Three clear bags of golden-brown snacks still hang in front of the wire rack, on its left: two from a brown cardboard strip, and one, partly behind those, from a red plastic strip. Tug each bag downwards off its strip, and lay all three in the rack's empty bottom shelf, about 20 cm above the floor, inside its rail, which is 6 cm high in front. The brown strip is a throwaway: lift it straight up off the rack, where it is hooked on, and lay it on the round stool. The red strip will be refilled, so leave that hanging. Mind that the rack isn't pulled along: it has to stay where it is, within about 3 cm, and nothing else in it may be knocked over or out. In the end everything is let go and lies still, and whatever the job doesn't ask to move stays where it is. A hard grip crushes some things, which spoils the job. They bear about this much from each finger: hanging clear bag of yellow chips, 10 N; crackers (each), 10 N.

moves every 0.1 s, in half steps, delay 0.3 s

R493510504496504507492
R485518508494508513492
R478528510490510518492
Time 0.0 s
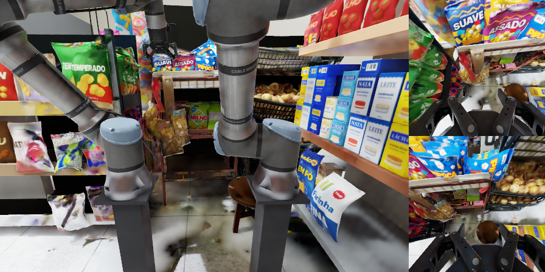C517 R538486489497587549600501504087 L451489486499588548600501501087

R475532513489512522490
R473536515488514526500
R471538514488516526500
R469538514486516527500
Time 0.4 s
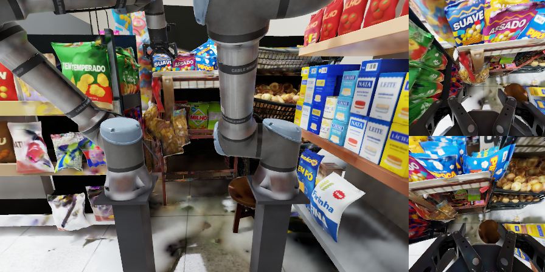C517 R537488490495588548600505502081 L451489486499588548600501501087

R471536514486516525500
R469536514486516527500
R469536514487516528500
R467536513487518528500
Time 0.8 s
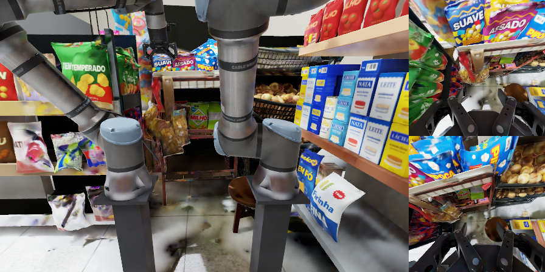C517 R534492491488589544599515495077 L451489486499588548600501501087

R469536514488516526500
R467536513488518526500
R467534513488518526500
R467536513487518528500
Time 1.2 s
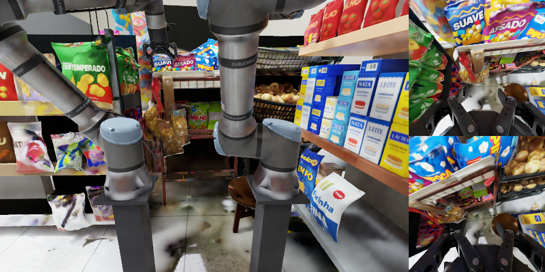C517 R530496493481590540596526487077 L451489486499588548600501501087

R467534513488516526500
R467534513487516528500
R469534514486516527500
R469534514486518527500
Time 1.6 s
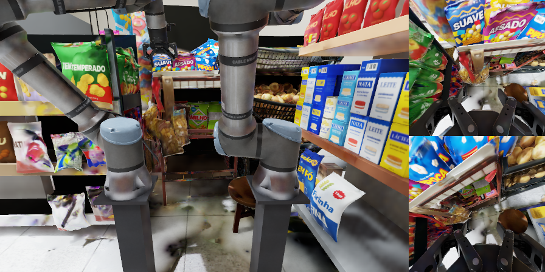C517 R526500494474589537591535479077 L451489486499588548600501501087

R469532514486516525500
R469532514488518526500
R469532514488518526500
R468534515487518528500
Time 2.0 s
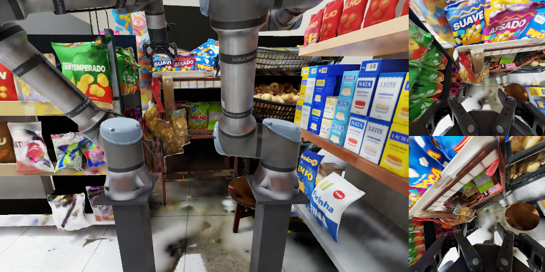C517 R521505496466588534584544470077 L451489486499588548600501501087

R471532514488516526500
R470534516488516526500
R470534516486516527500
R468534515486516527500
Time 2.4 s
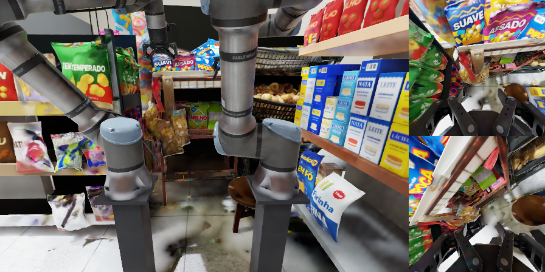C517 R518508497460586533578551462077 L451489486499588548600501501087

R470532516486516525500
R470532516486516527500
R470532516486516527500
R469534518486516527500
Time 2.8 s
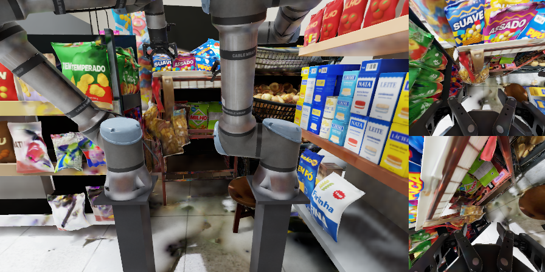C517 R514512499453583531569556455077 L451489486499588548600501501087

R472532517488516526500
R472532517486516525500
R472534517486516527500
R471534518486516527500
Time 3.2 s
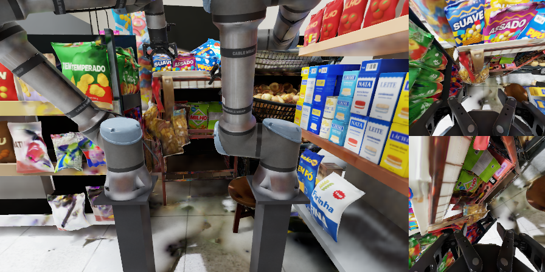C517 R511516501446579530559561447077 L451489486499588548600501501087

R474532517486514527500
R474532517486514527500
R474534517486514527500
R471534518483516528500
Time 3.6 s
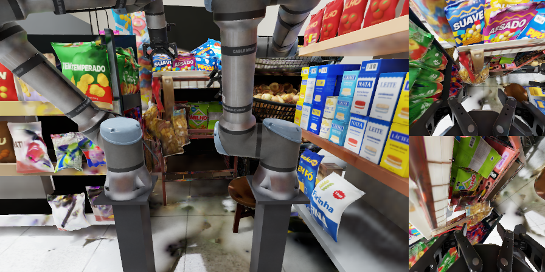C517 R507520503440574529549563440077 L451489486499588548600501501087

R474532517486514525500
R474532517484514526500
R474532517484514526500
R474534517483514528500
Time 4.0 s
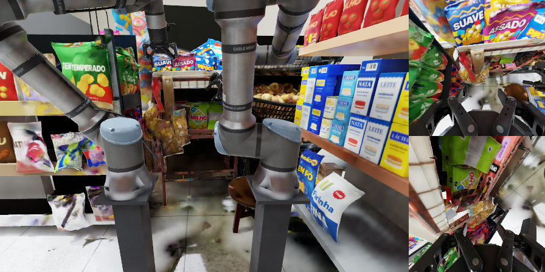C517 R504523505433569528538564433077 L451489486499588548600501501087

R476530516484512524500
R476532516484512526500
R476532516483512528500
R474534515481514530500
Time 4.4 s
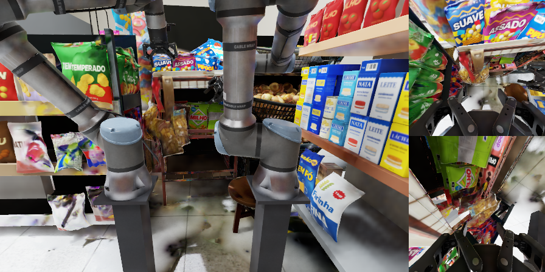C517 R501527507428563528527563427077 L451489486499588548600501501087

R479530514484512526500
R479530514484512526500
R479532514481512528500
R476534516481512530500
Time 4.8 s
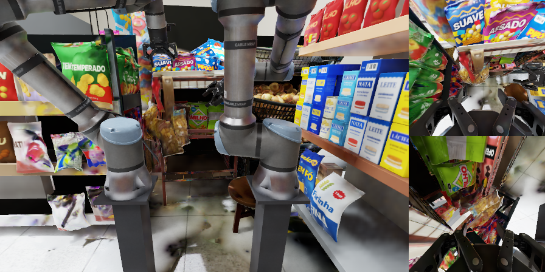C517 R498531509422557528516560422077 L451489486499588548600501501087

R482528511484510524500
R479528513482510526500
R479530513479510527500
R478530512478510531500
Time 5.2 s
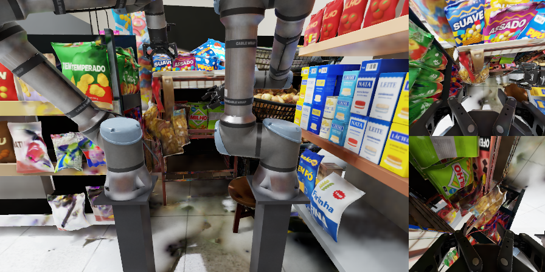C517 R495535511418549528505555417077 L451489486499588548600501501087

R476534511475512534500
R474536511474512538500
R476532510475510534500
R476534510473510536500
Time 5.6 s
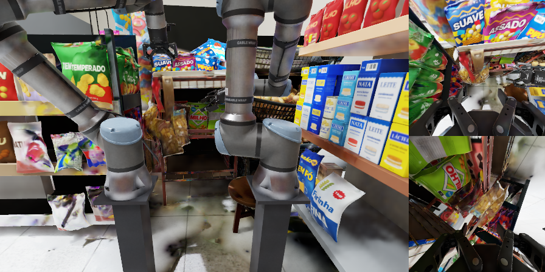C517 R493538512414542528496548413077 L451489486499588548600501501087

R476534511469508539500
R481530509473506534500
R481532509470506537500
R481532509469506539500
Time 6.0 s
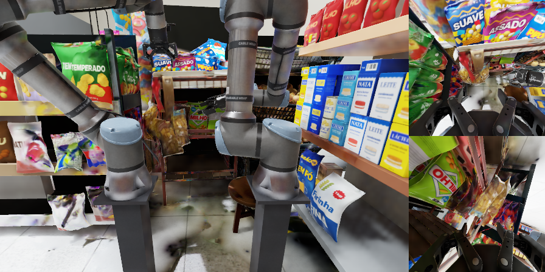C517 R490542514409532528485537408077 L451489486499588548600501501087

R484526506476504532500
R486526506473502534500
R486526504473500536500
R489524503474500532500
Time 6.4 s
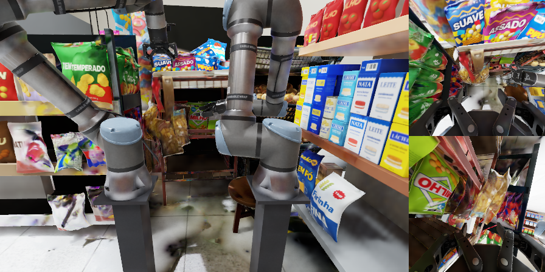C517 R488546515406521527477523405077 L451489486499588548600501501087

R491524503474498532500
R493524504474498532500
R493524504474496530500
R495520503478496525500
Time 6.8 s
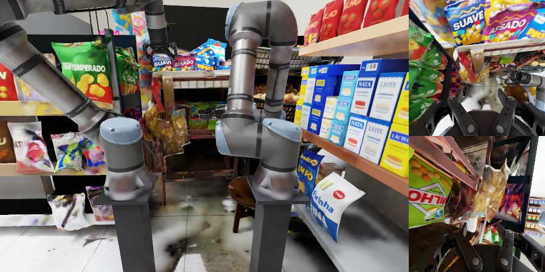C517 R486549516404511526475509404077 L451489486499588548600501501087

R496518501481496521500
R498518499482496519500
R498516499483494520500
R501516498484494518500
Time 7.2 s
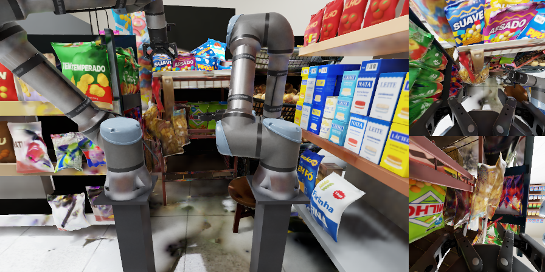C517 R485552516403502525475496403077 L451489486499588548600501501087

R501516498485494516500
R499514498487494515500
R499514496488494511500
R499512496491494510500
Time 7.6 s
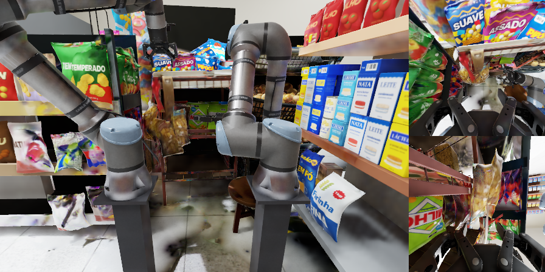C517 R485554516403496523477487403077 L451489486499588548600501501087

R501512496491494510500
R501510496493496508500
R501510496493496508500
R501508496494496506500
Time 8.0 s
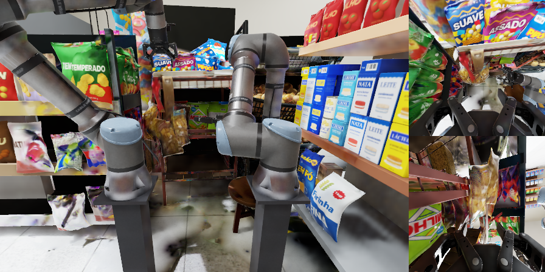C517 R485555516403492521481481404077 L451489486499588548600501501087

R501508498494496506500
R501508498494496506500
R501508498494496506500
R501508498494496506500
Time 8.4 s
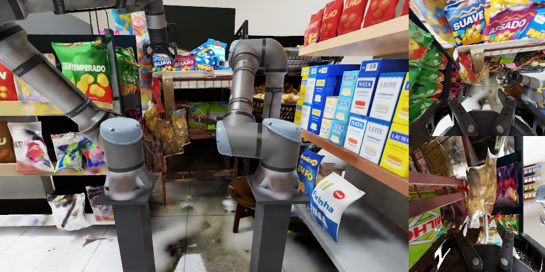C517 R485556516403489520483477404077 L451489486499588548600501501087

R501508498494496506500
R501508498494496506500
R501510496494496506500
R501508496494496505500
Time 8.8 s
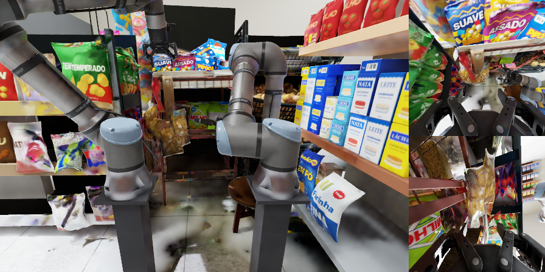C517 R485557515403487519485475404077 L451489486499588548600501501087

R501506498
R501504498
hold
hold
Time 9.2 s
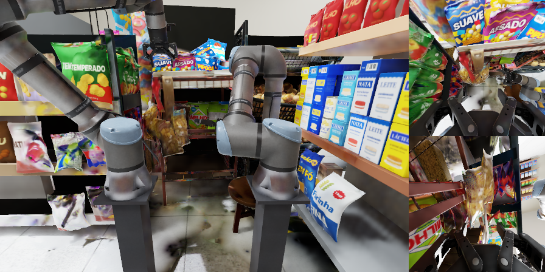C517 R485558515403485517487472405077 L451489486499588548600501501087

hold
hold
hold
hold
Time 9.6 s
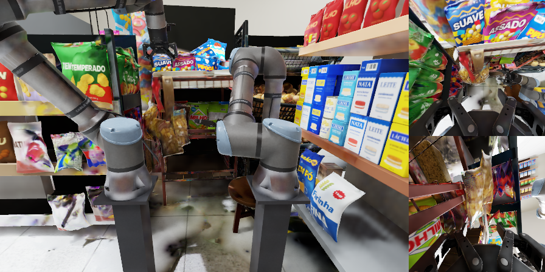C517 R485558515403485517488471405077 L451489486499588548600501501087

hold
R489500507
R479500513500498500500
R469498518500496500500
R470498516
R468496517501494498500
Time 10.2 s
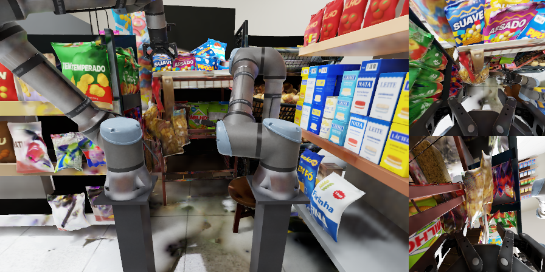C517 R485559515403485517488471405077 L451489486499588548600501501087

R464496516501494498500
R459496517501494498500
R456494516501494498500
R452494513
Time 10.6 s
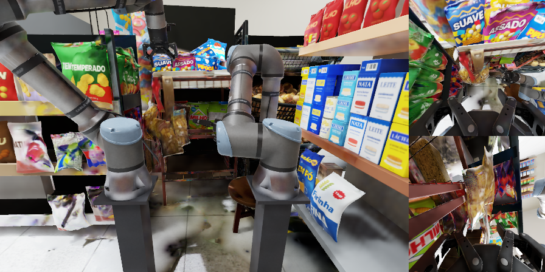C517 R482559517402485515490471405077 L451489486499588548600501501087

R453494511500494500500
R452494506
R451494502
R452494500502496501500
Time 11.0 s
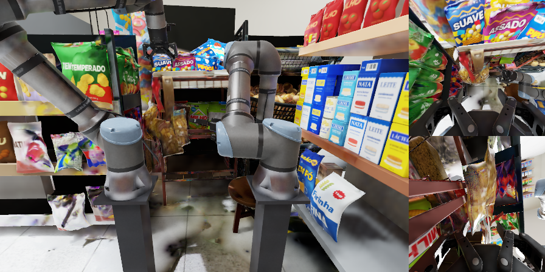C517 R477558519402485513492471405077 L451489486499588548600501501087

R451494498
R451494496501496502500
R454494494
R455492490499494504500
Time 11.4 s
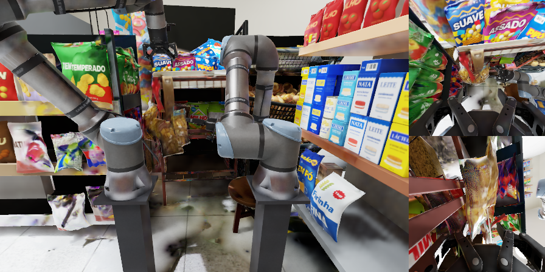C517 R471558520402485511494470405077 L451489486499588548600501501087

R455492489497492503500
R460490486492490506500
R466490481489488507500
R474492475486484510500
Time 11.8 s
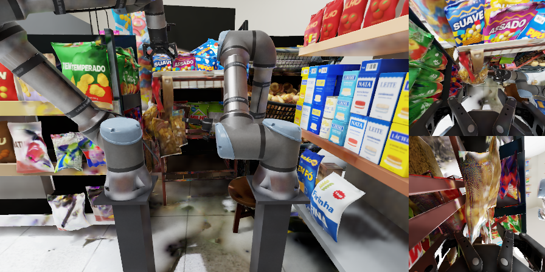C517 R466558519402484510496470405077 L451489486499588548600501501087

R480494469484482512500
R484494462481478513500
R488494457479476514500
R492496464482480511500
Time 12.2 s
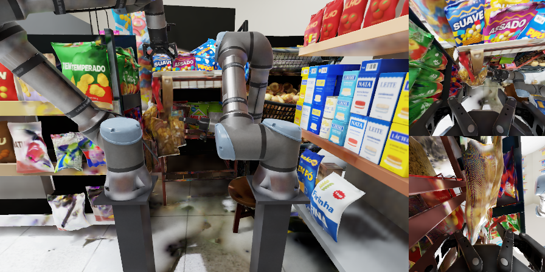C517 R462556517402481506501467406077 L451489486499588548600501501087

R494496465480480511500
R496498465481482509500
R496498472483484507500
R496498472481484507500
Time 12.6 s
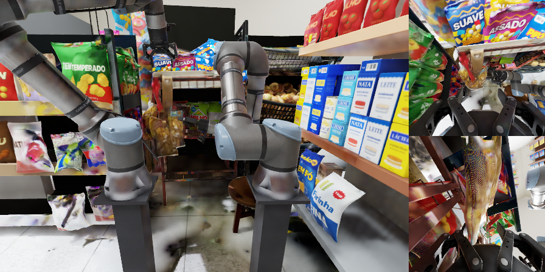C517 R460556513403476499511460409077 L451489486499588548600501501087

R498498472481482507500
R497500476483484507500
R499500477481484507500
R498500479479484506500
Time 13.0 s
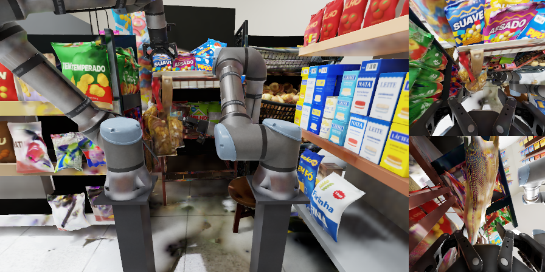C517 R460555509404472494520453414077 L451489486499588548600501501087

R500500479480484504500
R499500481480484504500
R499500481482486505500
R499500483484486506500
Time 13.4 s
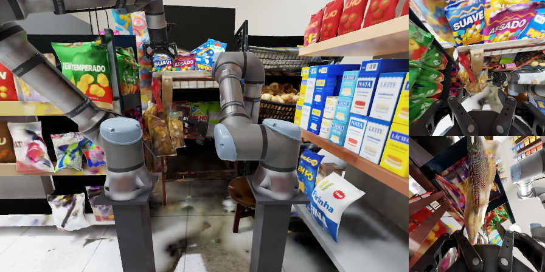C517 R460555507406468490527446420077 L451489486499588548600501501087

R500500485484488504500
R500500485486488504500
R500500487486490504500
R500500487489490503500
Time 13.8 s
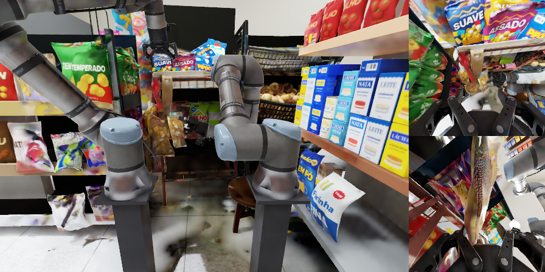C517 R460555505407466487532442425077 L451489486499588548600501501087

R499500489489492503500
R499500489489492503500
R499500489491492503500
R498500491493494502500
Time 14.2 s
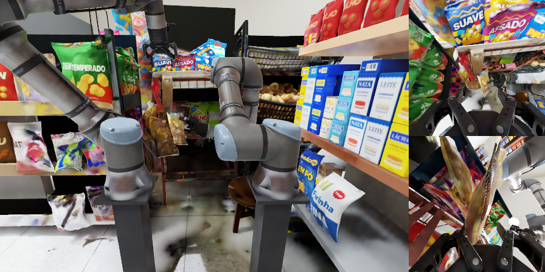C517 R460555503408464485536438430077 L451489486499588548600501501087

R500500492493494502500
R500500492493494502500
R500500492491494502500
R498500491491494502500
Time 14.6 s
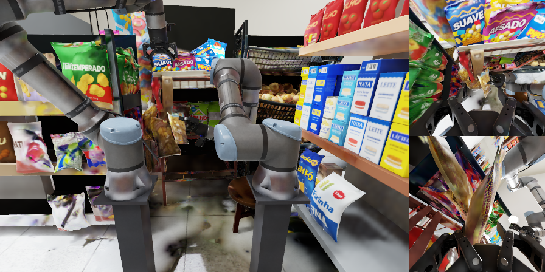C517 R460555502409462484539436434077 L451489486499588548600501501087

R498500491491492502500
R498500491491492502500
R498500491491494502500
R500500494493496502470
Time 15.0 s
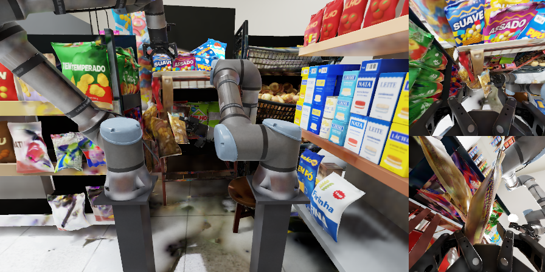C517 R460555501410461483541434437077 L451489486499588548600501501087

R499500496496496501470
R499500496498498501470
hold
R499498498500500500481
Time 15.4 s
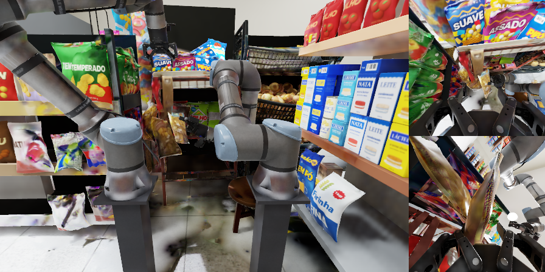C517 R460555501410460482543432440077 L451489486499588548600501501087

hold
hold
hold
hold
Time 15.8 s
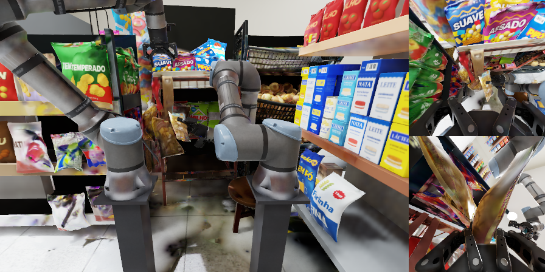C517 R460555500411459481543432441047 L451489486499588548600501501087

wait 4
R502500501500500500494
R502502501500500500495
R502502501500500500495
R500502500
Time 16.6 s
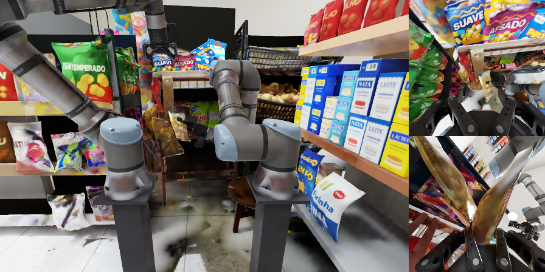C517 R460555500411459482543432441047 L451489486499588548600501501087

R499502502
R500502500
hold
hold
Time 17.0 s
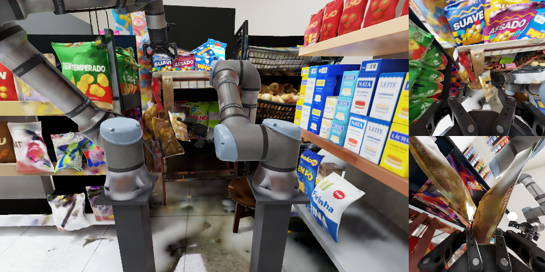C517 R460555500411459482543432441042 L451489486499588548600501501087

hold
hold
hold
hold
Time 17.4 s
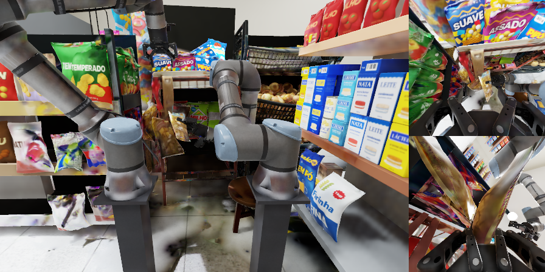C517 R460555500411459482543432441042 L451489486499588548600501501087

hold
hold
hold
hold
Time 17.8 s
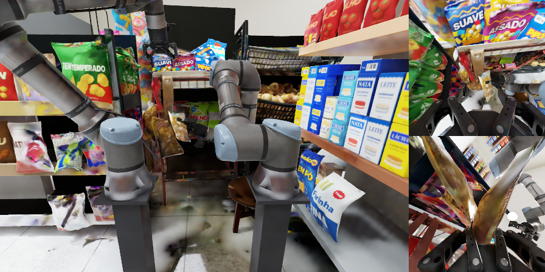C517 R460555500411459482543432441042 L451489486499588548600501501087

hold
R502508499
R506514495
R508522494
R509524492
R509526492
R509526492
R507524492
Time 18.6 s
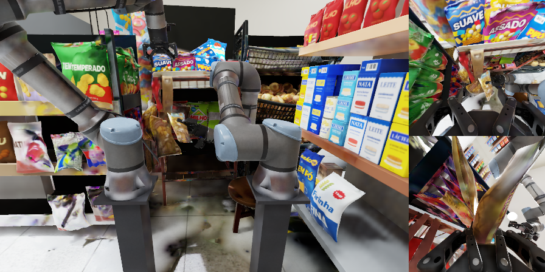C517 R461557500411459482543432441042 L451489486499588548600501501087

R506522494
R506520494
R506516494
R504514495
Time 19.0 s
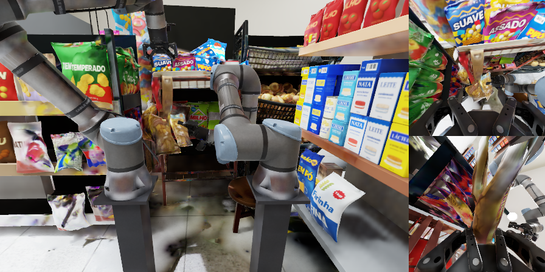C517 R462560499411459482543432441042 L451489486499588548600501501087

R504512495
R504512495
R503512497
R503510497
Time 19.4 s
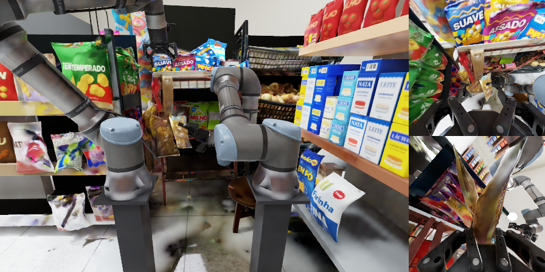C517 R462562498411459482543432441042 L451489486499588548600501501087

R503510497
R503508497
R503508497
R503508497
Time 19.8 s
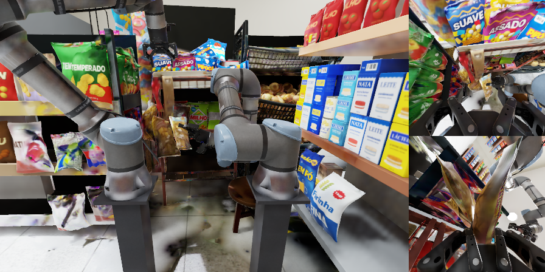C517 R463563497411459482543432441042 L451489486499588548600501501087

R503508497
R503508497
R502508499
R502508499
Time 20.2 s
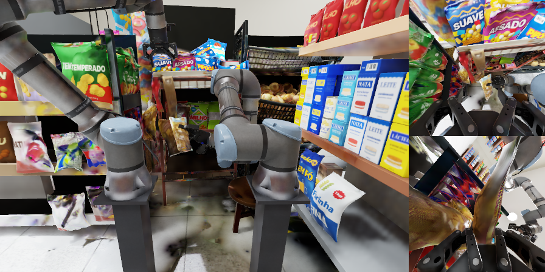C517 R463564497411459482543432441042 L451489486499588548600501501087

R502508499
R503508497
R501506498
R501506498
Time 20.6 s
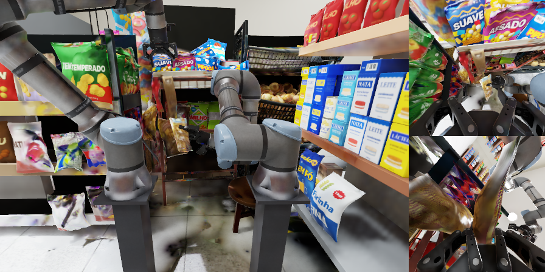C517 R463565497411459482543432441042 L451489486499588548600501501087

hold
hold
hold
hold
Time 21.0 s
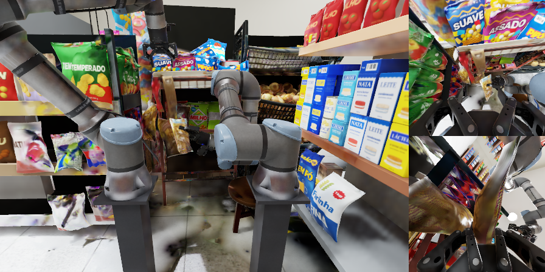C517 R463566496411459482543432441042 L451489486499588548600501501087

hold
R504508493497502497500
R508516486494502494500
R513524479490502491500
R514530473486502490500
R517534472486504490500
R516532474486504490500
R510538480485504487500
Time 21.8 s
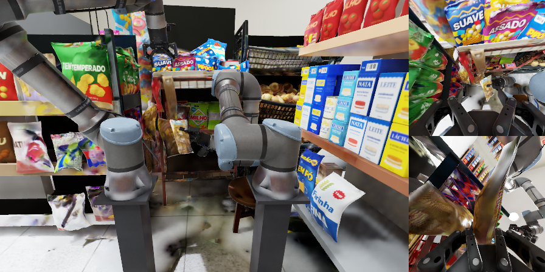C517 R464568494409461483541429442042 L451489486499588548600501501087

R506542487486504483500
R502546492485504481500
R499548496485504481500
R499550498483504480500
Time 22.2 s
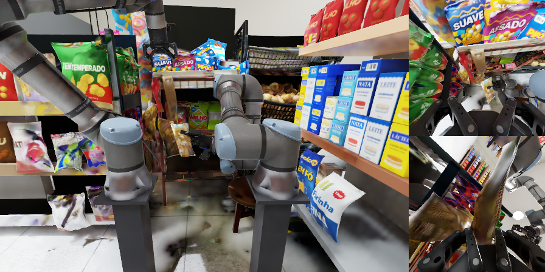C517 R466572492408464486537425445042 L451489486499588548600501501087

R497550503485506481500
R495550509485506481500
R494548513487506481500
R495548517487506481500
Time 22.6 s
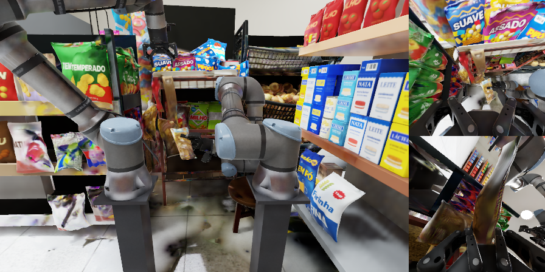C517 R466577491405471490530419450042 L451489486499588548600501501087

R495548517487506481500
R494548519487506481500
R495536515490506486500
R495536517491506487500
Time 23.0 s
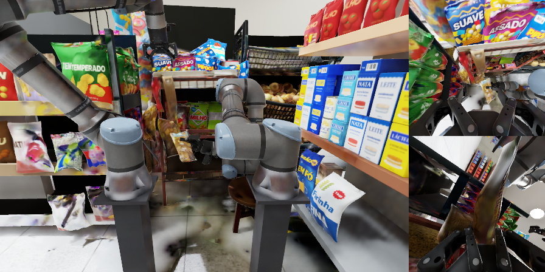C517 R465583492403478494523414454042 L451489486499588548600501501087

R496536520491506487500
R496538522490506486500
R497542524490506484500
R496542526490508484500
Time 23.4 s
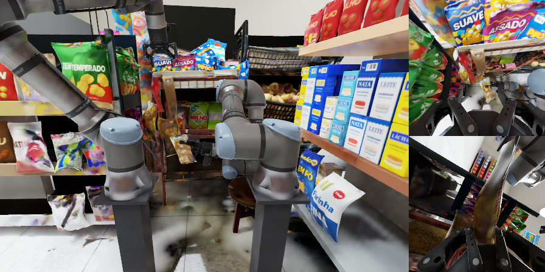C517 R465588494401484497516411457042 L451489486499588548600501501087

R496544526490508484500
R496542526490508484500
R496542528490508484500
R496542528490508484500
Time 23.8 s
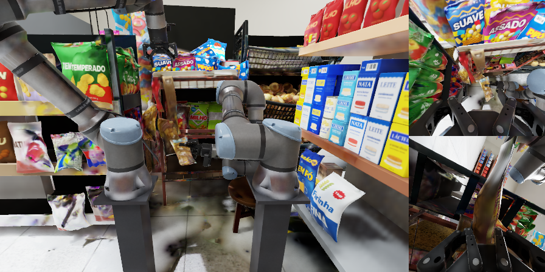C517 R464593497401490500510409460042 L451489486499588548600501501087

R495540530492508485500
R495540530491508487500
R497540530491508487500
R496540532491510487500
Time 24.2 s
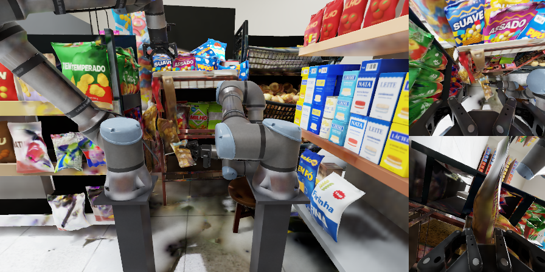C517 R464598501400497504501407464042 L451489486499588548600501501087

R496540532491510487500
R496534526493508489500
R498532527493508489500
R500532529493508489500
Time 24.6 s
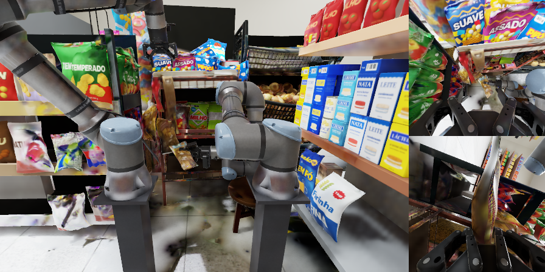C517 R463602504400502507496406467042 L451489486499588548600501501087

R499534531493510488500
R500536534491510487500
R500536535491512487500
R500536535491512487500
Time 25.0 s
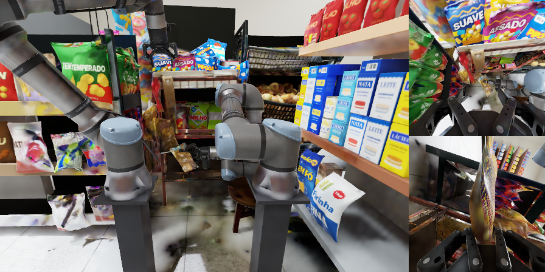C517 R463607508401507511490405470042 L451489486499588548600501501087

R500536535491512487500
R501532532493510489500
R500532534493510489500
R502530534495510490500
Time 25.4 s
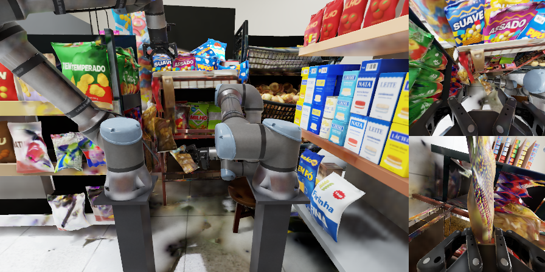C517 R463611511402512514484405474042 L451489486499588548600501501087

R502530536493510489500
R501532538493512489500
R503532539493512489500
R503532539493512489500
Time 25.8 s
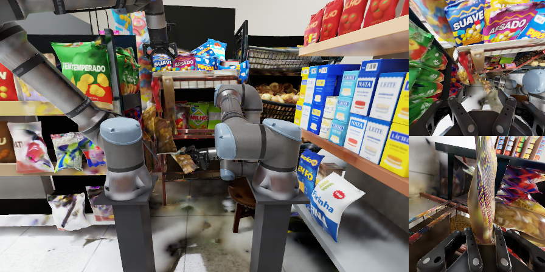C517 R463615515403517518479405477042 L451489486499588548600501501087

R503532539493514489500
R502528534495512490500
R502526536495512490500
R504526537495512490500
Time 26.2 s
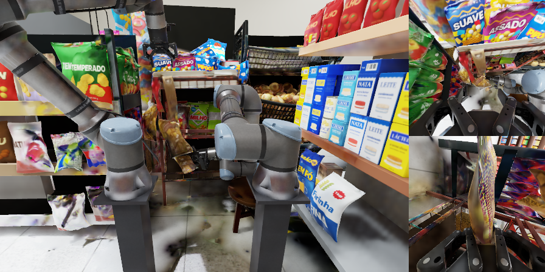C517 R464618520405522522474405481042 L451489486499588548600501501087

R505526539494514492500
R504526541494514492500
R504526543494514492500
R504526543495514490500
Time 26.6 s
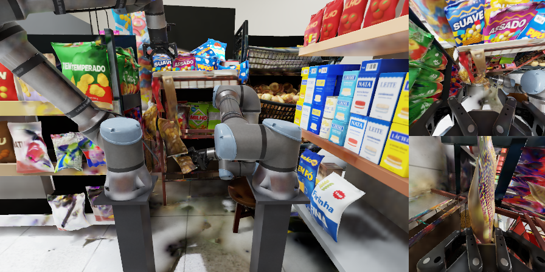C517 R464622525408527527468406485042 L451489486499588548600501501087

R506526544495516490500
R504522535496512493500
R506520535496514493500
R505518537496514493500
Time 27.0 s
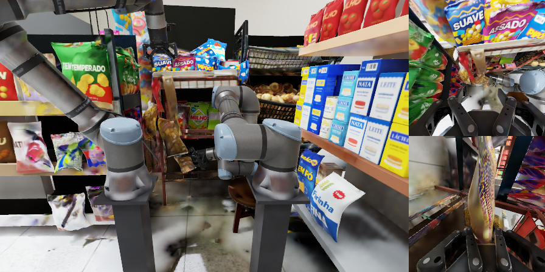C517 R465625530410530531465407489042 L451489486499588548600501501087

R507518540496516493500
R506518544496516493500
R507518546496518493500
R507520546496518493500
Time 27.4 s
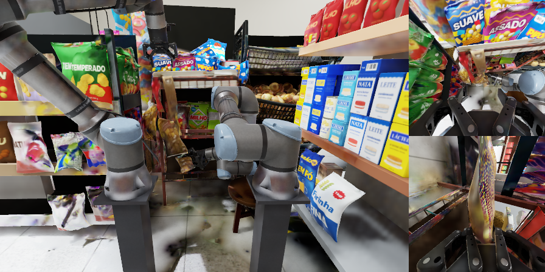C517 R466628535414534537461408493042 L451489486499588548600501501087

R506518544496516493500
R508516544496518493500
R508514544496518493500
R507514546495520494500
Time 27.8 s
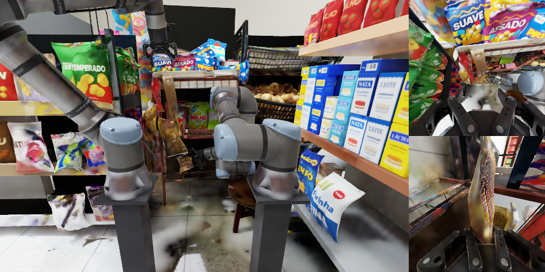C517 R466630539417537542458409497042 L451489486499588548600501501087

R508512548495520494500
R508512548497522495500
R508512548498522493500
R508508548498524493500
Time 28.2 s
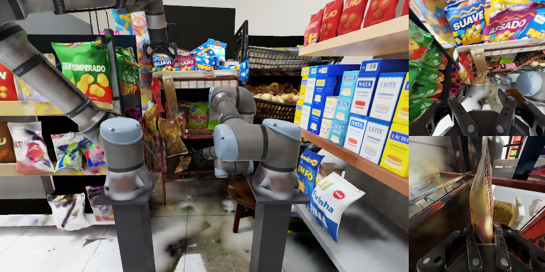C517 R467631545421540547455411502042 L451489486499588548600501501087

R508506548497526495500
R508502550497526495500
R508500550497528495500
R507498546499526496500
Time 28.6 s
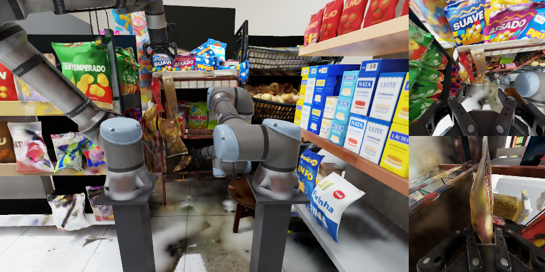C517 R469633551427543554453412507042 L451489486499588548600501501087

R507494538497534495500
R507488533497542495500
R514490517495550494500
R520492502493556496500
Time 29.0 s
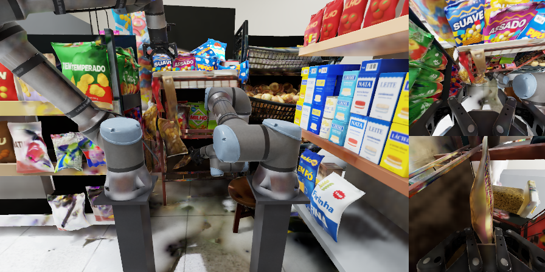C517 R470634556435545561452413513042 L451489486499588548600501501087

R528500496491552495500
R537506495491548495500
R541512496491544495500
R537512496493534496500
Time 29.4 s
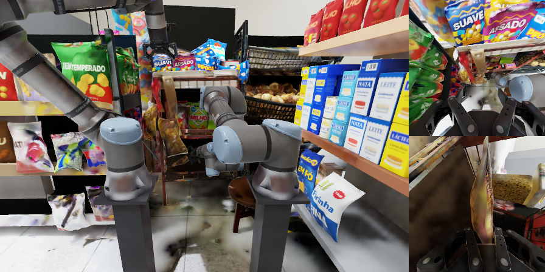C517 R471633559451548572455415526042 L451489486499588548600501501087

R536512505494530498500
R533510514494526498500
R535512521496524499500
R536512526496524499500
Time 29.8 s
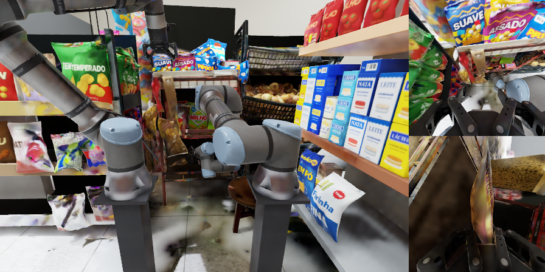C517 R476635558463552577458417536042 L451489486499588548600501501087

R537514530496524499500
R532514524496520499500
R532514526496520499500
R531512530499520498500
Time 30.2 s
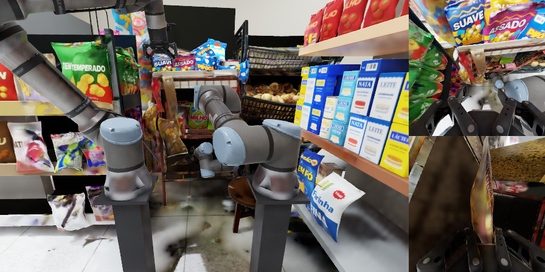C517 R480636560472553580462418541042 L451489486499588548600501501087

R532510533499520498500
R531510535499520498500
R533508535498522499500
R533508535500522500500
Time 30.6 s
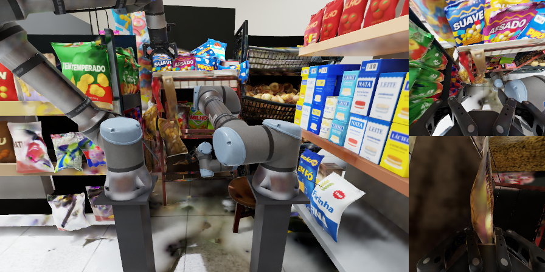C517 R484638564479554581465418546042 L451489486499588548600501501087

R525506528500516500500
R525506528500516500500
R524508530501516498500
R525508535501516498500
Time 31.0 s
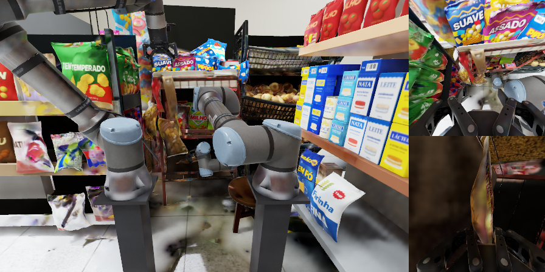C517 R488639568486555583469419549042 L451489486499588548600501501087

R526508537501518498500
R526508537500516500500
R500500500500500500500
R500500500500500500500
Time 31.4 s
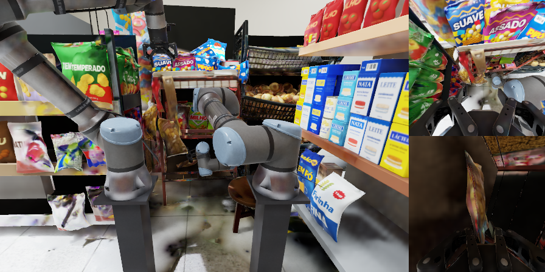C517 R491640572492554584472418550042 L451489486499588548600501501087

R495498494
R499498498
hold
hold
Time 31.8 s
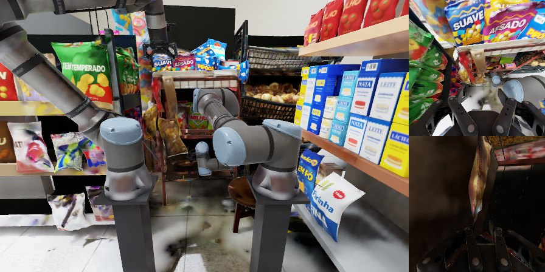C517 R492640574495554584473418551042 L451489486499588548600501501087

hold
hold
hold
R489500497498496501533
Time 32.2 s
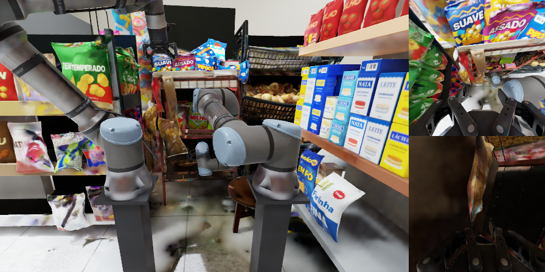C517 R492640574495554584473418551042 L451489486499588548600501501087

R477502493496494505533
R466504490494490506533
R462506488493490508533
R457508485493488508522
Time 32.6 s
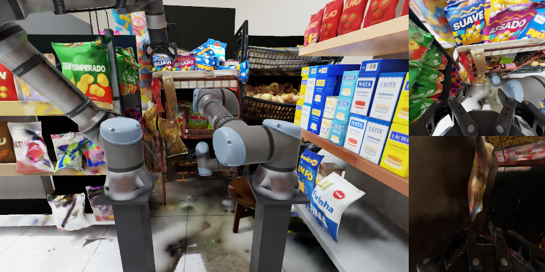C517 R492640574494555584473419551042 L451489486499588548600501501087

R455508484493488510507
R453510484493488510500
R453510484493488510500
R462508488493490508500
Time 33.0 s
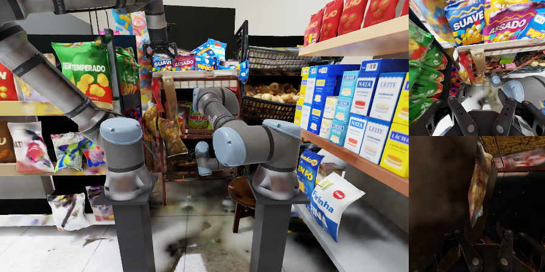C517 R488641572489556582473419552075 L451489486499588548600501501087

R464506489494490506500
R467506490494490506500
R468506488494492506500
R468506488494492506500
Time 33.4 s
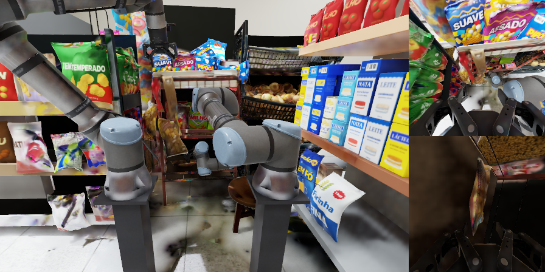C517 R483642570483558580474420553075 L451489486499588548600501501087

R470504489496492507500
R472504489496492507500
R475504492496494505500
R477504493496494505500
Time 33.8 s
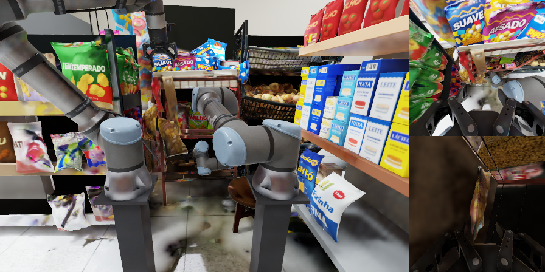C517 R479643569479560577474420554075 L451489486499588548600501501087

R479504494496496505500
R481502494497496503500
R481502494497496503500
R483502495497496503500
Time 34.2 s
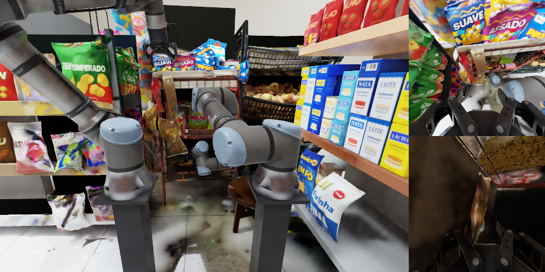C517 R476644568475560576474420555075 L451489486499588548600501501087

R485502495
R485500495499496504500
R486500498
R486500498
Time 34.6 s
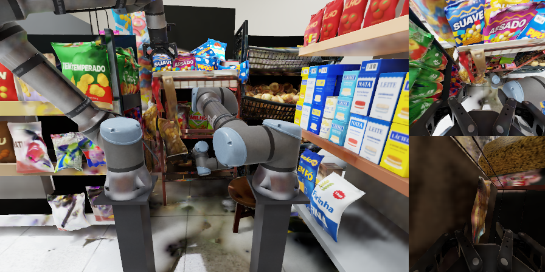C517 R474644567473561575474421555075 L451489486499588548600501501087

R489502497498496501500
R489502497
R489504497
R490502497498498501500
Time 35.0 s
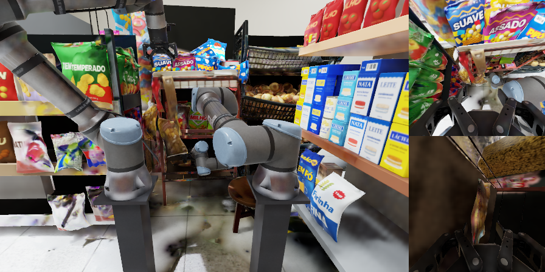C517 R473644567471561574475421555075 L451489486499588548600501501087

R490500497
R490500497499498504500
R490500497
R489500497
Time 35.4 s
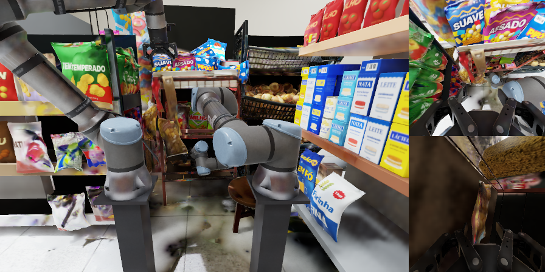C517 R472645567470562573474421556075 L451489486499588548600501501087

R490500497499498502500
R492500498
R492502498
R494502498
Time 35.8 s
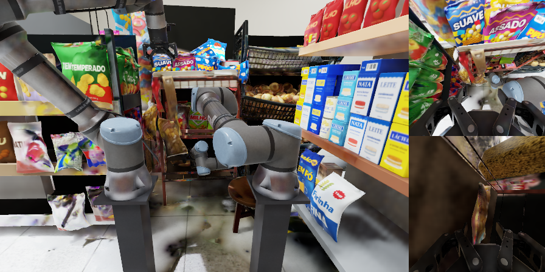C517 R471645566469562573475421556075 L451489486499588548600501501087

R496502499
hold
hold
hold
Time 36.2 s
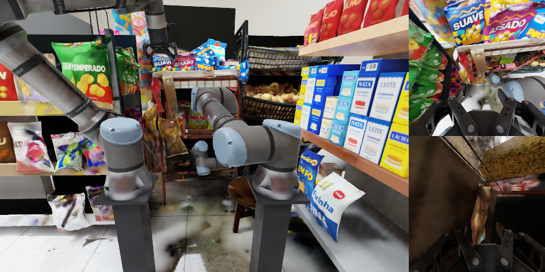C517 R470644566469561572475421556075 L451489486499588548600501501087

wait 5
R499500502
R499502504
R498502506499502502500
R498504506
R498504508499504502500
R498504508
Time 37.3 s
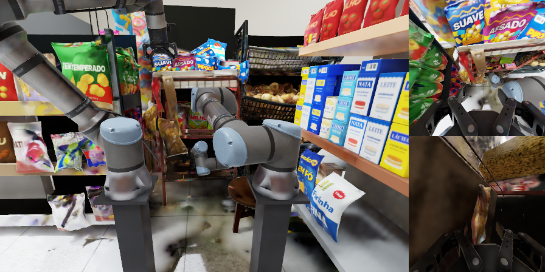C517 R470645566468562572475421556075 L451489486499588548600501501087

R498504508500506500500
R498504506
R498504506
R498506506500504500500
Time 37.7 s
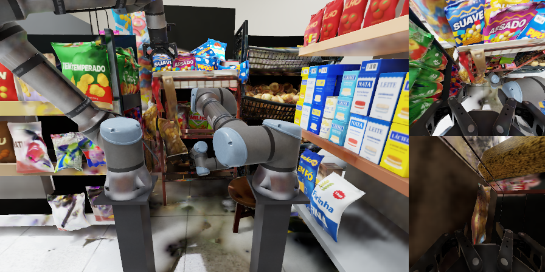C517 R470645567469561572476421557075 L451489486499588548600501501087

R498506506500504500500
R498506508498504499500
R498504508498506499500
R498504508
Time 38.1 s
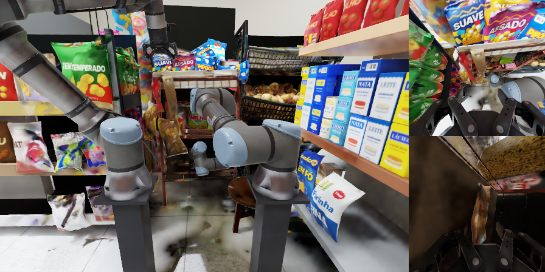C517 R470646568470561573477421557075 L451489486499588548600501501087

R498504506
R498504506
R498504506
R498504506
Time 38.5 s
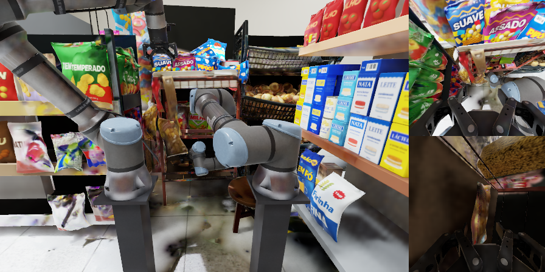C517 R469647568472562573478422558075 L451489486499588548600501501087

R498504506
R498504506
R498504506
R498504508
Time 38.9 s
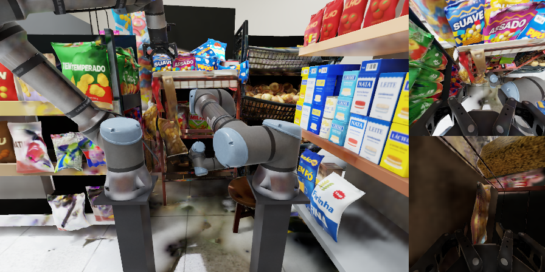C517 R469647569472562573479422558075 L451489486499588548600501501087

R496504507
R496504507
R496504507
R498504506
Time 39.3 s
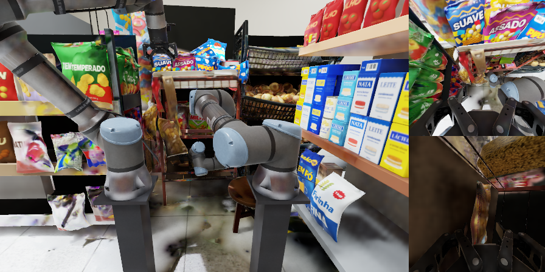C517 R469648570472562573479422558075 L451489486499588548600501501087

R498504506
R498504506
R498504506
R498504506
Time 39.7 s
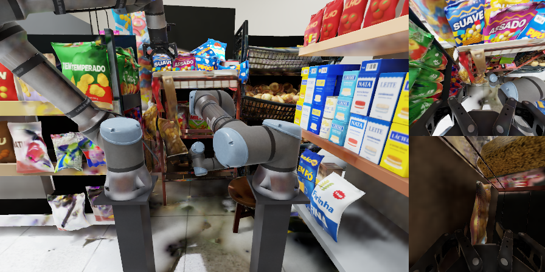C517 R468648571472562573479422558075 L451489486499588548600501501087

R498504506
R498504506
R498504506
R498504508
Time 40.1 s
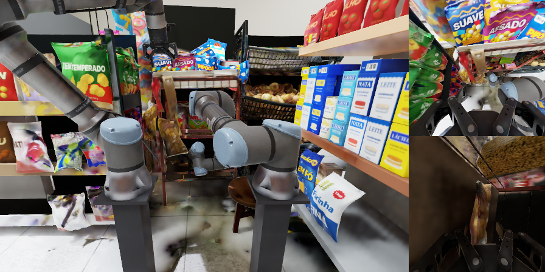C517 R468649571472562573479422558075 L451489486499588548600501501087

R498504508
R498504508
R498504508
R498504508
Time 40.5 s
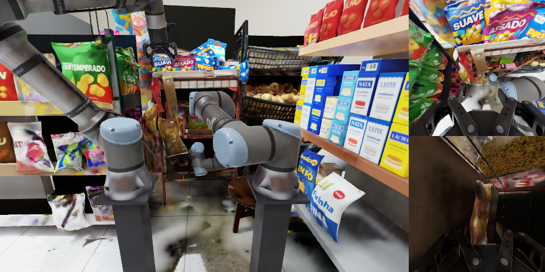C517 R468649572472562573479422558075 L451489486499588548600501501087

R498504508
R496504507
R496504505
R496502505
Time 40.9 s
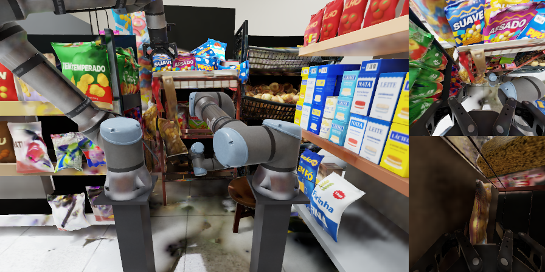C517 R468650573472562573479422558075 L451489486499588548600501501087

R498502506
R498502506
R498502508
R498504508
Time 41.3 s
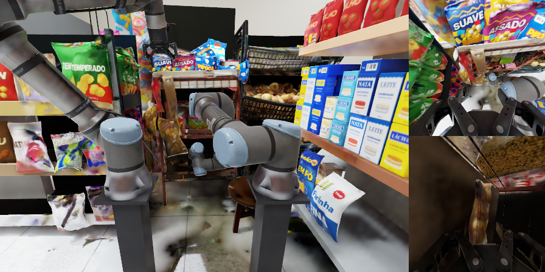C517 R467650574472562573479422558075 L451489486499588548600501501087

R498504508
R498504508
R498504508
R498502506
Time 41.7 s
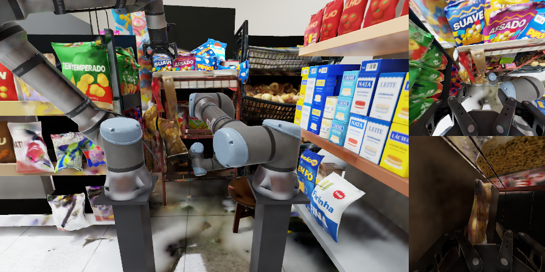C517 R467650575472562573479422558075 L451489486499588548600501501087

R498502506
R498500508
R498500508
R496500507
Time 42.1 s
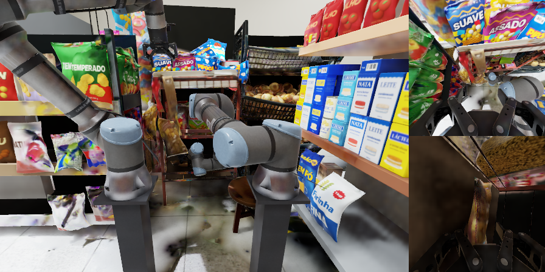C517 R467651575472562573479422558075 L451489486499588548600501501087

R496500507
R496500507
R498500508
R498498506500500500494
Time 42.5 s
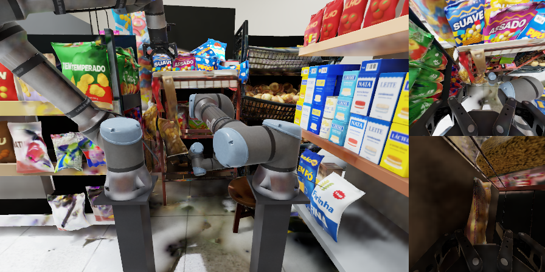C517 R467651576472562573479422558075 L451489486499588548600501501087

R499496504500500500494
R499494502500500500494
R499492502
R499490502
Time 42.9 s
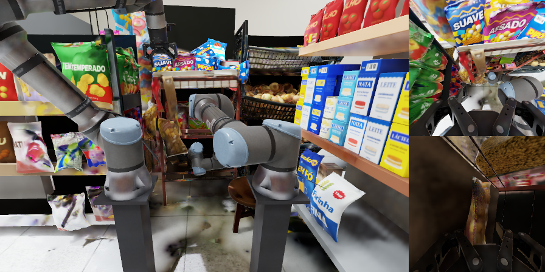C517 R466651577472562573479422558075 L451489486499588548600501501087

R499488502
R499486504502500501494
R499486504502500501494
R499486504502500501494
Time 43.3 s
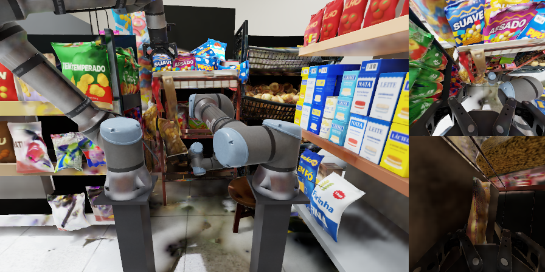C517 R466651577472562573479422559069 L451489486499588548600501501087

R499486504
R499484504
R499486504
R498488506
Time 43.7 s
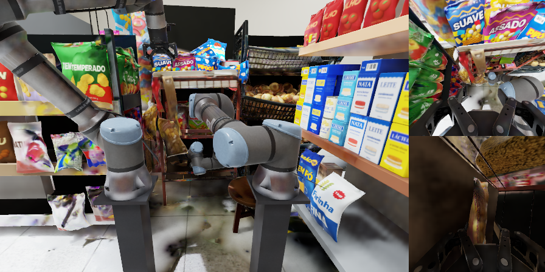C517 R466650577472562573479422558064 L451489486499588548600501501087

R498492508
R497494510
R497494510
R497496510
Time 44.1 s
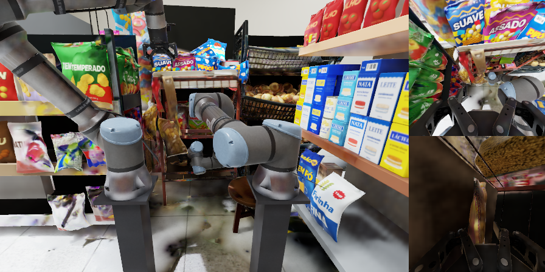C517 R466649577472562573479422558063 L451489486499588548600501501087

R498498508
R498500508
R498502506
R498504506
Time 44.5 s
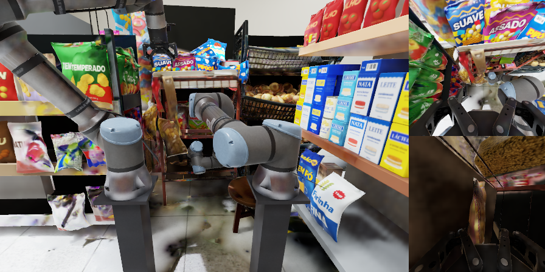C517 R466649578472562574479421558063 L451489486499588548600501501087

R498504506
R498506506
R498506508
R496506507
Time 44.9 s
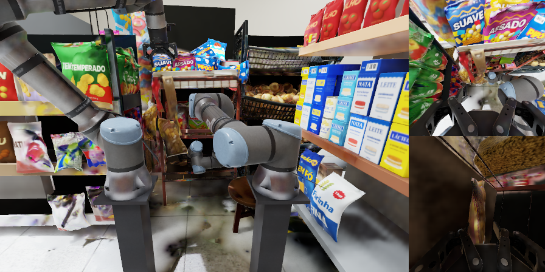C517 R466649579472562574479421558063 L451489486499588548600501501087

R496504505
R496504505
R496504505
R498504506
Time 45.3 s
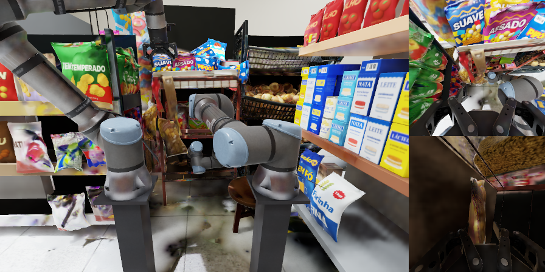C517 R465650580472562574479421558063 L451489486499588548600501501087

R498506506
R498506506
R498506508
R498504508
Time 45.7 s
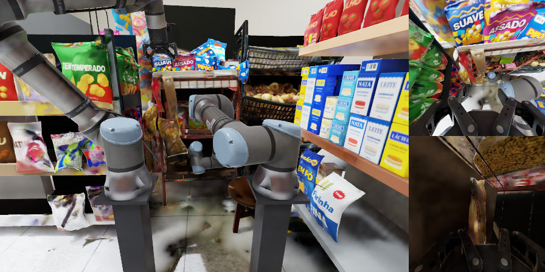C517 R465650580472562574479421558063 L451489486499588548600501501087

R498504506
R499502504
hold
hold
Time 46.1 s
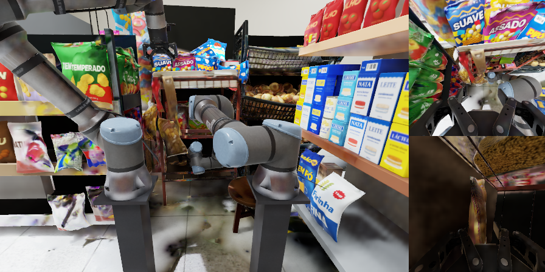C517 R465651581472562574479421558063 L451489486499588548600501501087

hold
R500502500500502500487
R501502498500502500487
R501504496500502500487
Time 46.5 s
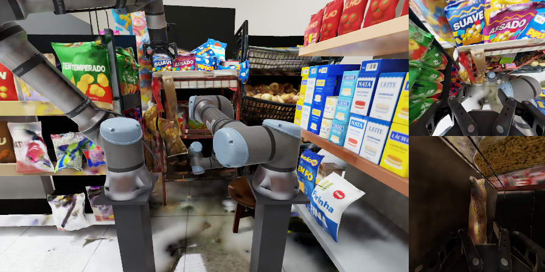C517 R465651581472562574479421558063 L451489486499588548600501501087

R504504495
R504504493501502498495
R504502493
R504502495
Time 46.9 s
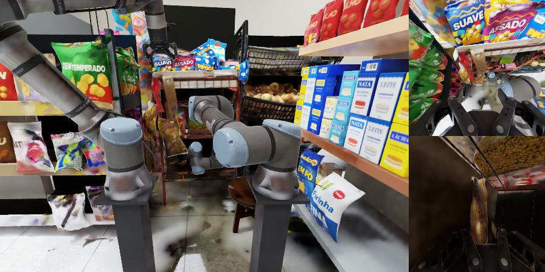C517 R465651581473562574479421558052 L451489486499588548600501501087

hold
hold
hold
hold
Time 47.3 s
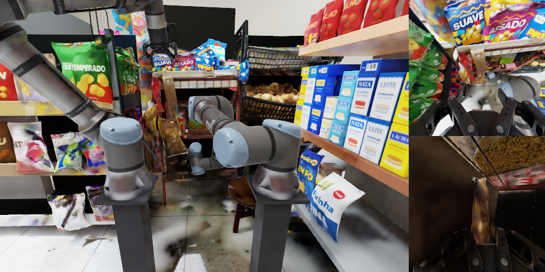C517 R465652581474562574479421558050 L451489486499588548600501501087

R501500498500498500494
R499502496499498502494
R499502496499498502494
hold
hold
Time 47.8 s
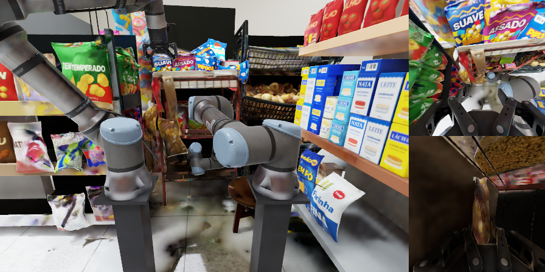C517 R465652580474562574479421558050 L451489486499588548600501501087

hold
hold
hold
hold
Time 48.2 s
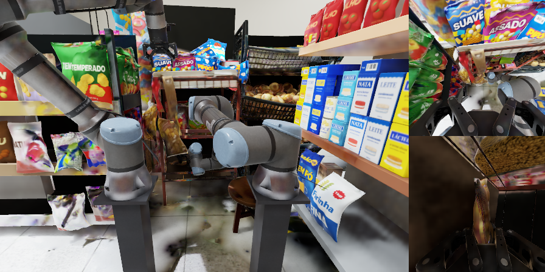C517 R465652580473562574479421558044 L451489486499588548600501501087

hold
R502502501501500498505
R502502499501500498506
R502502499501500498496
hold
R500500500500500500493
R500500500500500500491
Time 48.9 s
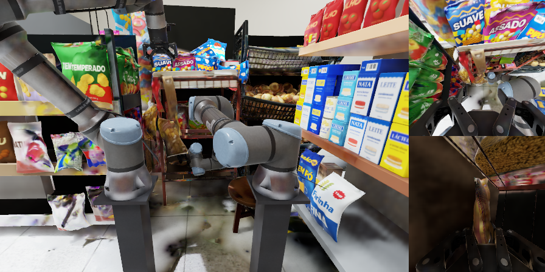C517 R465652580473562574479421558046 L451489486499588548600501501087

hold
hold
hold
hold
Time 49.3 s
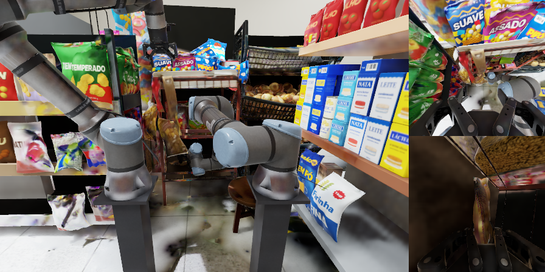C517 R466652580473562574479421558040 L451489486499588548600501501087

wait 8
R500494500
R500488500
R500484500
R499478502
R499480502
R499482504
R499486504
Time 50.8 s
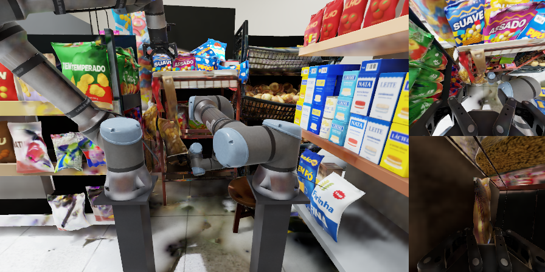C517 R466652579473562573479422558040 L451489486499588548600501501087

R499490504
R499492504
R499492502
R499492502
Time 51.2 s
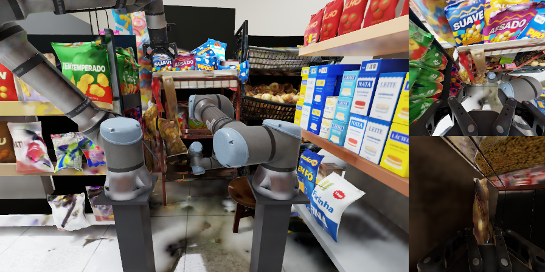C517 R466651579473562573479422559040 L451489486499588548600501501087

R499494502
R499496502
hold
hold
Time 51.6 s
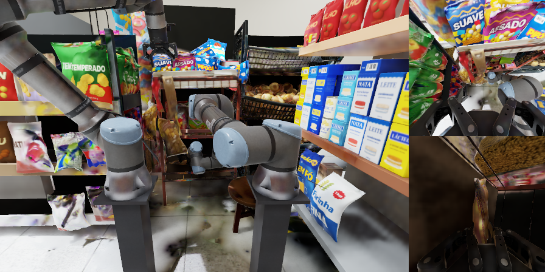C517 R466650580473562574479422558040 L451489486499588548600501501087

hold
hold
R499500502502500501511
R498498501502500501511
R497498503502500501511
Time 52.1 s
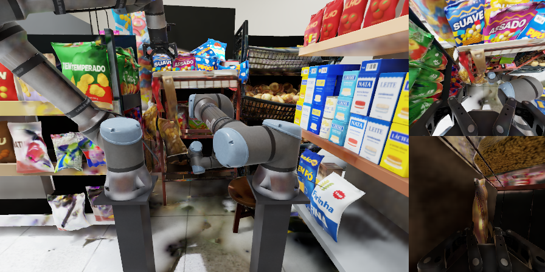C517 R466650580473562574479422558040 L451489486499588548600501501087

R497500503500500500511
R499502502
R499502502
hold
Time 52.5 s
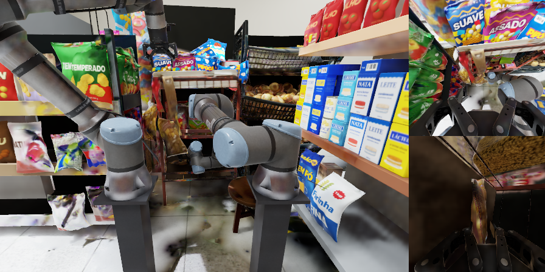C517 R465649580473561574479421557049 L451489486499588548600501501087

R499504502
R499504504
R498506506
R498506506
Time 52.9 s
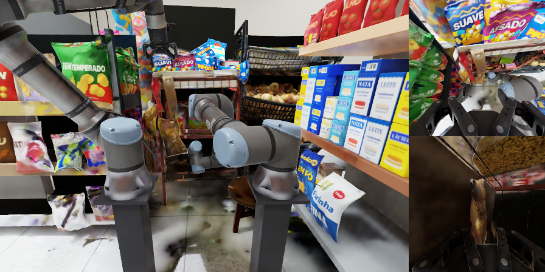C517 R465649581473561574479421557051 L451489486499588548600501501087

R499510504
R499512502
R499512502
R499512502
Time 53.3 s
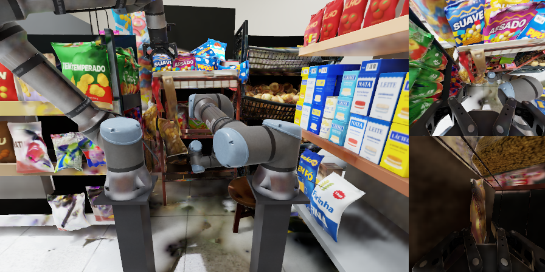C517 R465648582473561575479421557051 L451489486499588548600501501087

R499512502
R499514502
R497514503
R497514503
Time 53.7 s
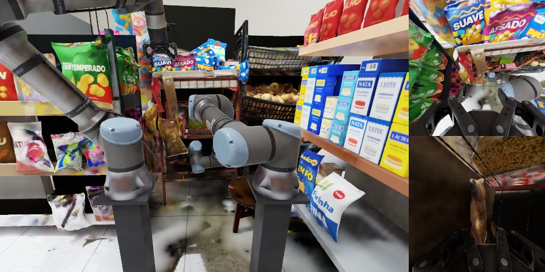C517 R465649582473561575479421557051 L451489486499588548600501501087

R497512503
R499512502
R499512502
R499512502
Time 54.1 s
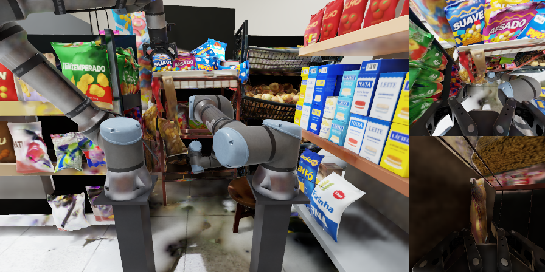C517 R464649583473561575479421557051 L451489486499588548600501501087

R499514502
R499514502
R499514502
R499514504
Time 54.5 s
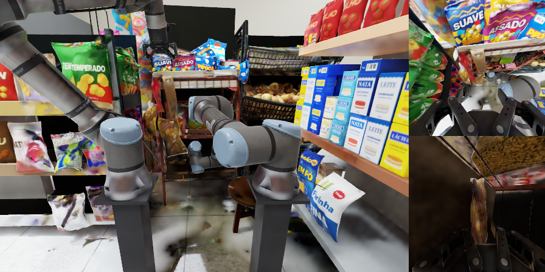C517 R464650584473561575479421557051 L451489486499588548600501501087

R499512504
R499512504
R499512502
R500512500
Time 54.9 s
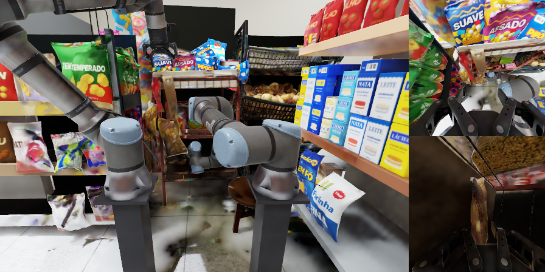C517 R464651585473561575479421557051 L451489486499588548600501501087

R500512500
R499512502
R499512502
R499512502
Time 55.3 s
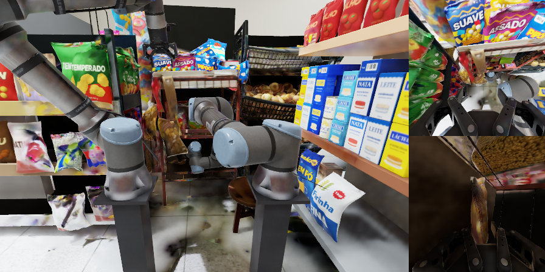C517 R463651585473561575479421557051 L451489486499588548600501501087

R499512502
R499512502
R499512502
R499512502
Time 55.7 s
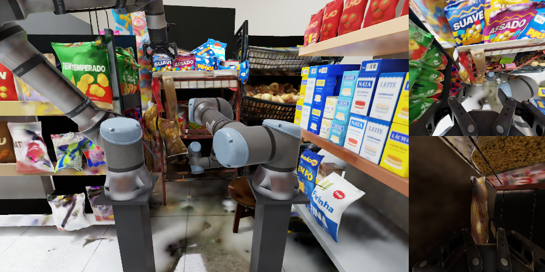C517 R463652586473561575479421557051 L451489486499588548600501501087

R498512501
R498512499
R501510498
R501510498
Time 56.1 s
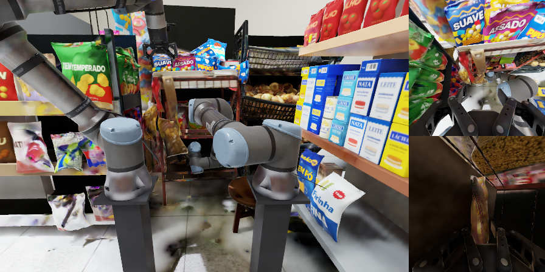C517 R463652587473561575479421557051 L451489486499588548600501501087

R501510496
R501508496
R501506498
hold
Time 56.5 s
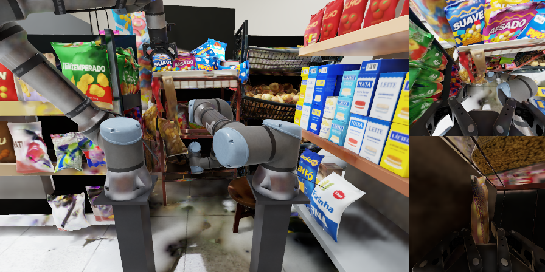C517 R463653587473561574479421557051 L451489486499588548600501501087

R500500500
hold
R500498500
R501496498
R501494498
R501492498
R500490500
R499488502
R499486502
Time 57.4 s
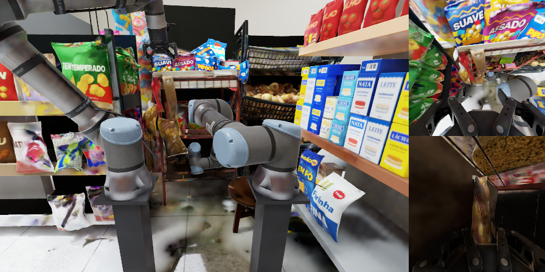C517 R463653587473561574479421558051 L451489486499588548600501501087

R499486504
R499486504
R499488504
R499490504
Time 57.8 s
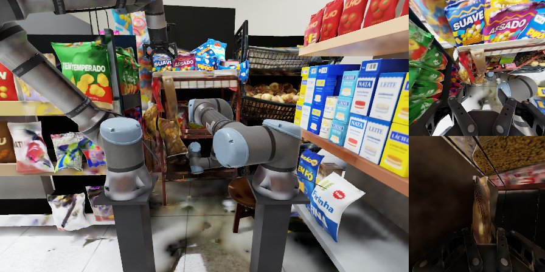C517 R463653586473562574479421558051 L451489486499588548600501501087

R499490504
R499492504
R499494502
R499496502
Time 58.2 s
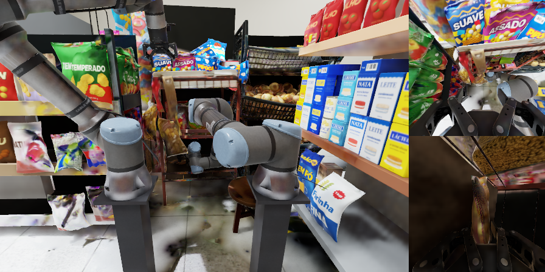C517 R463653586473562574479421558051 L451489486499588548600501501087

hold
hold
hold
hold
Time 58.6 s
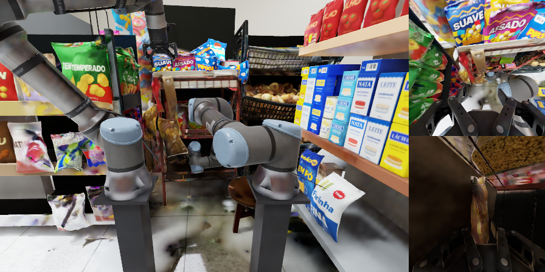C517 R463652587473562574479421558051 L451489486499588548600501501087

R500502500
R501504502
R501504502
R502506501500500500491
R502508499500500500491
R504512495500500500491
R504512495
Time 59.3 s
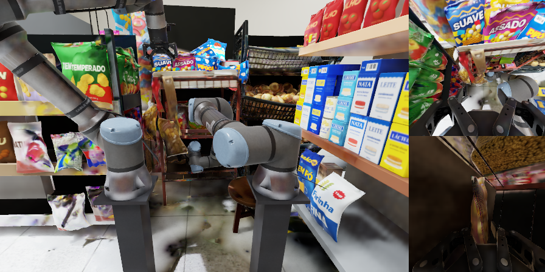C517 R463651587473561574479421557051 L451489486499588548600501501087

R504510495
R501510496
R501508496
R501508496
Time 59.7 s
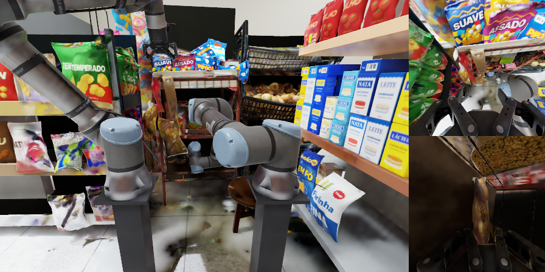C517 R463652587473561575479421557042 L451489486499588548600501501087

R501506496
R501506498
R501504498
R501504498
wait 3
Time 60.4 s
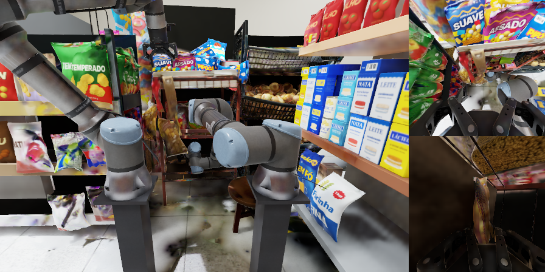C517 R463652587473561574479421557042 L451489486499588548600501501087

hold
R499498502498500499505
R499494502496500499505
R499494502496500499505
R499492502498500499505
R499492502500500500493
R499492502500500500491
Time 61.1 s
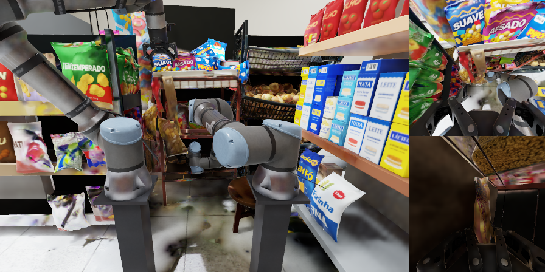C517 R463653586473562574479421558044 L451489486499588548600501501087

R500496500500500500491
R500496500500500500491
R501500498
hold
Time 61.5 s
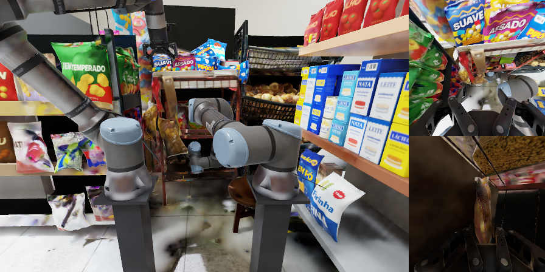C517 R463653586473563573479422559045 L451489486499588548600501501087

hold
hold
hold
hold
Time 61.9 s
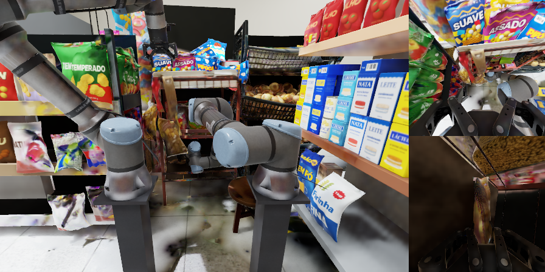C517 R463653586473563573479422559039 L451489486499588548600501501087

hold
R501494502502500501500
R501486504
R498482506
R498480506
R498482508
R498484506
R498488506
R499490504
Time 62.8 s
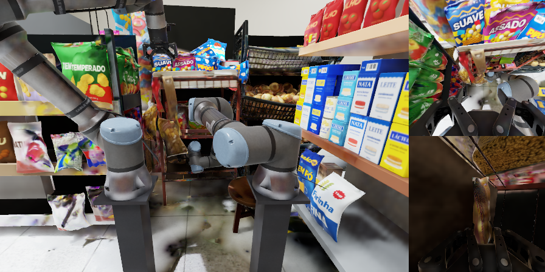C517 R463652586473562573479422559039 L451489486499588548600501501087

R499492504
R499492504
R499494504
R499494502
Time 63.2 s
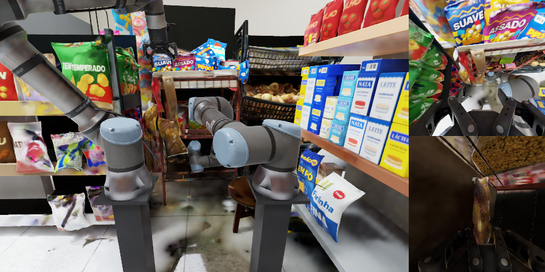C517 R463651587473562573479422559039 L451489486499588548600501501087

R499496502
hold
hold
hold
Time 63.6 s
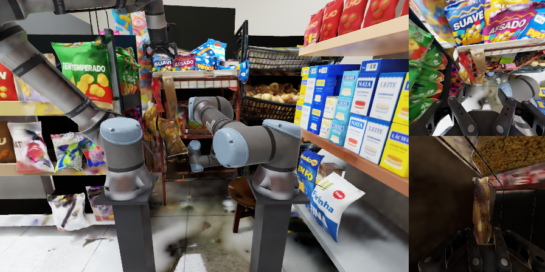C517 R463650587473562574479422558039 L451489486499588548600501501087

hold
R511492499504502501500
R524484497506504502500
R534482498506508502500
R544482499504512501500
R549486498504512501500
R544490499502512501500
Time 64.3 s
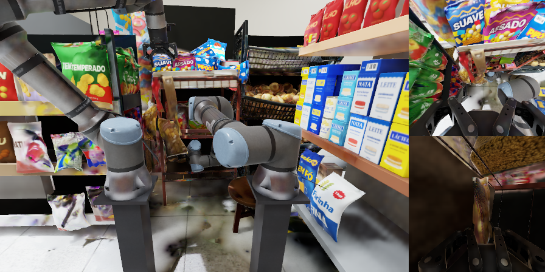C517 R464649587473561575479421557039 L451489486499588548600501501087

R544494499502512501500
R542498500502512501500
R540500500502510501500
R537502501500510500500
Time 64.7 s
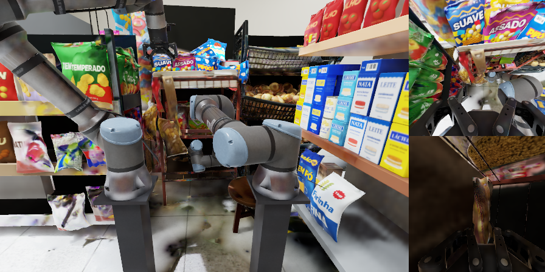C517 R469647587476559577482420557039 L451489486499588548600501501087

R535504500500510500500
R529504500500508500500
R527506500500506500500
R523508499502506501500
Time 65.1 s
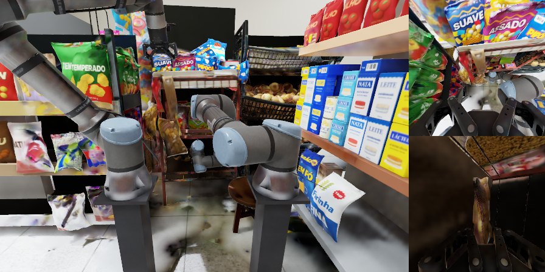C517 R473647587480559578485419557039 L451489486499588548600501501087

R521510498
R521512498
R520516498
R518516497500504500500
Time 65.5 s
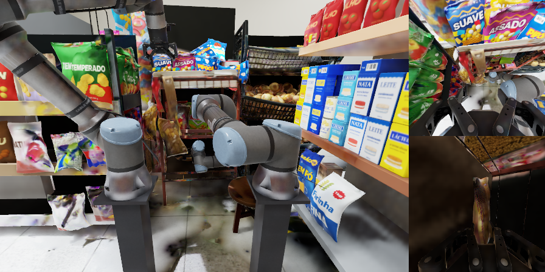C517 R477647587482558579487419557039 L451489486499588548600501501087

R516516496
R514516496
R513516498
R511516497
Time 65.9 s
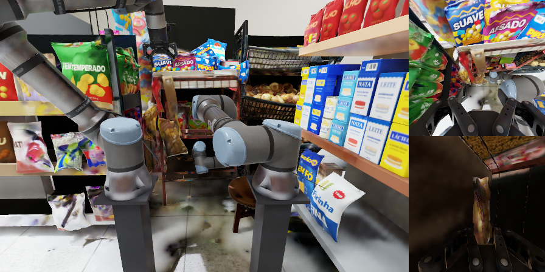C517 R479647587483558580488418556039 L451489486499588548600501501087

R509514497
R507514496498502499500
R507514496
R507514496
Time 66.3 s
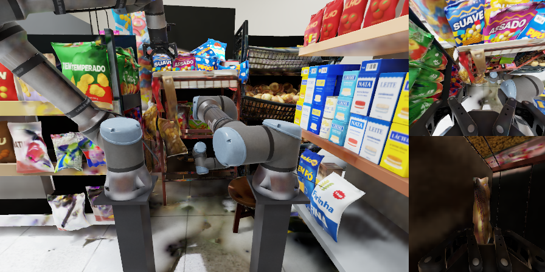C517 R480648587483557580488418556039 L451489486499588548600501501087

R507514496
R507514498
R505512497
R504506501500502500519
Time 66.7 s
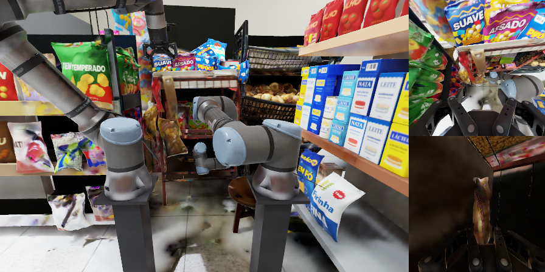C517 R481649587484558580488418556039 L451489486499588548600501501087

R500502506500502500519
R501502504500502500519
R501504504498500499519
R500506500498500499509
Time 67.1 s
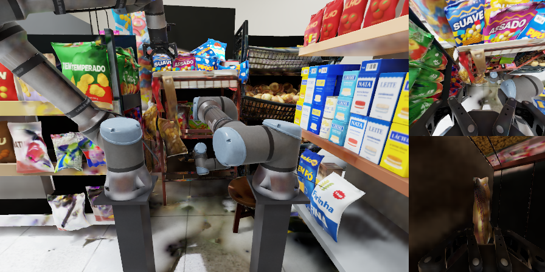C517 R481650587484558580489418556039 L451489486499588548600501501087

R501506498
R501506498
R501504498
R499504498
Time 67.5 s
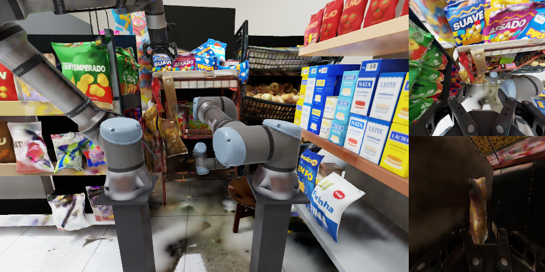C517 R481649588485558580489418556057 L451489486499588548600501501087

R501504498
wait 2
R502496488
R504492478
R505484468
R506474466
R507472464
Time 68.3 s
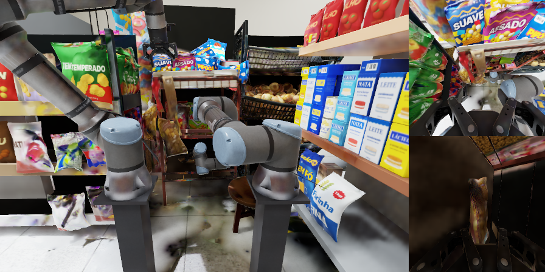C517 R481650587485558580489419557057 L451489486499588548600501501087

R505470462502496501518
R505470462502492499518
R504470459502490499518
R505472464504488499518
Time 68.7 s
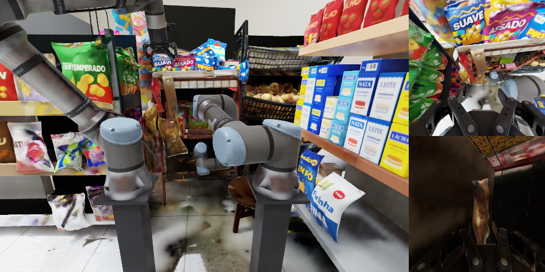C517 R482649583485559580488419557057 L451489486499588548600501501087

R503470463504484499508
R501470463507478498500
R501470463507474498500
R498466458511462497500
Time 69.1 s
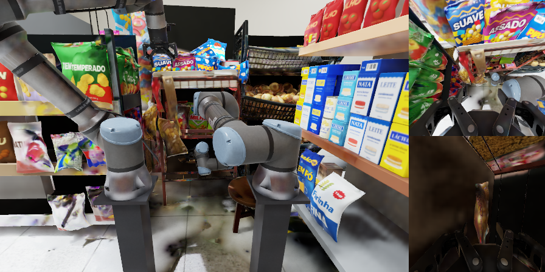C517 R483646577481558579485419556075 L451489486499588548600501501087

R495464455514454496500
R493460448519446493500
R490456443521442492500
R492458445521444492500
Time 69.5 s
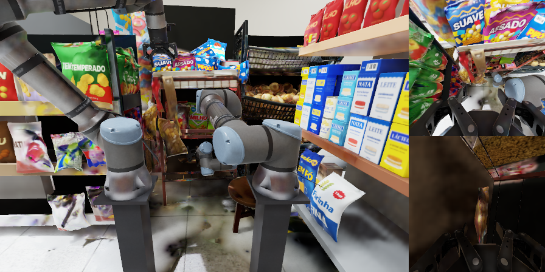C517 R483643573474556578479417552075 L451489486499588548600501501087

R492460450521450494500
R494462452519456493500
R495468463516464496500
R496470463514468496500
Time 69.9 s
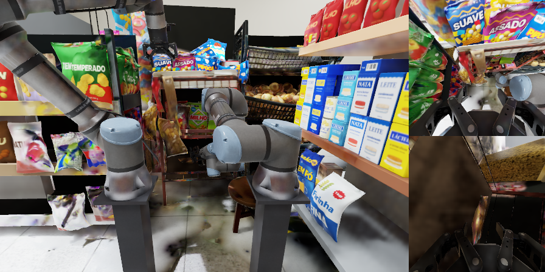C517 R482639566457552574466415540075 L451489486499588548600501501087

R496472463514468494500
R497472461514468494500
R496474463512470493500
R497474461512470493500
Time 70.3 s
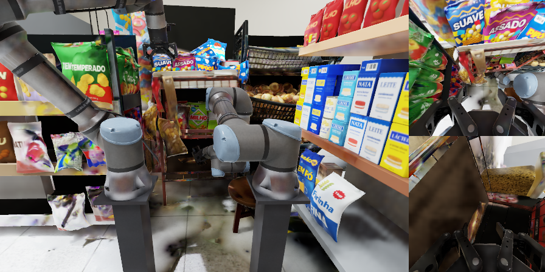C517 R481636561446548569458414528075 L451489486499588548600501501087

R497474461512470493500
R498476460512468493500
R497476461512470493500
R498476460512468493500
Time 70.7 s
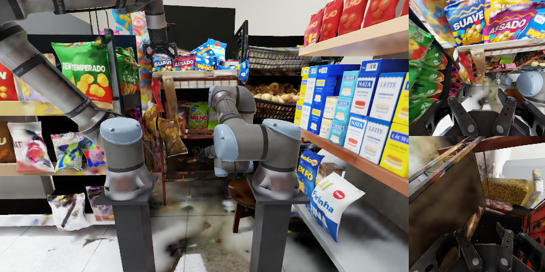C517 R480633556439546564453414518075 L451489486499588548600501501087

R498476460514468494500
R498474458514468494500
R500474458514470496500
R500474458514470496500
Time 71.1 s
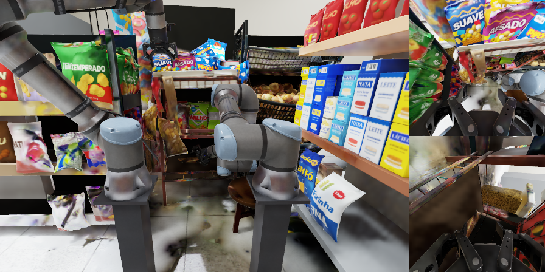C517 R480631551432545558449414507075 L451489486499588548600501501087

R500474458514470496500
R500472458514470496500
R500472458514470496500
R499464448518462495500
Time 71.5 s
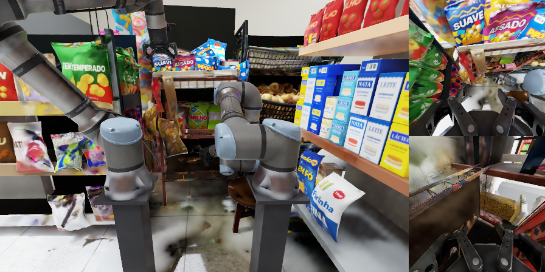C517 R480628546426544551447415496075 L451489486499588548600501501087

R500458437523456494500
R501450429528452496500
R500444423532450499500
R500440425533450502500
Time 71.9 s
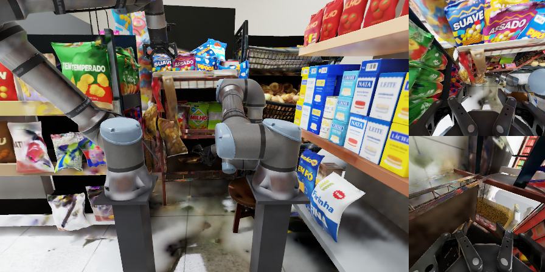C517 R480626540421543543446417483075 L451489486499588548600501501087

R502436425534452504500
R501436429536456507500
R501436434535460509500
R502436438537464509500
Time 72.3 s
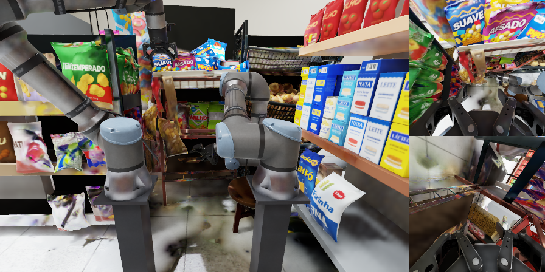C517 R479620531413539530451421463075 L451489486499588548600501501087

R501438442537466509500
R500440444539470510500
R500442446539472510500
R499444448539474510500
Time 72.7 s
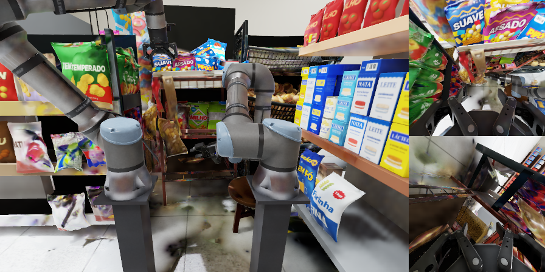C517 R479613523408533520462426444075 L451489486499588548600501501087

R499444449539476510500
R498446451539478510500
R498446451539478510500
R497444453539478508500
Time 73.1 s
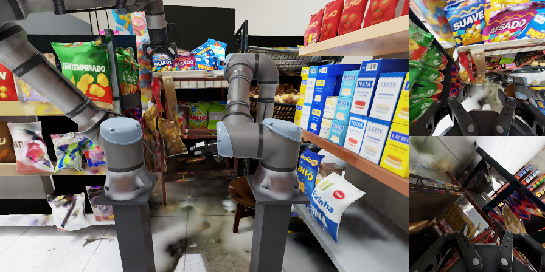C517 R479606516405527512472435429075 L451489486499588548600501501087

R497444455539478508500
R498440458540476506500
R498436460540474506500
R497426461540472506500
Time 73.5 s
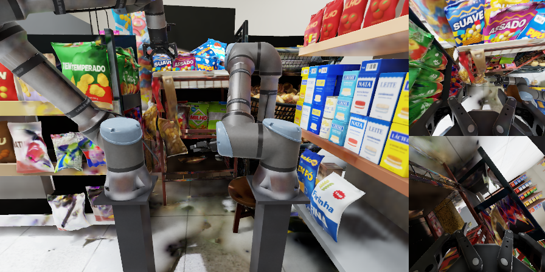C517 R479600510403522507482447417075 L451489486499588548600501501087

R498418464540470506500
R497434474530476505500
R499452483520482504500
R499470489512490502500
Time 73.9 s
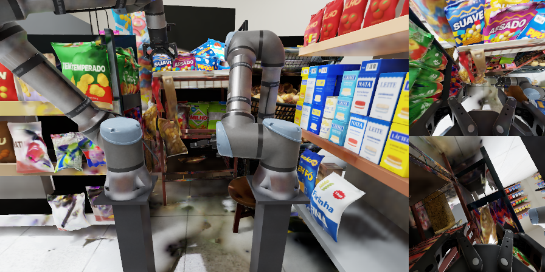C517 R479592504402518499494462408075 L451489486499588548600501501087

R499484496506494500500
R499490498
R500494500
hold
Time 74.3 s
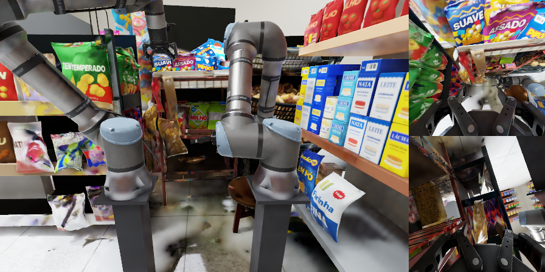C517 R479586502402517494501470405075 L451489486499588548600501501087

hold
hold
hold
hold
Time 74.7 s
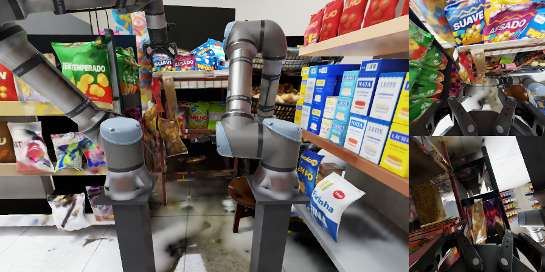C517 R479585502402518493502471404075 L451489486499588548600501501087

hold
R488502498
R476504497499498502500
R464504495
R466504494
R464504495498496501500
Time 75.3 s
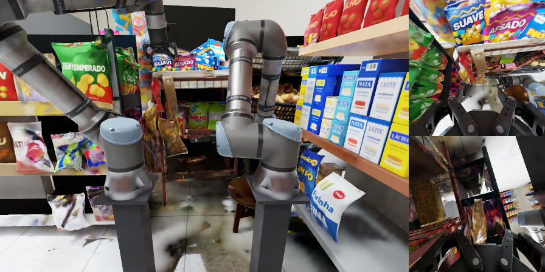C517 R478585502402518493502471404075 L451489486499588548600501501087

R460504494
R457504495497496503500
R464504495
R462504495
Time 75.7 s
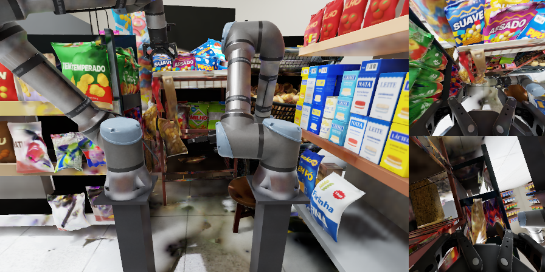C517 R474586502402517492503471404075 L451489486499588548600501501087

R460504494498496501500
R456504495
R464504495
R462504495498496501500
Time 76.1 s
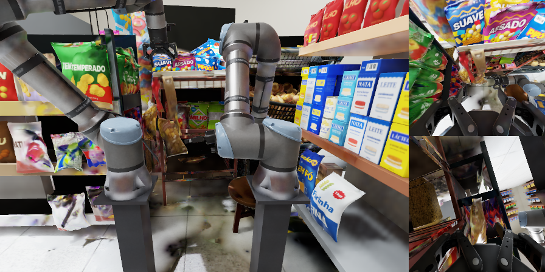C517 R469586501402516490505470405075 L451489486499588548600501501087

R460504494
R456504495497496503500
R462504495
R462502495
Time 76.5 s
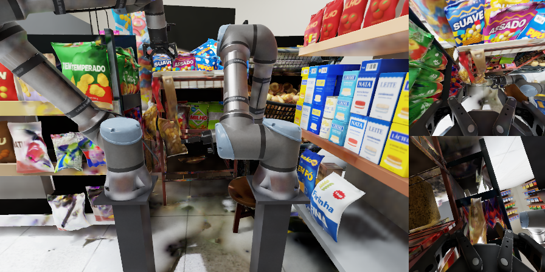C517 R465586501402516489506470405075 L451489486499588548600501501087

R461502492495496503500
R461502492495496503500
R459500490493494502500
R460500488491494502500
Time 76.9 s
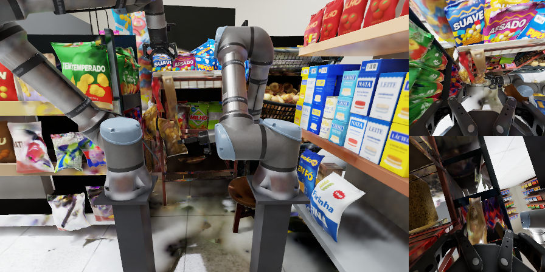C517 R460586500402515487508469405075 L451489486499588548600501501087

R467500490491494502500
R473496486487492502500
R478494483484492504500
R486494485487492502500
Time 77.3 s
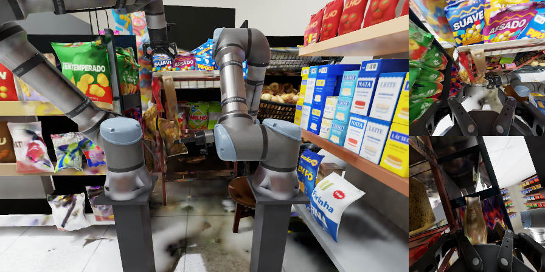C517 R455586499402514484510466406075 L451489486499588548600501501087

R489488482482492503500
R492482479479490502500
R493476475474488503500
R492472470472488504500
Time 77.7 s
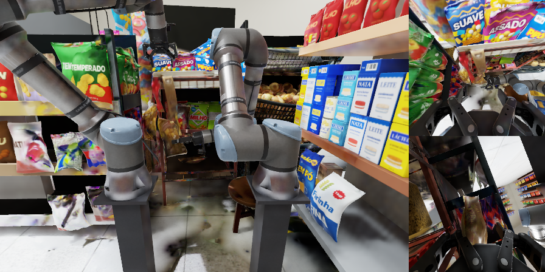C517 R452586497403512481513461409075 L451489486499588548600501501087

R493468469469486505500
R493466467467486505500
R495472474474488505472
R495482482480492502472
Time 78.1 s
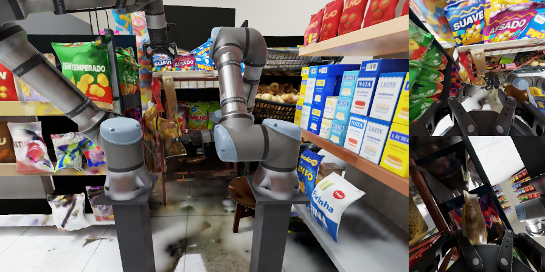C517 R452584495403509475518453414075 L451489486499588548600501501087

R497490489489496501472
R498496493494498500490
R499498496498498501482
hold
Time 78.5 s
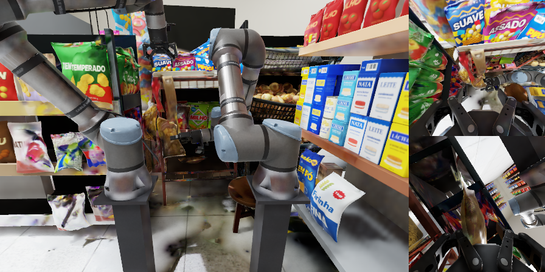C517 R451580491405504470523444420070 L451489486499588548600501501087

hold
hold
hold
hold
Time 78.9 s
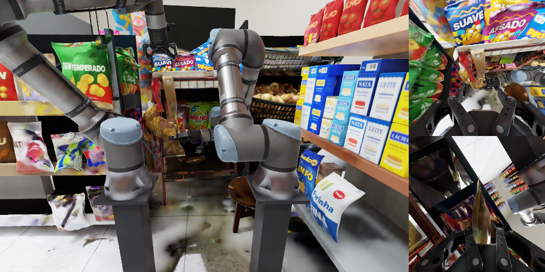C517 R451579491405503469524443422047 L451489486499588548600501501087

hold
hold
hold
R499502502501502498494
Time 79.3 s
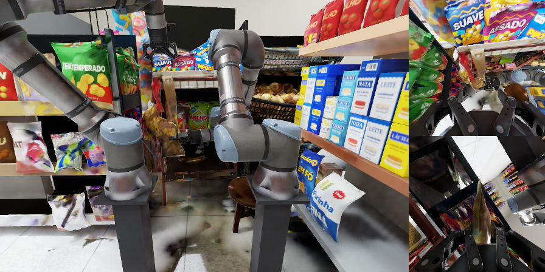C517 R451580491405503469524443422047 L451489486499588548600501501087

R500500500501502498494
R500500500500500500494
hold
hold
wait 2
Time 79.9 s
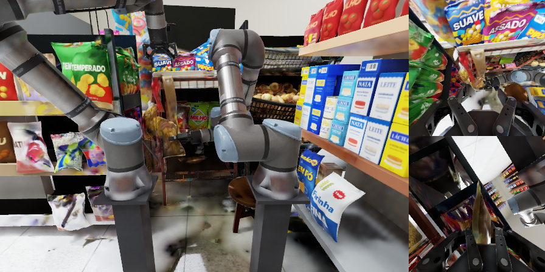C517 R451580491405503469523443422043 L451489486499588548600501501087

hold
hold
hold
hold
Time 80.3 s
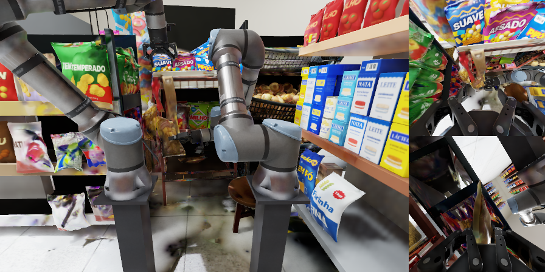C517 R451579491405503469524443421041 L451489486499588548600501501087

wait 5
R501508498
R502516494
R502522492
R502524492
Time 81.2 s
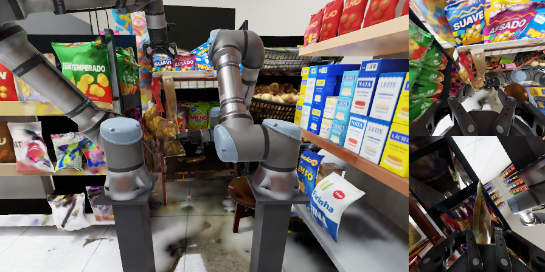C517 R451580491405503469524443422041 L451489486499588548600501501087

R502524492
R502524492
R502522492
R502520492
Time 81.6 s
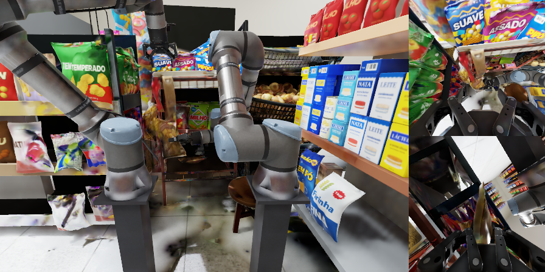C517 R451582490405503469524443422041 L451489486499588548600501501087

R502520492
R502518494
R502514494
R502514494
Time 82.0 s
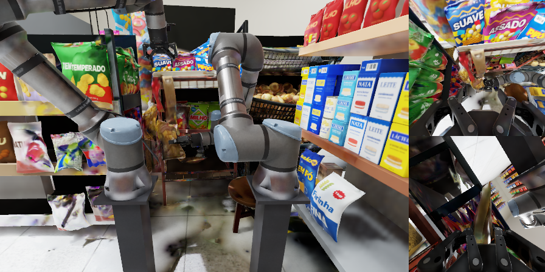C517 R451584489405503469524443422041 L451489486499588548600501501087

R501512496
R501510496
R501510496
R503510497
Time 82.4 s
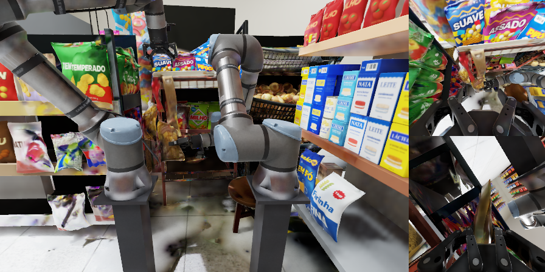C517 R451586488405503469524443422041 L451489486499588548600501501087

R502508499
R502508499
R501508498
R501508498
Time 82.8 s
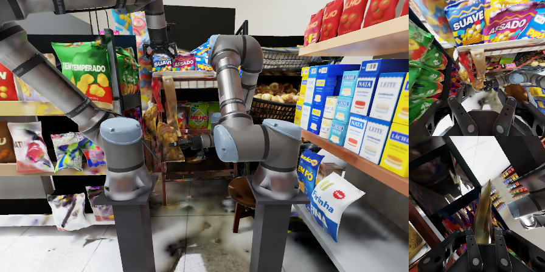C517 R451588488405503469524443422041 L451489486499588548600501501087

R501508496
R501508496
R501508496
R501508498
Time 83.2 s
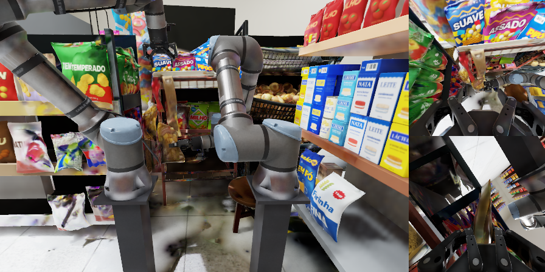C517 R451588488405503469524443422041 L451489486499588548600501501087

R501508498
R501506498
R501504498
hold
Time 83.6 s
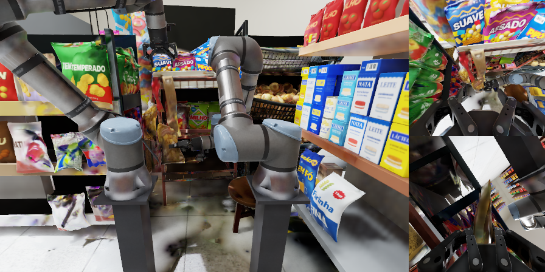C517 R451589487405503469524443422041 L451489486499588548600501501087

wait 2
R501512502497502497500
R501524504494500494500
R502536507488500490500
R502542509485500487500
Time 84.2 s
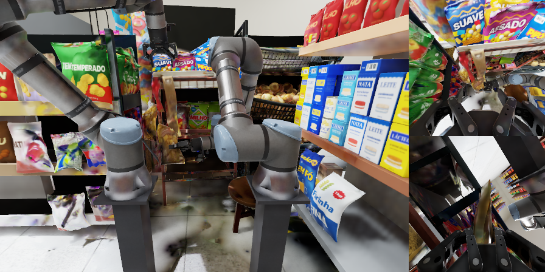C517 R451590487405503469524443422041 L451489486499588548600501501087

R502540509485500487500
R502542507483500487500
R502544507484500485500
R505546506482500484500
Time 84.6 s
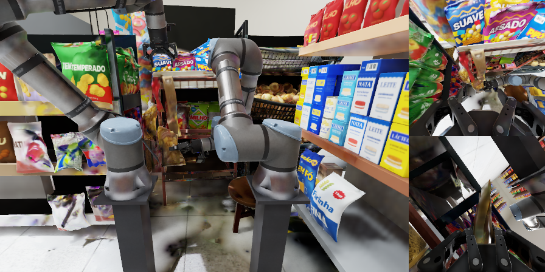C517 R452594488405505469522439424041 L451489486499588548600501501087

R503542505484500485500
R505542506481502482500
R507544504479504479500
R509540505481504480500
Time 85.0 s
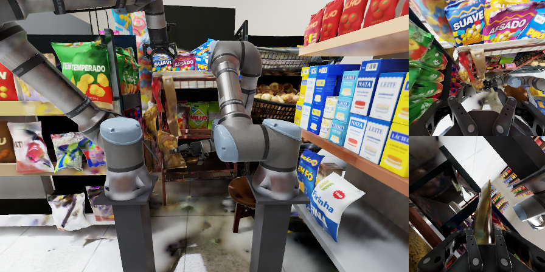C517 R452599488406509468518433428041 L451489486499588548600501501087

R511538503478508475500
R515538505477510472500
R518534503476514468500
R522530504475516465500
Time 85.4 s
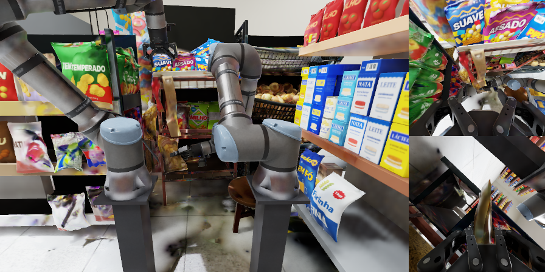C517 R452604489406514468511426434041 L451489486499588548600501501087

R524524503476520463500
R524518505476522461500
R525514508479526460500
R526510510479530460500
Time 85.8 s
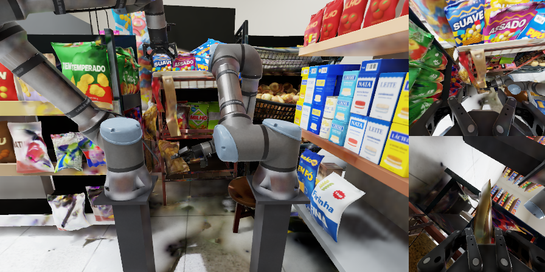C517 R455609489407523471499419441041 L451489486499588548600501501087

R526510516481534459500
R527510521481538459500
R527512529483542459500
R527512535485546460500
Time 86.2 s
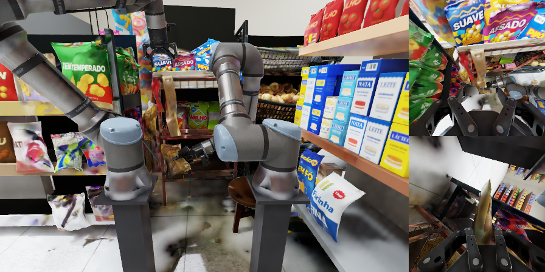C517 R457611489409535477479416451041 L451489486499588548600501501087

R523512540486546464500
R522512544489546467500
R517510541492542472500
R516512543492540477500
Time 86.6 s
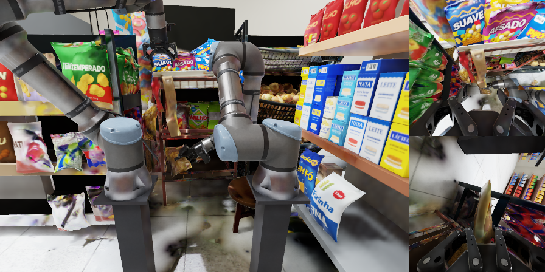C517 R461613492414550489458418462041 L451489486499588548600501501087

R514514544493540481500
R513514546495540482500
R510510536496532486500
R508510536497530489500
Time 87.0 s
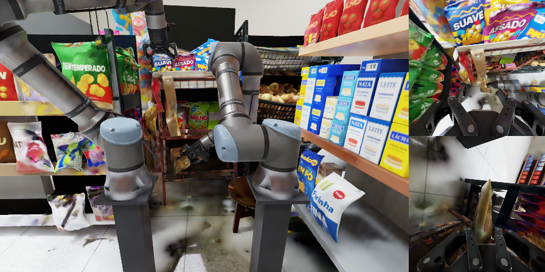C517 R463615497420560501442423475041 L451489486499588548600501501087

R507510538497530491500
R508512542497532491500
R506510542498530493500
R506512544498532493500
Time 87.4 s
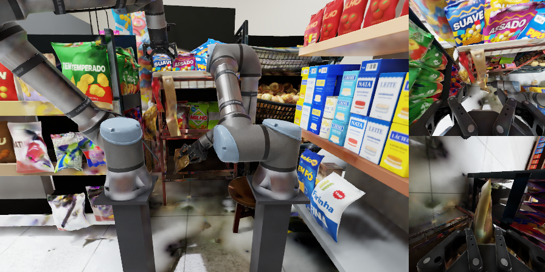C517 R465616502425565512434426485041 L451489486499588548600501501087

R505512545497532495500
R504512547499534496500
R505512545499532496500
R504512547499532498500
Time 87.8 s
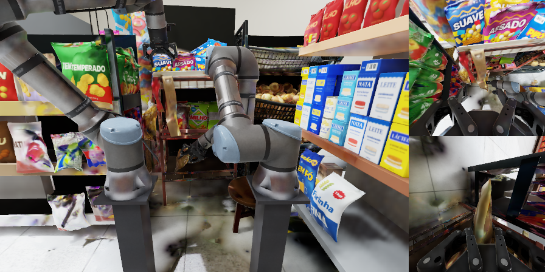C517 R466618507429568520430429495041 L451489486499588548600501501087

R503512547499532498500
R502512549498534499500
R503512547500534500500
R502512549499534502500
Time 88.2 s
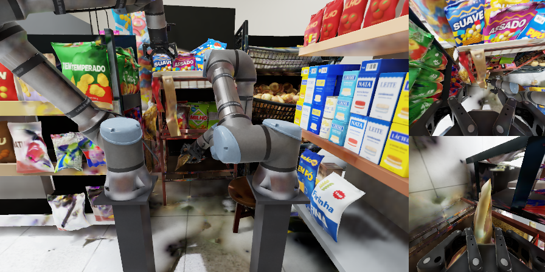C517 R466619512434569529429430505041 L451489486499588548600501501087

R502514549499534502500
R500514548501534504500
R500514548501532504500
R498514548501532504500
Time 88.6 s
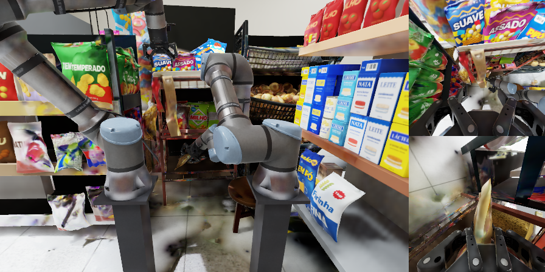C517 R467621518439570538430430516041 L451489486499588548600501501087

R498516548500532506500
R498516548500534506500
R496518547500534508500
R496518547500532508500
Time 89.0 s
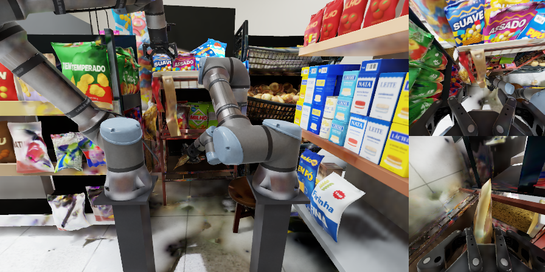C517 R467623524444569546434429525041 L451489486499588548600501501087

R496520547499532510500
R495520544499532510500
R495520544499532510500
R495522544499532510500
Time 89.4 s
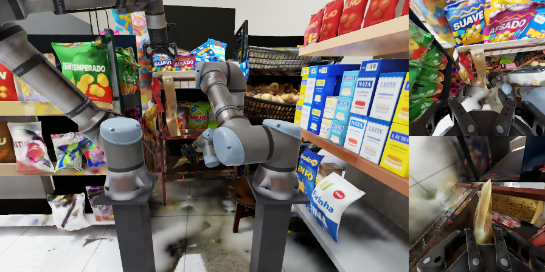C517 R467625529448567553440427534041 L451489486499588548600501501087

R495524544497532510500
R495524543497530511500
R495526543497530511500
R496520534497524510500
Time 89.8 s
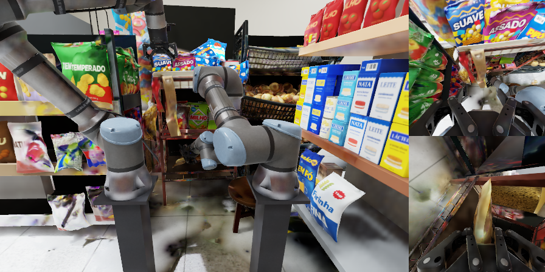C517 R467628535453566559448425542041 L451489486499588548600501501087

R496520534497522510500
R496520534495522509500
R497522537493522510500
R499526539493524510500
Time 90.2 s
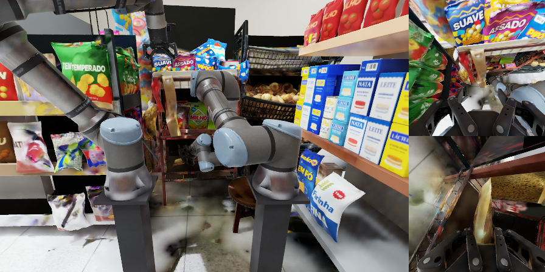C517 R466631540458565564457424549041 L451489486499588548600501501087

R498522533493520508500
R498524533491520508500
R498524535492518506500
R497526537491518508500
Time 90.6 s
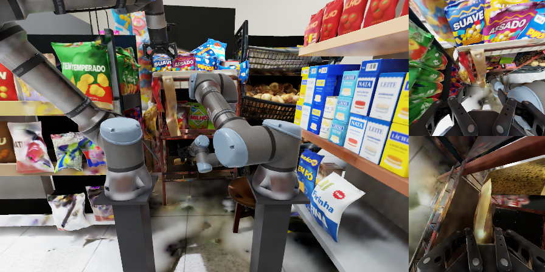C517 R466633544461565566465424554041 L451489486499588548600501501087

R497526539491516508500
R495528538492514506500
R495528538493512504500
R493528536493510504500
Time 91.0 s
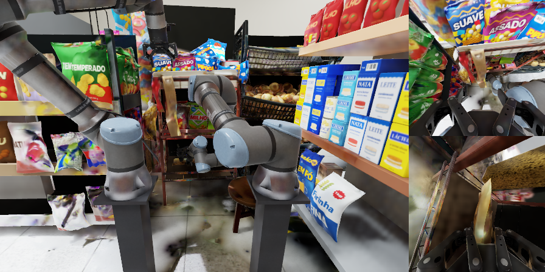C517 R466636548465566567472425559041 L451489486499588548600501501087

R494526534493508502500
R494520525495506503500
R494518521
R492518519
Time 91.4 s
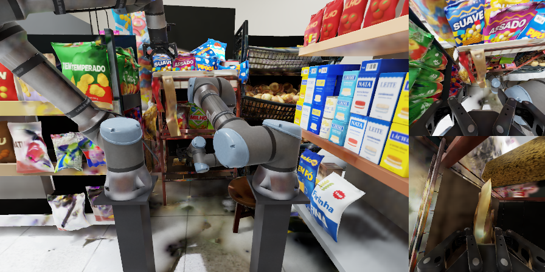C517 R466640552467567566476426563041 L451489486499588548600501501087

R490518518
R490518518
R490516518
R491514516
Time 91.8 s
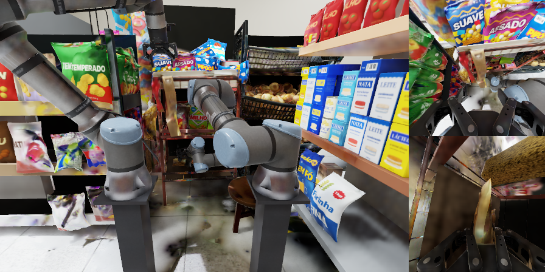C517 R465642555468568566478427565041 L451489486499588548600501501087

R492512514
R492512512
R493510510
R493510510
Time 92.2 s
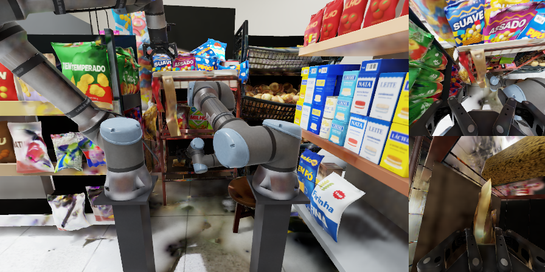C517 R464644557468568566479427565041 L451489486499588548600501501087

R493510508
R493508508
R494508506
R496506507
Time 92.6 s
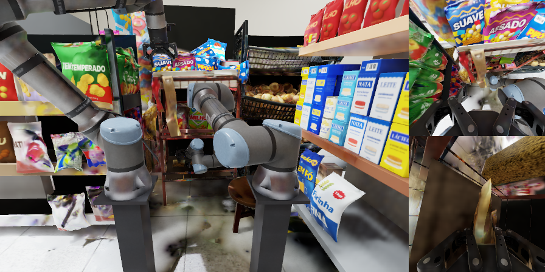C517 R463645559468568566479427565041 L451489486499588548600501501087

R496506507
R496506507
R496506507
R496506507
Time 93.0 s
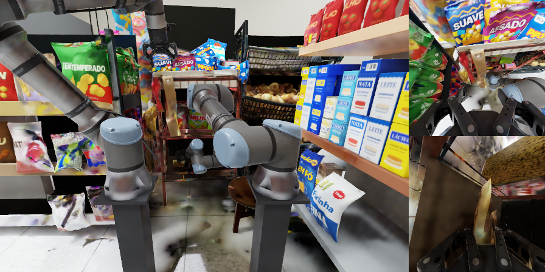C517 R463646559468568566479427565041 L451489486499588548600501501087

R496506505
R494506505
R494506505
R494506505
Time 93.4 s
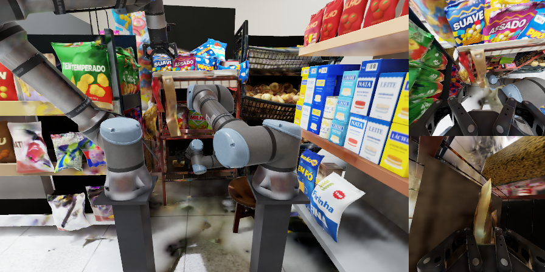C517 R463647560468568566479427565041 L451489486499588548600501501087

R496506507
R496504505
R497502503498500499519
R497502503498500499519
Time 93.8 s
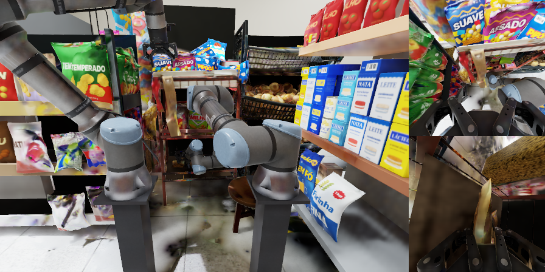C517 R462648561468568566479427565041 L451489486499588548600501501087

R498500501498500499519
R498498501500500500519
R498498501500500500509
R499496502
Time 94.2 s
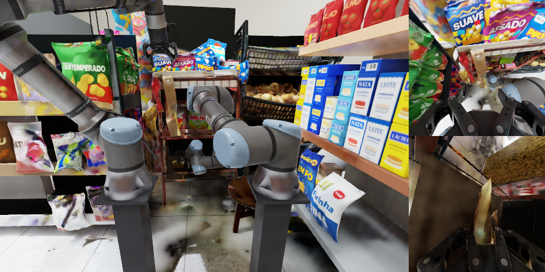C517 R462649561468568565478427565046 L451489486499588548600501501087

R499496502
hold
hold
hold
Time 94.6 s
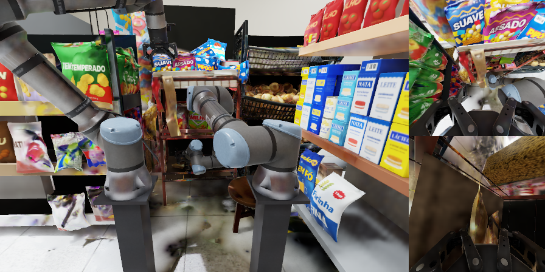C517 R462649561468569565478428566060 L451489486499588548600501501087

hold
hold
hold
hold
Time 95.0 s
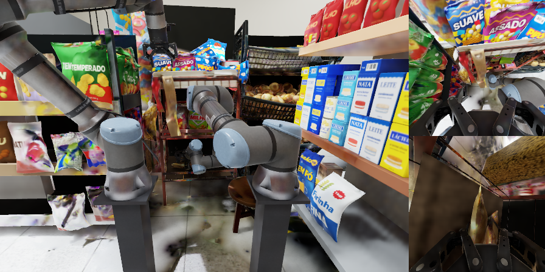C517 R462648561468569565478428565060 L451489486499588548600501501087

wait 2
R510482480
R518462462502500501500
R524446447506494502500
R529436440510490503500
R529432432513480504500
R528432427515474507500
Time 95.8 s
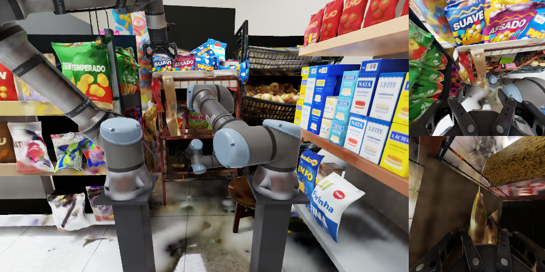C517 R463647559468568565478427565060 L451489486499588548600501501087

R524442434510472507500
R518452441506474508500
R514462448502476509500
R511468451500478508500
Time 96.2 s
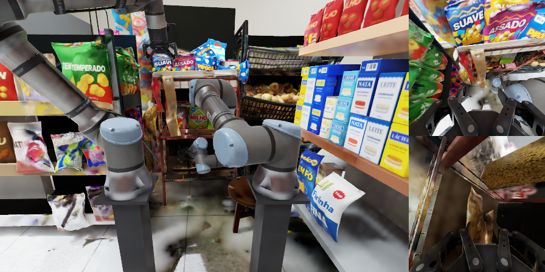C517 R466639551462565566475424560060 L451489486499588548600501501087

R508474459500482508500
R508476461495484509500
R506478460493488510500
R506478458490488512500
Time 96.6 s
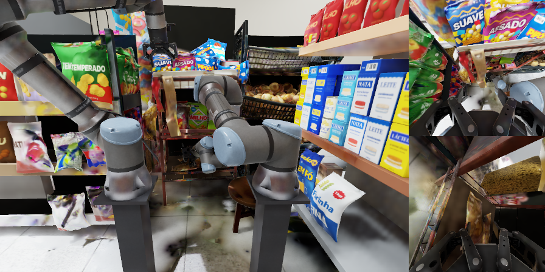C517 R468634545453562563472422556060 L451489486499588548600501501087

R507478456488490513500
R507478456486490512500
R505478456483492514500
R505478456479492514500
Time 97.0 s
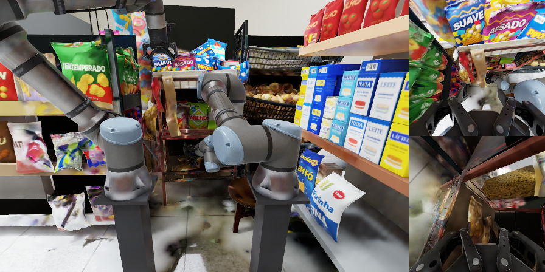C517 R469631540447562558472422557060 L451489486499588548600501501087

R503480455476494516500
R503480455476496518500
R503482461479496514500
R503482461478498516500
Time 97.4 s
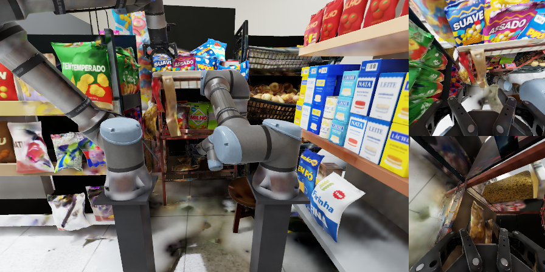C517 R470629534442562552474425561060 L451489486499588548600501501087

R503480461476498516500
R504478459474500517500
R503476457472500517500
R502482467479500514500
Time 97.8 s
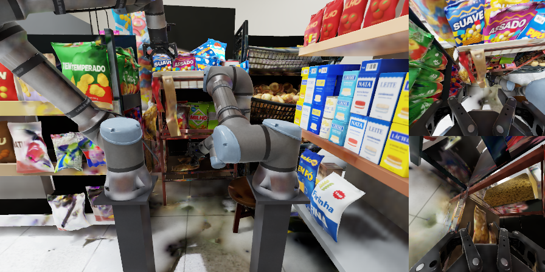C517 R470626529437563545478429567060 L451489486499588548600501501087

R503472457471502518500
R502464446465502525500
R503452436457504531500
R501442429452506535500
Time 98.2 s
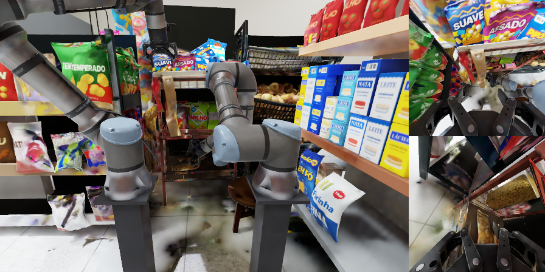C517 R470623524432563538482436575060 L451489486499588548600501501087

R501432429449506539500
R501426429448508541500
R499418435449508543500
R500412439451508546500
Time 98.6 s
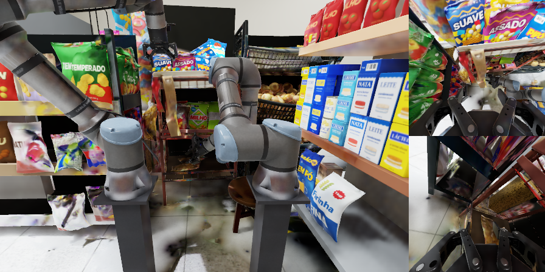C517 R471619518426560529490446584060 L451489486499588548600501501087

R499404448452508548500
R500396452454510549500
R499388462457510552500
R501382469458510554500
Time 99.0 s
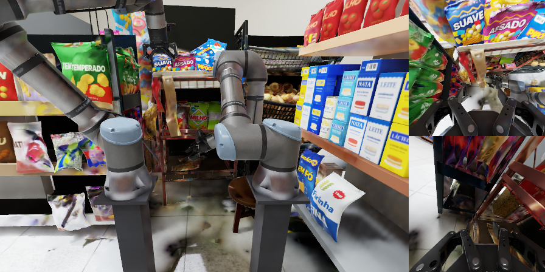C517 R470609509416551520501465594060 L451489486499588548600501501087

R503374478462508555500
R505368485466506559500
R508362494469506560500
R510356501471504560500
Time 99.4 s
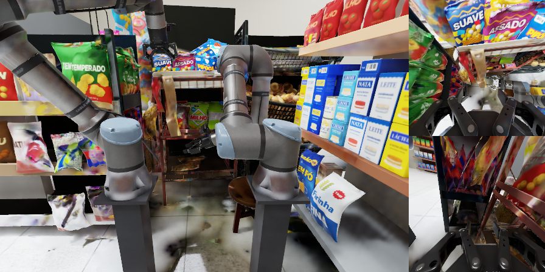C517 R470596504408536515510483598060 L451489486499588548600501501087

R510354507471502560500
R513352512473498561500
R512352516471494560500
R511352518471490560500
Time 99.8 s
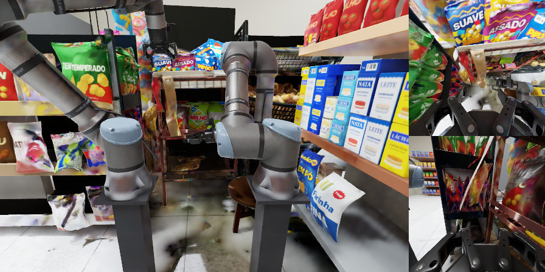C517 R471580503402514514514500599060 L451489486499588548600501501087

R511356520470486558500
R508360521468482557500
R504366522465478554500
R500370521462476549500
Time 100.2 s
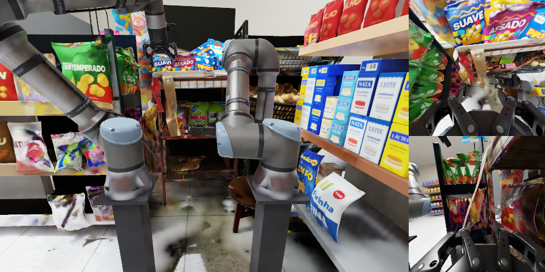C517 R472562505401491512511515598060 L451489486499588548600501501087

R499402516470480537500
R498434512480486525500
R500462508488492513500
R499482504494496506500
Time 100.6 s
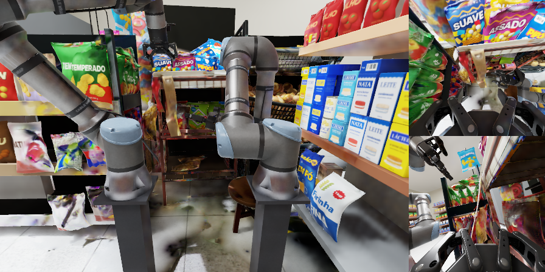C517 R472544507406468507496531595060 L451489486499588548600501501087

R499490502
R499496502
hold
hold
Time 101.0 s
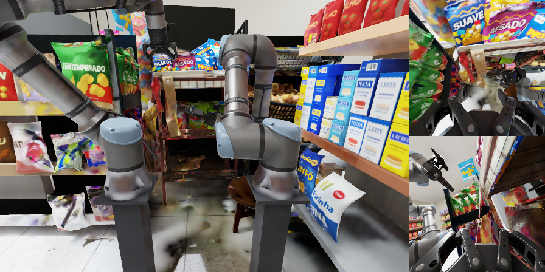C517 R472540508407463505491535593060 L451489486499588548600501501087

hold
hold
hold
R488498498
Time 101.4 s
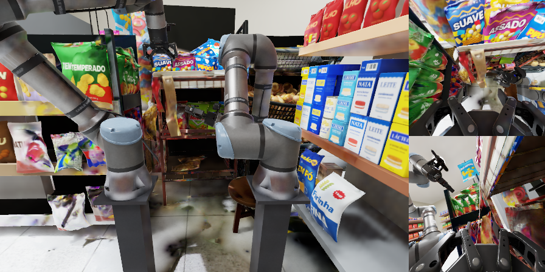C517 R472539508407463505491536593060 L451489486499588548600501501087

R477494499
R468490501
R462488501
R460484502
R458484502
R460482502
R460484502502498501500
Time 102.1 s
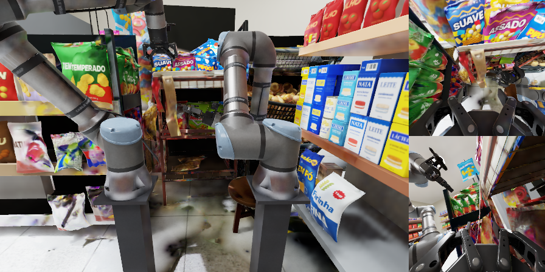C517 R469538509407463505491536593060 L451489486499588548600501501087

R462484501
R466486502
R470486501
R473488500
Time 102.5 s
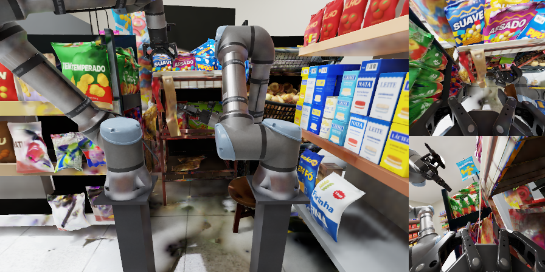C517 R464537509407463505491536593060 L451489486499588548600501501087

R475488501
R477490501
R479490500
R481490501
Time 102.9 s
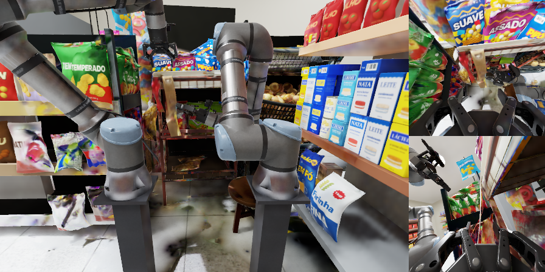C517 R460535509407462504490535593060 L451489486499588548600501501087

R485492500
R485492500
R487494500
R487494500
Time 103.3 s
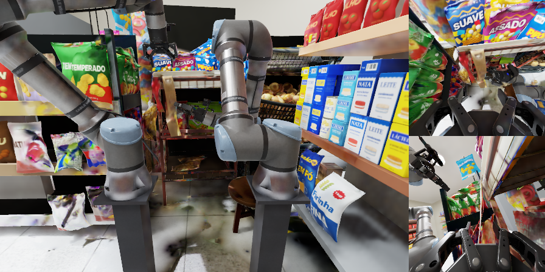C517 R458534509407462504490535593060 L451489486499588548600501501087

R489494501
R489494501
R491496502
R492496500
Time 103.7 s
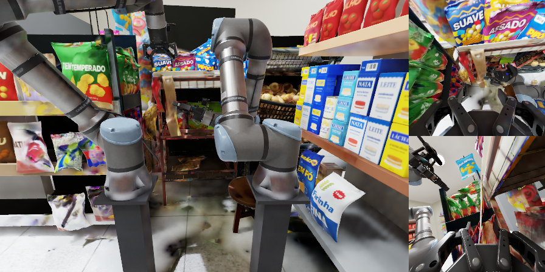C517 R456533509407462504490535593060 L451489486499588548600501501087

R492496500
R492496500
R492496500
R492496500
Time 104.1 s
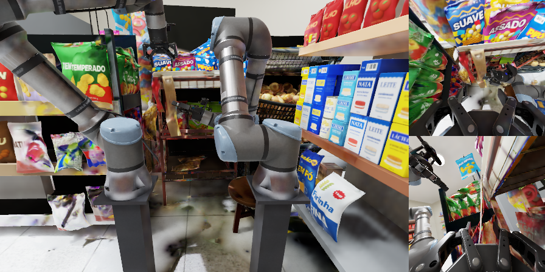C517 R455533509407462504490535593060 L451489486499588548600501501087

R494496500
R493496502
R493496502
R491496502
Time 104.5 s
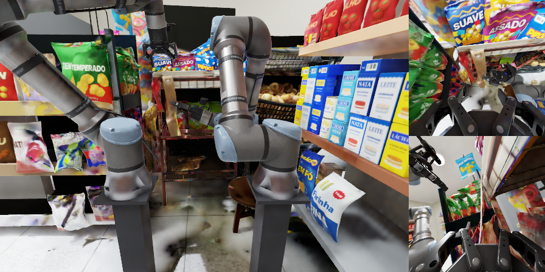C517 R454532509407462504490535593060 L451489486499588548600501501087

R494496500
R496496501500500500460
R498498499500500500460
R500498500500500500460
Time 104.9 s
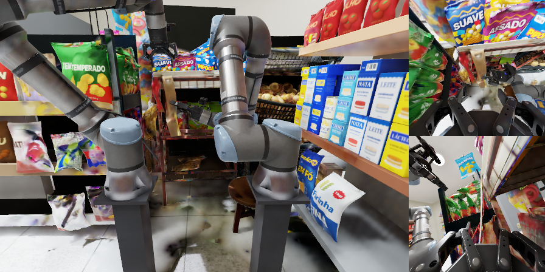C517 R453532509407462504490535593060 L451489486499588548600501501087

hold
R500500500500500500460
R500500500500500500466
R500500500500500500480
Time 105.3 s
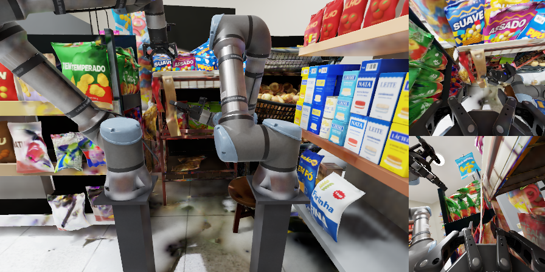C517 R453532509407463504490535593041 L451489486499588548600501501087

R500500500500500500480
R500500500500500500486
R500500500500500500494
R500500500500500500495
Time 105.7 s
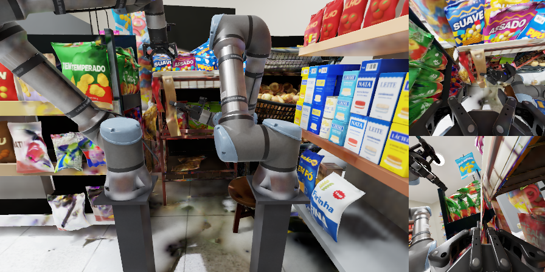C517 R453532509407463504490535593005 L451489486499588548600501501087

R500500500500500500495
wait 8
R500490500
R500482500
R500470500
R500462500
R500458500
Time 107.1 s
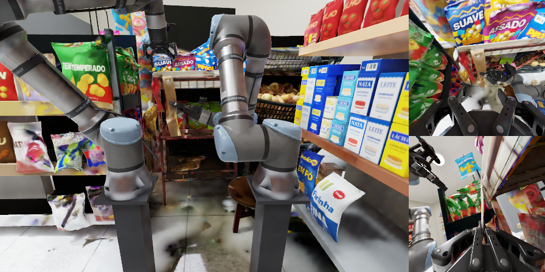C517 R453531509407463504490535593005 L451489486499588548600501501087

R500456500
R500454500
R502454501
R502464501
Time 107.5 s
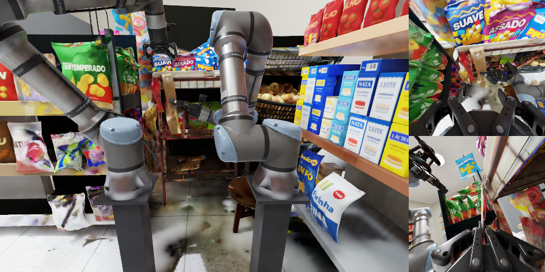C517 R453528509407463504490535593005 L451489486499588548600501501087

R500476500
R500486500
R500492500
hold
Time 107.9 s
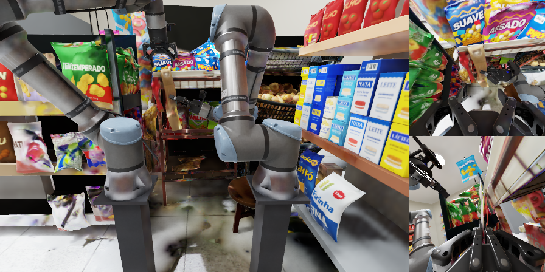C517 R453523509407463504490535593005 L451489486499588548600501501087

hold
hold
hold
hold
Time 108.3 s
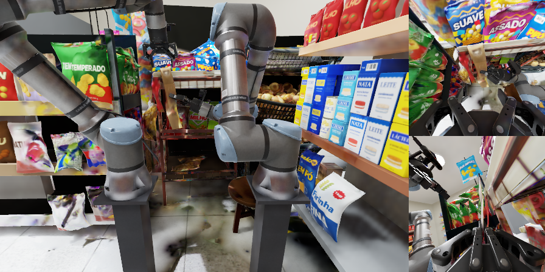C517 R453521509407463504490535593005 L451489486499588548600501501087

hold
R504512495504502499495
R508520488509504498495
R512530483513506500495
R515540479515508498495
R515544477515510498495
R515544477515510498495
R514546475515510498495
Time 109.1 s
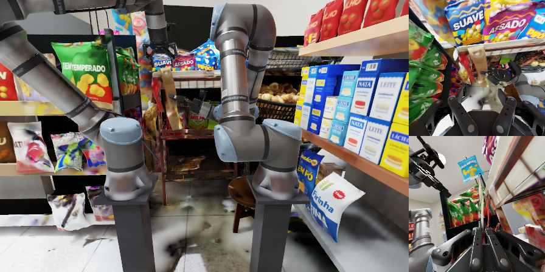C517 R453523508407462504491532594005 L451489486499588548600501501087

R512536481513508500495
R510536480511508497495
R510536480511508497495
R511538478514508496495
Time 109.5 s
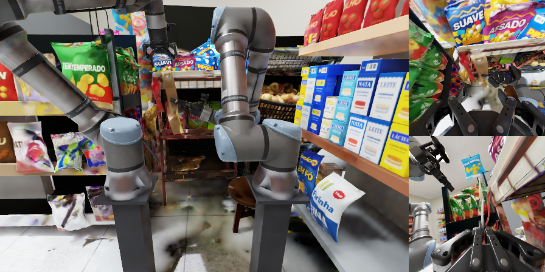C517 R455527505407463505495526597005 L451489486499588548600501501087

R514542475514508494495
R514544475514508494495
R514544473514508494495
R513542477514508494495
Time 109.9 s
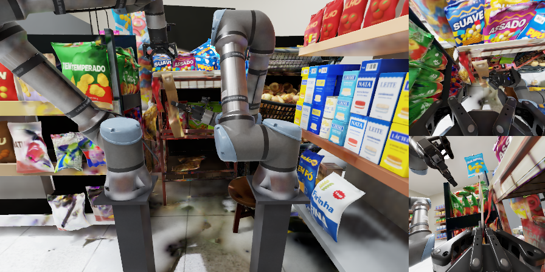C517 R456531503407463506498520598005 L451489486499588548600501501087

R511542476515508492495
R511542476513508491495
R511544476514508490495
R512546474514508488495
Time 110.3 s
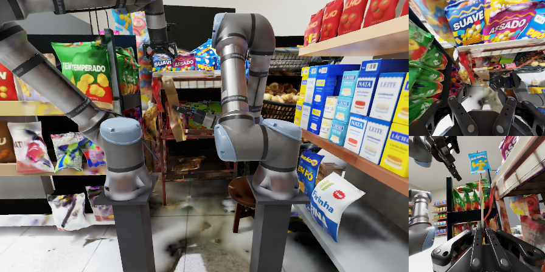C517 R458536500407465507502514599005 L451489486499588548600501501087

R512546474514508488495
R510546474514506488495
R508538480511506491495
R508540481510504488495
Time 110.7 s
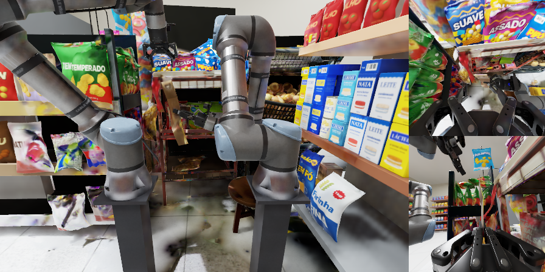C517 R459541497406468508506508600005 L451489486499588548600501501087

R508540481510504486495
R508544481511504485495
R510548482512504483495
R510550482512504483495
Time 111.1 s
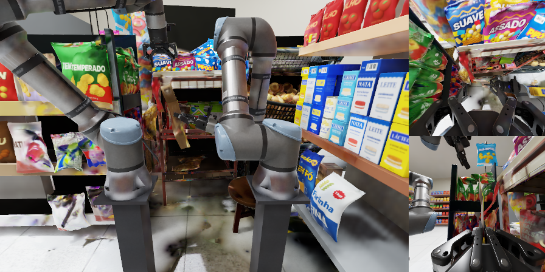C517 R460545494404472509509502600005 L451489486499588548600501501087

R510548482510504482495
R510550482510502482495
R509550484508500480495
R509550484508500480495
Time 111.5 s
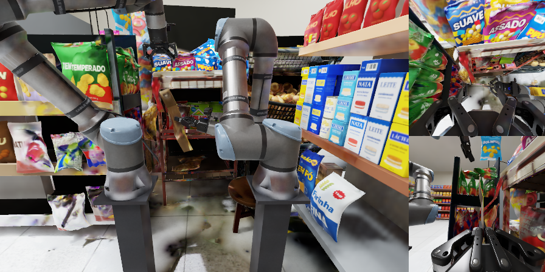C517 R461550492403478509510496599005 L451489486499588548600501501087

R510552486506500479495
R510552486506500479495
R510548486506500479495
R512546487506498479495
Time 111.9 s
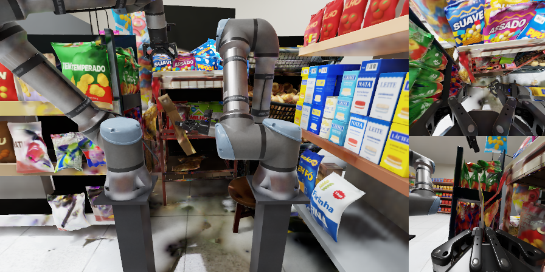C517 R462556490401486509510492599005 L451489486499588548600501501087

R512546489506496479495
R514548490504496478495
R514550490504496478495
R516550488504496478495
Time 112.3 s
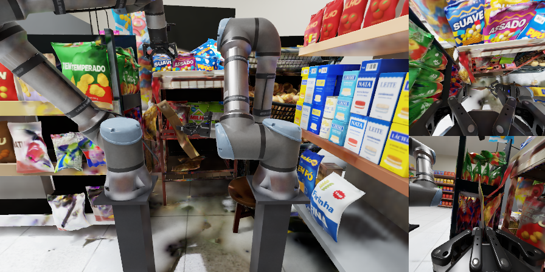C517 R463562489401494508509488599005 L451489486499588548600501501087

R514544490504496480495
R516544490504494480495
R518544489503494478495
R520546489503492478495
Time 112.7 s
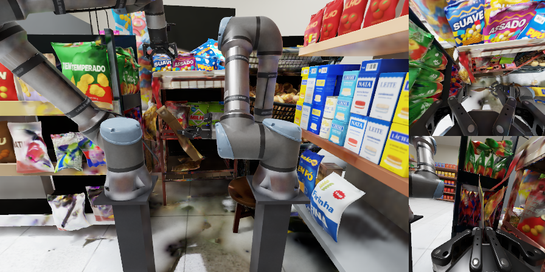C517 R465568488400503507507485599005 L451489486499588548600501501087

R520546489503492476495
R522546490503492476495
R517540491502494480495
R519540491502494480495
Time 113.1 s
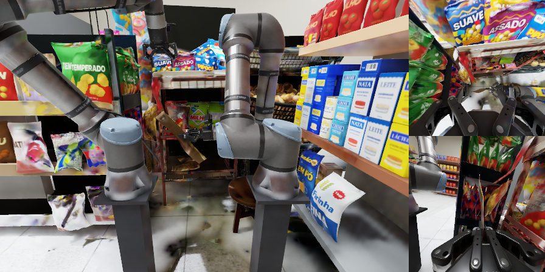C517 R467573486401511505503483599005 L451489486499588548600501501087

R522540490502494480495
R524540490502492480495
R526542489501492477495
R528542490501490477495
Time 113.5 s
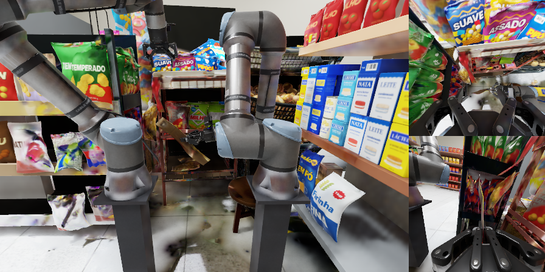C517 R469578485402520502498482598005 L451489486499588548600501501087

R524536490501492482495
R524534490501492482495
R526534489502490480495
R529536488500490479495
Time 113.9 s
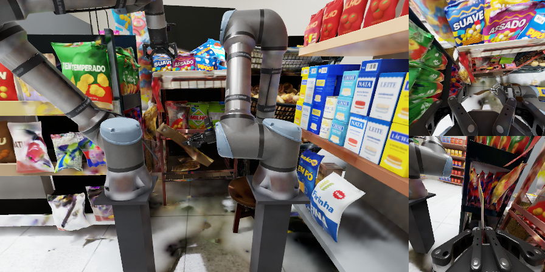C517 R472583484404529499493482598005 L451489486499588548600501501087

R531538488501488477495
R533538487501488477495
R528530490501490482495
R528528490501490482495
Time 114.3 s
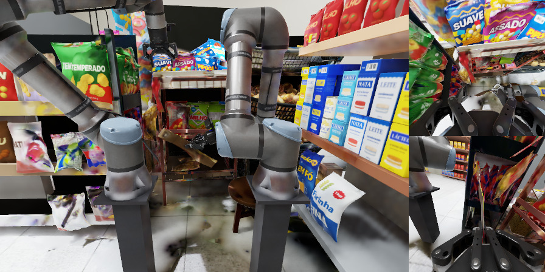C517 R475587483407537495488482598005 L451489486499588548600501501087

R531528488501490482495
R533530487500488479495
R537532488500488479495
R540532487501488477495
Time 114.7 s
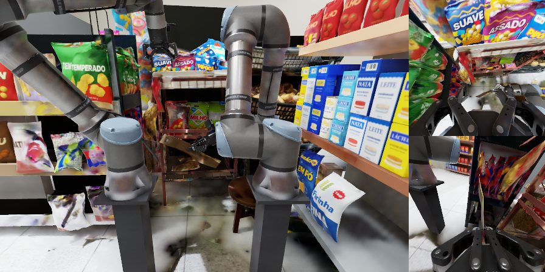C517 R478591481411544491482483597005 L451489486499588548600501501087

R530524490501490484495
R533524489501490484495
R533522489501488484495
R537524488499486481495
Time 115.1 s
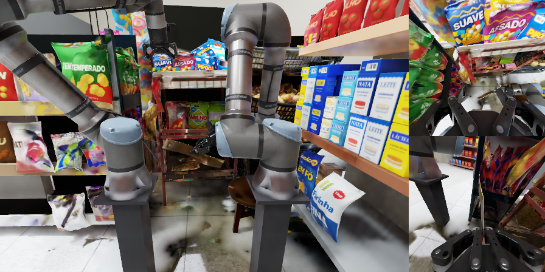C517 R482594480415552487476484596005 L451489486499588548600501501087

R540526487500486479495
R542526486501484477495
R544526486501484477495
R544524484500484479495
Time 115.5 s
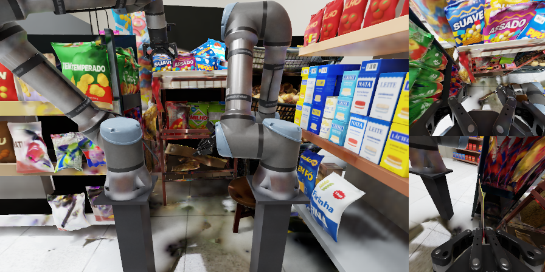C517 R487597478421558483469486594005 L451489486499588548600501501087

R546524485502484480495
R546522485502482480495
R546522487502482480495
R548520487502482480495
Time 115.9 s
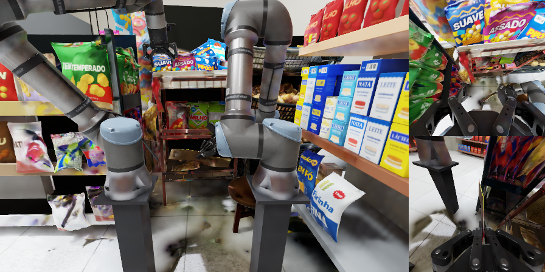C517 R491600477427565479463489592005 L451489486499588548600501501087

R548520487500482479495
R548518487500482479495
R548518485500482479495
R546516487501482482495
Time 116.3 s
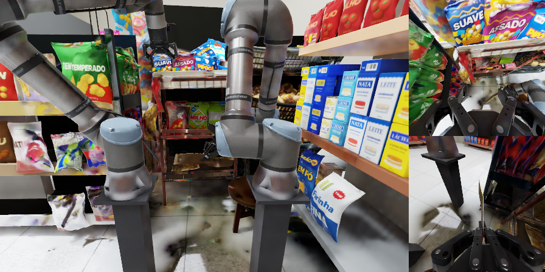C517 R497602475434571474456491589005 L451489486499588548600501501087

R546516487501480482495
R548516487501480482495
R548516487501480482495
R550516488499478481495
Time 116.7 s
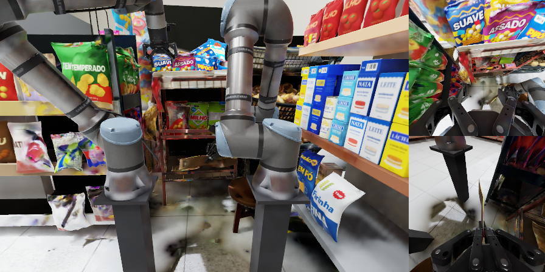C517 R502605474442576470448495586005 L451489486499588548600501501087

R547514489499480483495
R547514489499480483495
R547514489501480484495
R547514489501478482495
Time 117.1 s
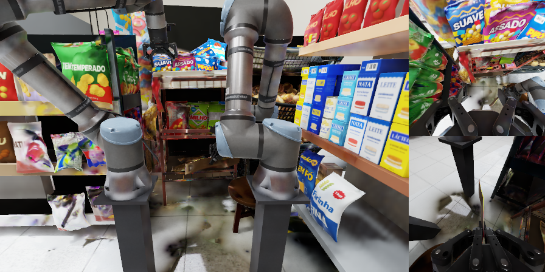C517 R508606472451580465441499581005 L451489486499588548600501501087

R549514490501478482495
R545512491501478484495
R546512493499478483495
R546512493499478483495
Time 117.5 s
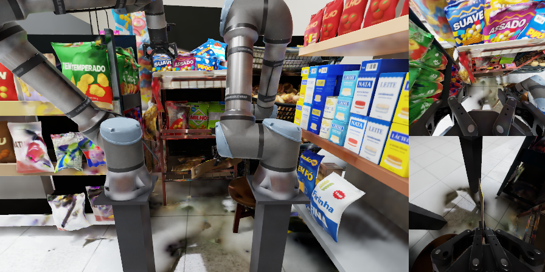C517 R513608471460583462435503576005 L451489486499588548600501501087

R548514494499478483495
R550514492499476483495
R544514492498480485495
R544514492498478485495
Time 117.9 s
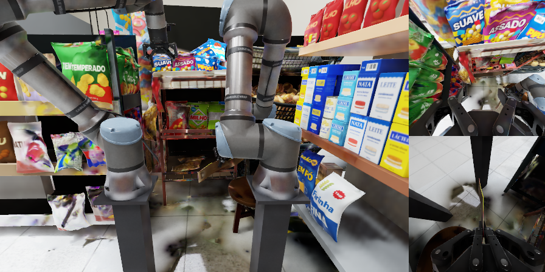C517 R519609471469586459428508569005 L451489486499588548600501501087

R546514493498478485495
R548516494498476485495
R550516494497476482495
R544514494498480485495
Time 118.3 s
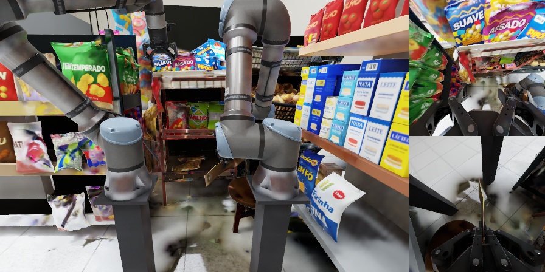C517 R524611470479587456423513563005 L451489486499588548600501501087

R543514496498478485495
R543514496496478484495
R545516497496476484495
R547518496496476484495
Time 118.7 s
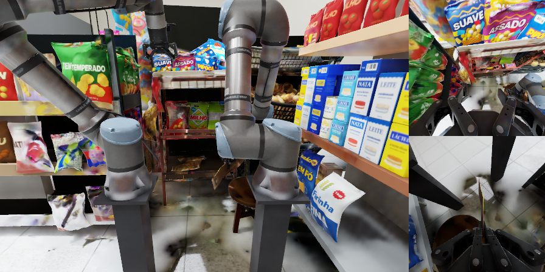C517 R530612469489588454418518555005 L451489486499588548600501501087

R541516496496480486495
R542516498496480484495
R542516498496478484495
R547516497496478484495
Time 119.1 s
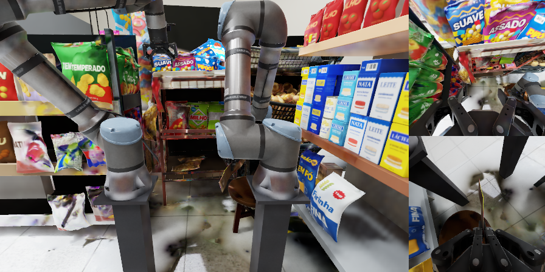C517 R535614469499588453415524547005 L451489486499588548600501501087

R549518498495476482495
R540516498496480484495
R540516498496480484495
R542516498494478484495
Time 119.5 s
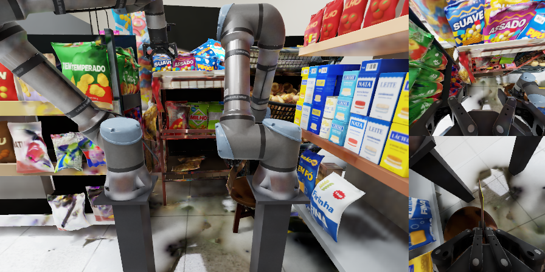C517 R540616469509587452413530539005 L451489486499588548600501501087

R545518497494478484495
R547518497493476483495
R540516498494480486495
R540516498494480484495
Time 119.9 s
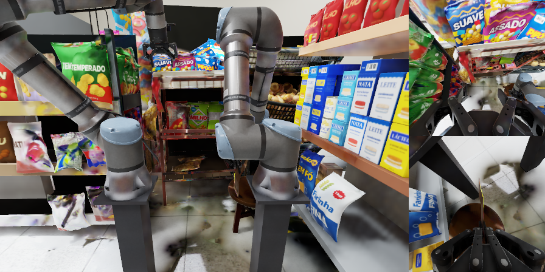C517 R545617468519585452412537531005 L451489486499588548600501501087

R542516498494480484495
R545516497495478482495
R547518497493478481495
R539514497494482484495
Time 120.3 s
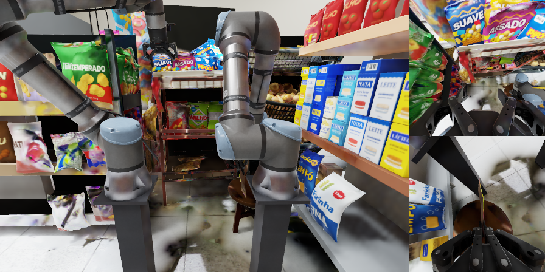C517 R550619468528583452412543522005 L451489486499588548600501501087

R539514495493482483495
R541514496493480481495
R545516495493480481495
R547516496492478479495
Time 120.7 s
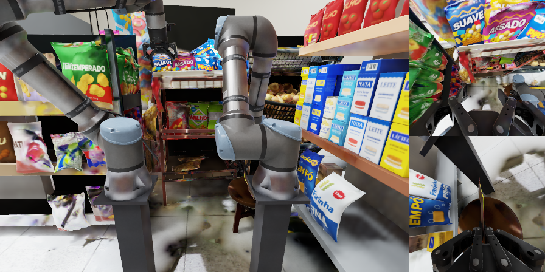C517 R556621468538579453414550513005 L451489486499588548600501501087

R545520495492480479495
R543522496493480481495
R539522497493482481495
R534522498494484484495
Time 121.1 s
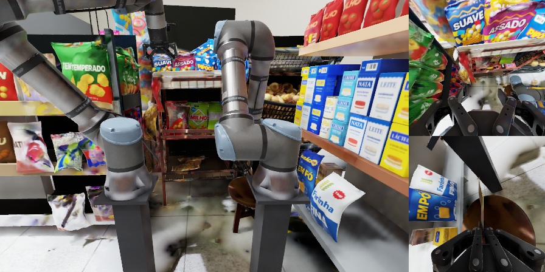C517 R561623468548575454418556505005 L451489486499588548600501501087

R528522498496488486495
R522522496495490488495
R518524497497492491495
R513522498496492493495
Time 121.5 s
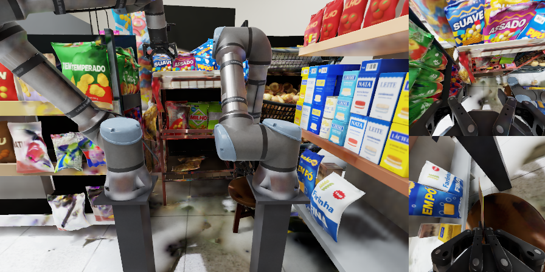C517 R565625468557569456422563498005 L451489486499588548600501501087

R511522497497494495495
R511520499497494495495
R507518498
R504518499
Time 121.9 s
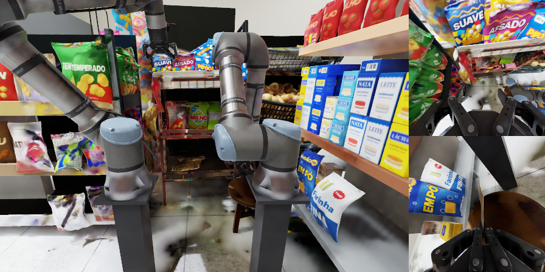C517 R568628468561566457425566494005 L451489486499588548600501501087

R502516499
R502516499
R502514499
R502512499
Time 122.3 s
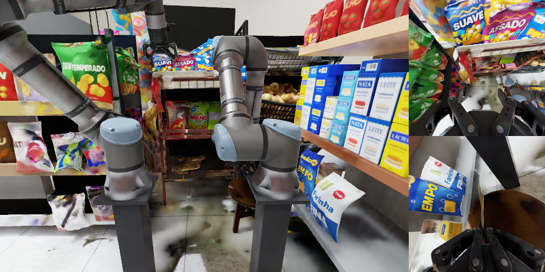C517 R568630468563565458426567492005 L451489486499588548600501501087

R501512498
R501510498
R501510498
R501510498
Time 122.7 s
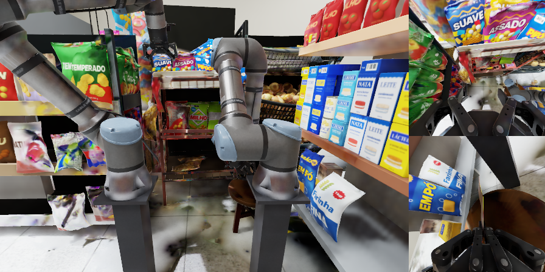C517 R568631468563565458426567492005 L451489486499588548600501501087

R501510498
R501510498
R501510498
R501510498
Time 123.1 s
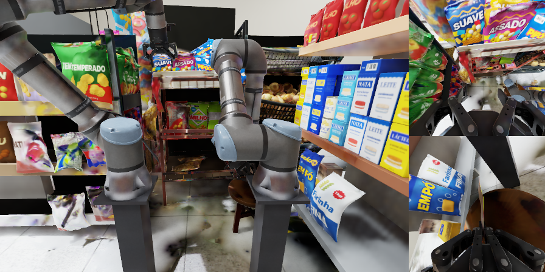C517 R568632468563565458426567492005 L451489486499588548600501501087

R501510498
R501510498
R501508498
R501506498500500500525
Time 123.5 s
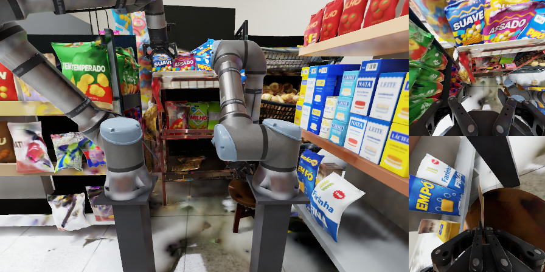C517 R568633468563565458426567492005 L451489486499588548600501501087

R501504498500500500525
R500504500500500500525
R501502498500500500525
R501502498500500500516
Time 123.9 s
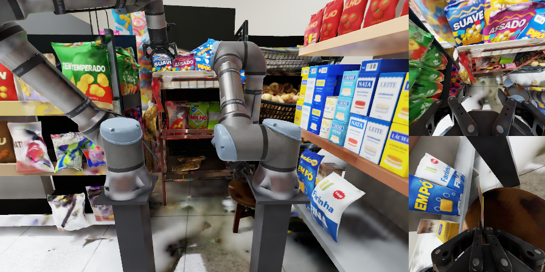C517 R568634468563565458426567492005 L451489486499588548600501501087

hold
hold
hold
hold
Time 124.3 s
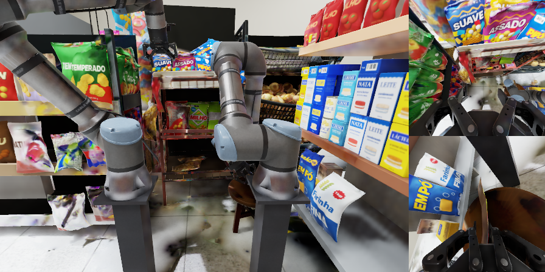C517 R568635468563565458426567492030 L451489486499588548600501501087

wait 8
R481482515
R463464526
R434446539507500504540
R413432545514498508540
R415438539515498511540
R424450529517496512540
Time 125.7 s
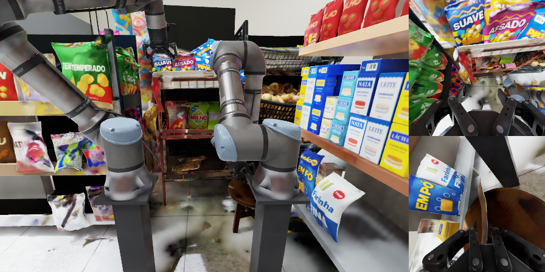C517 R567633468563565458426567491029 L451489486499588548600501501087

R437460523515496511539
R447470517515496511524
R450474512514496508510
R452476513514496508510
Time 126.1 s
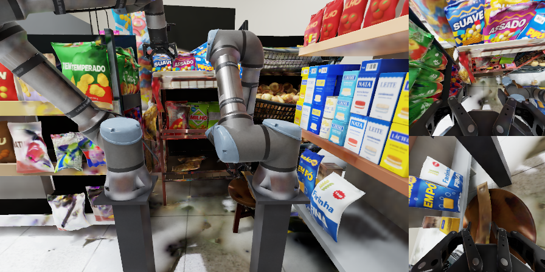C517 R557626473561570462424564495062 L451489486499588548600501501087

R461480511512496508500
R461480511512496508500
R460482509514496510500
R457480510515494511500
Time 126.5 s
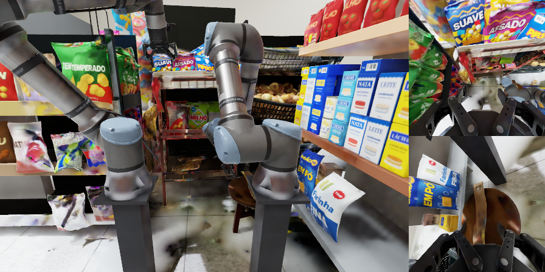C517 R552622475559574468421562497079 L451489486499588548600501501087

R455480509515494511500
R455480509517494512500
R453480511517494513500
R460484509514494510500
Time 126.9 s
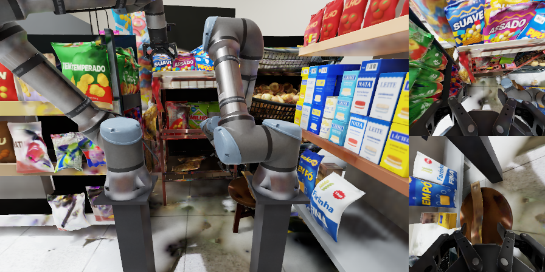C517 R547620476557578473419559499079 L451489486499588548600501501087

R460484509514494510500
R460484509515492511500
R457482510517492512500
R455482509517492513500
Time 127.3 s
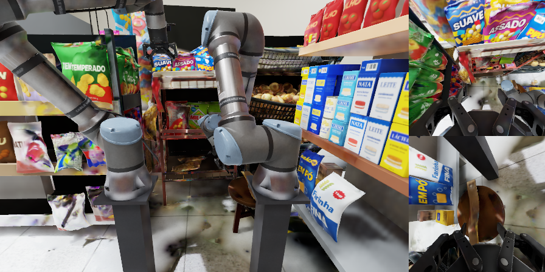C517 R542618477554582479416555501079 L451489486499588548600501501087

R453480511519492514500
R457482510517492513500
R455482509517492513500
R455482509517492513500
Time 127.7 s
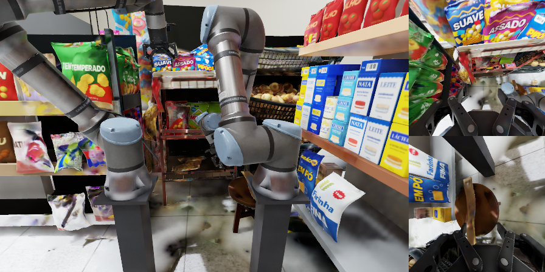C517 R537616478550585487414551501079 L451489486499588548600501501087

R455480509519492514500
R453480509519492514500
R453480511519490514500
R460482509517492512500
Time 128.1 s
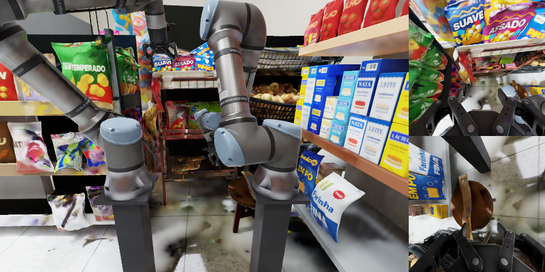C517 R532614479546589494411546502079 L451489486499588548600501501087

R460482509517492512500
R458482508517492513500
R455480509519490514500
R453480509519490514500
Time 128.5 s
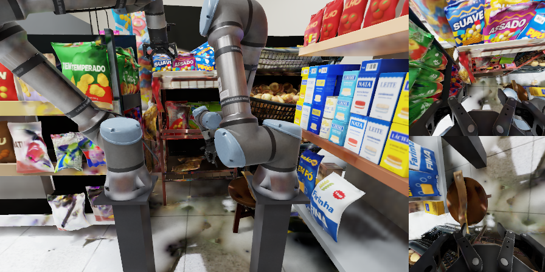C517 R527611481541591503409541502079 L451489486499588548600501501087

R453480511519490514500
R462482507515492511500
R462482507515492513500
R460482507517492513500
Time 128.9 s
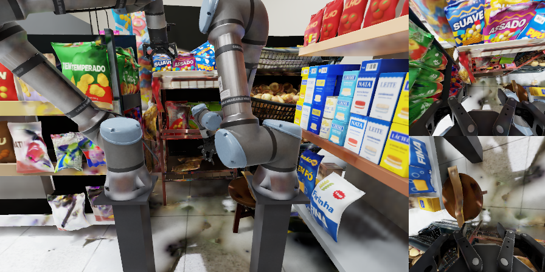C517 R522609482536593511407536502079 L451489486499588548600501501087

R458480508517492513500
R455478509519490514500
R453478509519490514500
R462482507515492513500
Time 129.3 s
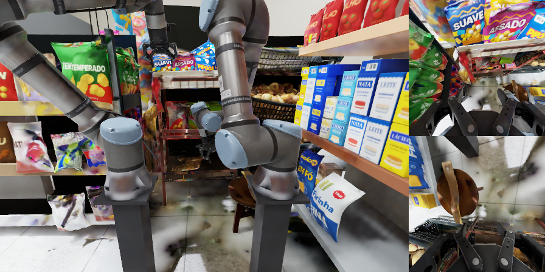C517 R517607483531593518405531501079 L451489486499588548600501501087

R462480507515492513500
R460480507517492513500
R458478508517490513500
R456476508519490514500
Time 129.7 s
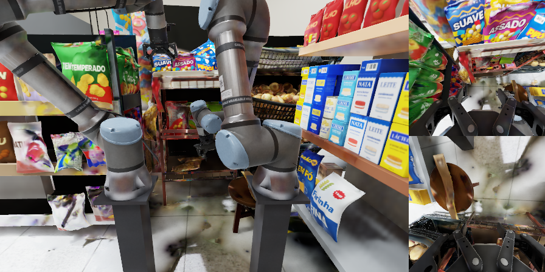C517 R513604484525593526403526500079 L451489486499588548600501501087

R453476509518490516500
R462480507515492513500
R445468510523488520500
R428456511530484526500
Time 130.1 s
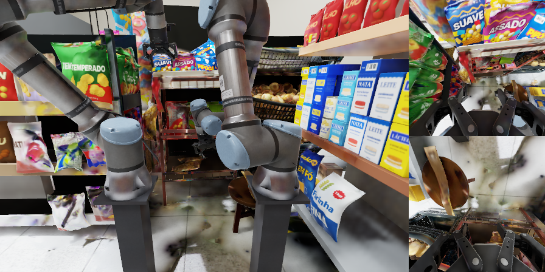C517 R508602485519593533402521498079 L451489486499588548600501501087

R408442514538480532500
R395434516543476536500
R387428516545474539500
R383422515546474541500
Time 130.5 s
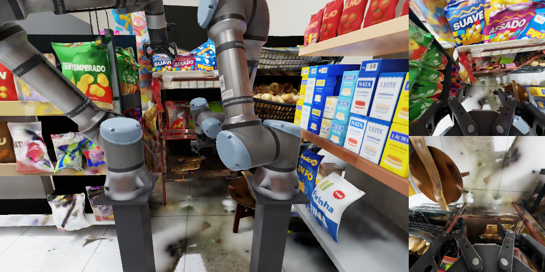C517 R502598486510590542401513495079 L451489486499588548600501501087

R383420513546474541500
R381418512545474543500
R381416512545474543500
R382416510545472543500
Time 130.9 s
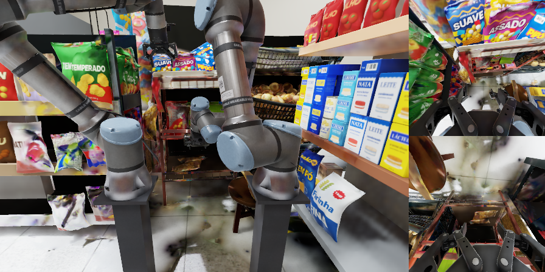C517 R489590489491581558401499486079 L451489486499588548600501501087

R384416511545472543500
R384418511545472543500
R384420511545472543500
R386422509545474543500
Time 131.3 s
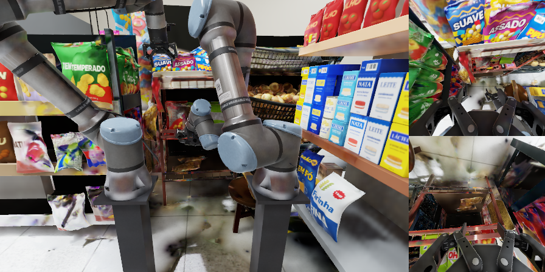C517 R473579491469563571405484472079 L451489486499588548600501501087

R387426508545474543500
R389428506545474543500
R394432505545474543500
R397434502545474543500
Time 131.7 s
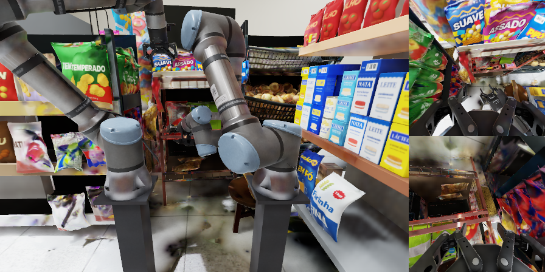C517 R461570492453544577412476460079 L451489486499588548600501501087

R402434500548474542500
R404436498548474542500
R428452497536480532500
R451468496525486522500
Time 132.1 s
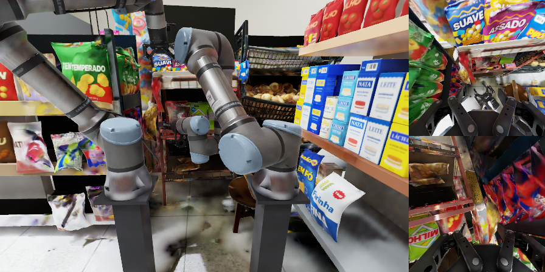C517 R448561494439519577422470446079 L451489486499588548600501501087

R472484496513492512500
R487492496506496506500
R493498496
R497500497
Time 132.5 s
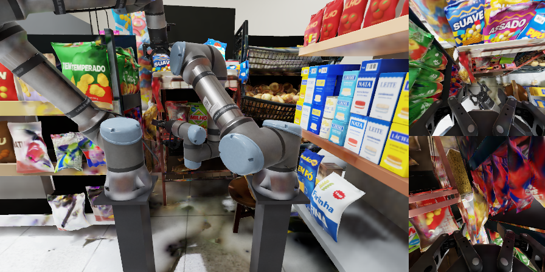C517 R439555494432498573431469434079 L451489486499588548600501501087

hold
hold
hold
hold
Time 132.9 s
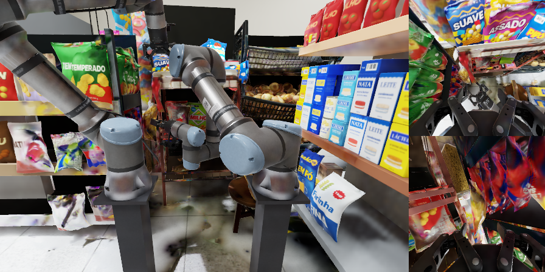C517 R437554493431495572433469433079 L451489486499588548600501501087

R493502508
R486500519
R477498527
R472496531
R469496534499500502500
R467496534
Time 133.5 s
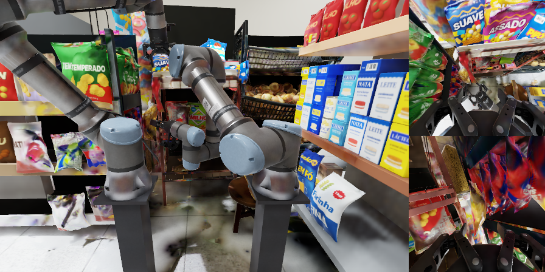C517 R437555494430496572433469433079 L451489486499588548600501501087

R466496536499498504500
R466496536
R466498536
R466500536497498503500
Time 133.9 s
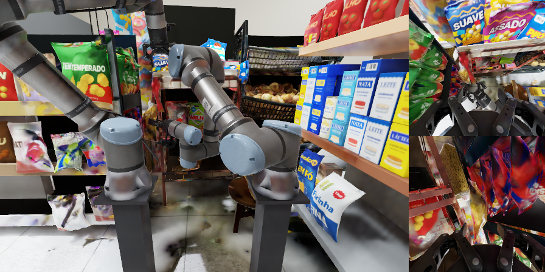C517 R433555498430496572433468433079 L451489486499588548600501501087

R467500534
R470500531
R473500527
R476500524
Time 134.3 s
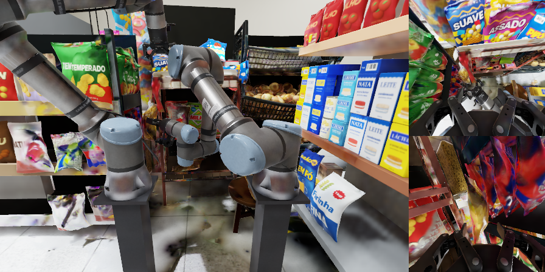C517 R429554502430495571434467433079 L451489486499588548600501501087

R478500523
R479500521
R482500519499500502500
R482498518
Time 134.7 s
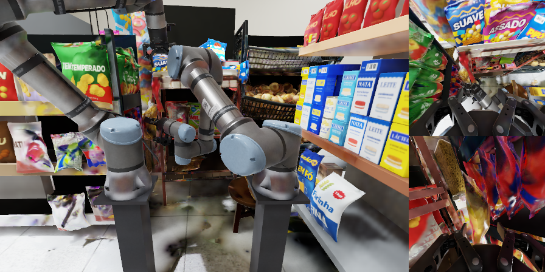C517 R426554505430495571434466433079 L451489486499588548600501501087

R485498516
R487498515
R488500513
R490500512
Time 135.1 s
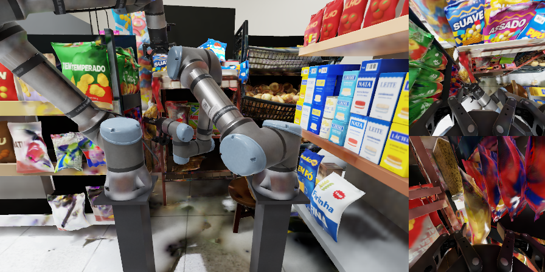C517 R423554507430495571434466433079 L451489486499588548600501501087

R490500512498500501500
R491500510
R491500510
R491500508
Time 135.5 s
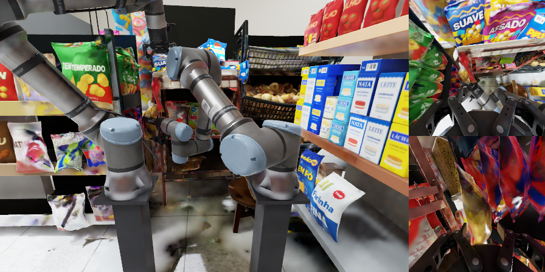C517 R422554509430495571434465433079 L451489486499588548600501501087

R493500508
R493500508
R494500506
R494500506
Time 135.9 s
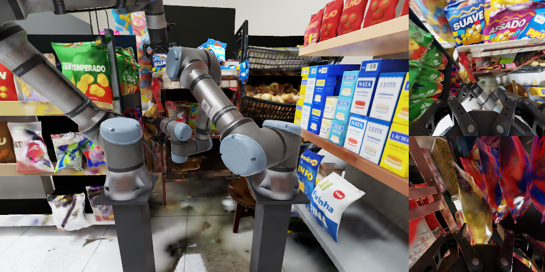C517 R421554510430496571435464433079 L451489486499588548600501501087

R494500506
R494500506
R493500508
R493500508
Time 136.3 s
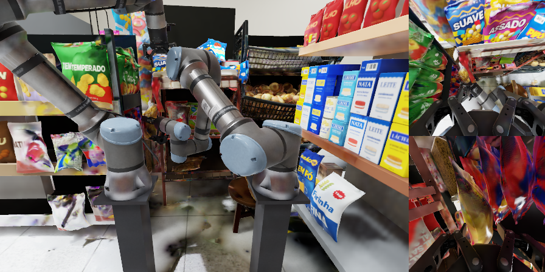C517 R420554511430496571435464433079 L451489486499588548600501501087

R493500508
R496500507
R496500505500498500482
R497500503500498500482
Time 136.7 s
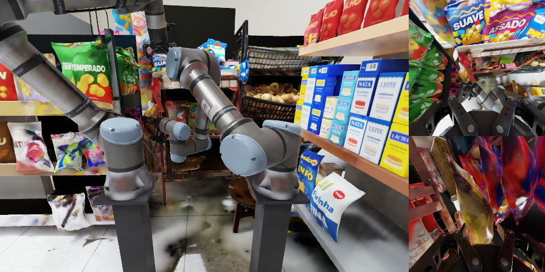C517 R419554511430496571435464433079 L451489486499588548600501501087

R499500502500498500482
hold
R501500502500500500492
hold
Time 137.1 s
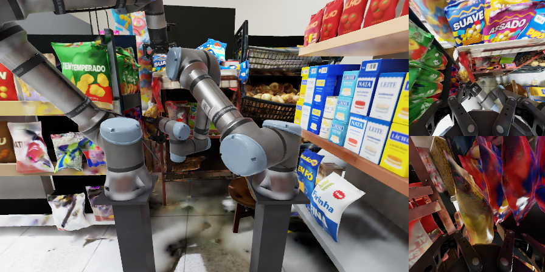C517 R419554512429496571435464433074 L451489486499588548600501501087

hold
hold
hold
hold
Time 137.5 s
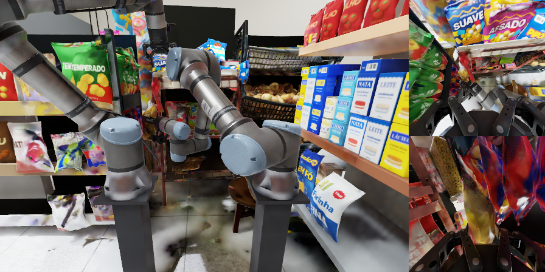C517 R419554512429496571435464433061 L451489486499588548600501501087

hold
hold
R499500498500500500495
R499500498500500500495
R499500498500500500495
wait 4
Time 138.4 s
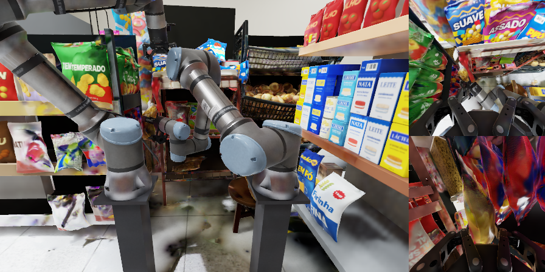C517 R419554512429496571435464433058 L451489486499588548600501501087

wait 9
R501506498
R502514494
R500520492
R501524490
R501526490
R501526490
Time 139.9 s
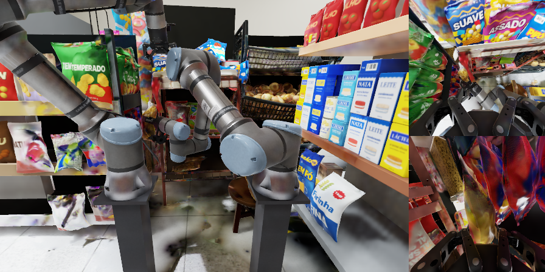C517 R419555512429495571435464433057 L451489486499588548600501501087

R500524492
R500522492
R500520492
R500518494
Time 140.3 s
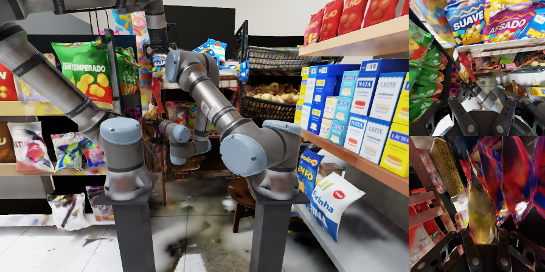C517 R419557511429495571435464433057 L451489486499588548600501501087

R499514496
R501512496
R501512496
R501510496
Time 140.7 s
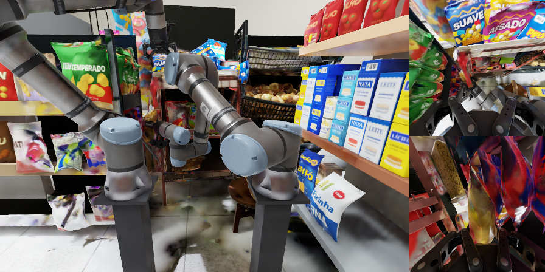C517 R419560510429496571435464433057 L451489486499588548600501501087

R501510496
R501510496
R501508498
R501508498
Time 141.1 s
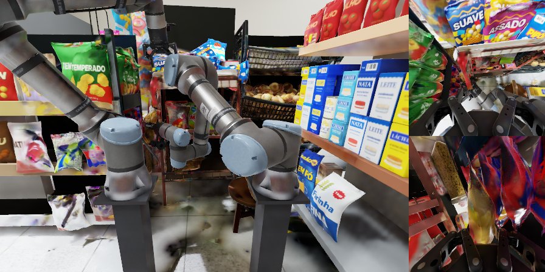C517 R419561509429496571435464433057 L451489486499588548600501501087

R499508498
R499508498
R499508496
R501508496
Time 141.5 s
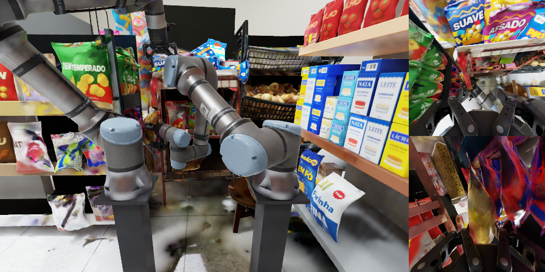C517 R419562509429496571435464433057 L451489486499588548600501501087

R501508496
R501508498
R501508498
R501506498
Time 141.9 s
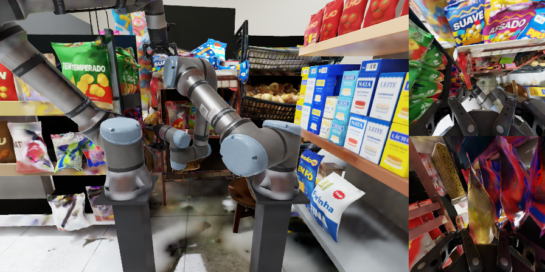C517 R419563508429496571435464433057 L451489486499588548600501501087

R500504500
hold
hold
hold
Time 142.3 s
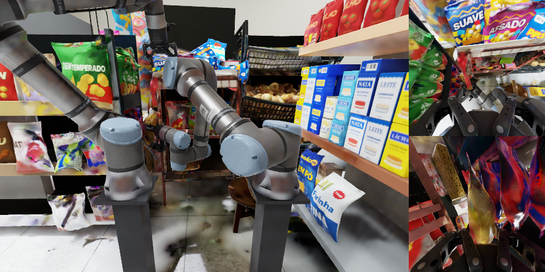C517 R419564508429496571435464433057 L451489486499588548600501501087

R504510493499504502500
R510516486497506503500
R517524480494510505500
R520530475492512506500
R521532473492512506500
R523534472491512508500
R523534472491512508500
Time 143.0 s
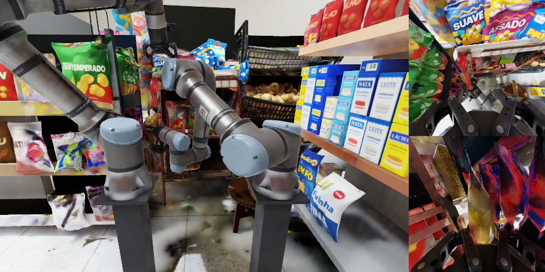C517 R420566507431495572434463435057 L451489486499588548600501501087

R520530475492512506500
R522530477492512506500
R523530480490512505500
R525534480489512507500
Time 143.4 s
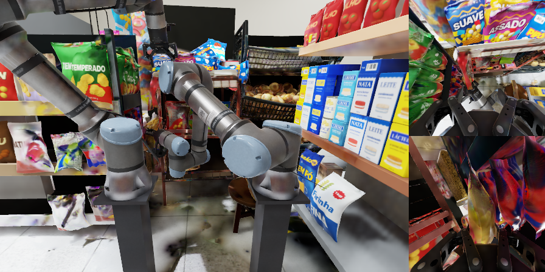C517 R423570504435496576432459439057 L451489486499588548600501501087

R527534481488512507500
R527536479487514509500
R527536479487514509500
R525534480489512507500
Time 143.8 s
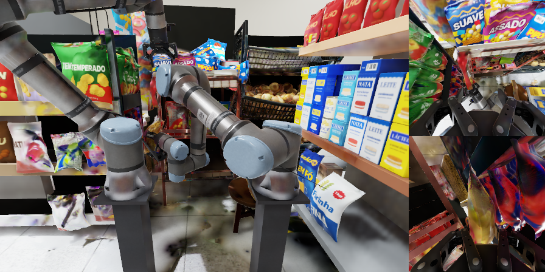C517 R426573501439497579430455445057 L451489486499588548600501501087

R526534483489512507500
R529534486488514507500
R531536488487514509500
R533536489487514509500
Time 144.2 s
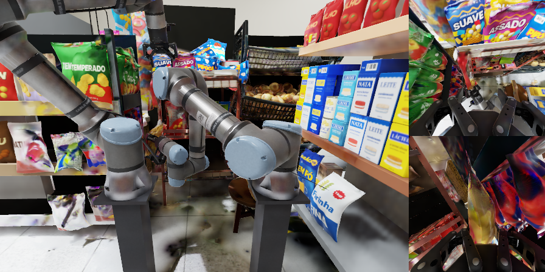C517 R429578498444500583429450452057 L451489486499588548600501501087

R533538489487514509500
R533538489487514509500
R526530491489512507500
R527530494488512507500
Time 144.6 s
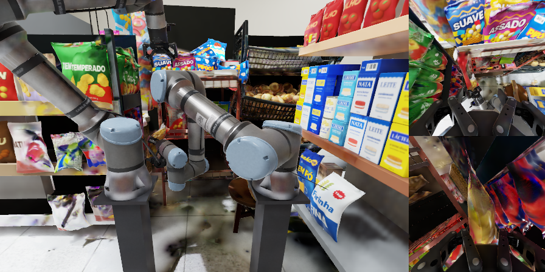C517 R432582497448502586428445458057 L451489486499588548600501501087

R528530496488512507500
R530534499488514507500
R532536499488514507500
R534538500486516506500
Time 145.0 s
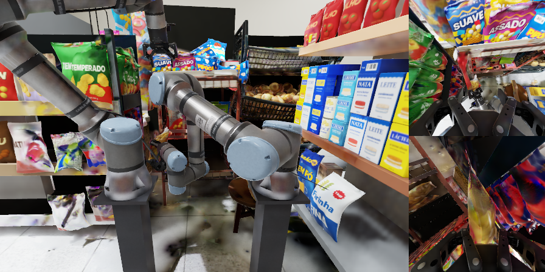C517 R436586496453505588427441464057 L451489486499588548600501501087

R533538502486516506500
R534536504485516508500
R536536507487516509500
R535536509487516509500
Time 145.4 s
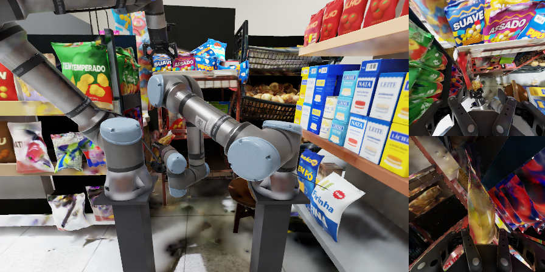C517 R439590496458508590427437472057 L451489486499588548600501501087

R536536511487514509500
R536536513487514509500
R536536513487514509500
R530528511490512505500
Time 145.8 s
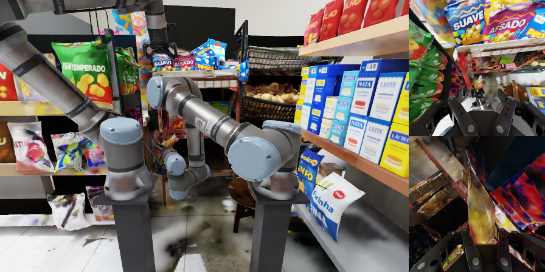C517 R443594497464512592428434480057 L451489486499588548600501501087

R529526513490512505500
R531526516490512505500
R532528518490514505500
R535528521489514507500
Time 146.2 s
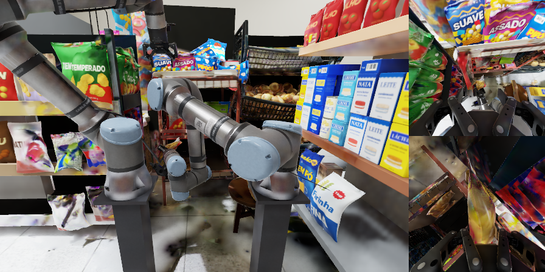C517 R447598498468515594429430488057 L451489486499588548600501501087

R535530521489514507500
R537530524489514507500
R535528521489514507500
R535526523489514507500
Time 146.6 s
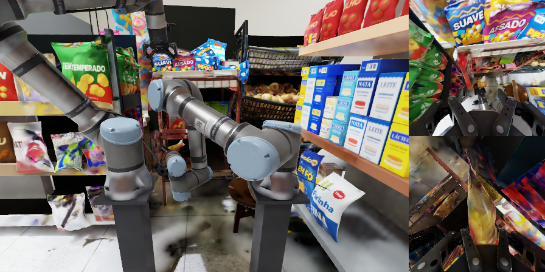C517 R451601500473518595431428494057 L451489486499588548600501501087

R535526523489514507500
R536524526489512507500
R538524526489512507500
R538524526489512507500
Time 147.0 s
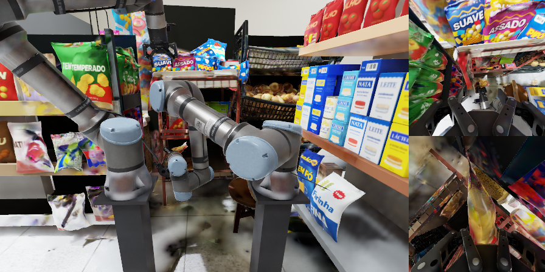C517 R455604503478521595433426501057 L451489486499588548600501501087

R538524526489512507500
R538526526489512507500
R531522522492510506500
R530520524492510506500
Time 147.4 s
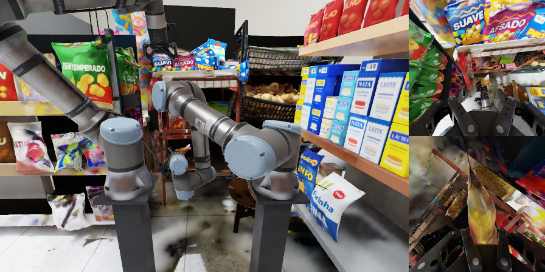C517 R459607506482525595435424507057 L451489486499588548600501501087

R532520524494510506500
R534520527494510506500
R536520527492510506500
R537520528492510506500
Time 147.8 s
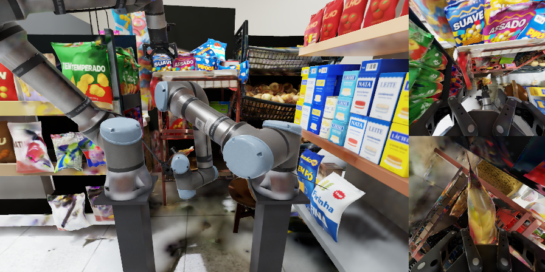C517 R463610509486528595438423513057 L451489486499588548600501501087

R537520528492510506500
R537520528492510506500
R536518527494510506500
R536518527494510506500
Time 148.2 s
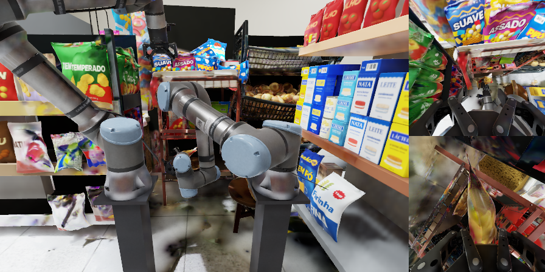C517 R467612512489530595441422518057 L451489486499588548600501501087

R536518527493510508500
R536516527493510508500
R537516530491508508500
R537516530491508508500
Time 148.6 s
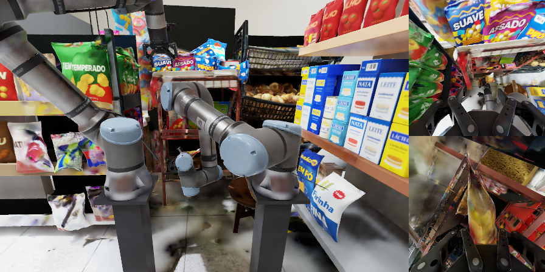C517 R471614515492532594443421522057 L451489486499588548600501501087

R539516531492508506500
R539516531494508506500
R536514527494508506500
R536512527494508506500
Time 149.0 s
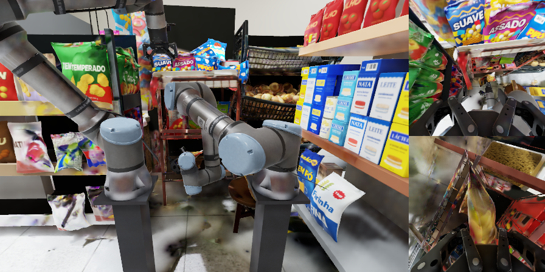C517 R476616518494535594447420527057 L451489486499588548600501501087

R536514527493508508500
R537514528493508508500
R537514530493508508500
R539514531493508508500
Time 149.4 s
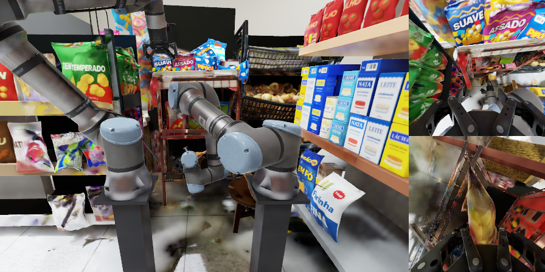C517 R480618522496537593450419530057 L451489486499588548600501501087

R539514531493508508500
R539514531493508508500
R535512529494508506500
R535512529494508506500
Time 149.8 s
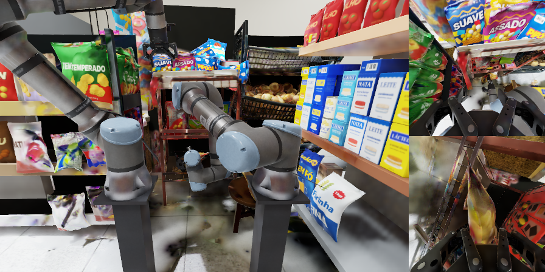C517 R484620525498540592454418534057 L451489486499588548600501501087

R535512529492506506500
R534512531493506508500
R536510532493506508500
R536512532493506508500
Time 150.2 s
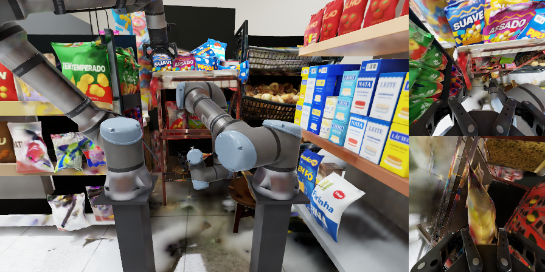C517 R489622529500542591458418539057 L451489486499588548600501501087

R536512532491508508500
R536512532491508508500
R534510531493508508500
R534510533493506508500
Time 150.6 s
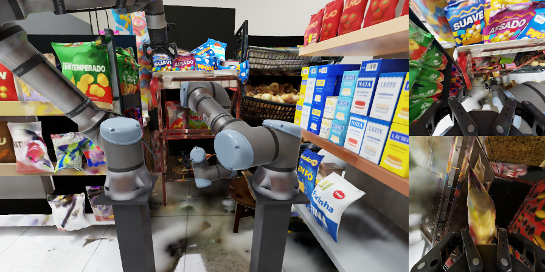C517 R493624532501545589461418542057 L451489486499588548600501501087

R534510533493506510500
R534510533491506510500
R534512533491506510500
R534512533491506510500
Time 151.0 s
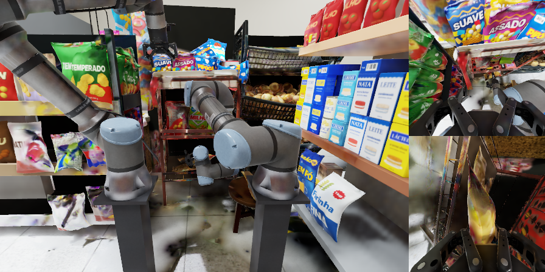C517 R497626536502548588465418545057 L451489486499588548600501501087

R533512535491508510500
R535512536491508510500
R532510533491506510500
R532512533491506510500
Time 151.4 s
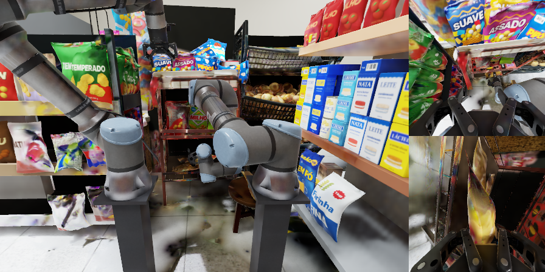C517 R501628539502551586469419549057 L451489486499588548600501501087

R530512532491506510500
R532512533491506510500
R531514535488508511500
R531514535488508511500
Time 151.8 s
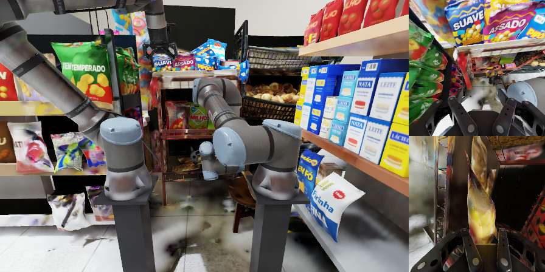C517 R505629543503555584473420553057 L451489486499588548600501501087

R533514535488508511500
R531512535488508511500
R529514534488508511500
R529514536489506509500
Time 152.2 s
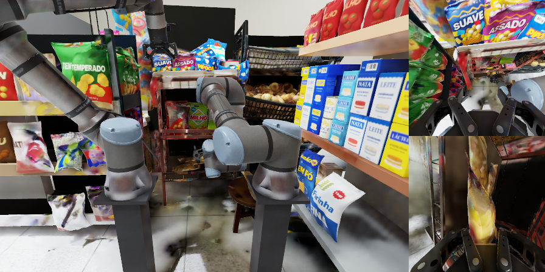C517 R509632547503559581478421558057 L451489486499588548600501501087

R529516536489506509500
R528518538489506509500
R528518538488508511500
R520512529491506508500
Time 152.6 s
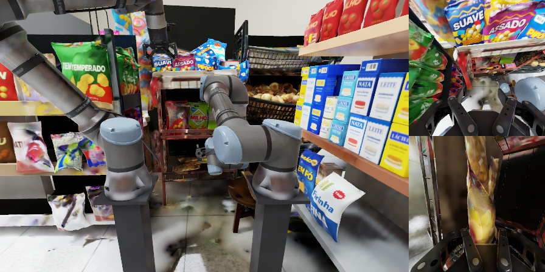C517 R512634551503563578483424562057 L451489486499588548600501501087

R518514531493506508500
R516516530494504506500
R514518531494504506500
R514520531494504506500
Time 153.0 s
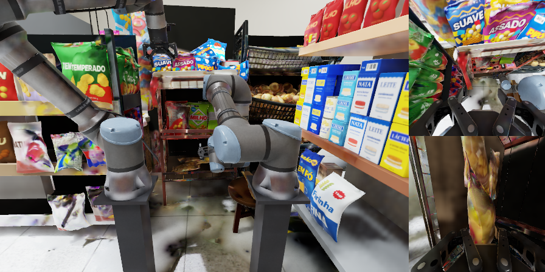C517 R515636555502566575488426566057 L451489486499588548600501501087

R511518524494504505500
R508518523
R506518521
R504518520
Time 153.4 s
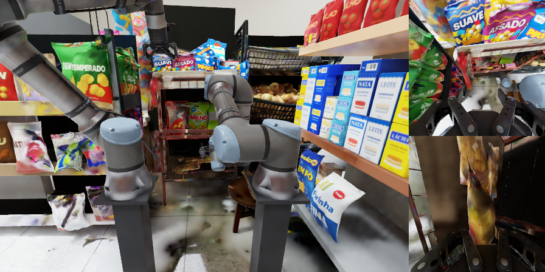C517 R517638558502568573491427568057 L451489486499588548600501501087

R502518520
R503518518
R503518518
R502514515
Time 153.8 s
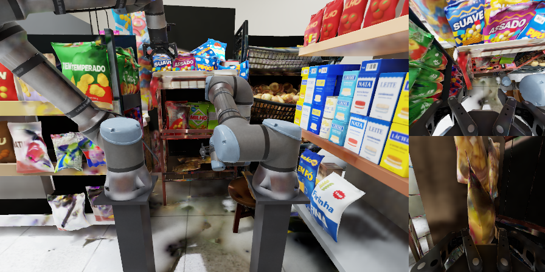C517 R518640561502569572492428569057 L451489486499588548600501501087

R502514513
R501512511
R501512511
R502510509
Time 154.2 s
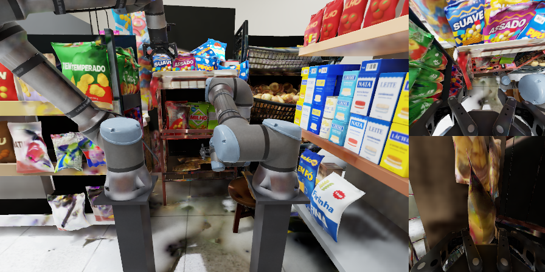C517 R518642563502569572492428569057 L451489486499588548600501501087

R502510509
R502508509
R502508507
R502508507
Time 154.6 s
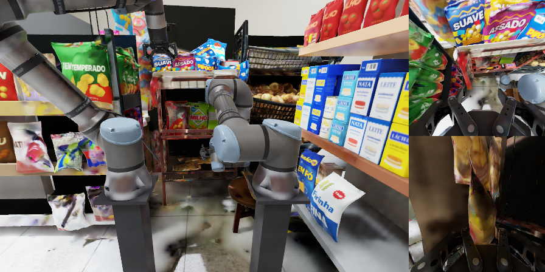C517 R518643564502569572492428569057 L451489486499588548600501501087

R502508507
R502506507
R500506506
R500506506
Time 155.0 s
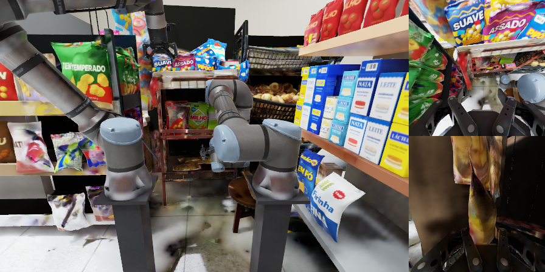C517 R518644565502569572492428569057 L451489486499588548600501501087

R501506504
R501506504
R501506504
R503508505
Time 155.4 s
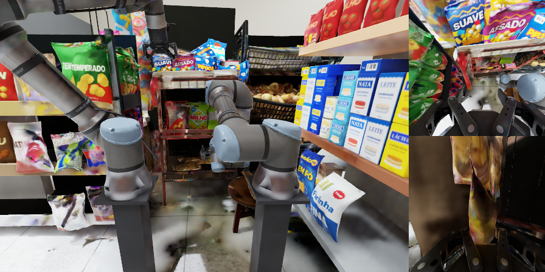C517 R518645566502569572492428569057 L451489486499588548600501501087

R503506505
R501504504499500502519
R501504502499500502519
R502502501499500502519
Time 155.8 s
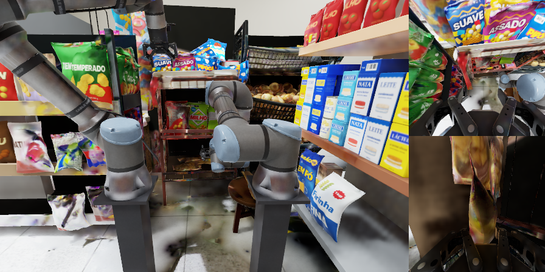C517 R518646567502569572492428569057 L451489486499588548600501501087

R502502501500500500519
R502502501500500500509
hold
hold
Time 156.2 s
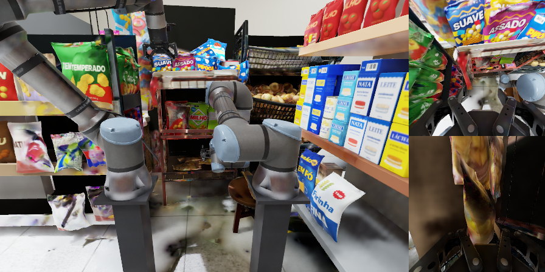C517 R518646567502569572492428569071 L451489486499588548600501501087

hold
hold
hold
hold
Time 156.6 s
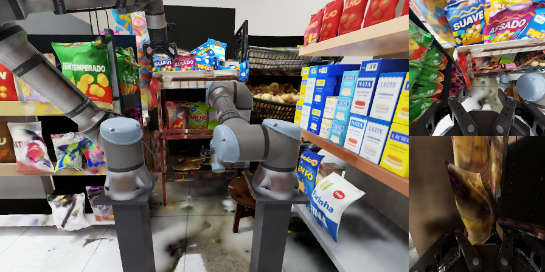C517 R518646567502569572492428569076 L451489486499588548600501501087

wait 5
R499482481
R499464462
R500446437
R500432423
R502438423
R504448432
R505458443
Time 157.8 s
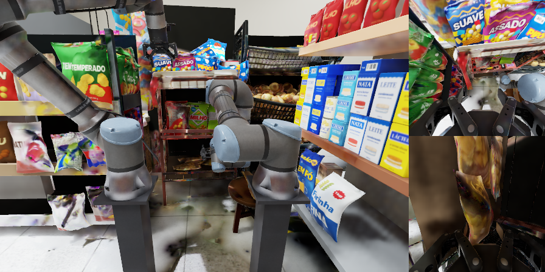C517 R518643563502569572492428569076 L451489486499588548600501501087

R505466449
R504470453
R505472457
R505474457
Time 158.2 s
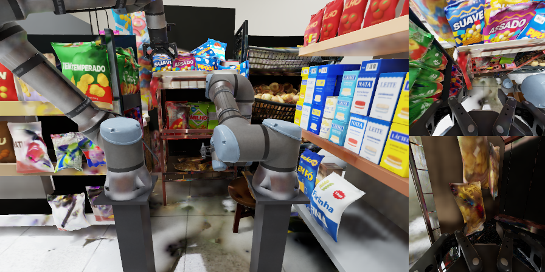C517 R519637554502569572492428569076 L451489486499588548600501501087

R505474457
R505476457
R507476456
R507476456
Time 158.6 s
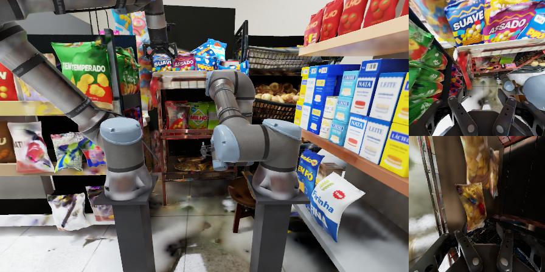C517 R519634549502569572492428569076 L451489486499588548600501501087

R507476456
R506478458
R506478458
R506478458
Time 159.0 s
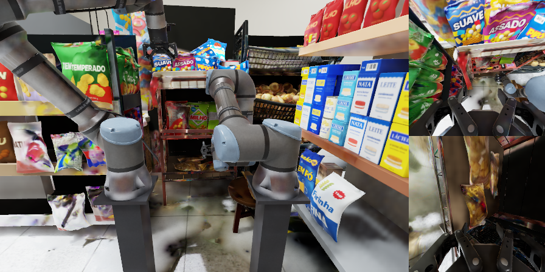C517 R520632543502569572492428569076 L451489486499588548600501501087

R506478458
R507478456
R507478456
R507478456
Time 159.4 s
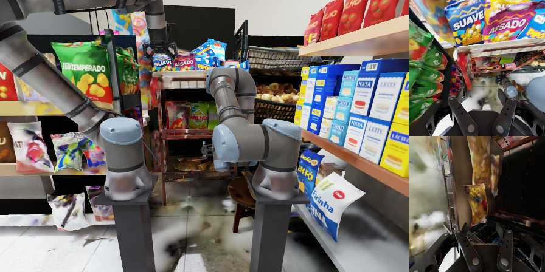C517 R521630538502569572492428569076 L451489486499588548600501501087

R506478458
R506482466
R505482468
R504484472
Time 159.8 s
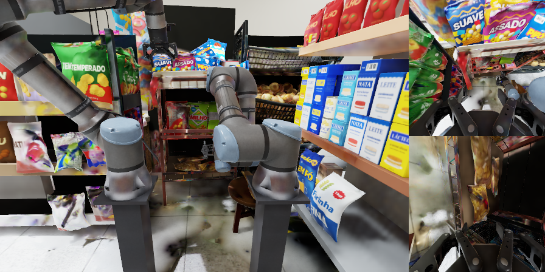C517 R521627533502569572492428569076 L451489486499588548600501501087

R504484474
R504486474
R505486476
R504486478
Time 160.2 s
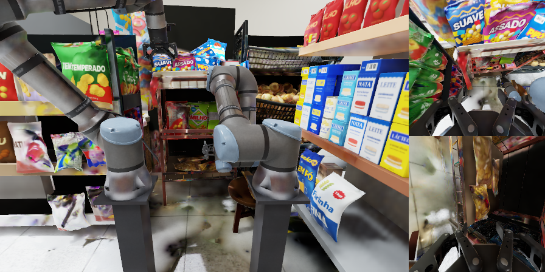C517 R522626529502569572492428569076 L451489486499588548600501501087

R504488480
R503488482
R503490484
R502490486
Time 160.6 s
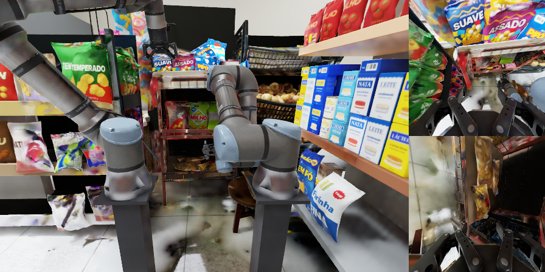C517 R522624525502569572492428569076 L451489486499588548600501501087

R502490488
R503492489
R503492490
R503492490
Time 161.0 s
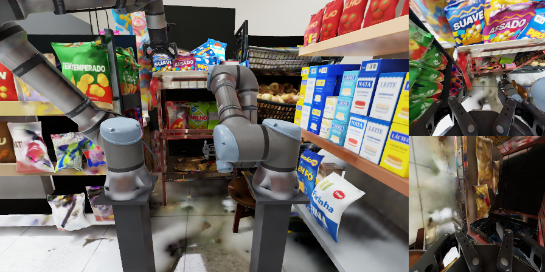C517 R523623524502569572492428569076 L451489486499588548600501501087

R502492492
R502494492
R502494494
R502494494
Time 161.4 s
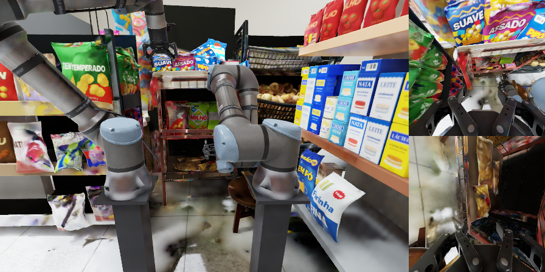C517 R523623522502569572492428569076 L451489486499588548600501501087

R502494494
R500494492
R500494492
R500494492
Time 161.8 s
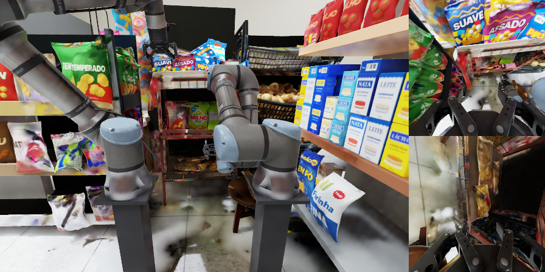C517 R523622521502569572492428569076 L451489486499588548600501501087

R502494494
R502494494
R501494496
R501494498
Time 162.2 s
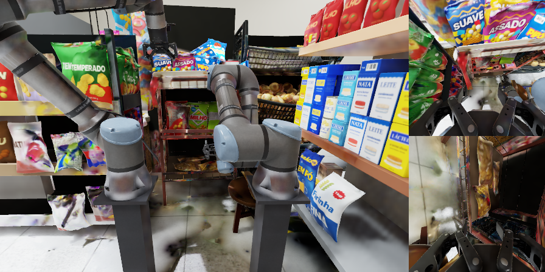C517 R523622520502569572492428569076 L451489486499588548600501501087

R500496500
hold
hold
hold
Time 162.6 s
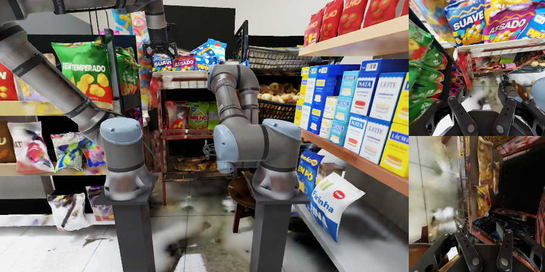C517 R523622520502569572492428569076 L451489486499588548600501501087

hold
hold
hold
hold
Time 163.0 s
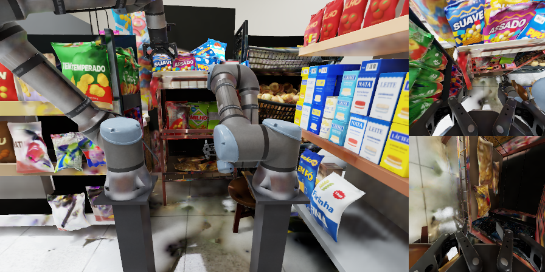C517 R523621520502569572492428569076 L451489486499588548600501501087

hold
hold
hold
hold
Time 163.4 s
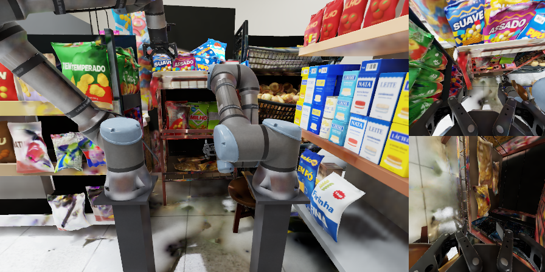C517 R523621520502569572492428569076 L451489486499588548600501501087

hold
hold
hold
hold
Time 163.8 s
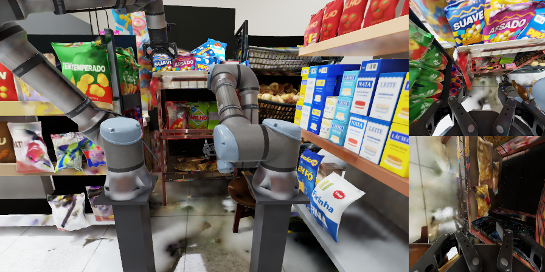C517 R523621520502569572492428569076 L451489486499588548600501501087

done
